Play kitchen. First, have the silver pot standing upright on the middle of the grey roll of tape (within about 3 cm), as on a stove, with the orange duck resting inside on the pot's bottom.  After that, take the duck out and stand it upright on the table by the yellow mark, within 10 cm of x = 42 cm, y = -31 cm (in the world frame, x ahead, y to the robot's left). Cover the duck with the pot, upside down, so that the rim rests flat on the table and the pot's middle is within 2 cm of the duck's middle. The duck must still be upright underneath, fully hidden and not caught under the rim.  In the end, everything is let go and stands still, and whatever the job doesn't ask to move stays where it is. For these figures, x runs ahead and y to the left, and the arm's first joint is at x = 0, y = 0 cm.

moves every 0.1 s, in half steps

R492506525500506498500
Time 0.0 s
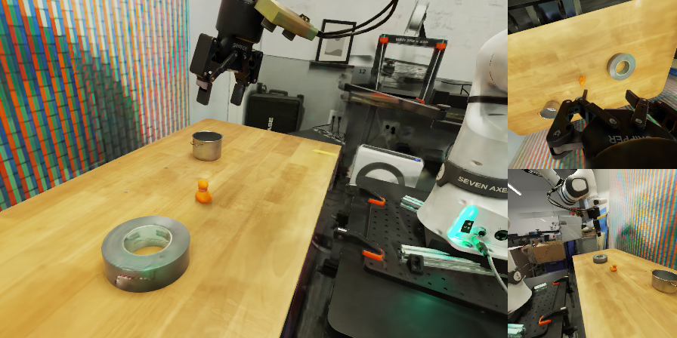C525 R487531379481598496443485419082e606415375

R487514550500514496500
R477520577499520494492
R469524591499524494492
R463526598499526494494
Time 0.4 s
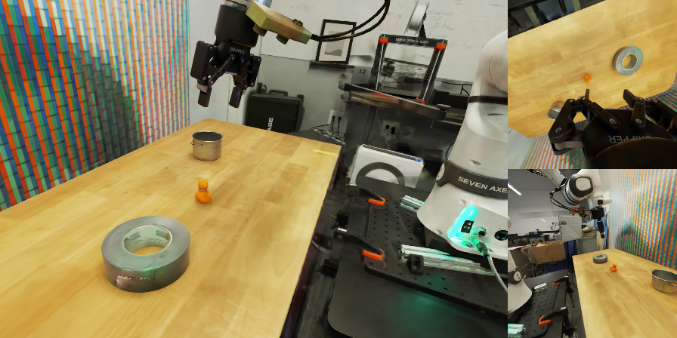C525 R486533387482598497437486423074e603416377

R469520571499520494500
R466518570499520494495
R465518574499522494495
R464520586501526492500
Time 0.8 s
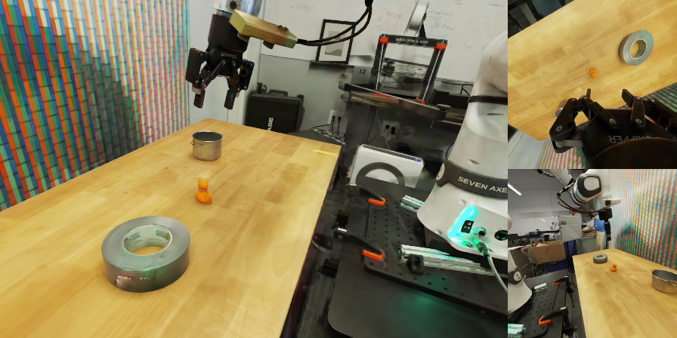C525 R482537400484599498428486432069e596417381

R473516571501520492500
R473518575499520492494
R471520577499522490494
R470520589499526490500
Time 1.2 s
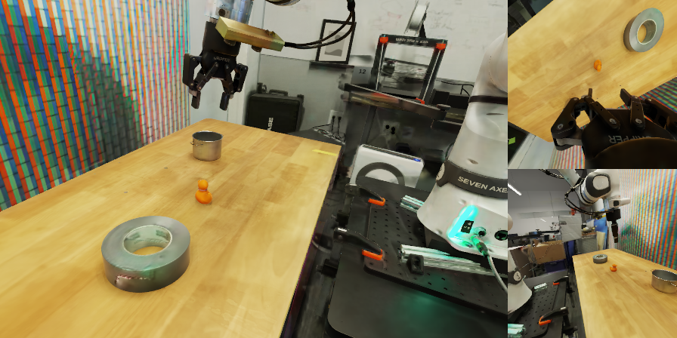C525 R479540411486599498421488440063e589419386

R475516573501520490500
R473518575501520490495
R471520579499522490495
R470522589499524490500
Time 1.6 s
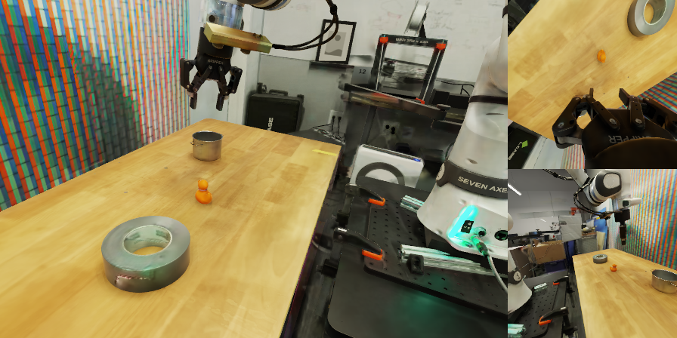C525 R476542420488599499416489447058e584422390

R475518575499520492500
R473518577501520490495
R471520579501522490495
R470520589501526490500
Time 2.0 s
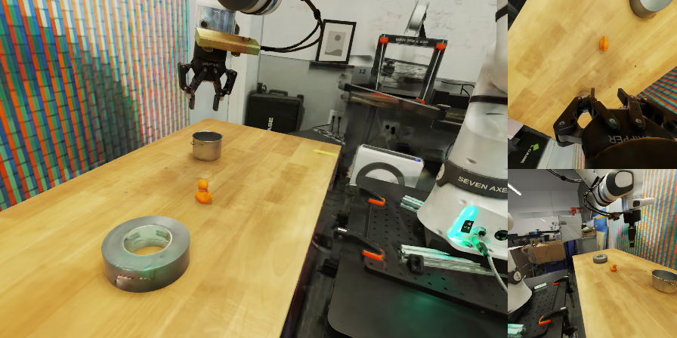C525 R472546432491600499410492458053e577426396

R475516575501520492500
R475520579501522490494
R474522581499524488494
R470526589499528488500
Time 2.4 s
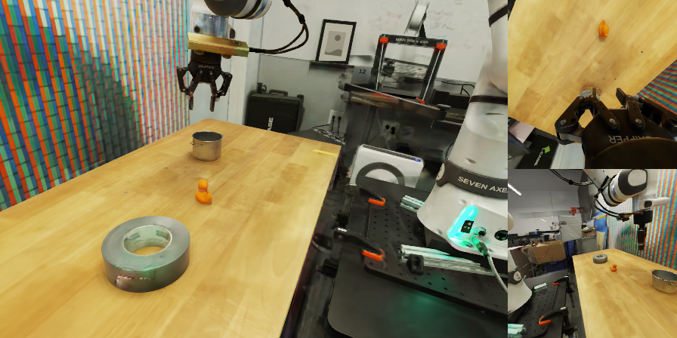C525 R470549442494600499406494467047e572430400

R473520575501524490500
R473528577501524490500
R473532579501524490500
R475528573501522490500
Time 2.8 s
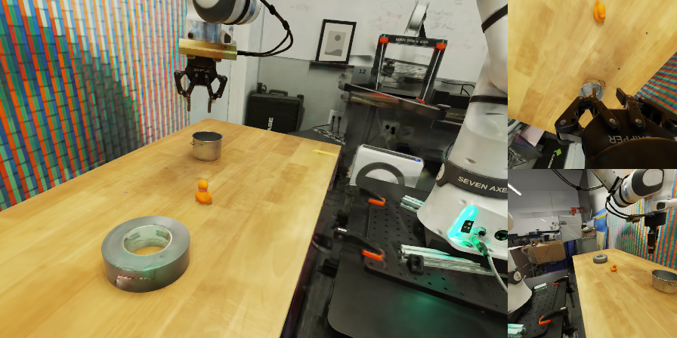C525 R466553453497600499402497480047e566437406

R476536569501516492500
R479540556501510494500
R484540548501506494500
R488534539501504494500
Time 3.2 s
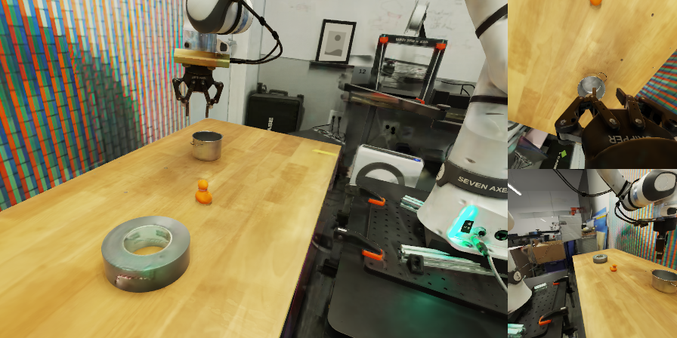C525 R464559461498600499401498485047e561443410

R491528529
R494522523
R496518518
R498516516
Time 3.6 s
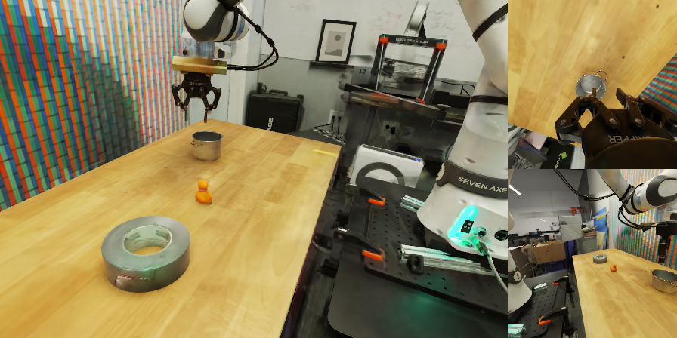C525 R463563462499600499401499485047e559447411

R500514516
R500516516
R500514518
R498510516
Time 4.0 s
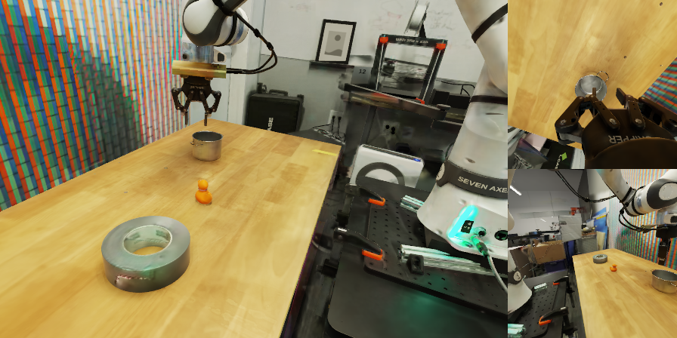C525 R463566463500600498401499485047e558448412

R498504516
R498500516
R498498516
R497498514
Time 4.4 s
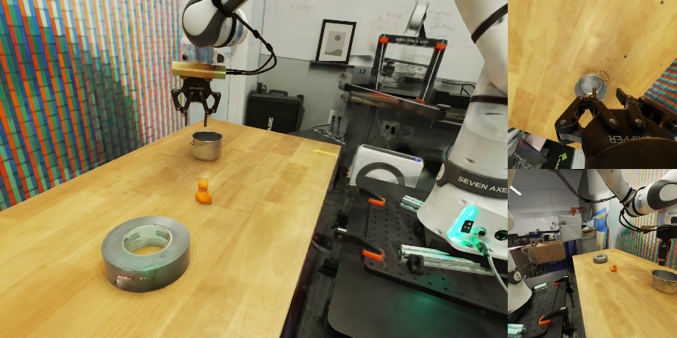C525 R462566463500600498401500485047e558449412

R499498514
R499500512
R501500508
hold
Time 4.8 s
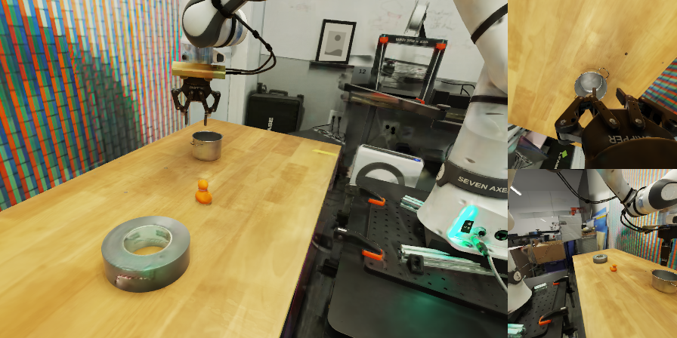C525 R462566465500600500401500485047e557449412

hold
hold
hold
hold
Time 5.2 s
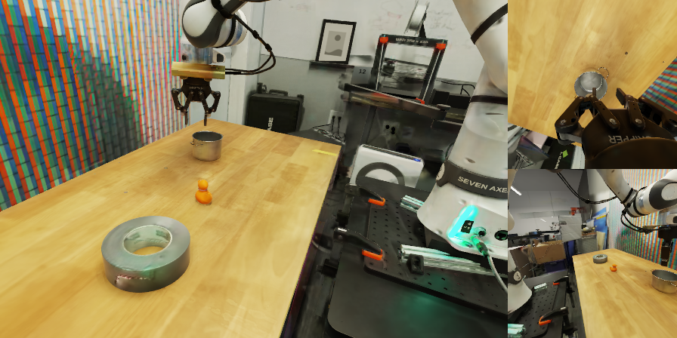C525 R462566465500600500401500486047e557449413

hold
hold
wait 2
R492520501
R486538505
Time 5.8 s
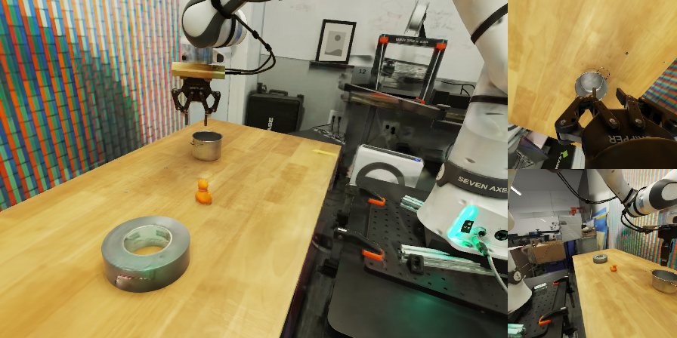C525 R462567465501600500401501486047e557450413

R486538505
R484546506
R482544506
R482542506
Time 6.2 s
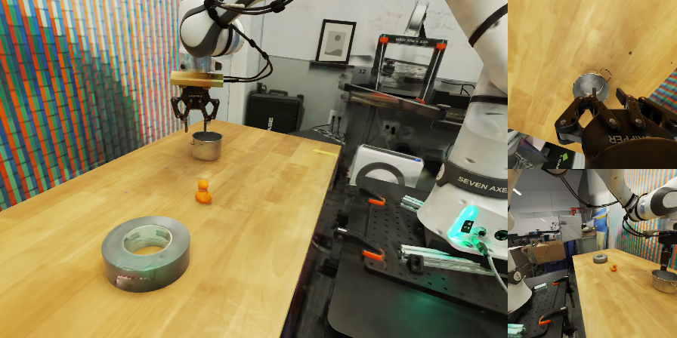C525 R462573465502600499401502486047e555454414

R482532506
R482528506503500506500
R482524506503500506500
R484524506503500506500
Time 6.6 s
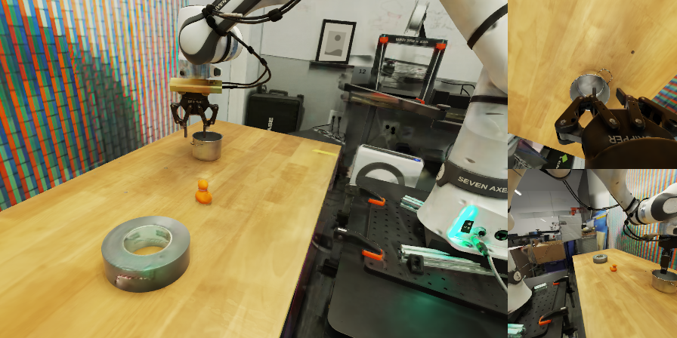C525 R462577465502600498401502486047e553456415

R486524505503500506500
R486524503503500506500
R486522503503500506500
R486516503503500506469
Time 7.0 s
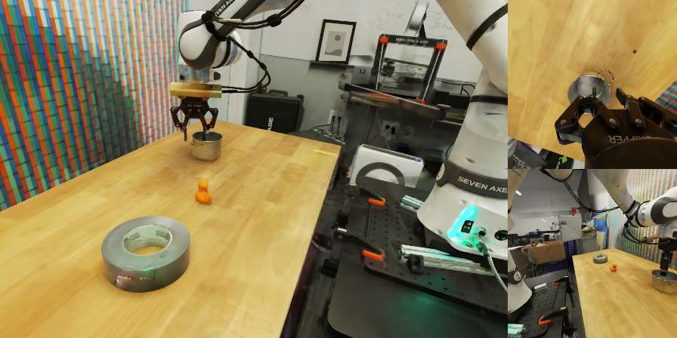C525 R462580465502600498401502486046e553458415

R486510503503500506469
R488506503503500506472
R488504503503500506482
R492504503502500504491
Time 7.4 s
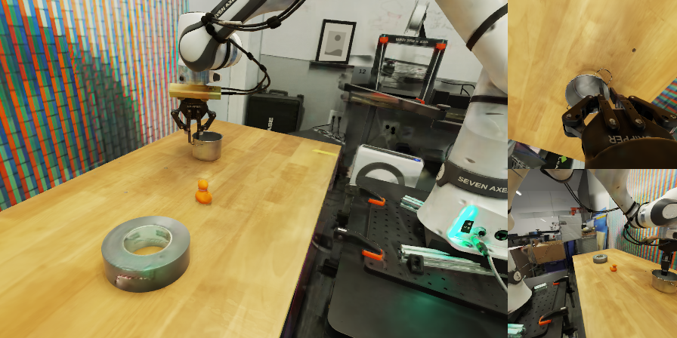C525 R460580466501600499401500486016e553458415

R496504500
hold
hold
hold
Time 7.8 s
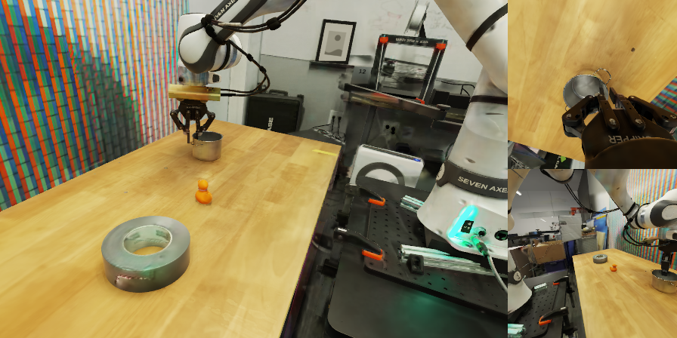C525 R460581466500600500401500486016e552459415

hold
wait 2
R502500500500500500484
R502500500500500500484
R502500498500500500486
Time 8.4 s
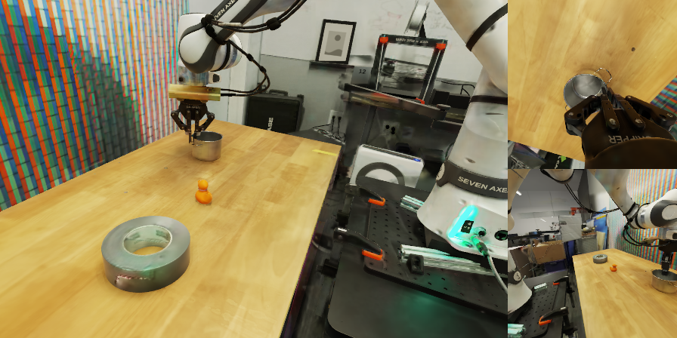C525 R460581466500600500401500486006e552459415

R502500498500500500494
R502500496500500500494
R502500496500500500494
hold
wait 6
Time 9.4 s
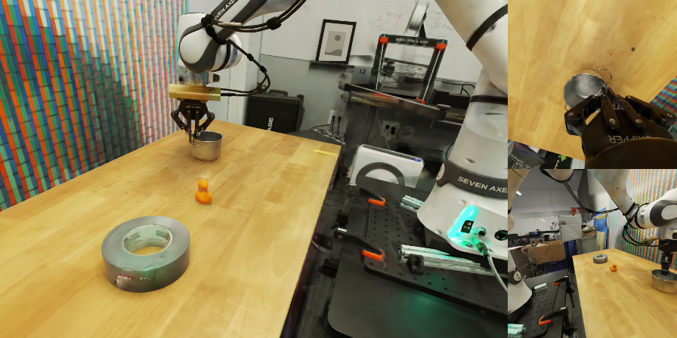C525 R460581466500600500401500485006e552458415

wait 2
R502476500
R502448500
R501406494
R501368488
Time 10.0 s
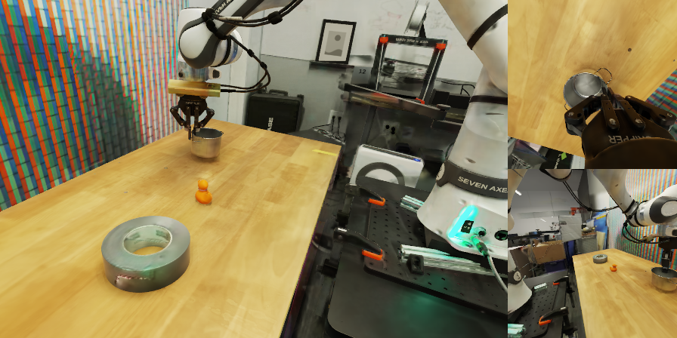C525 R459576466499600501401499486005e554455414

R504372459498496496495
R508392435498494496495
R510420419496492496495
R511452407496490496495
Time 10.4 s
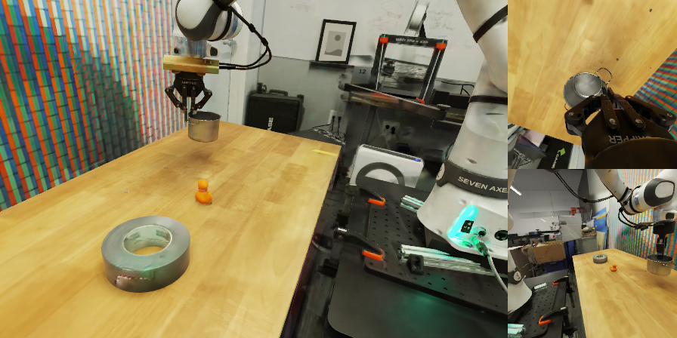C525 R458562457499600501401499483005e557447409

R511470405498490496495
R511480405498490496495
R508482437500494498495
R504480439500494500495
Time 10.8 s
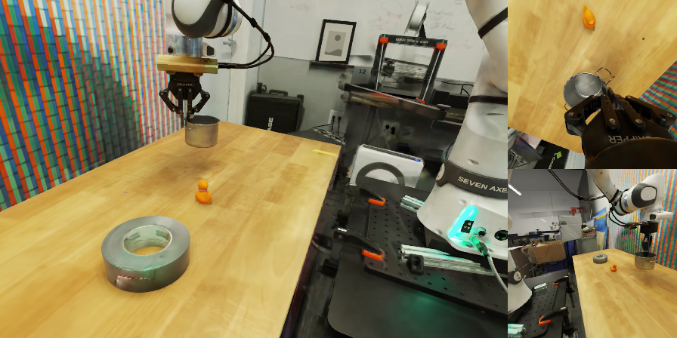C525 R459561443501600499402501479005e559443403

R500480438502492502495
R499480426502490502495
R497480444502492502495
R496478440502492502495
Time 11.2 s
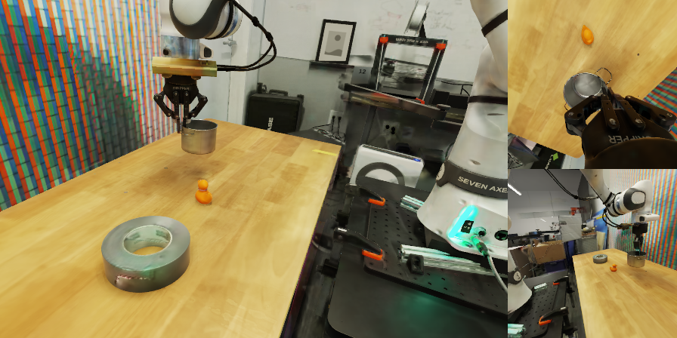C525 R459561431501600498403500476005e559440400

R496478438502492502495
R497478426502490502495
R497478446504492502495
R494478442504492502495
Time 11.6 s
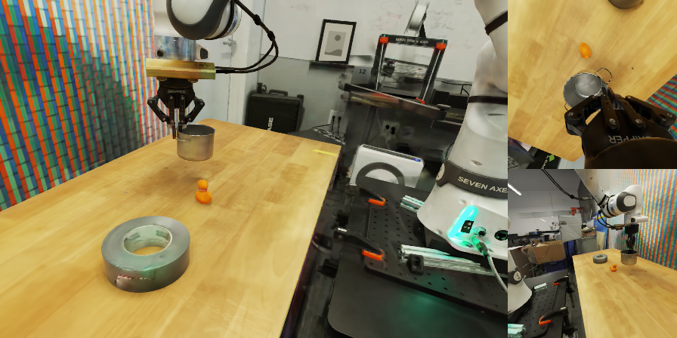C525 R459561420501600498404501473005e560438396

R494478438504492502495
R493480426502490502495
R493480446502492502495
R493480444502492502495
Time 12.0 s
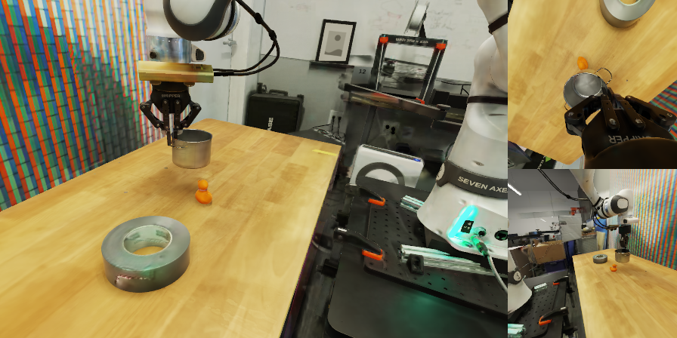C525 R459561408501600498405501469005e561437392

R492478440504492504495
R491478429504490504495
R491478447504492504495
R490478443502492502495
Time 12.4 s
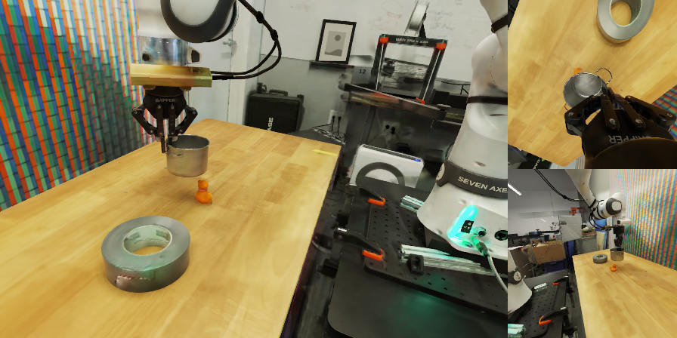C525 R458561397501600498406500466005e561436389

R490480439502492502495
R489480429502490502495
R489480447502492502495
R488480443502492502495
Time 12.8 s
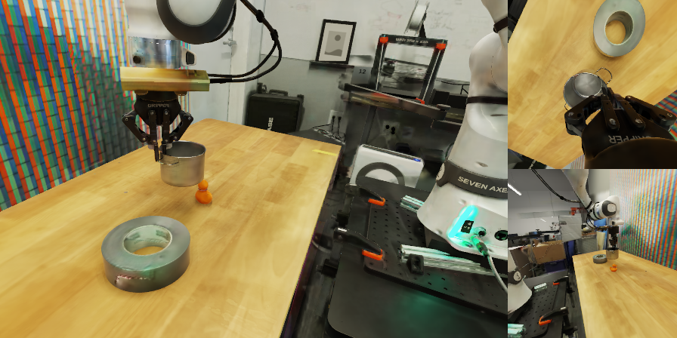C525 R458561386501600498407501463005e561435386

R486480439502492504495
R487480427504490504495
R487480447504492504495
R486480441502492502495
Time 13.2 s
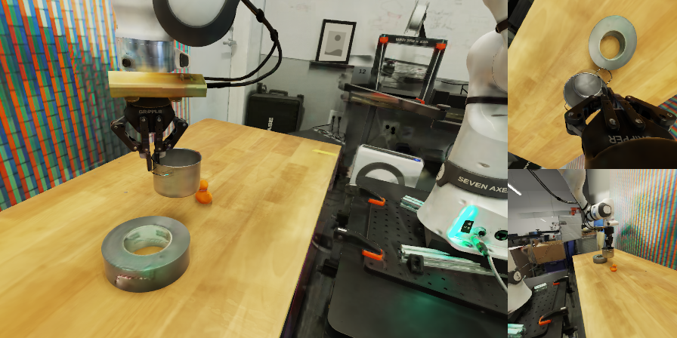C525 R458561374501600499409501459005e561435383

R486478439502492502495
R483480427502490502495
R483480447502492502495
R480480442502492502495
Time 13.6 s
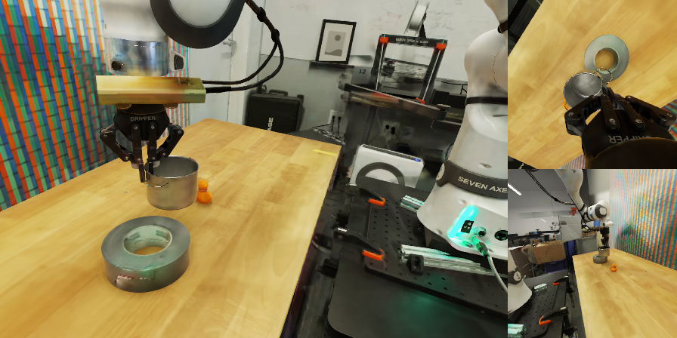C525 R459561363501600498410500456005e561435379

R478480438502492502495
R475480428502492502495
R474482442502494502495
R475488448502494502495
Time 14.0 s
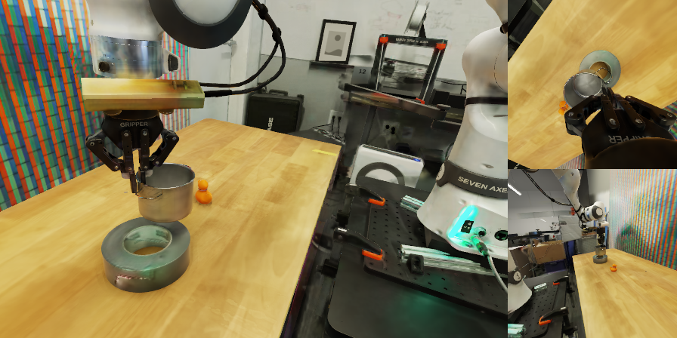C525 R459560353500600499412499453005e561436376

R474494456502494500495
R472496458502494500495
R470496463502494500495
R471496471
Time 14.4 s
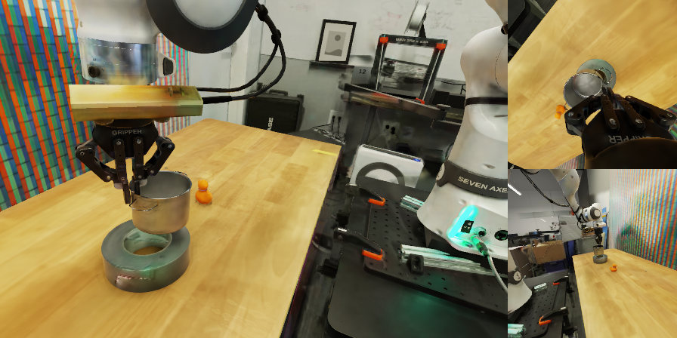C525 R459560346500600499413499451005e560436374

R470500481
R471504491
R471508495
R472508497
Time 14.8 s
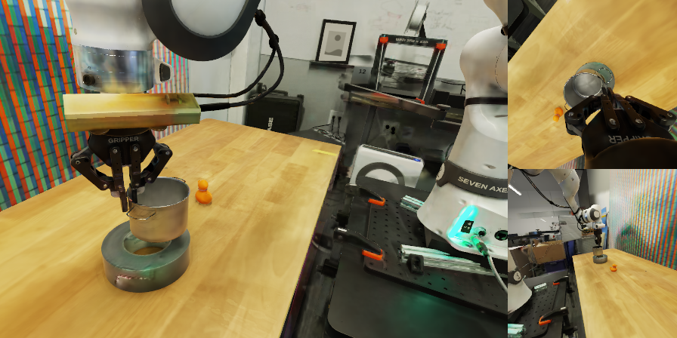C525 R459562343501600499413500450005e559438373

R472510497
R469508495
R470504497
R468498497
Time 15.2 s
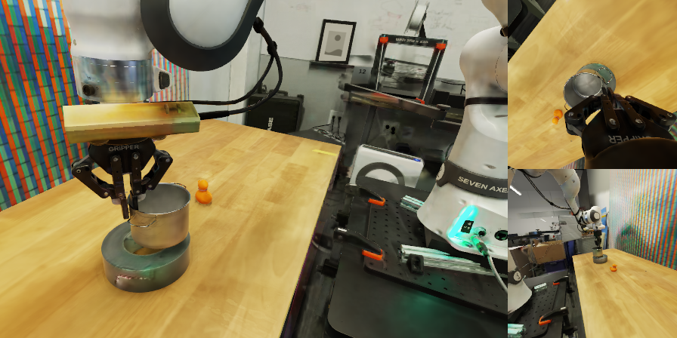C525 R459565343501600499413501450005e557439373

R468494499
R468490501
R468490501
R470490501
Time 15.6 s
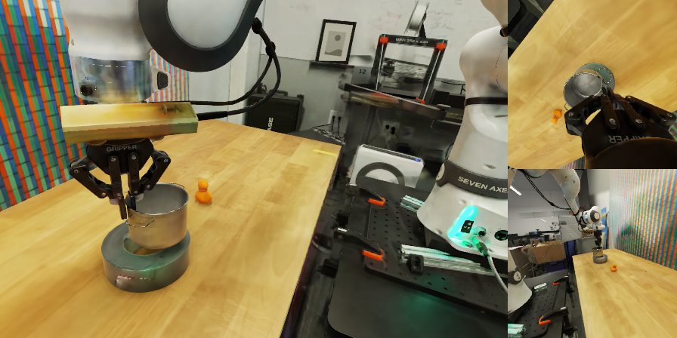C525 R459565343501600499413500450005e557439373

R474492500
R484496500
R492498501
hold
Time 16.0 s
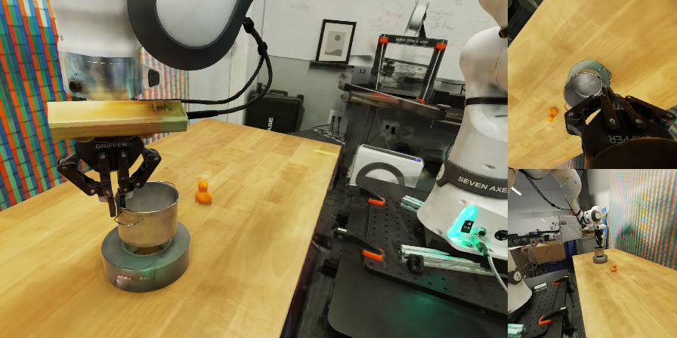C525 R455564343499600499413499450005e556440373

R504498502
R506498501
R506498501
R504498502
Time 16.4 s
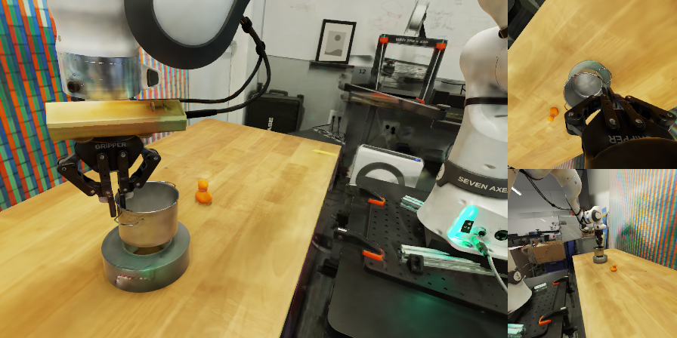C525 R455564342500600500413500450005e555441373

R504498502
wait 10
R502508502
R500514502
R498516500
R496520500
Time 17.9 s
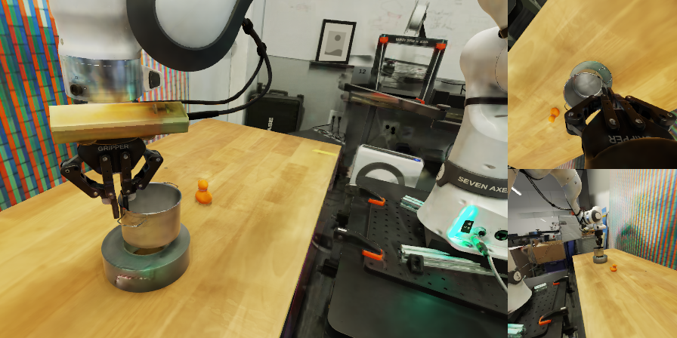C525 R456565343501600500414501450005e555441373

R494524499
R492522499
R490526499
R488528497
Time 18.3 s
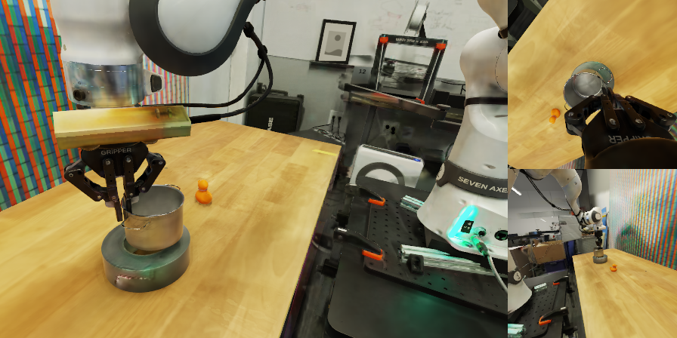C525 R457566343502600500414502450005e555441373

R486526497
R484522498
R484516498
R482514498
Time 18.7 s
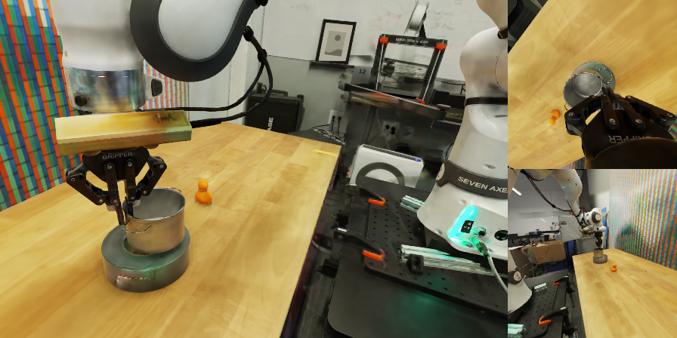C525 R457568343502600500414502450005e555442373

R482512498498500504532
R486512499498500504532
R488510499500500502530
R490506501500500502521
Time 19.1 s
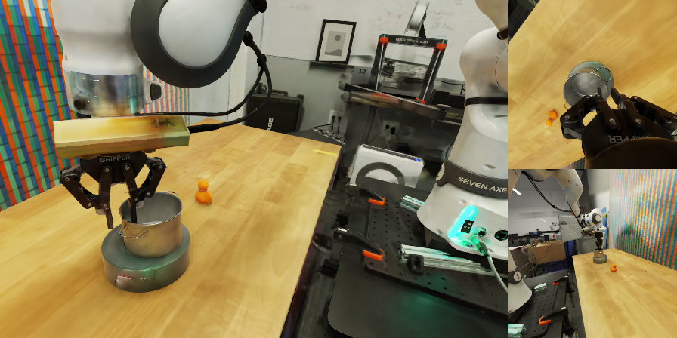C525 R456569343500600499414500450029e554442373

R494504501500500500512
R496500498
hold
hold
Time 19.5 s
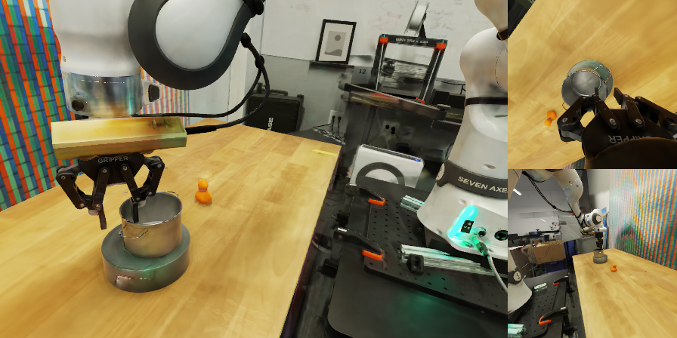C525 R455569343500600499413500450037e553443373

hold
hold
hold
hold
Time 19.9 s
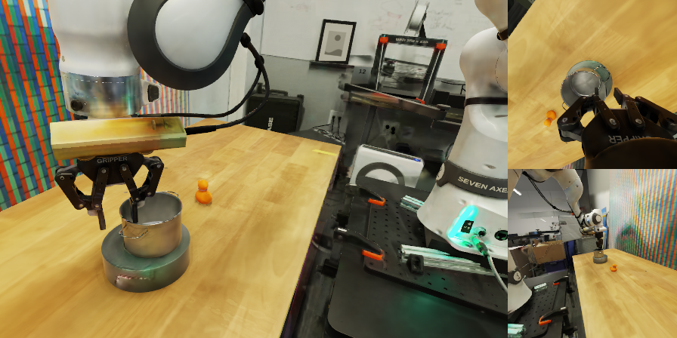C525 R455569343500600500414500450037e554443373

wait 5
R502474500
R502448500
R512422523500498500500
R527404548500496500500
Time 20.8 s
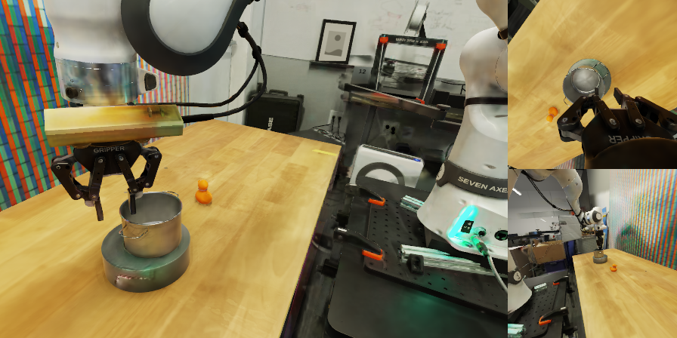C525 R454564344500600501413500450037e555441373

R541422572498492500506
R555450587496492500506
R563476592496492498500
R567492590496490498500
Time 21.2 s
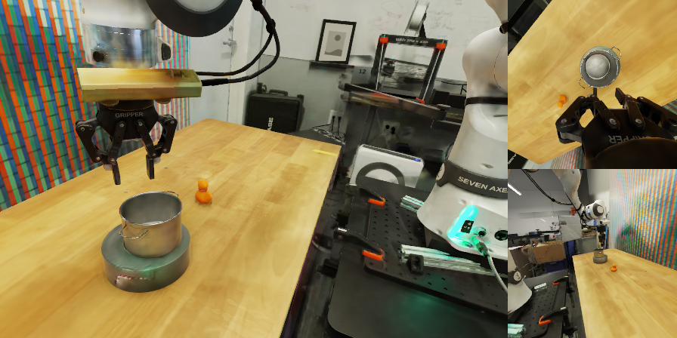C525 R458557357501600501415502448043e561435377

R563494586496490500500
R558494581496490502500
R556492581496490504506
R554492581495490507506
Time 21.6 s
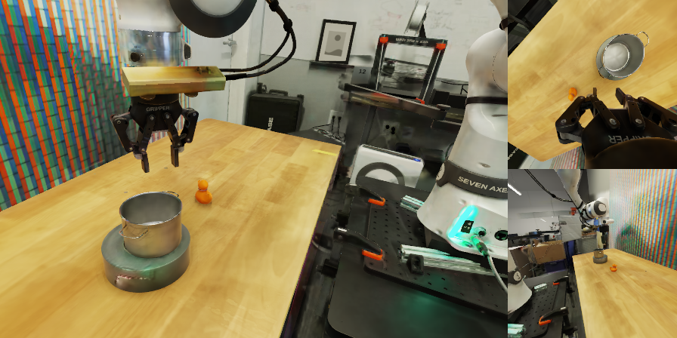C525 R464557369503600502417503445045e565432381

R554492581495490507505
R554500583495492507500
R554506581497492506500
R549510572497492506500
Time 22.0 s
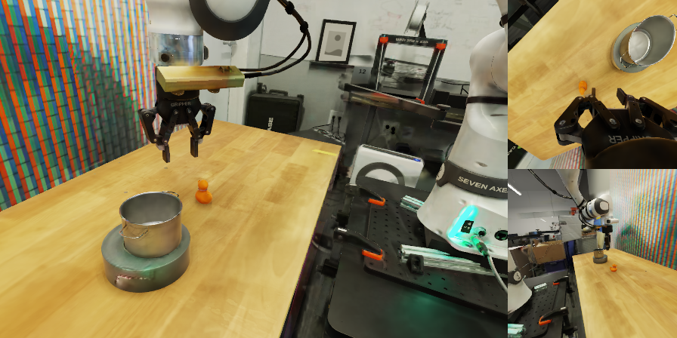C525 R470559384503600501419503442049e569429385

R547522566497492506500
R544532560497494506500
R534530545497496506500
R530534537497498506500
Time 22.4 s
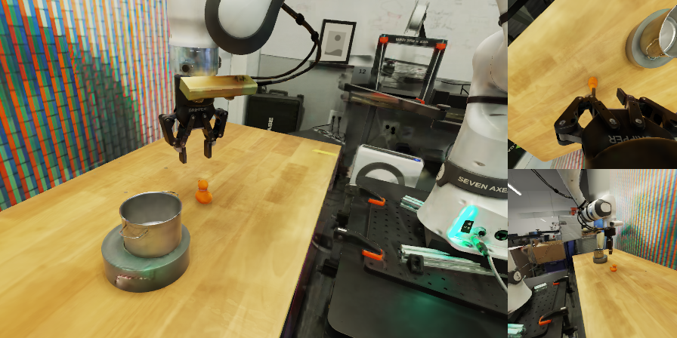C525 R476563394503600501420503440049e570429387

R523536530497498506500
R518538524496498504500
R514538523496498504500
R509530515496498504500
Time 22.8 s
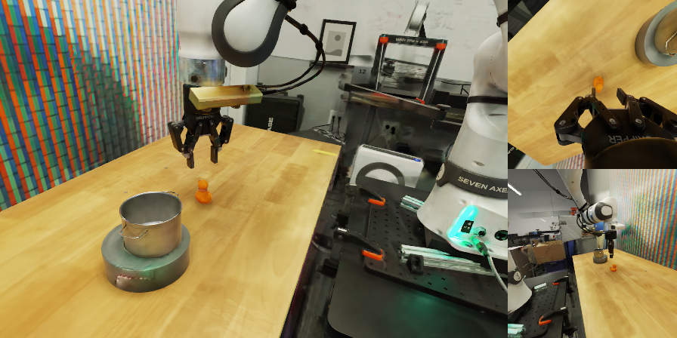C525 R478568398503600501420503441049e569429389

R507526513497496506500
R507520511499496506500
R507518511499498506500
R507518511499498506500
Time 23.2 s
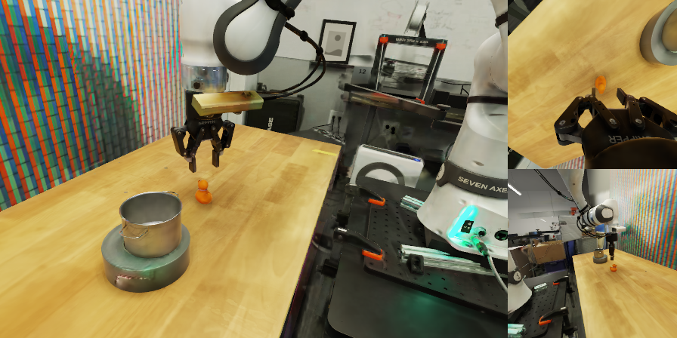C525 R479571400503600500420502441049e568430390

R507518511499496506500
R507520513499496506500
R507516511499496506500
R505512508498498504500
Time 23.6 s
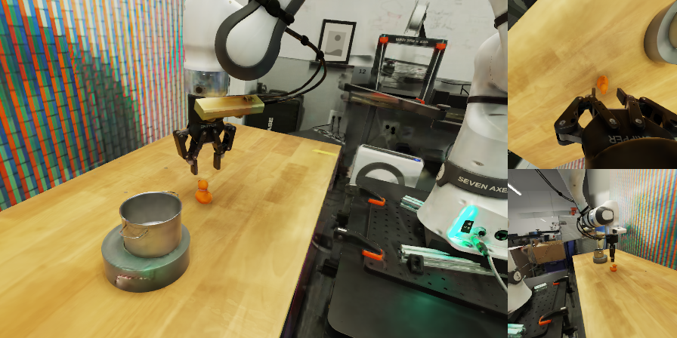C525 R480573401502600500420502440049e567431390

R504506504
R502504502499496506500
R500502502499496506500
R502502502499496506500
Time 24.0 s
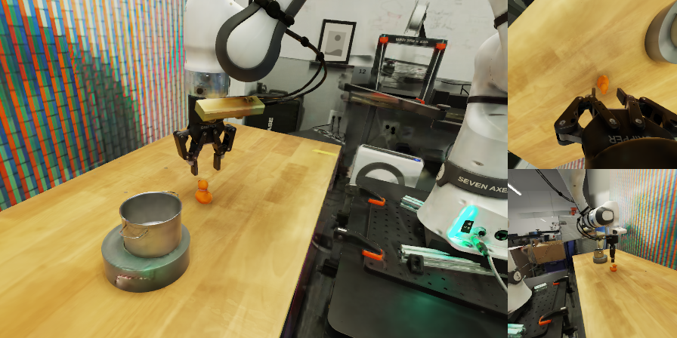C525 R480574401502600500420502440049e567431391

R504502502
R504500500
R502498496
R501496494
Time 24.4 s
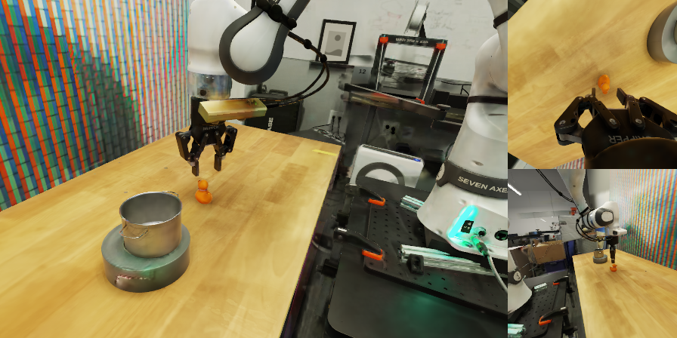C525 R480574402500600500421500439049e567431391

R501494494
R502494496
R502494498
R502496500
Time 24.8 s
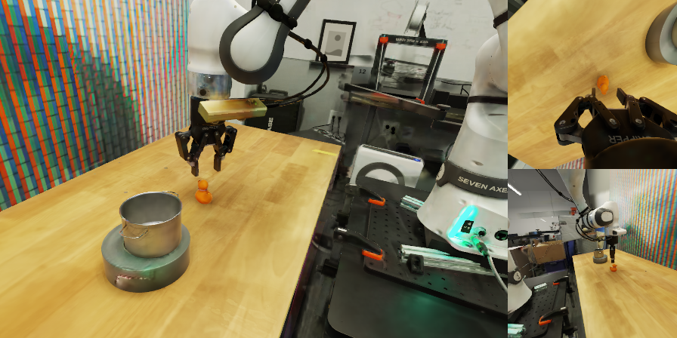C525 R480574402500600500421500439049e567431391

R502496500
hold
hold
hold
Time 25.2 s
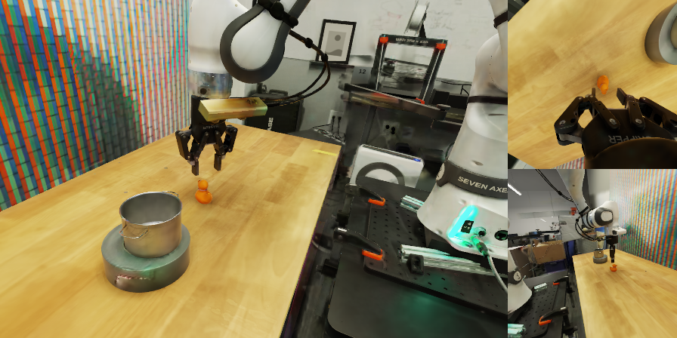C525 R480574402500600500421499439049e568431391

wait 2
R496516502
R492530503
R492532503
R490542505
R486544505
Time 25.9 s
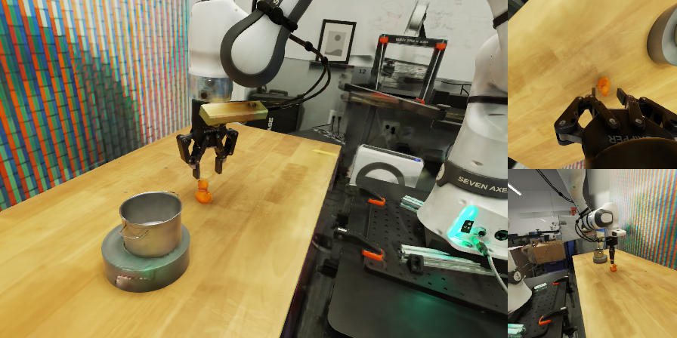C525 R481576401500600499421500439049e567432392

R487544507
R485538508
R485536509
R483534512
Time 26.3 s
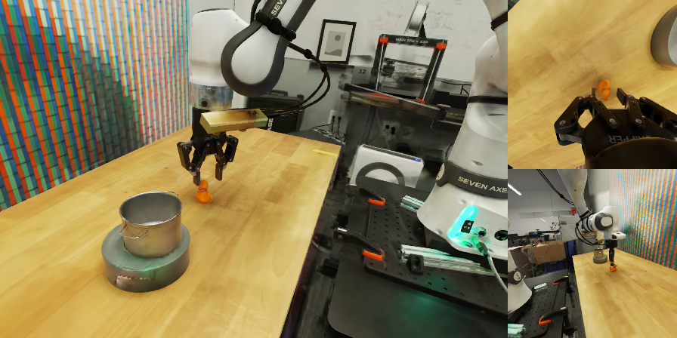C525 R481580401500600498421499439049e565433392

R483534512
R483534512
R481532512
R481526512504500500482
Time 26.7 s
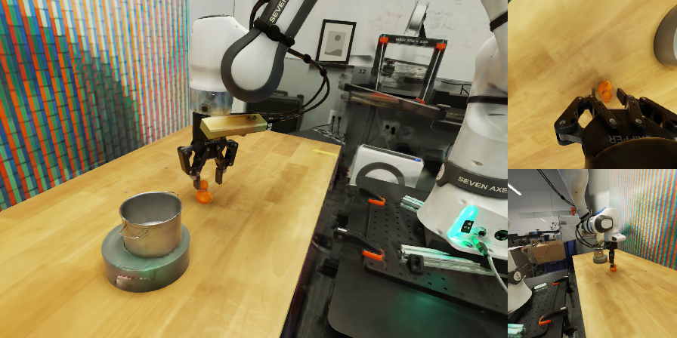C525 R481582401500600498420499439048e563435393

R481520512504500500482
R481518512504500500485
R483516512504500500494
R485516509
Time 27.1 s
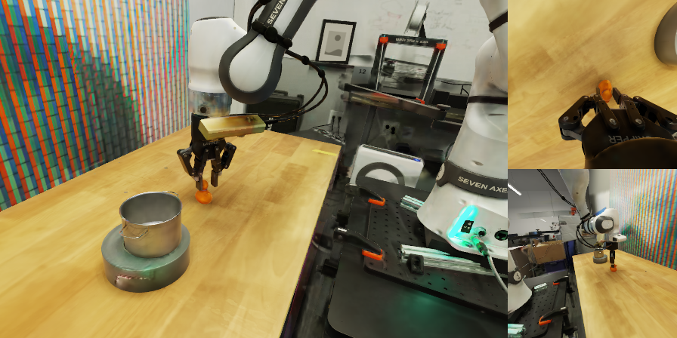C525 R480583401500600498420499440031e562436393

R487514509
R490512505
R494506503
hold
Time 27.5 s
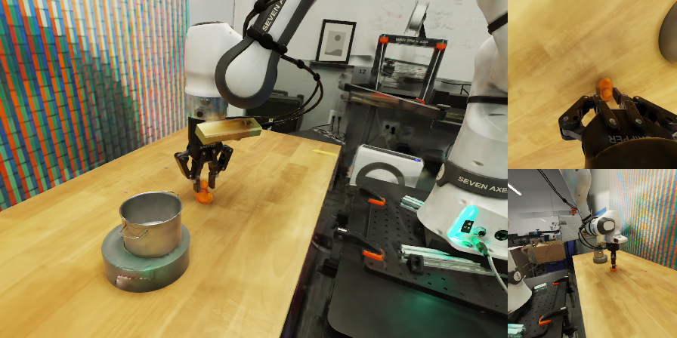C525 R479585402501600499421500439031e560437393

hold
R502496500
R502496500500500500469
R504496500500500500469
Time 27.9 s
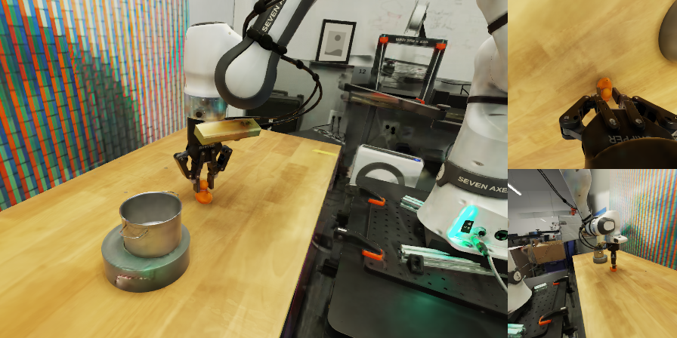C525 R479585402501600500421500439028e560437393

R504496500500500500471
R504496500500500500476
R504496500500500500477
R504496500500500500476
R504496500
R504496500
R504496500
R504496500
R504498500
R504498500
hold
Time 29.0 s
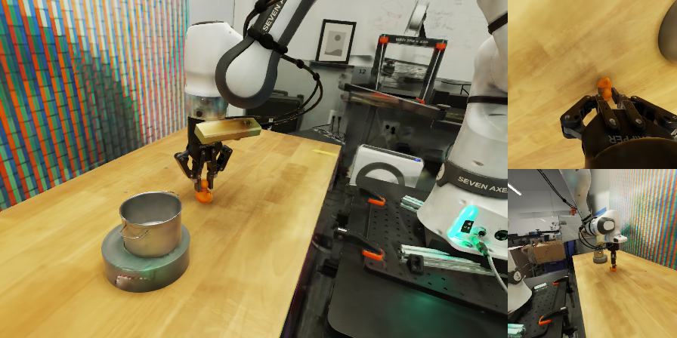C525 R479585402500600500421500439023e560437393

hold
hold
R500476500
R500450500
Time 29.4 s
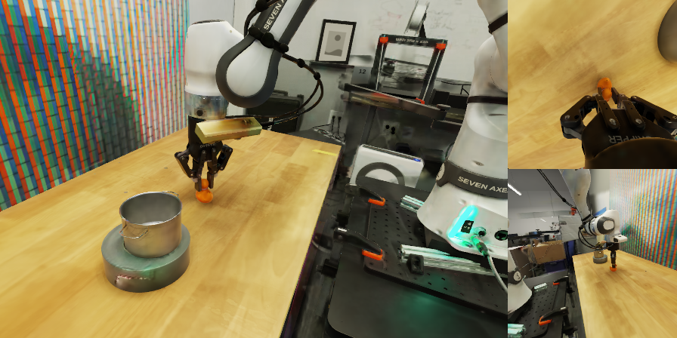C525 R479584402500600500421500439023e562436392

R497412488
R498384474
R496368454
R496364438
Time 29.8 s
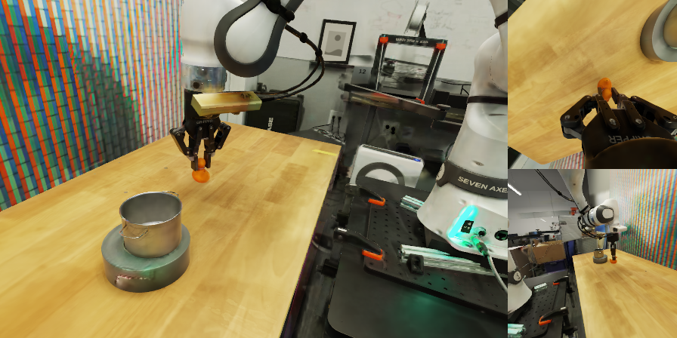C525 R476568400499600502421501439023e569430389

R493372422
R489380411494502499490
R483412403494504499490
R476440400494504497490
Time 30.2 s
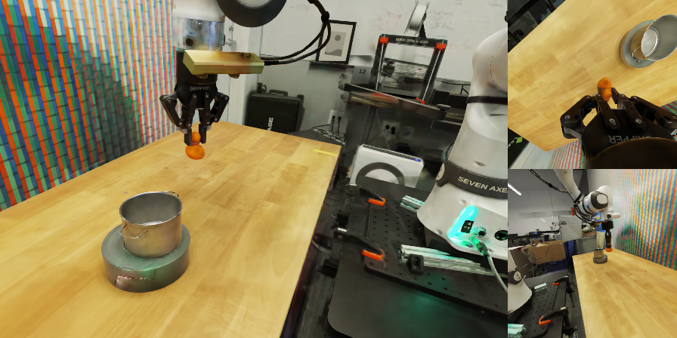C525 R475551389498600502421500439023e578424384

R475464404494504497490
R471484402493506495490
R468494401493506495490
R464500401493506495490
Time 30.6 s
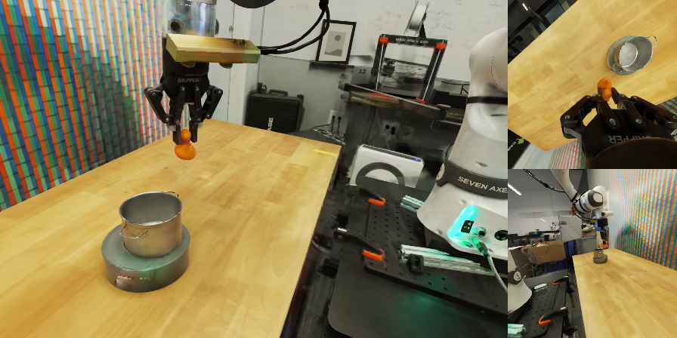C525 R473546377498600502420500441023e579423381

R460506399494504497490
R458510400494504497490
R458512402495504494490
R459514411495504494490
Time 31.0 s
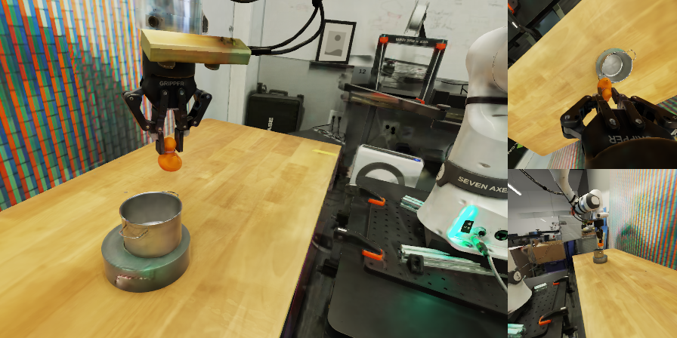C525 R469546362498600501418499443023e575425378

R460516423497504494490
R464516437497502494490
R469516449
R472514458
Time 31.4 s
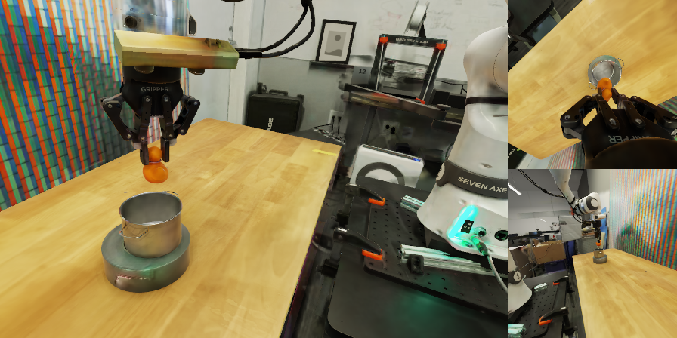C525 R466547353498600500417499444023e572427377

R477520468
R482524476
R484526479
R484528481
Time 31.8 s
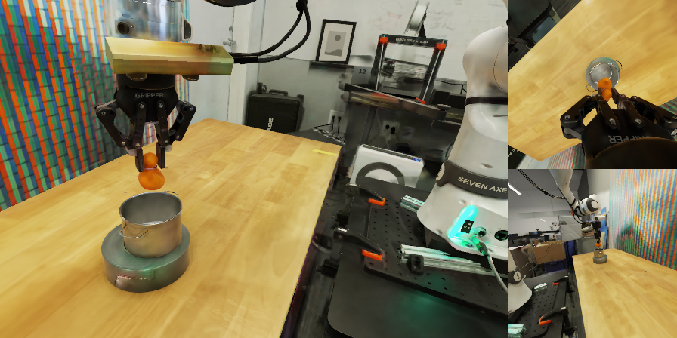C525 R465549351499600500417499444023e570428376

R482528482
R482528482
R480522482
R480518484
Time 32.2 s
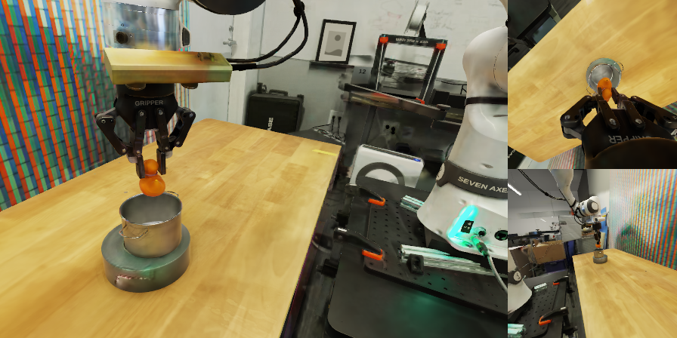C525 R466551351500600501417501444023e568429376

R480514484
R481512486
R481510486
R481510486
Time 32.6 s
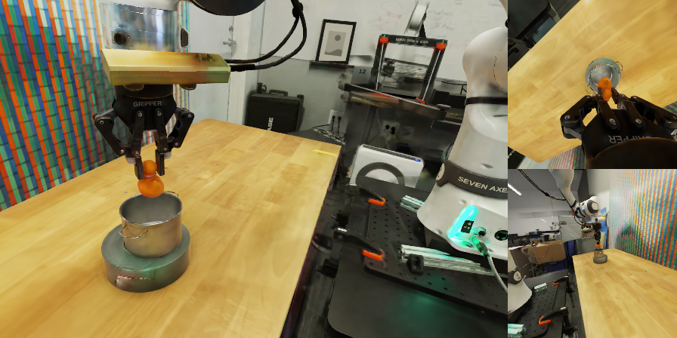C525 R465551350500600500417500444023e568430376

R483510486
R489510489
R493506495
hold
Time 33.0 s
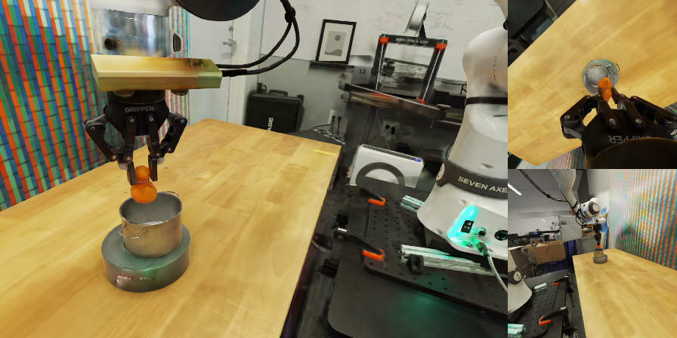C525 R463553348500600499417500444023e565431376

hold
R504496502
R504496502
R506496501
R506496503
R506496503
R506496503
R506496503
R506496503
R506496503
R504498504
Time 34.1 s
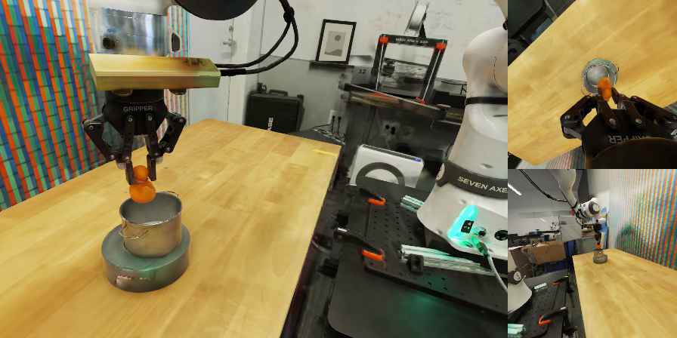C525 R462552348500600499417500444023e565432376

R504498502
R504500502
R504500502
hold
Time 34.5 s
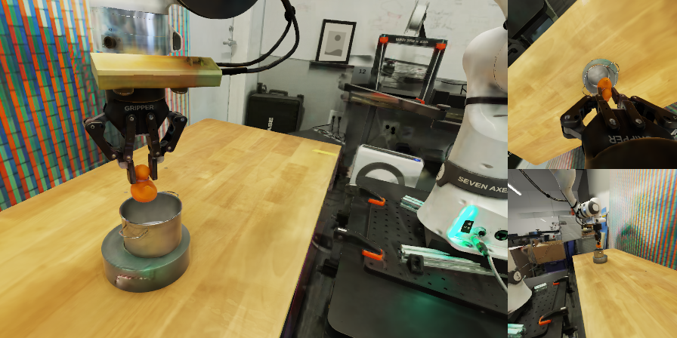C525 R463552349501600499417500444023e566431376

hold
hold
R508520501
R518538500
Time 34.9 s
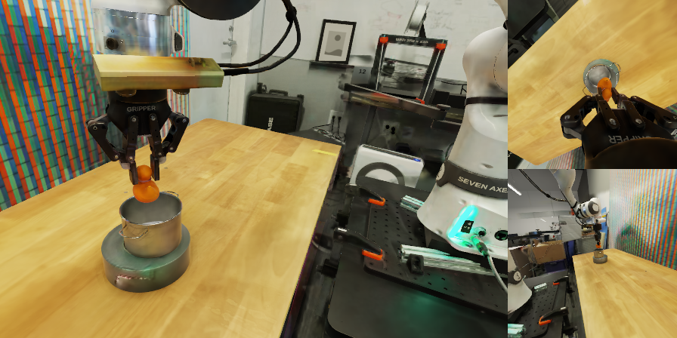C525 R464553349501600500417501444023e566431376

R516560498
R508572497
R498562496
R488560497
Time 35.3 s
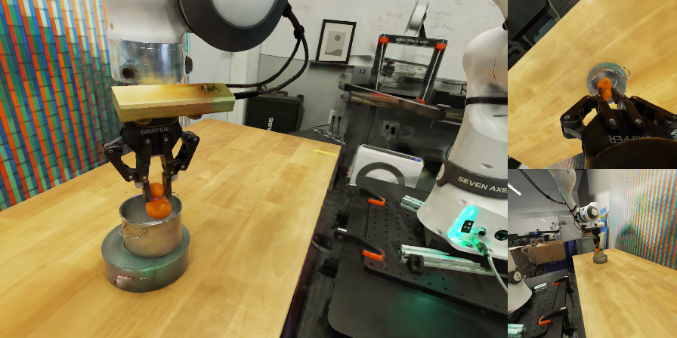C525 R468561349502600500418502443023e565432376

R484556498
R480552498
R480548498
R482536498
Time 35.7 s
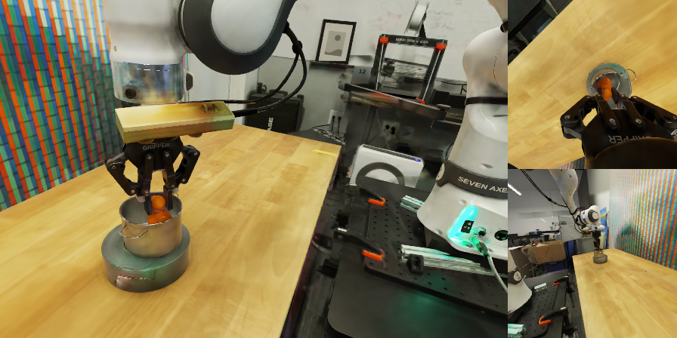C525 R468566349502600500418502443023e562434376

R482532498
R482530496
R482530496
R482532496
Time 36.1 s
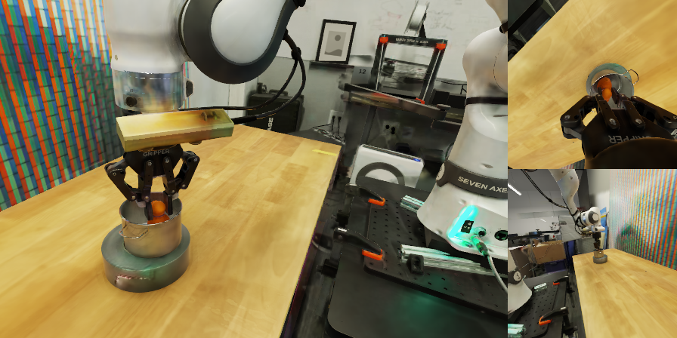C525 R468569349502600500417502444023e561435376

R482534498
R482532498
R482526496
R482522496
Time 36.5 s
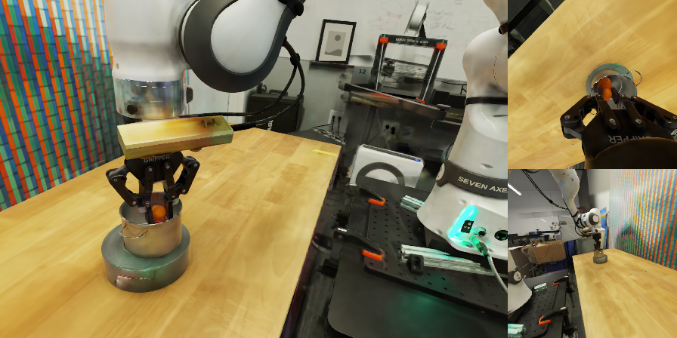C525 R468571349503600499417502444023e560436376

R482518496
R482516496
R482516496501502506516
R482516496501502506516
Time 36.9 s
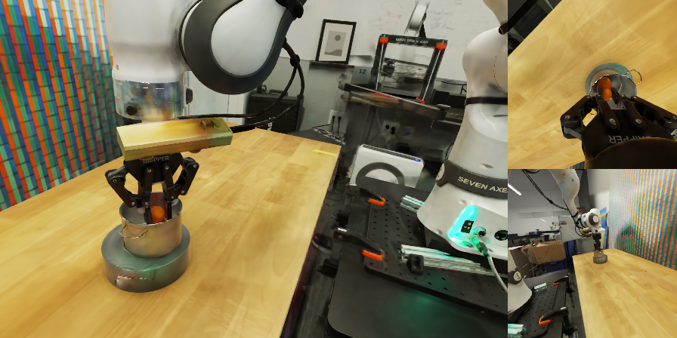C525 R468571349501600499417501444027e559437376

R485514495500500504516
R490510497500500502509
R490504499
R492500501
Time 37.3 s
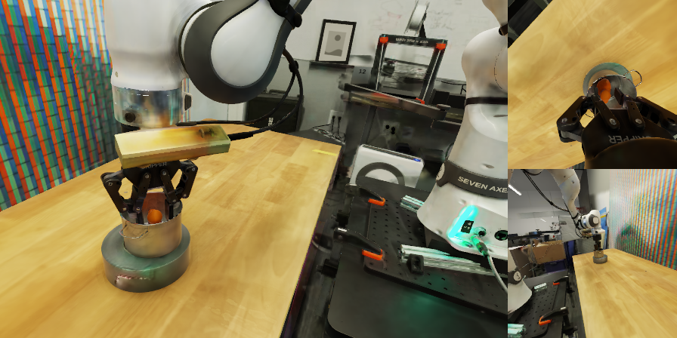C525 R466573349500600500417500444039e558438375

R494498501
hold
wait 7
R502480500
R502462500
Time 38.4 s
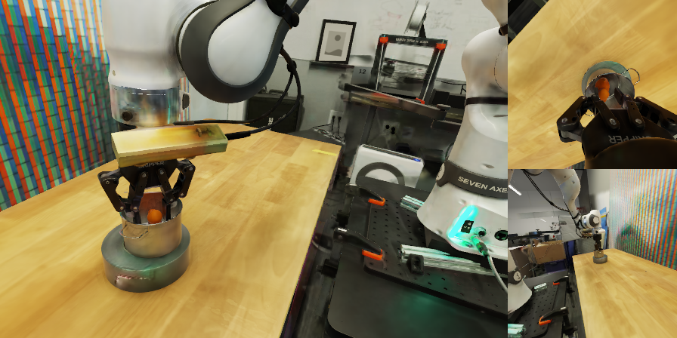C525 R465573349499600500417499444039e558437375

R504438500
R508418499
R512416499
R516420496
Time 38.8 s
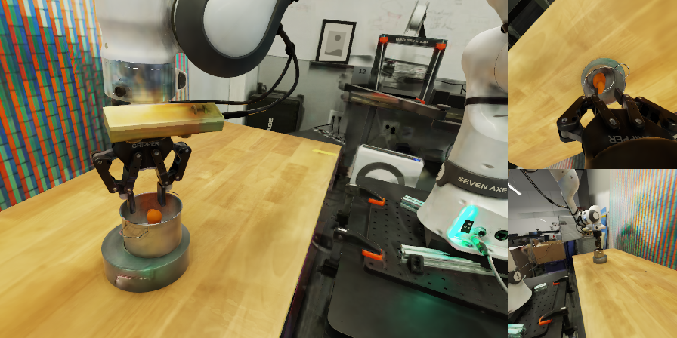C525 R464564349498600501417499444039e561435375

R518444496
R520466494496500496500
R520482494495500494500
R520490494493500495500
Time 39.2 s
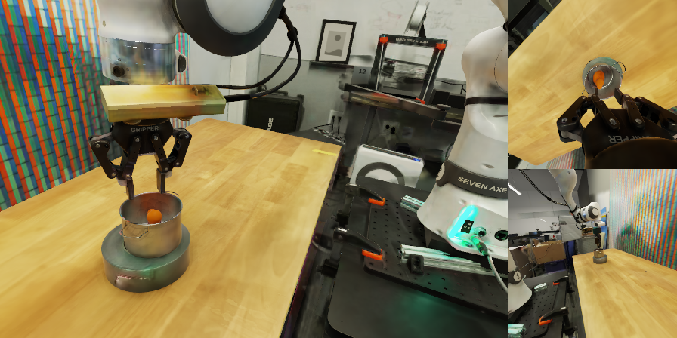C525 R464559350498600502417500444039e564433375

R519492492493500495500
R517492492494500497500
R516490494
R512492499
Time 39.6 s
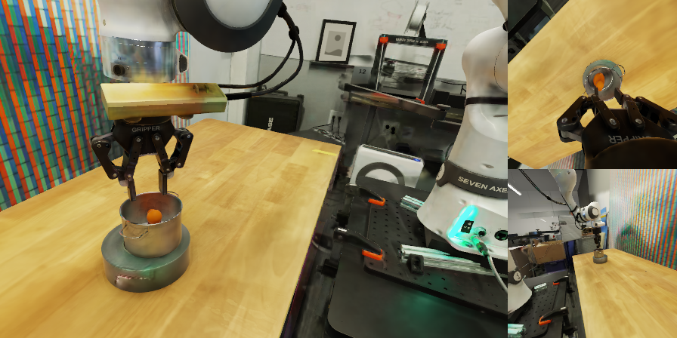C525 R465559348500600500417500445039e564433375

R510494503
R508496503
R504498502
hold
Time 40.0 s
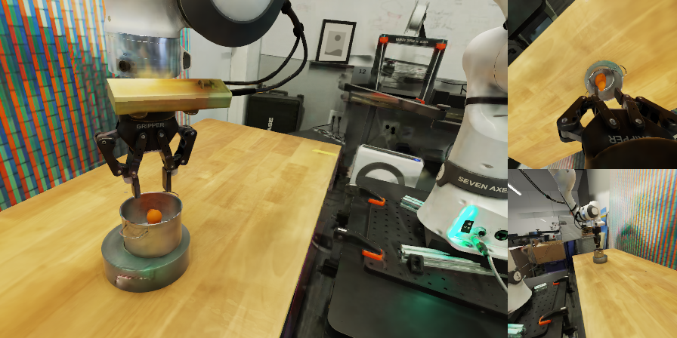C525 R466558349500600500417500444039e565432376

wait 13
R500522502
R503540506
R503542506
R501550508
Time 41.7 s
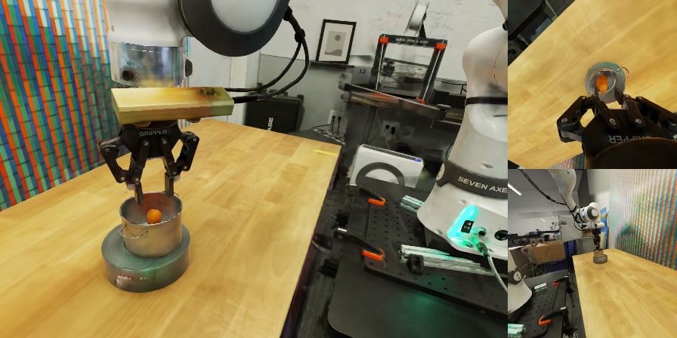C525 R467561349500600499417500444039e565432376

R497548508
R495546507
R495538507
R495532507
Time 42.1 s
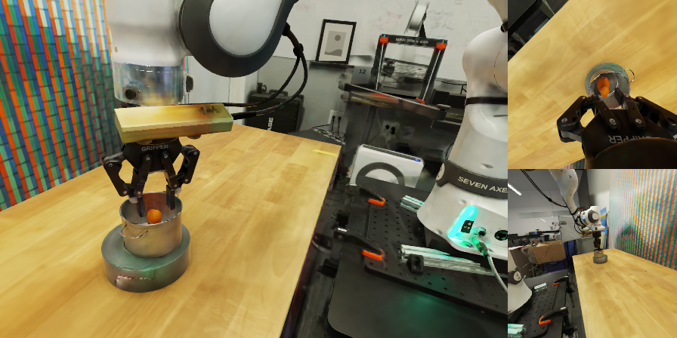C525 R467567349501600498417500444039e562434376

R495528507
R495528507
R495528509
R495530509
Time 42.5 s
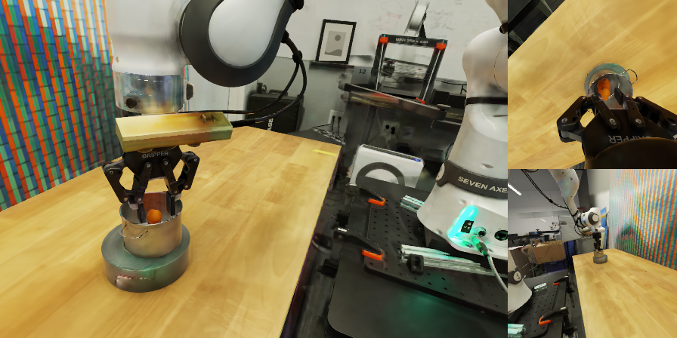C525 R467569349501600497417499445039e561436376

R495528509
R495522509506498501492
R495516507506498501492
R493512507506500503495
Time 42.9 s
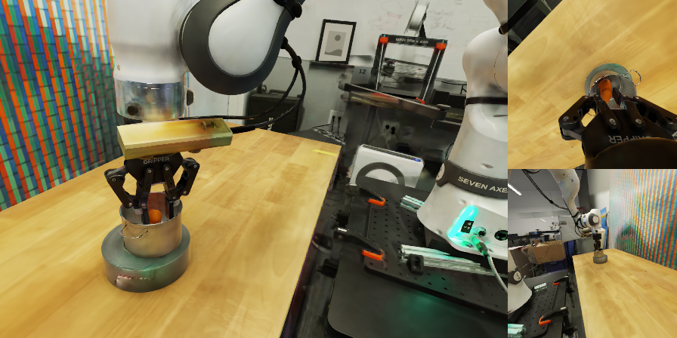C525 R468571349502600497417500444031e560436376

R491510507504500504500
R491508507504500504500
R494508505
R496506502
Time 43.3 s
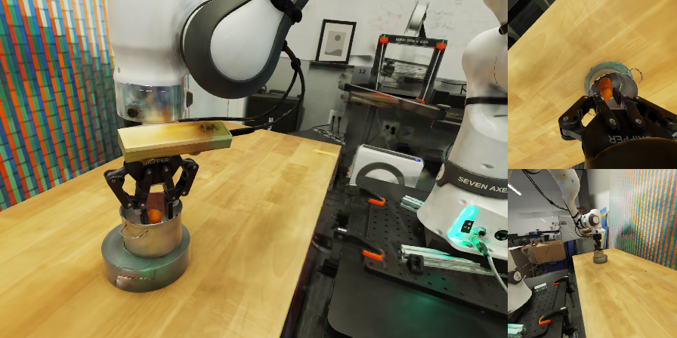C525 R467572350500600499417500444031e559437376

R496504500
hold
hold
R498498500500500500469
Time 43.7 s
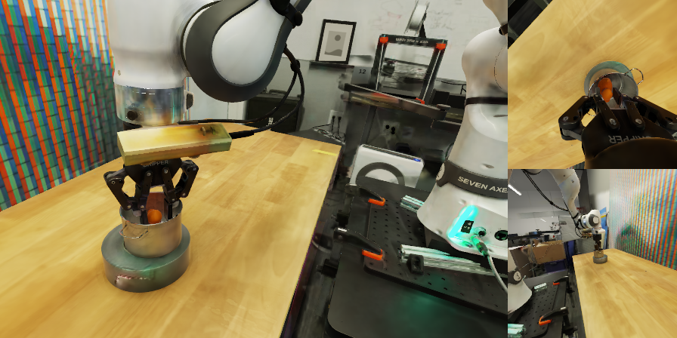C525 R467573350500600499417500444030e559437376

R498498500500500500469
R500498500500500500471
R500500500500500500477
R500500500500500500477
R500500500500500500477
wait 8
R500472500
R500444500
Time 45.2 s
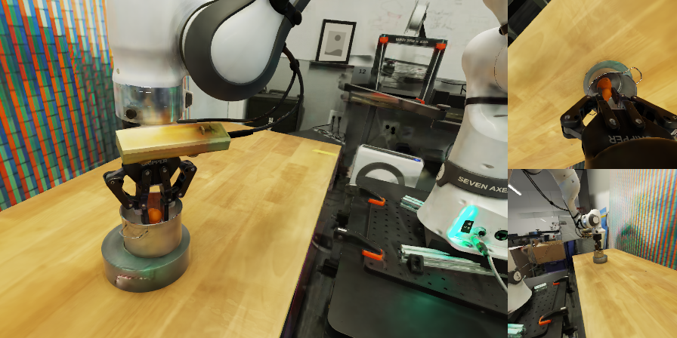C525 R466572350499600499417499444023e560436376

R502408500
R510380501
R530370517
R548370536497500494490
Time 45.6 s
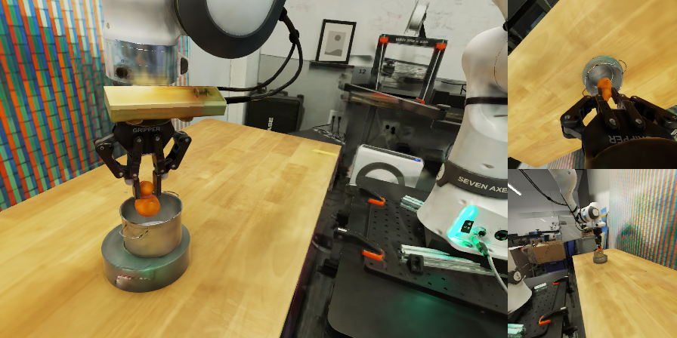C525 R464558351497600501416498445023e565432376

R564408558497500492490
R577446573495498492490
R586478578495498494490
R576492559493498495490
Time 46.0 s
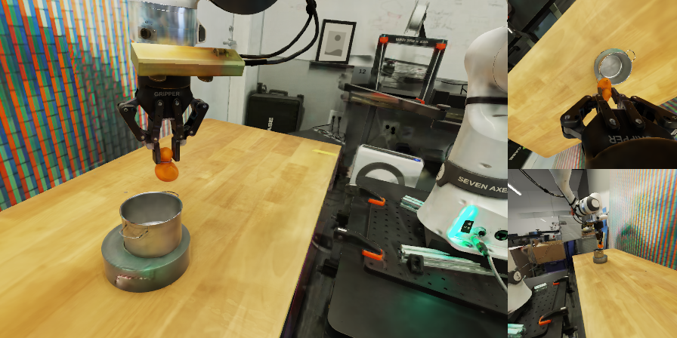C525 R470549363499600502416500446023e574426378

R572494557494498497490
R568492560494498499490
R569492570494498501490
R559490555494496501490
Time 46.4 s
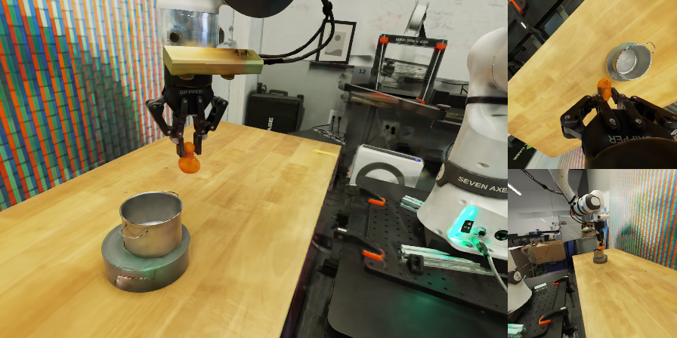C525 R477550373501600502415502447023e579423380

R560492557494496501490
R562494558494498501490
R567496568494498503490
R558496555494498503490
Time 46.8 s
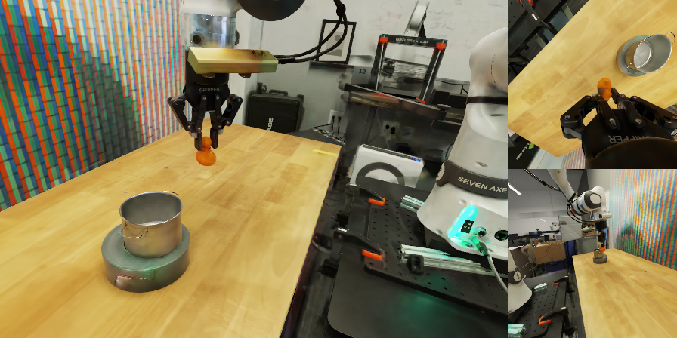C525 R483550383501600502415502447023e583421381

R560496557494498503490
R560498557494498503490
R565502566494498503490
R555500551494498503490
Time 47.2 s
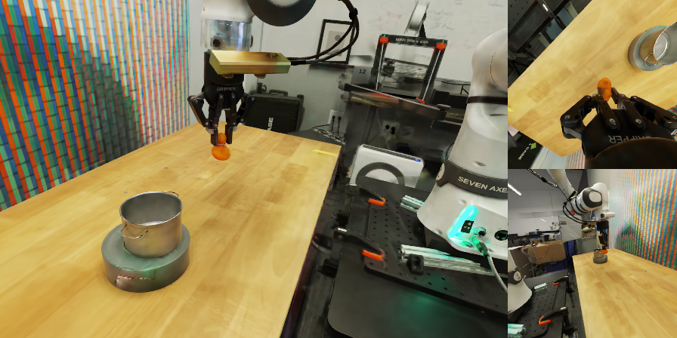C525 R489551394501600502415502448023e587420383

R555502553
R558504555494498503490
R562508564
R553504551
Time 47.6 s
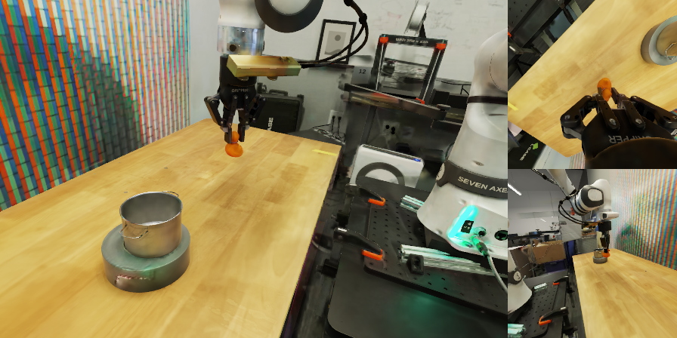C525 R495553404501600502415502448023e589419384

R553506553
R554506555
R558508563
R551504549
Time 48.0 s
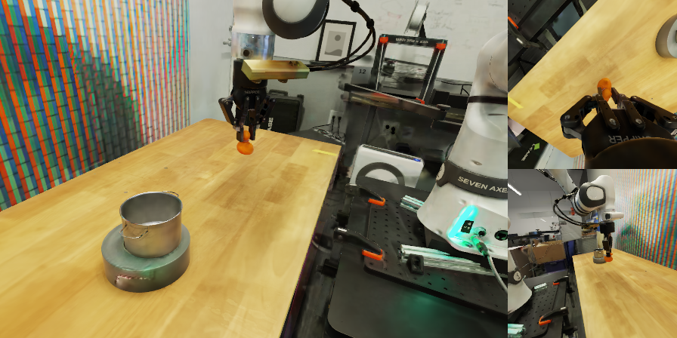C525 R501555413502600501415502448023e591419386

R551504551496498502490
R551506553
R556508563496500504490
R549504550
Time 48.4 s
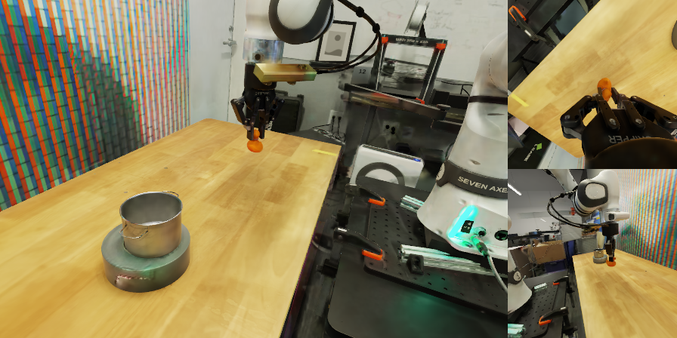C525 R507558424502600501414502449023e592419388

R551506553
R552506555496498504490
R554508563496498504490
R545506548496498504490
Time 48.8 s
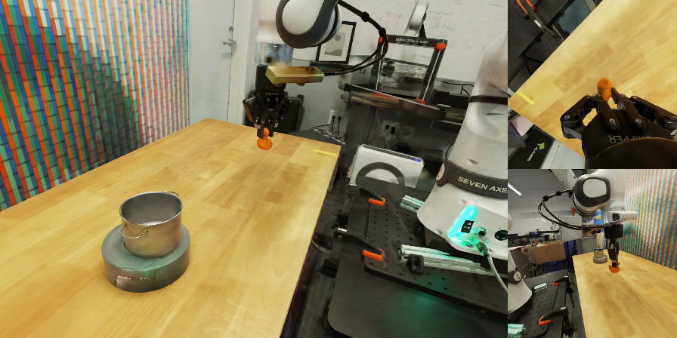C525 R513559433502600502414502450023e593419390

R545510550494498503490
R545514554494498503490
R550518563494498503490
R541516550
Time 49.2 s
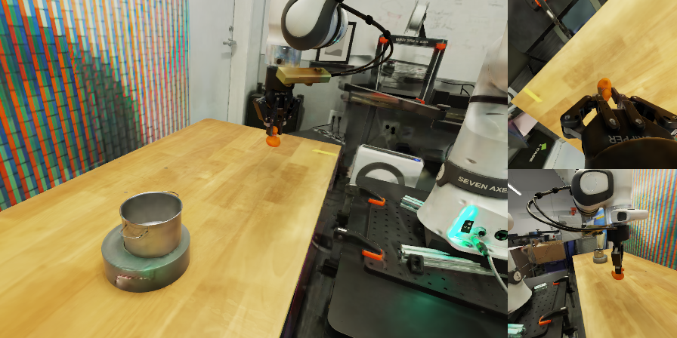C525 R520560443502600501413502450023e593419392

R539518554
R540518556
R543520568
R533516555
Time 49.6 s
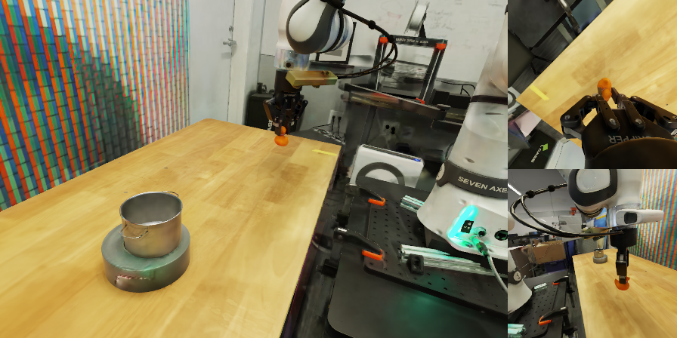C525 R526563452502600501413502450023e593420395

R532518559496500504490
R532518563
R539520573
R532518559
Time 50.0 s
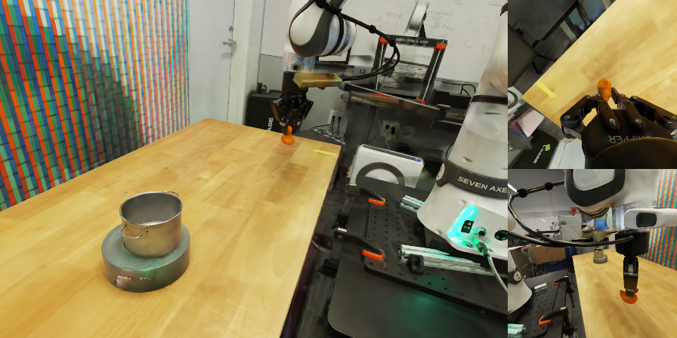C525 R533565463502600501413502451023e592421399

R532518561
R532518565
R537520575
R530518559
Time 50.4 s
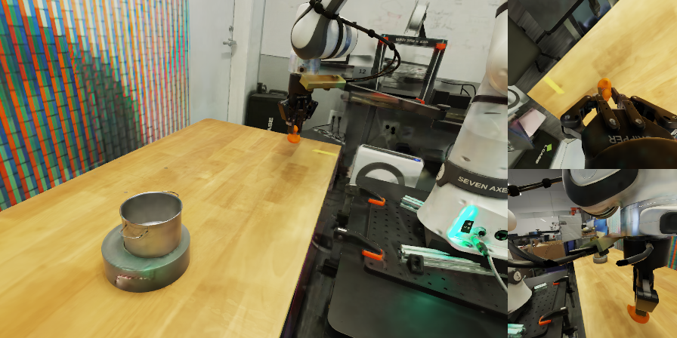C525 R539567473502600500413502451023e590423404

R532520563498500504490
R532520565
R537522575
R530518561
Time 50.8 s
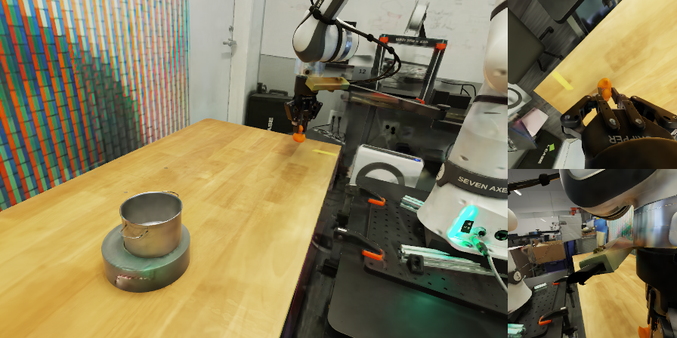C525 R545569483502600501412502452023e589425409

R530526563
R528532560
R523534556
R516544541
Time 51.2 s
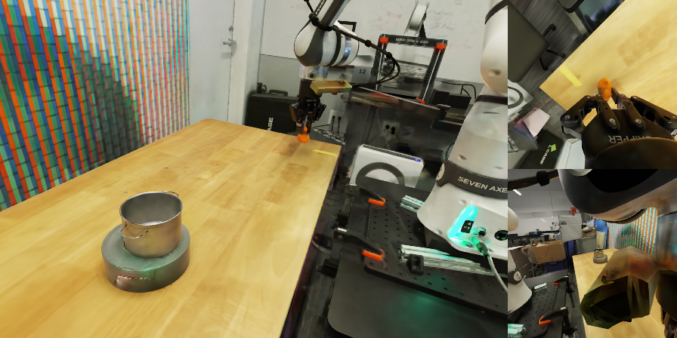C525 R550572491502600501412502452023e588428414

R506548525
R499548514
R495544507
R492536505
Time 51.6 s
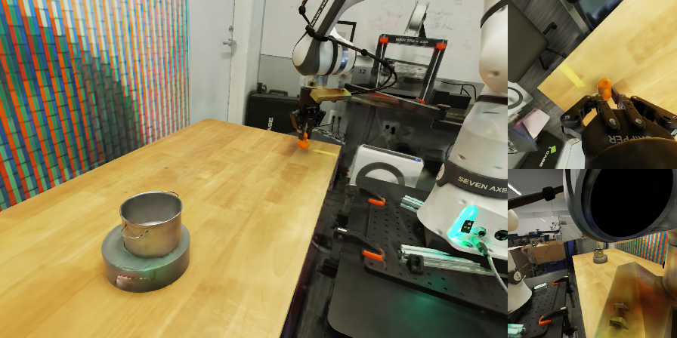C525 R552579494503600501412503452023e585432418

R492530503497500506490
R492524503499500506490
R494516501499498506490
R494516501499498506490
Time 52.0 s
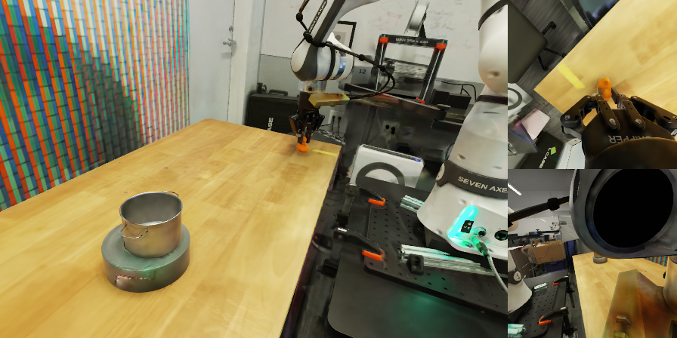C525 R552583494503600501412503452023e583434420

R494518499497498506490
R494518499497498506490
R494514499499498506490
R494510501499498506490
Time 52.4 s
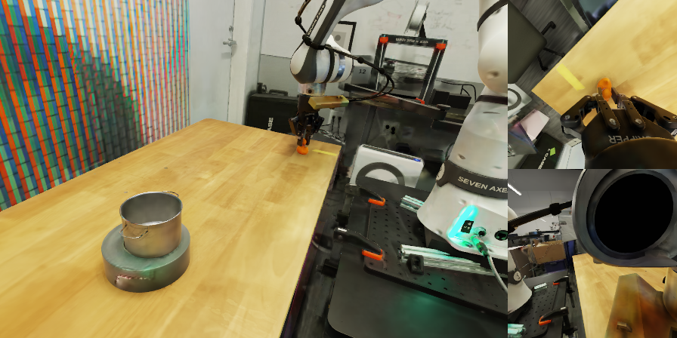C525 R552584494503600500412503452023e582435421

R494506499499498506490
R494506499499498506490
R494506499499500506528
R494506499499500506528
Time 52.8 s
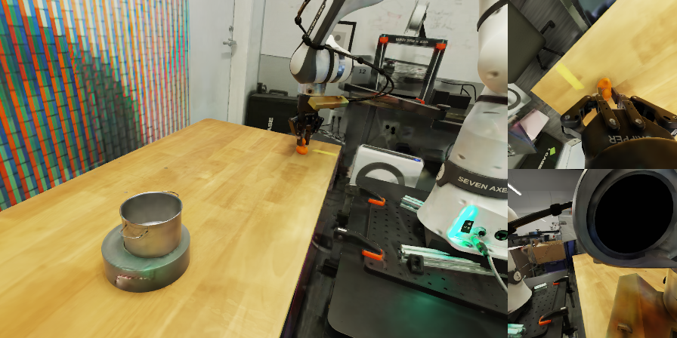C525 R551585494502600500412502452027e582435422

R496506496498498504528
R498504498498498502520
R498500498498500502511
hold
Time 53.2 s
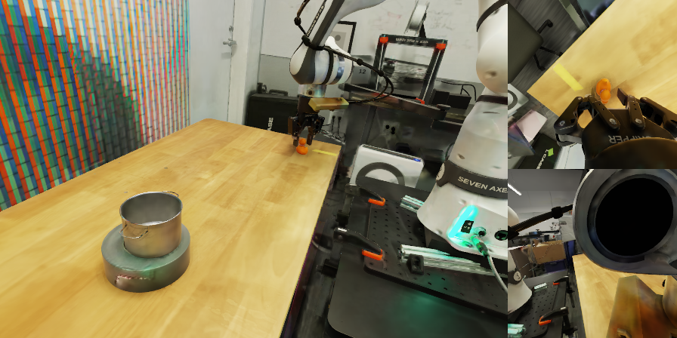C525 R551586494500600499412500452052e583435422

hold
hold
hold
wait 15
R502470500
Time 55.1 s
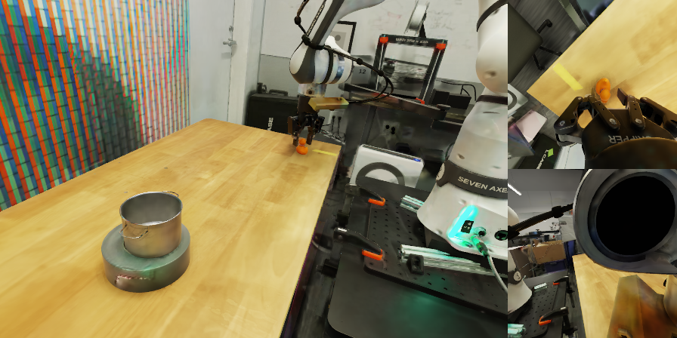C525 R551585494500600499412499452052e583435422

R502442500
R493408487498502498500
R487386473494502497500
R475404450485506495500
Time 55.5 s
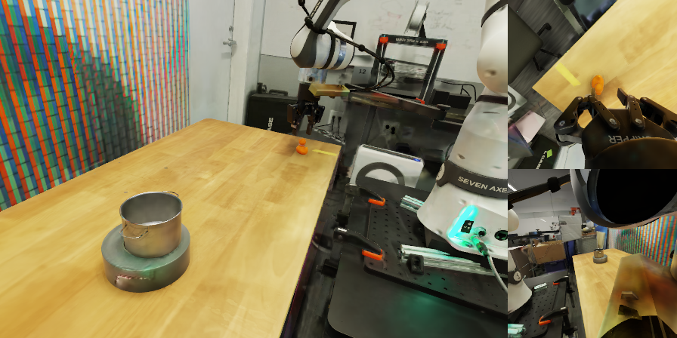C525 R548573492498600495412496452052e586430417

R467434433479510492500
R463462425475512490500
R475488448483510492500
R467496449483512492500
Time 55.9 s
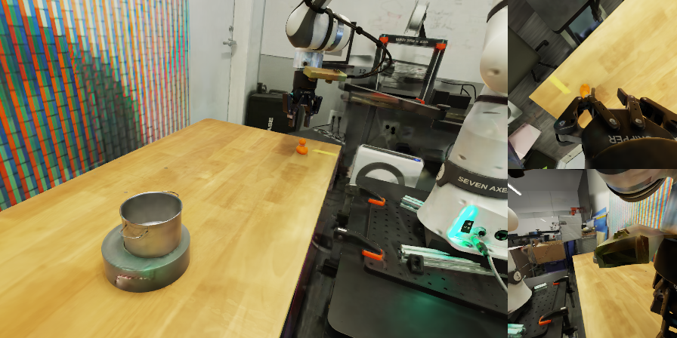C525 R543565481501599483410493456052e589426411

R462498443479514494500
R451494434475516492500
R459496452481512494500
R457496452481512494500
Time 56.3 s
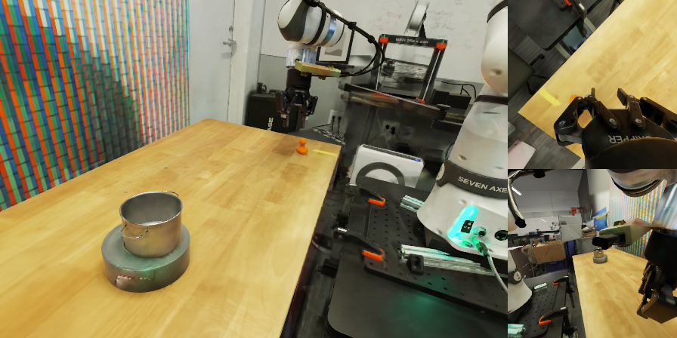C525 R537563471501596472408490462052e588426411

R455498446479514494500
R450498437475516492500
R460502456481512492500
R457504454481512492500
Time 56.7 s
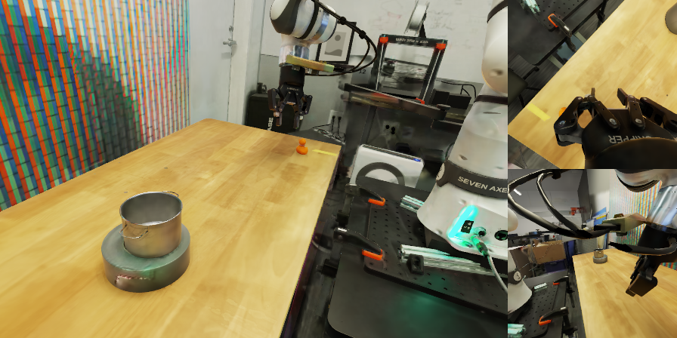C525 R530560461501592460406487467052e586427410

R455506450479514492500
R448504439475516490500
R460508456481512492500
R458508456479512490505
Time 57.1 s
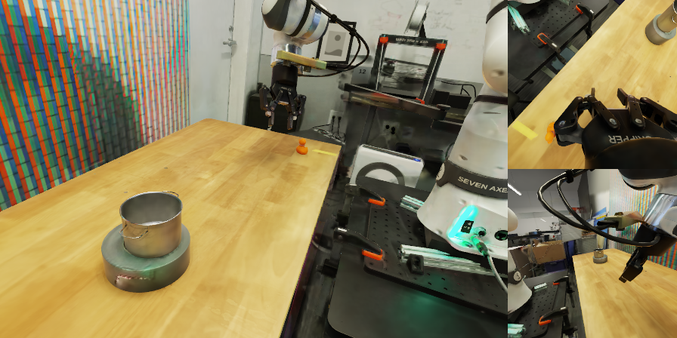C525 R524558451500586449405484474052e584428410

R453508450477514490505
R446506441475516490500
R458510456481514490500
R457510454481514490500
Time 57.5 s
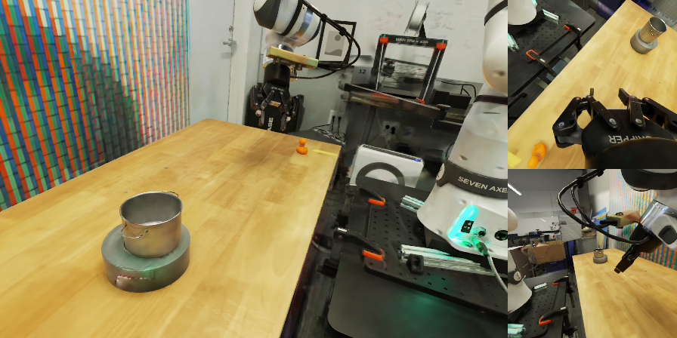C525 R518556442498580440404483480057e582429411

R455508448477514488500
R448506439473516489500
R460512456481512490500
R457516454481512490500
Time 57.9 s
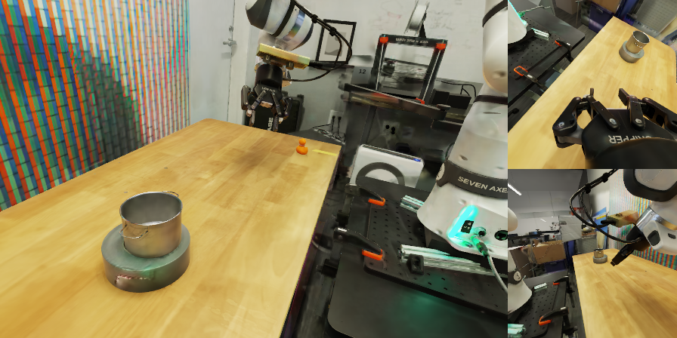C525 R511554432496571430402482488057e580431413

R455514448477514488500
R448512437473516487500
R460516456479512488500
R459522452479512488500
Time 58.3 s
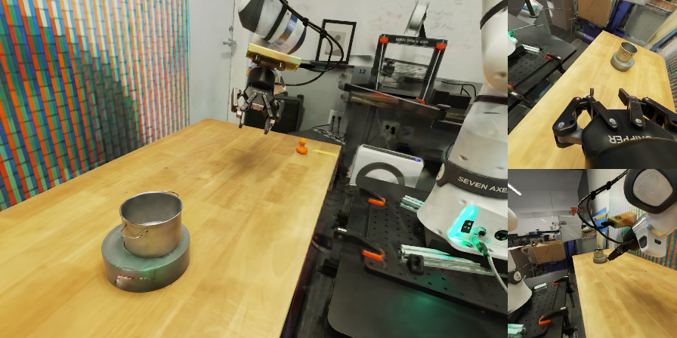C525 R504552422493561421402483495057e577433414

R455522446477514488500
R450522435473514487500
R462524455481512488500
R461528453483510488500
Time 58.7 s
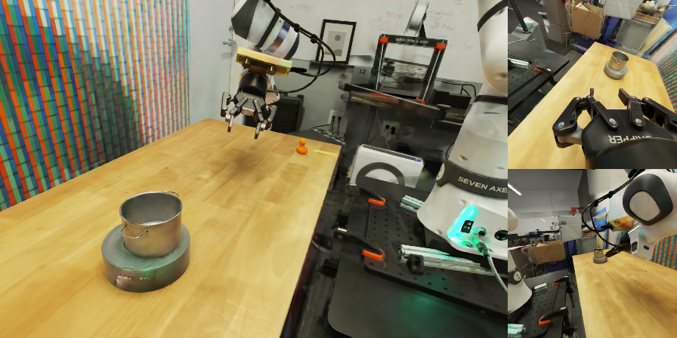C525 R498552412490551415401484502057e574436415

R459528448483510488500
R451528434479512486500
R461528449485510487500
R461534448485508487500
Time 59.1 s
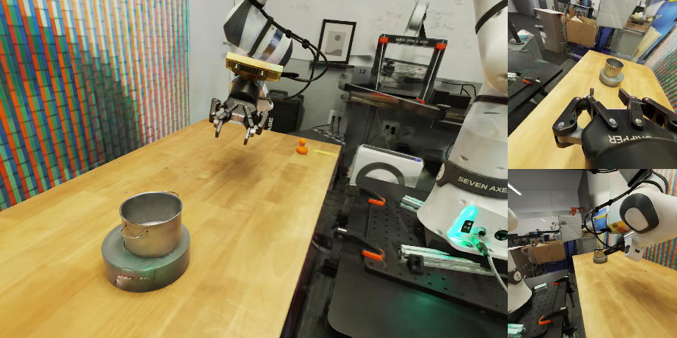C525 R492552402488543411401486507057e571439416

R458538444483510486500
R453540434481512486500
R463540449485510487500
R463546447485510487500
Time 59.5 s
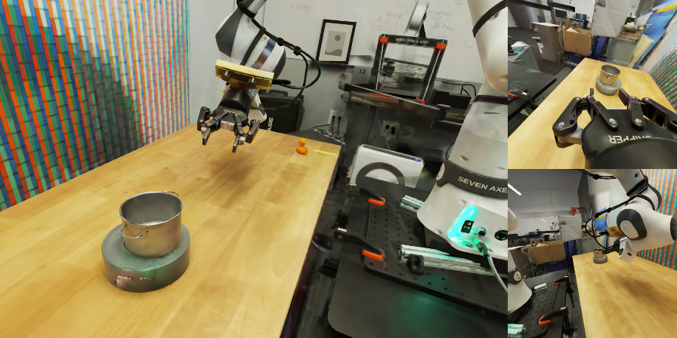C525 R486553392485534407401488512057e567442417

R459548446483510486500
R452552436481512486500
R461550451487510487500
R461554451487508487500
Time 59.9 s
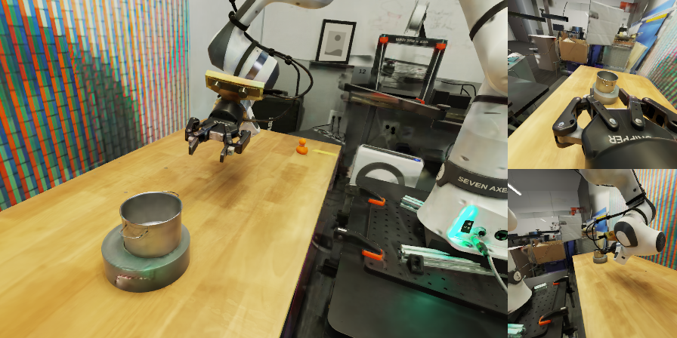C525 R481555383482524405402491516057e563446418

R462552455489510487500
R462552455491510487500
R466552459493508487500
R471550467495506486500
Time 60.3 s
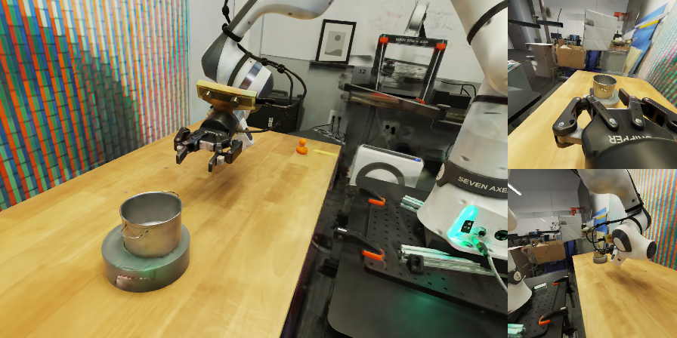C525 R476557376479517404402493520057e560451419

R478546480497506486500
R481544486499506486500
R483544488499506486500
R485544487499506486500
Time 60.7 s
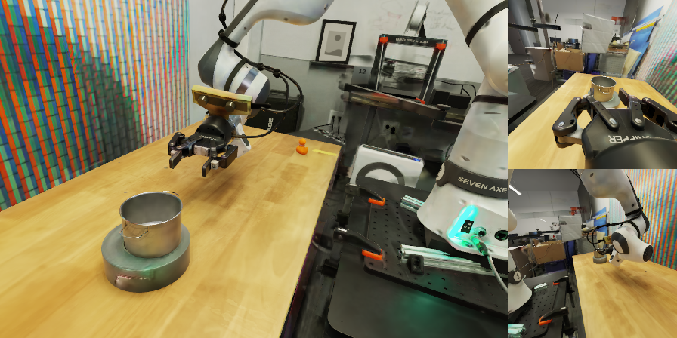C525 R474558373478513403402494521057e559453419

R485544485501504488500
R484546483501504488500
R484546483501504488500
R487546485501504488500
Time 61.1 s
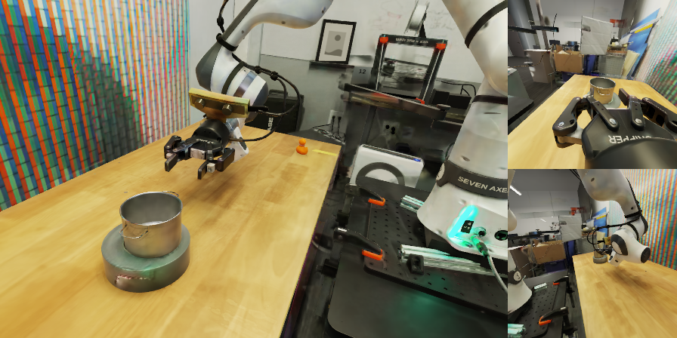C525 R472558370478511403403495522057e558454419

R491544491503504488500
R494542497503504488500
R494542501505504487500
R496540500505502487500
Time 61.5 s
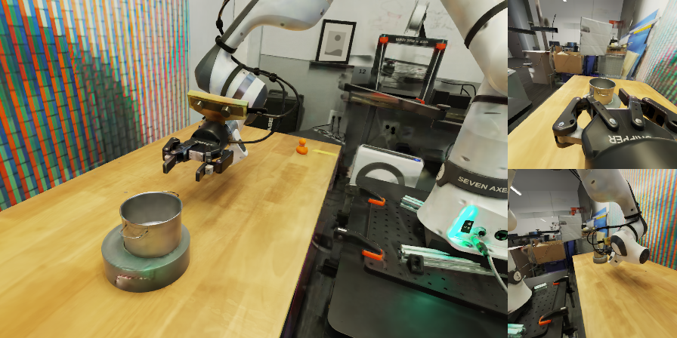C525 R472559370477511403403496523057e557455419

R496540500505502487500
R498534498503502490500
R500524498503500494500
R500514500
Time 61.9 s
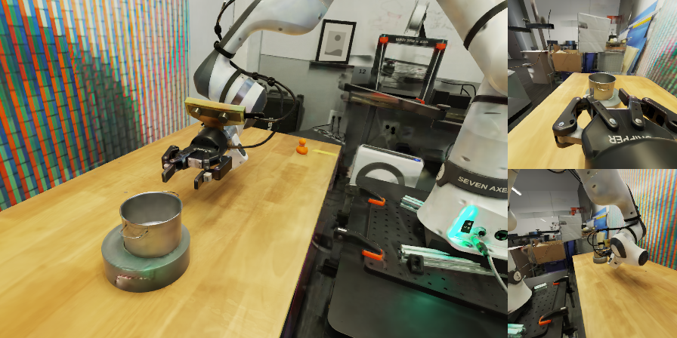C525 R471564369476513404403500524057e556457420

R500504502
hold
R504498504
R506500501
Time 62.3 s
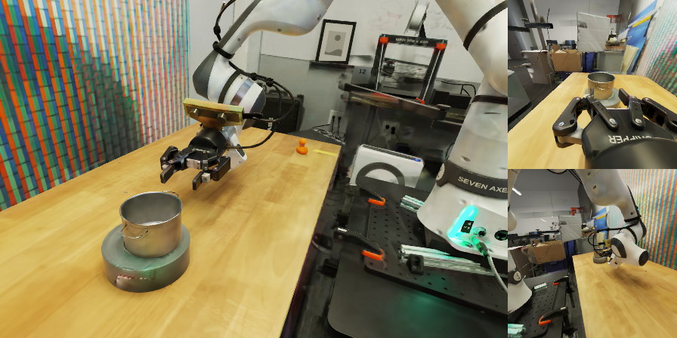C525 R471564369476513404403500524057e556458420

R506500501
R506500501
R506500501
R506498501
R504498500
R504498500
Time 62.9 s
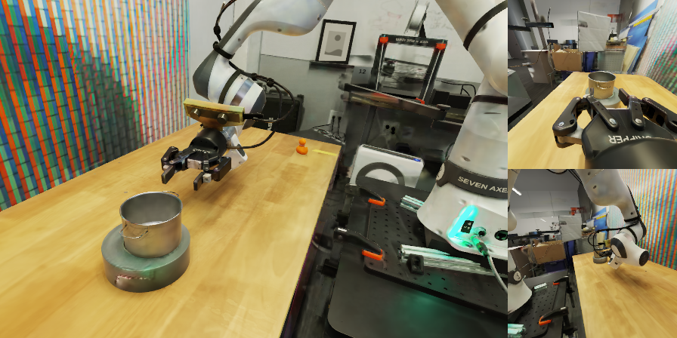C525 R471564370477514404403500524057e556458420

R502496500
R502496500
R502496500
R502496500
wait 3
R504500498
hold
R498502484
R494506475
R491506473
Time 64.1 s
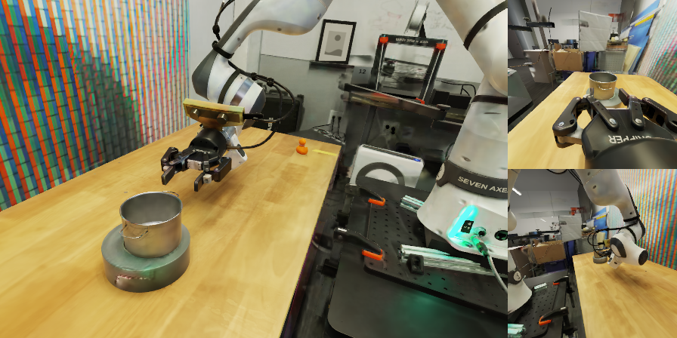C525 R471564368478514403403500522057e555457419

R487506471
R485508473
R482508476
R482508482498508500500
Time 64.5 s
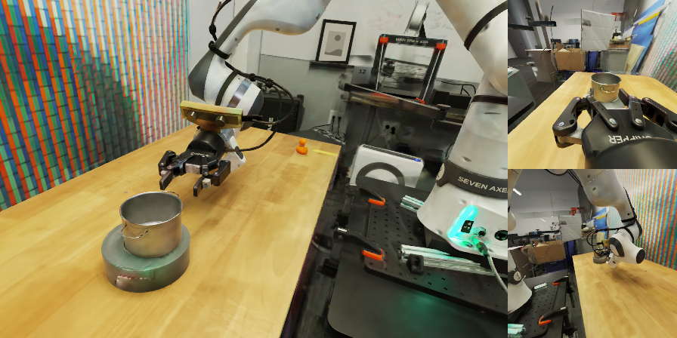C525 R472565365480515403402500520057e554457417

R480506482498508500500
R478506482498508500500
R476506480498508500500
R476506478498508502500
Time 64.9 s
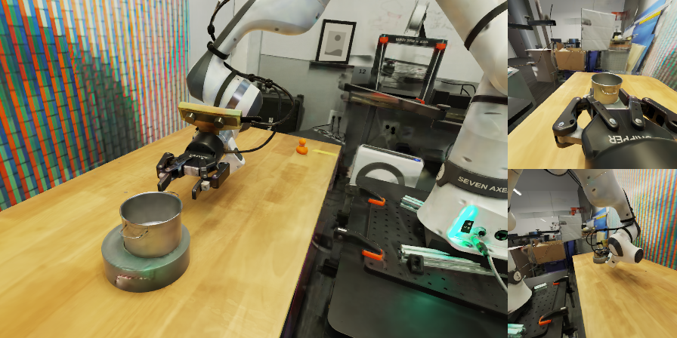C525 R471565362480515403402500520057e554457417

R478506482496508500489
R479506488496508500489
R479506494496510500491
R480506496496510500500
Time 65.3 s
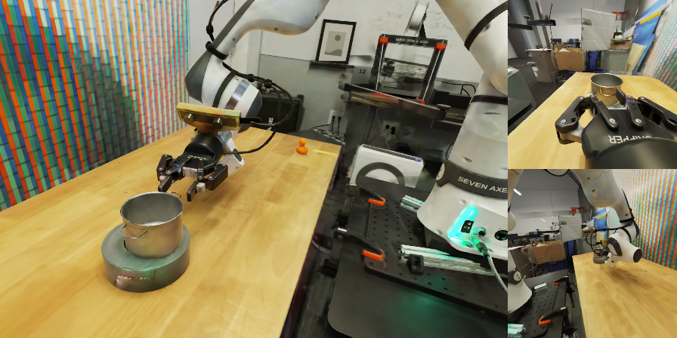C525 R471565361481515403402501520046e554457416

R480506496496510502500
R480506496496508502500
R483506496498506502500
R490504499
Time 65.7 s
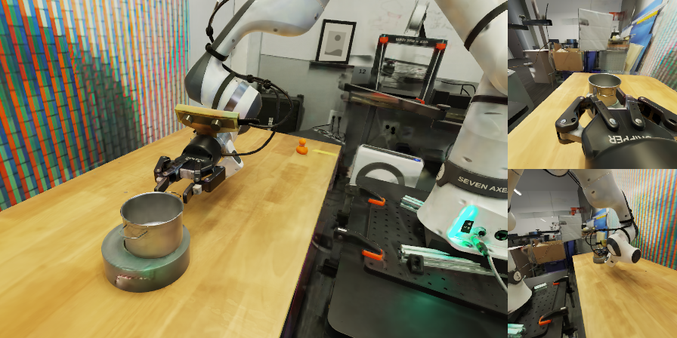C525 R469566360478515404403501522045e553458416

R492502503
R494500505
R496500504498502502460
R496500502500500502460
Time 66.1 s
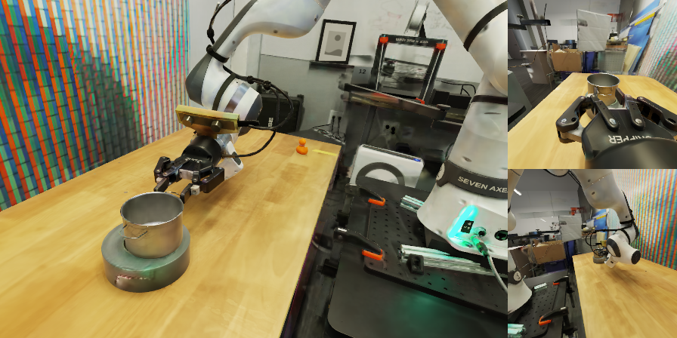C525 R469566360476514404403500524038e553458417

R498500498500500500460
R498498498500500500465
R500498498500500500466
R500500498500500500466
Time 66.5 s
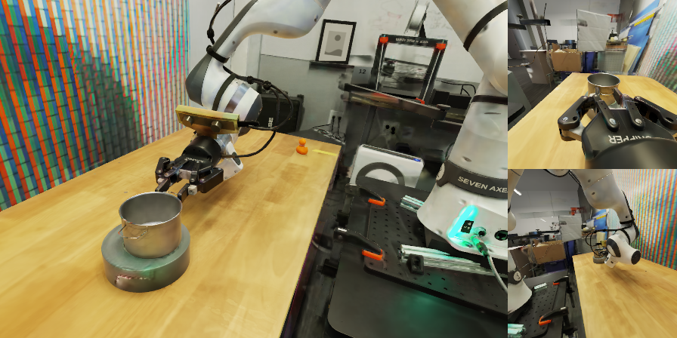C525 R469566360476513404403500524034e554458417

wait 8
R500472500
R500442502
R507418513511500493490
R519400526521500484490
R534396539534502473490
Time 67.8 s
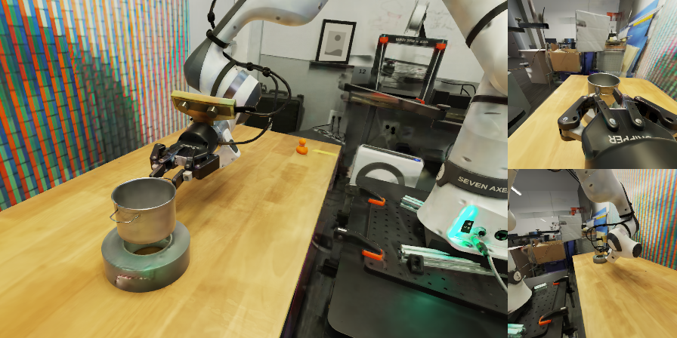C525 R466557362475517405403501525034e557452414

R549400548543502466490
R566418558549502461490
R572432563551502461490
R577452571552504461490
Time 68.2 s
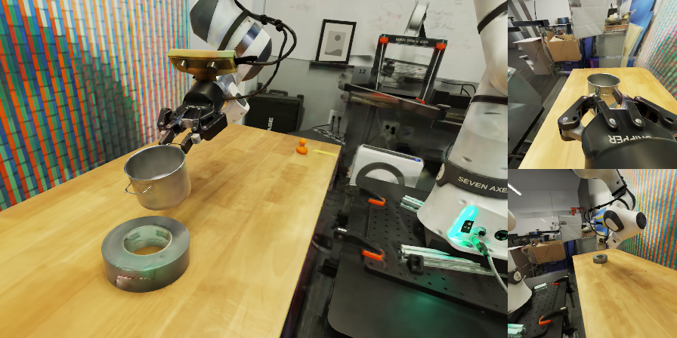C525 R470545370478540411404510527034e567436406

R578466575550504459490
R578476581550504459490
R578482585551506461490
R577488589549506463490
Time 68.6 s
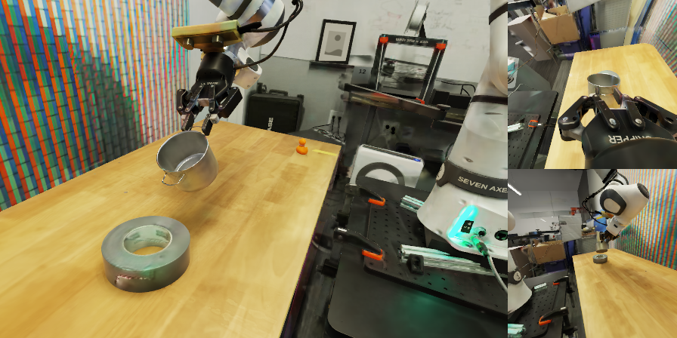C525 R477542381486562423407519532034e576428399

R577490591547506463490
R563492570535506470490
R561494570536506472490
R564498576538506472490
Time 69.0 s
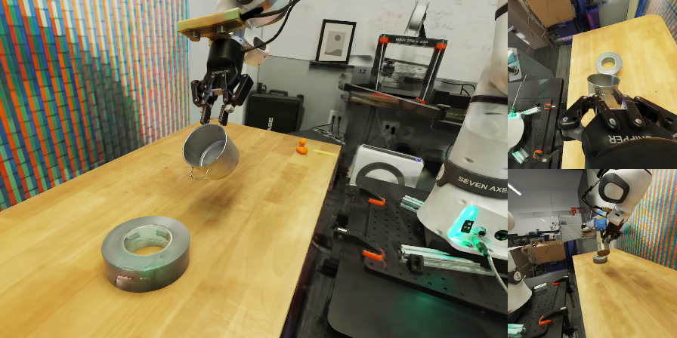C525 R484541392494576436411525538034e581424396

R559500567534504475490
R559498573534504475490
R564496580538506472490
R559496573534506475490
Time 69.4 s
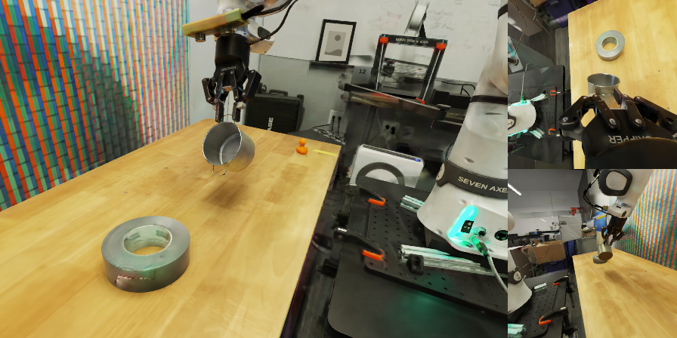C525 R491542402503586448414529543034e583423394

R560494579534506475490
R562492582536506472490
R560492577534504475490
R560490581534504475490
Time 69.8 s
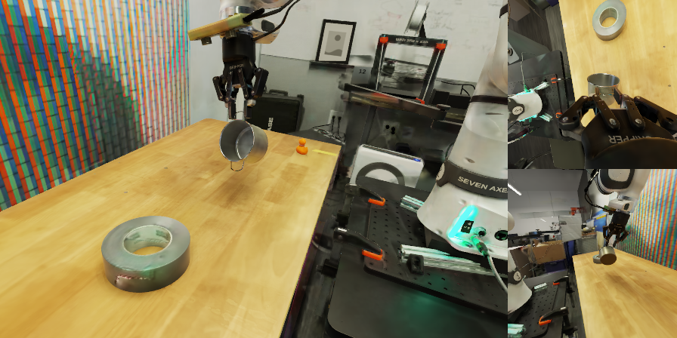C525 R497543413511592462418530549034e585422394

R562488584536504472490
R560486579532504473490
R562486580531506471490
R565484586533506471490
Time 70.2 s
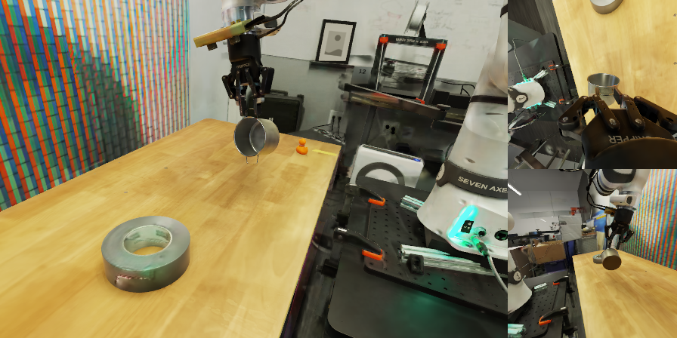C525 R502543422519595475422530554034e585422394

R560484581532506473490
R560486585534506473490
R563488588535506470490
R558488579531504471490
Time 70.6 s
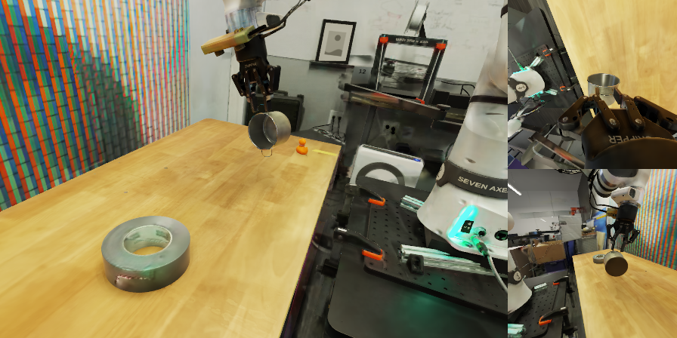C525 R510543435530595491427530561034e585422394

R558492583533504471490
R559496589535506468490
R552496581534506473490
R552500585535506470490
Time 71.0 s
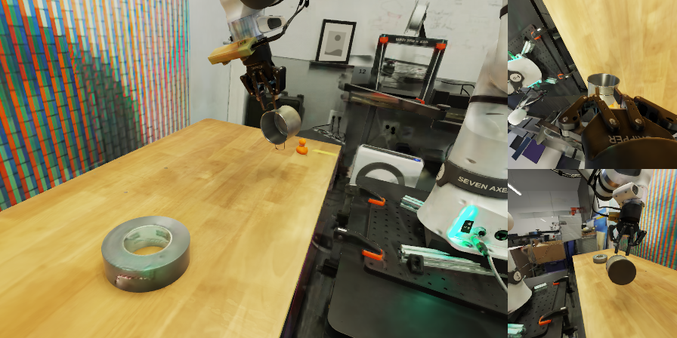C525 R517543445541591504431528566034e583423395

R555500591537506468490
R548498580534506473490
R548502584535506470490
R553504589539506468490
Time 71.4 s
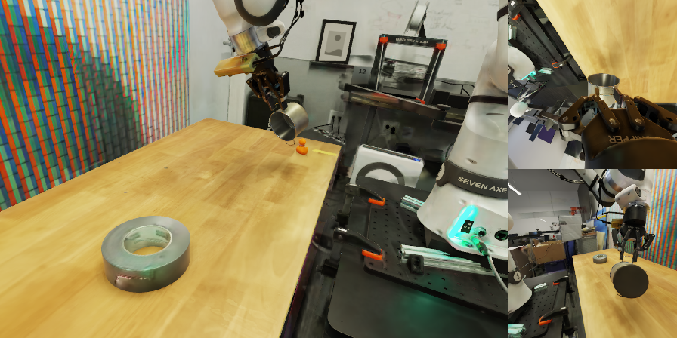C525 R523545456551585517435525572034e580425397

R545502576534504473490
R546510578535504470490
R548512584539506468490
R541506572534504473490
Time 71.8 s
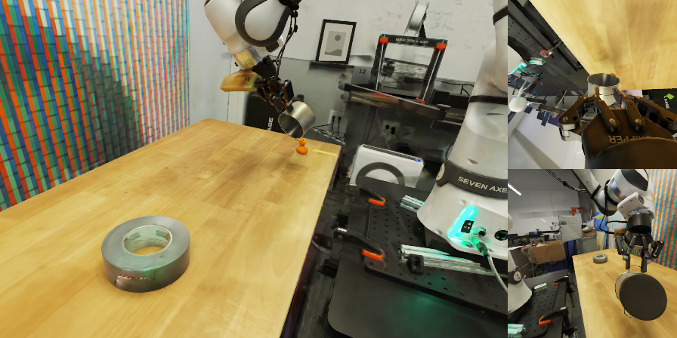C525 R529549465560575528439521576034e574429399

R539516575537504470490
R542520580541504468490
R535512567536504472490
R535522569538504472490
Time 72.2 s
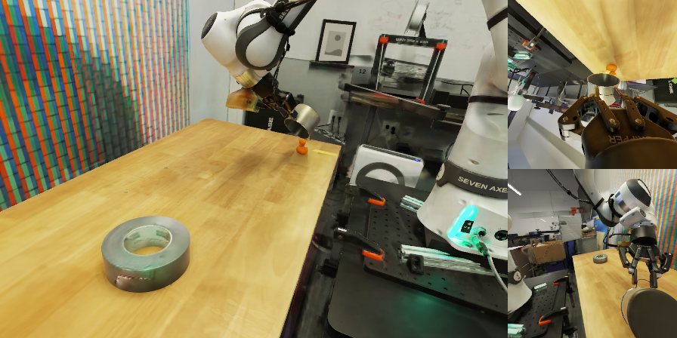C525 R534554472568564536442517580034e568433402

R533522571539504470490
R528514562536504474490
R524516558536504472490
R521512554534502475490
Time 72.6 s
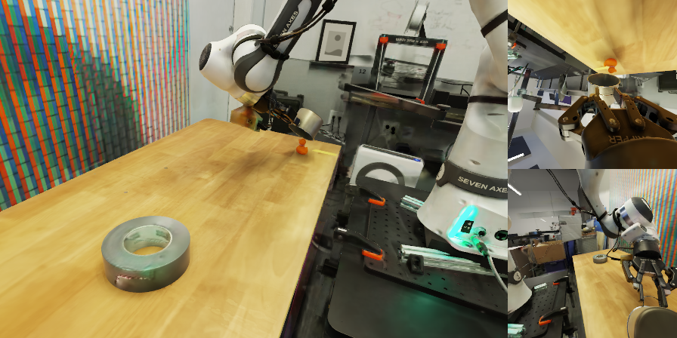C525 R538560479575550543446511583034e560442404

R519508552534502475490
R517502549530500477490
R514498545526500479490
R512494541524500482490
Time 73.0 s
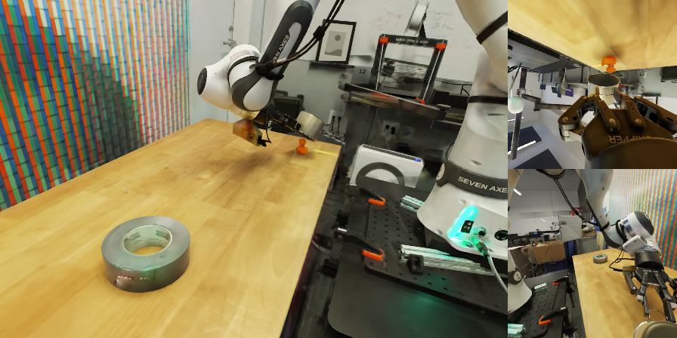C525 R540565483579539547447506585034e553449405

R510490537523500484490
R509488535523500484490
R509488533521500484490
R509488533521498484490
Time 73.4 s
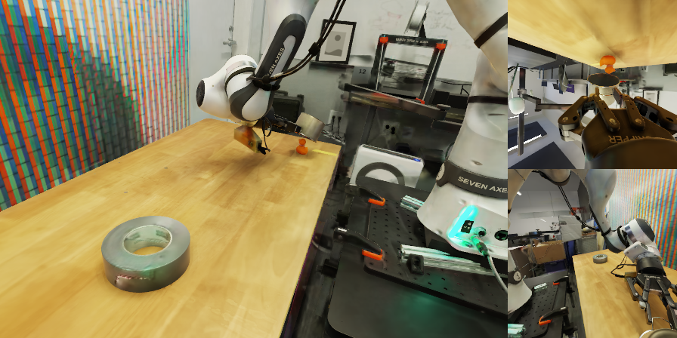C525 R541567485581533548448503586034e550454405

R509486531519498486490e475534488
R507482527515498489490e481524488
R504478524513498491490
R504478518509500493490
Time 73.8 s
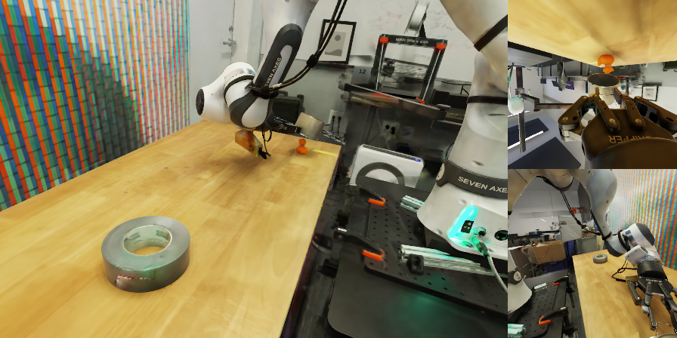C525 R541568486582528550447502585034e548457404

R506478516507500493490
R508478515508500495490
R507482513508500495490
R503486510506500495490
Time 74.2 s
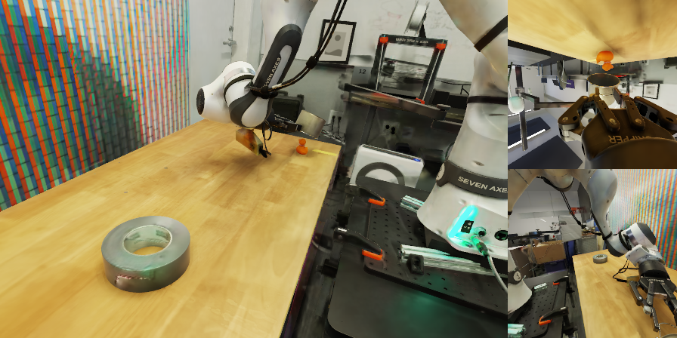C525 R542566488583526550448500586034e548458404

R501492506
R498496504
hold
hold
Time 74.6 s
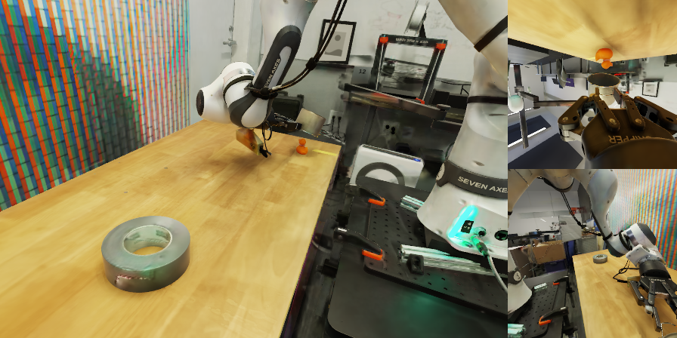C525 R542565488583524551448500585034e547458404

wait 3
R500522500495500507490
R500542502491500515490
R500564504486500521490
R502578504483502528490
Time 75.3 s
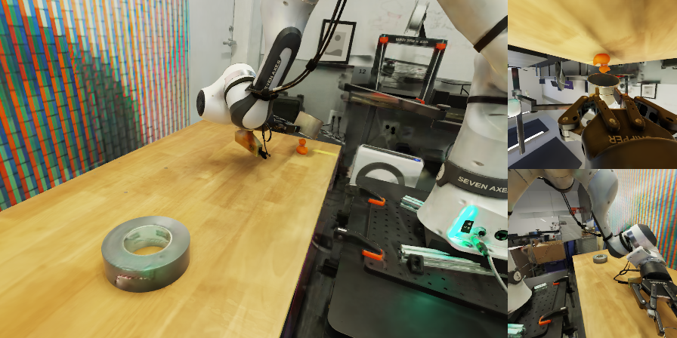C525 R541568489581527551447499585034e547458405

R506580497481502528490
R507576489481504528490e513488515
R504568483481504528490e513486509
R502562480481504528490
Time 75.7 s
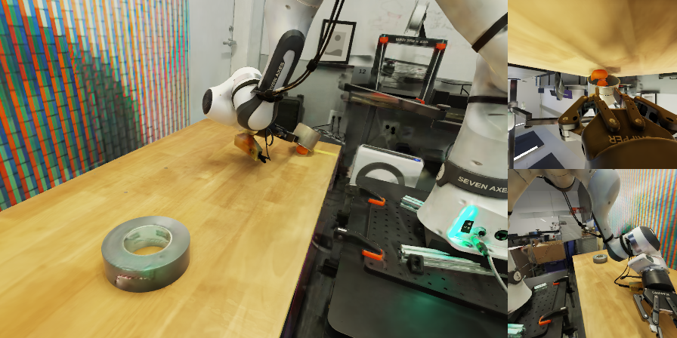C525 R541578491577540550446499584034e548459408

R500556480481504528490
R500554480481504528490
R502544480482504524490
R504540480484506522490
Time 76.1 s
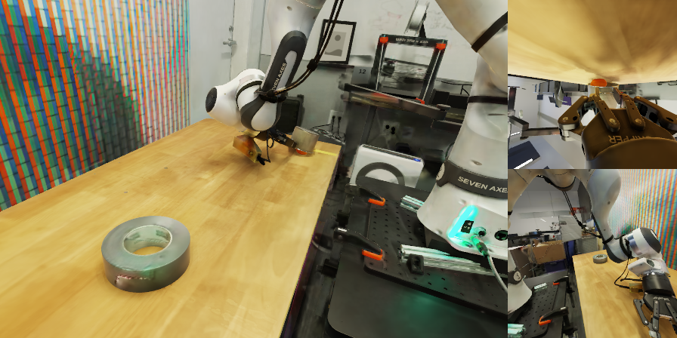C525 R541583491574547548446499584034e549459409

R504536478484506522490
R502536476484504520490e510482499
R502530476486504517490e508484495
R502526478487504513490
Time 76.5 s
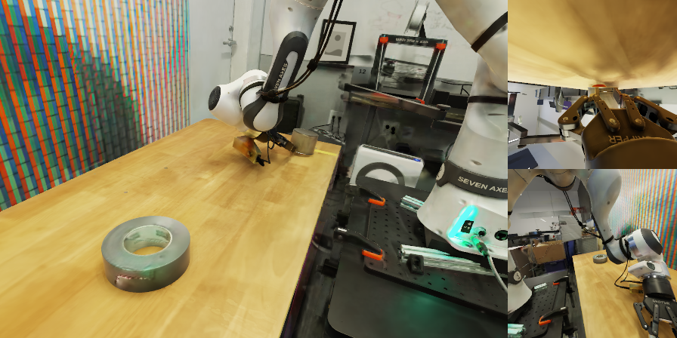C525 R541587491572552546447498585034e549459409

R502526478489504511490
R502526478489502509490
R502524480489502509490
R502524480489502509490
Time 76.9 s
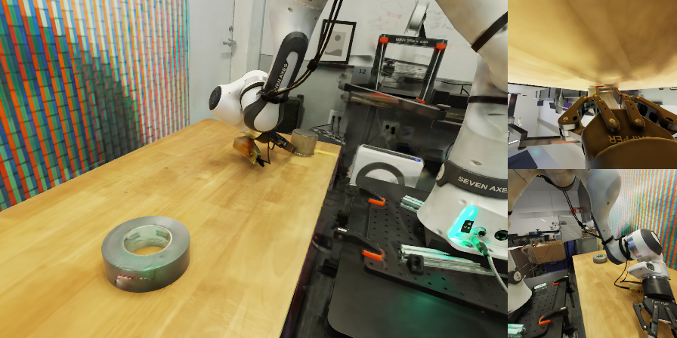C525 R541588491571553546447498585034e549458409

R502522482489502509490
R502520482489502509490
R502520482491502507490
R502518482491504507490e499496492
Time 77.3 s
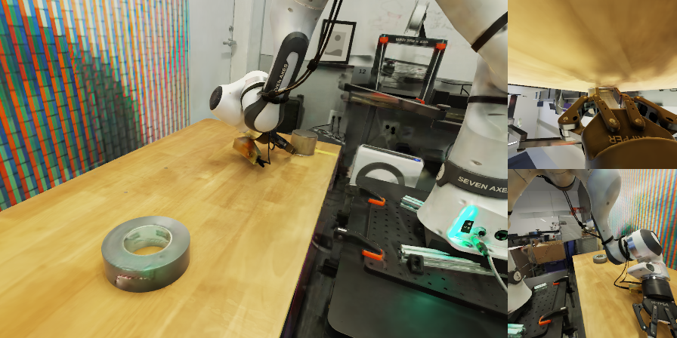C525 R541588490571554546447498585034e549458409

R502514484493502507522
R501508488494502505522
R499504492496500502522
R502498496498500500516
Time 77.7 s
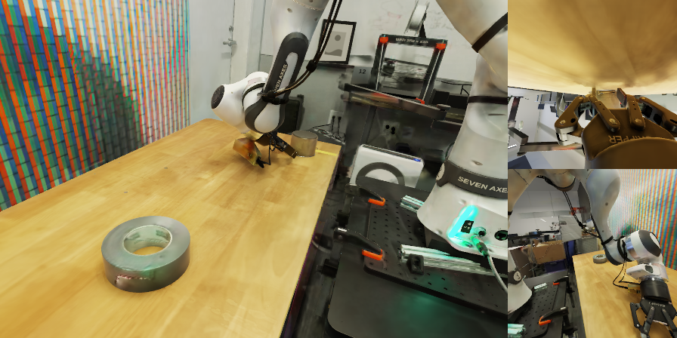C525 R541591488570558543448500585053e549458408

R500496500500500500507
R500494502
R500494502
R500494502
R500494502
R500494500
R500496500
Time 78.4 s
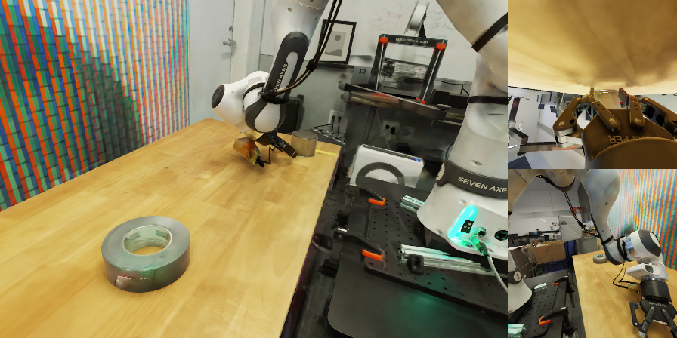C525 R541591488570558542448500585056e549458408

hold
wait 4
R487482493
R475464486
R466442479500500498505
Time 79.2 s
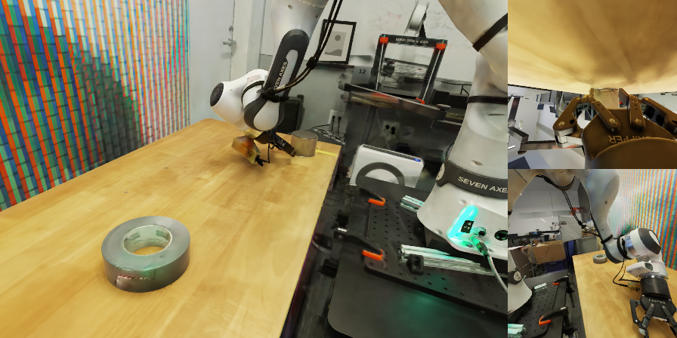C525 R539588488569558543447500585057e549456407

R461426474500500498505
R457404468500502498518
R455388466498502500514
R461394468498504500519
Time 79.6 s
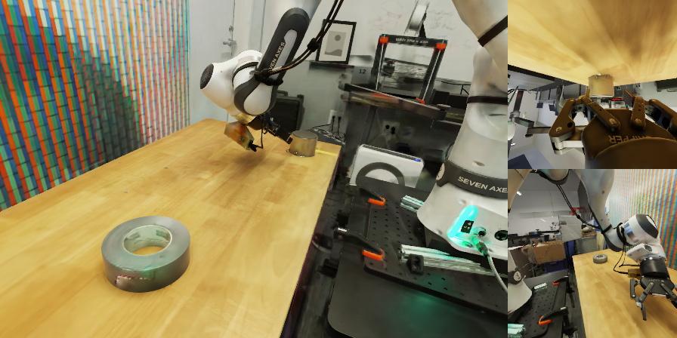C525 R532575484569557544446499584074e552450403

R467406473498504500510e524456474
R482442480498504500507
R493474489
R504494496
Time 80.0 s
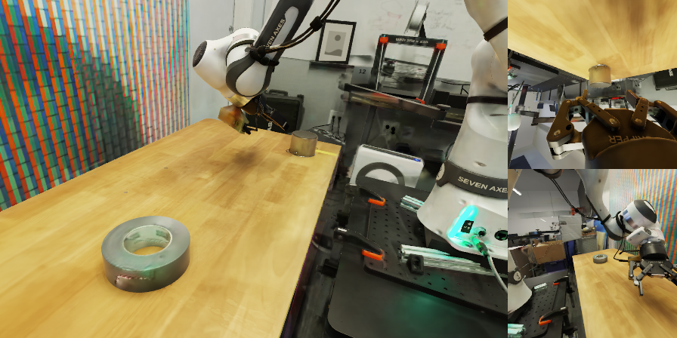C525 R528565481568558544447499585083e555445400

R508502497
R506502499
hold
hold
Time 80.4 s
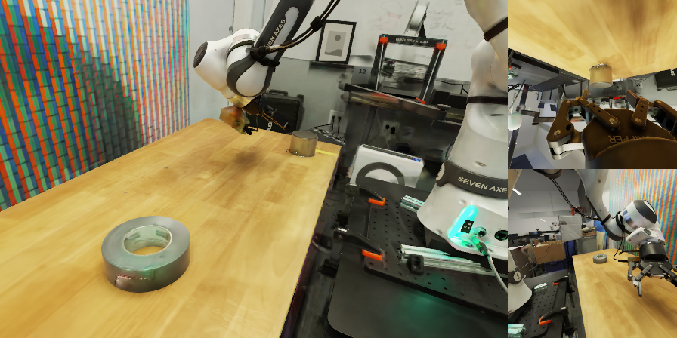C525 R529565481569558543447500585083e555445400

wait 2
R496500502
R496502502
R496502502
R496502502
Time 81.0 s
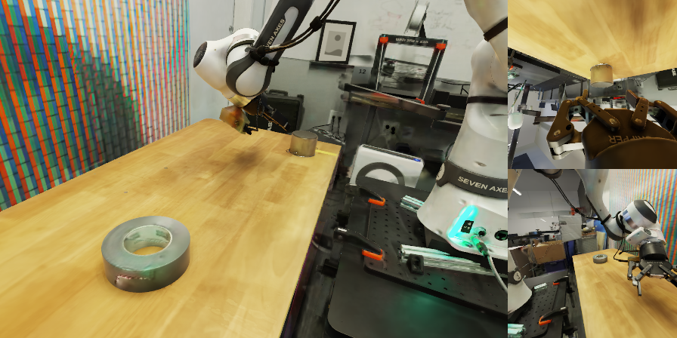C525 R530565481570558543448500585083e555445400

R496502502
hold
hold
hold
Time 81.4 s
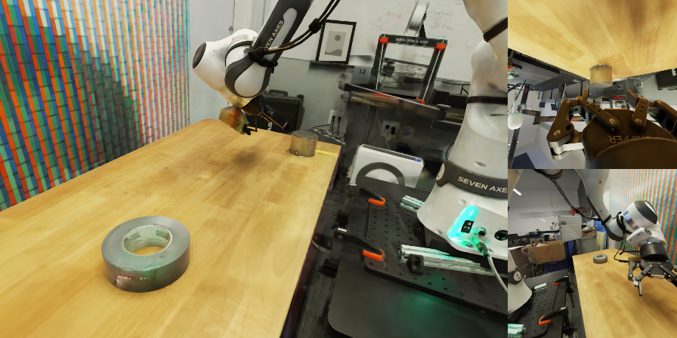C525 R529565481570558543448500585083e554446400

hold
hold
hold
hold
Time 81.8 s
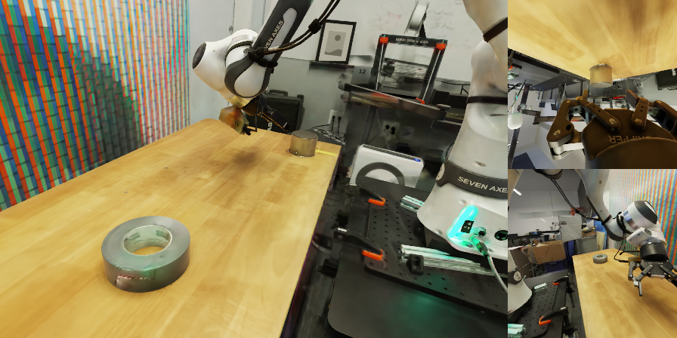C525 R529565481570558543448500585083e554446400

hold
hold
hold
hold
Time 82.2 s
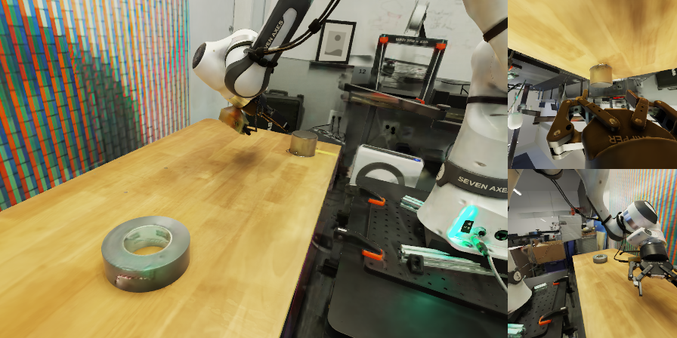C525 R529565481570558543448500585083e554446400

hold
hold
hold
hold
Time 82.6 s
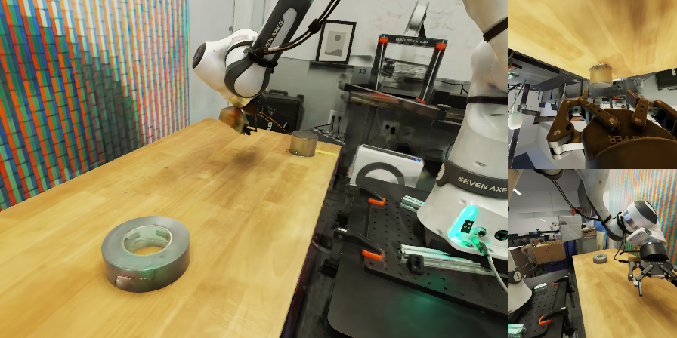C525 R529565481570558543448500585083e554446400

done
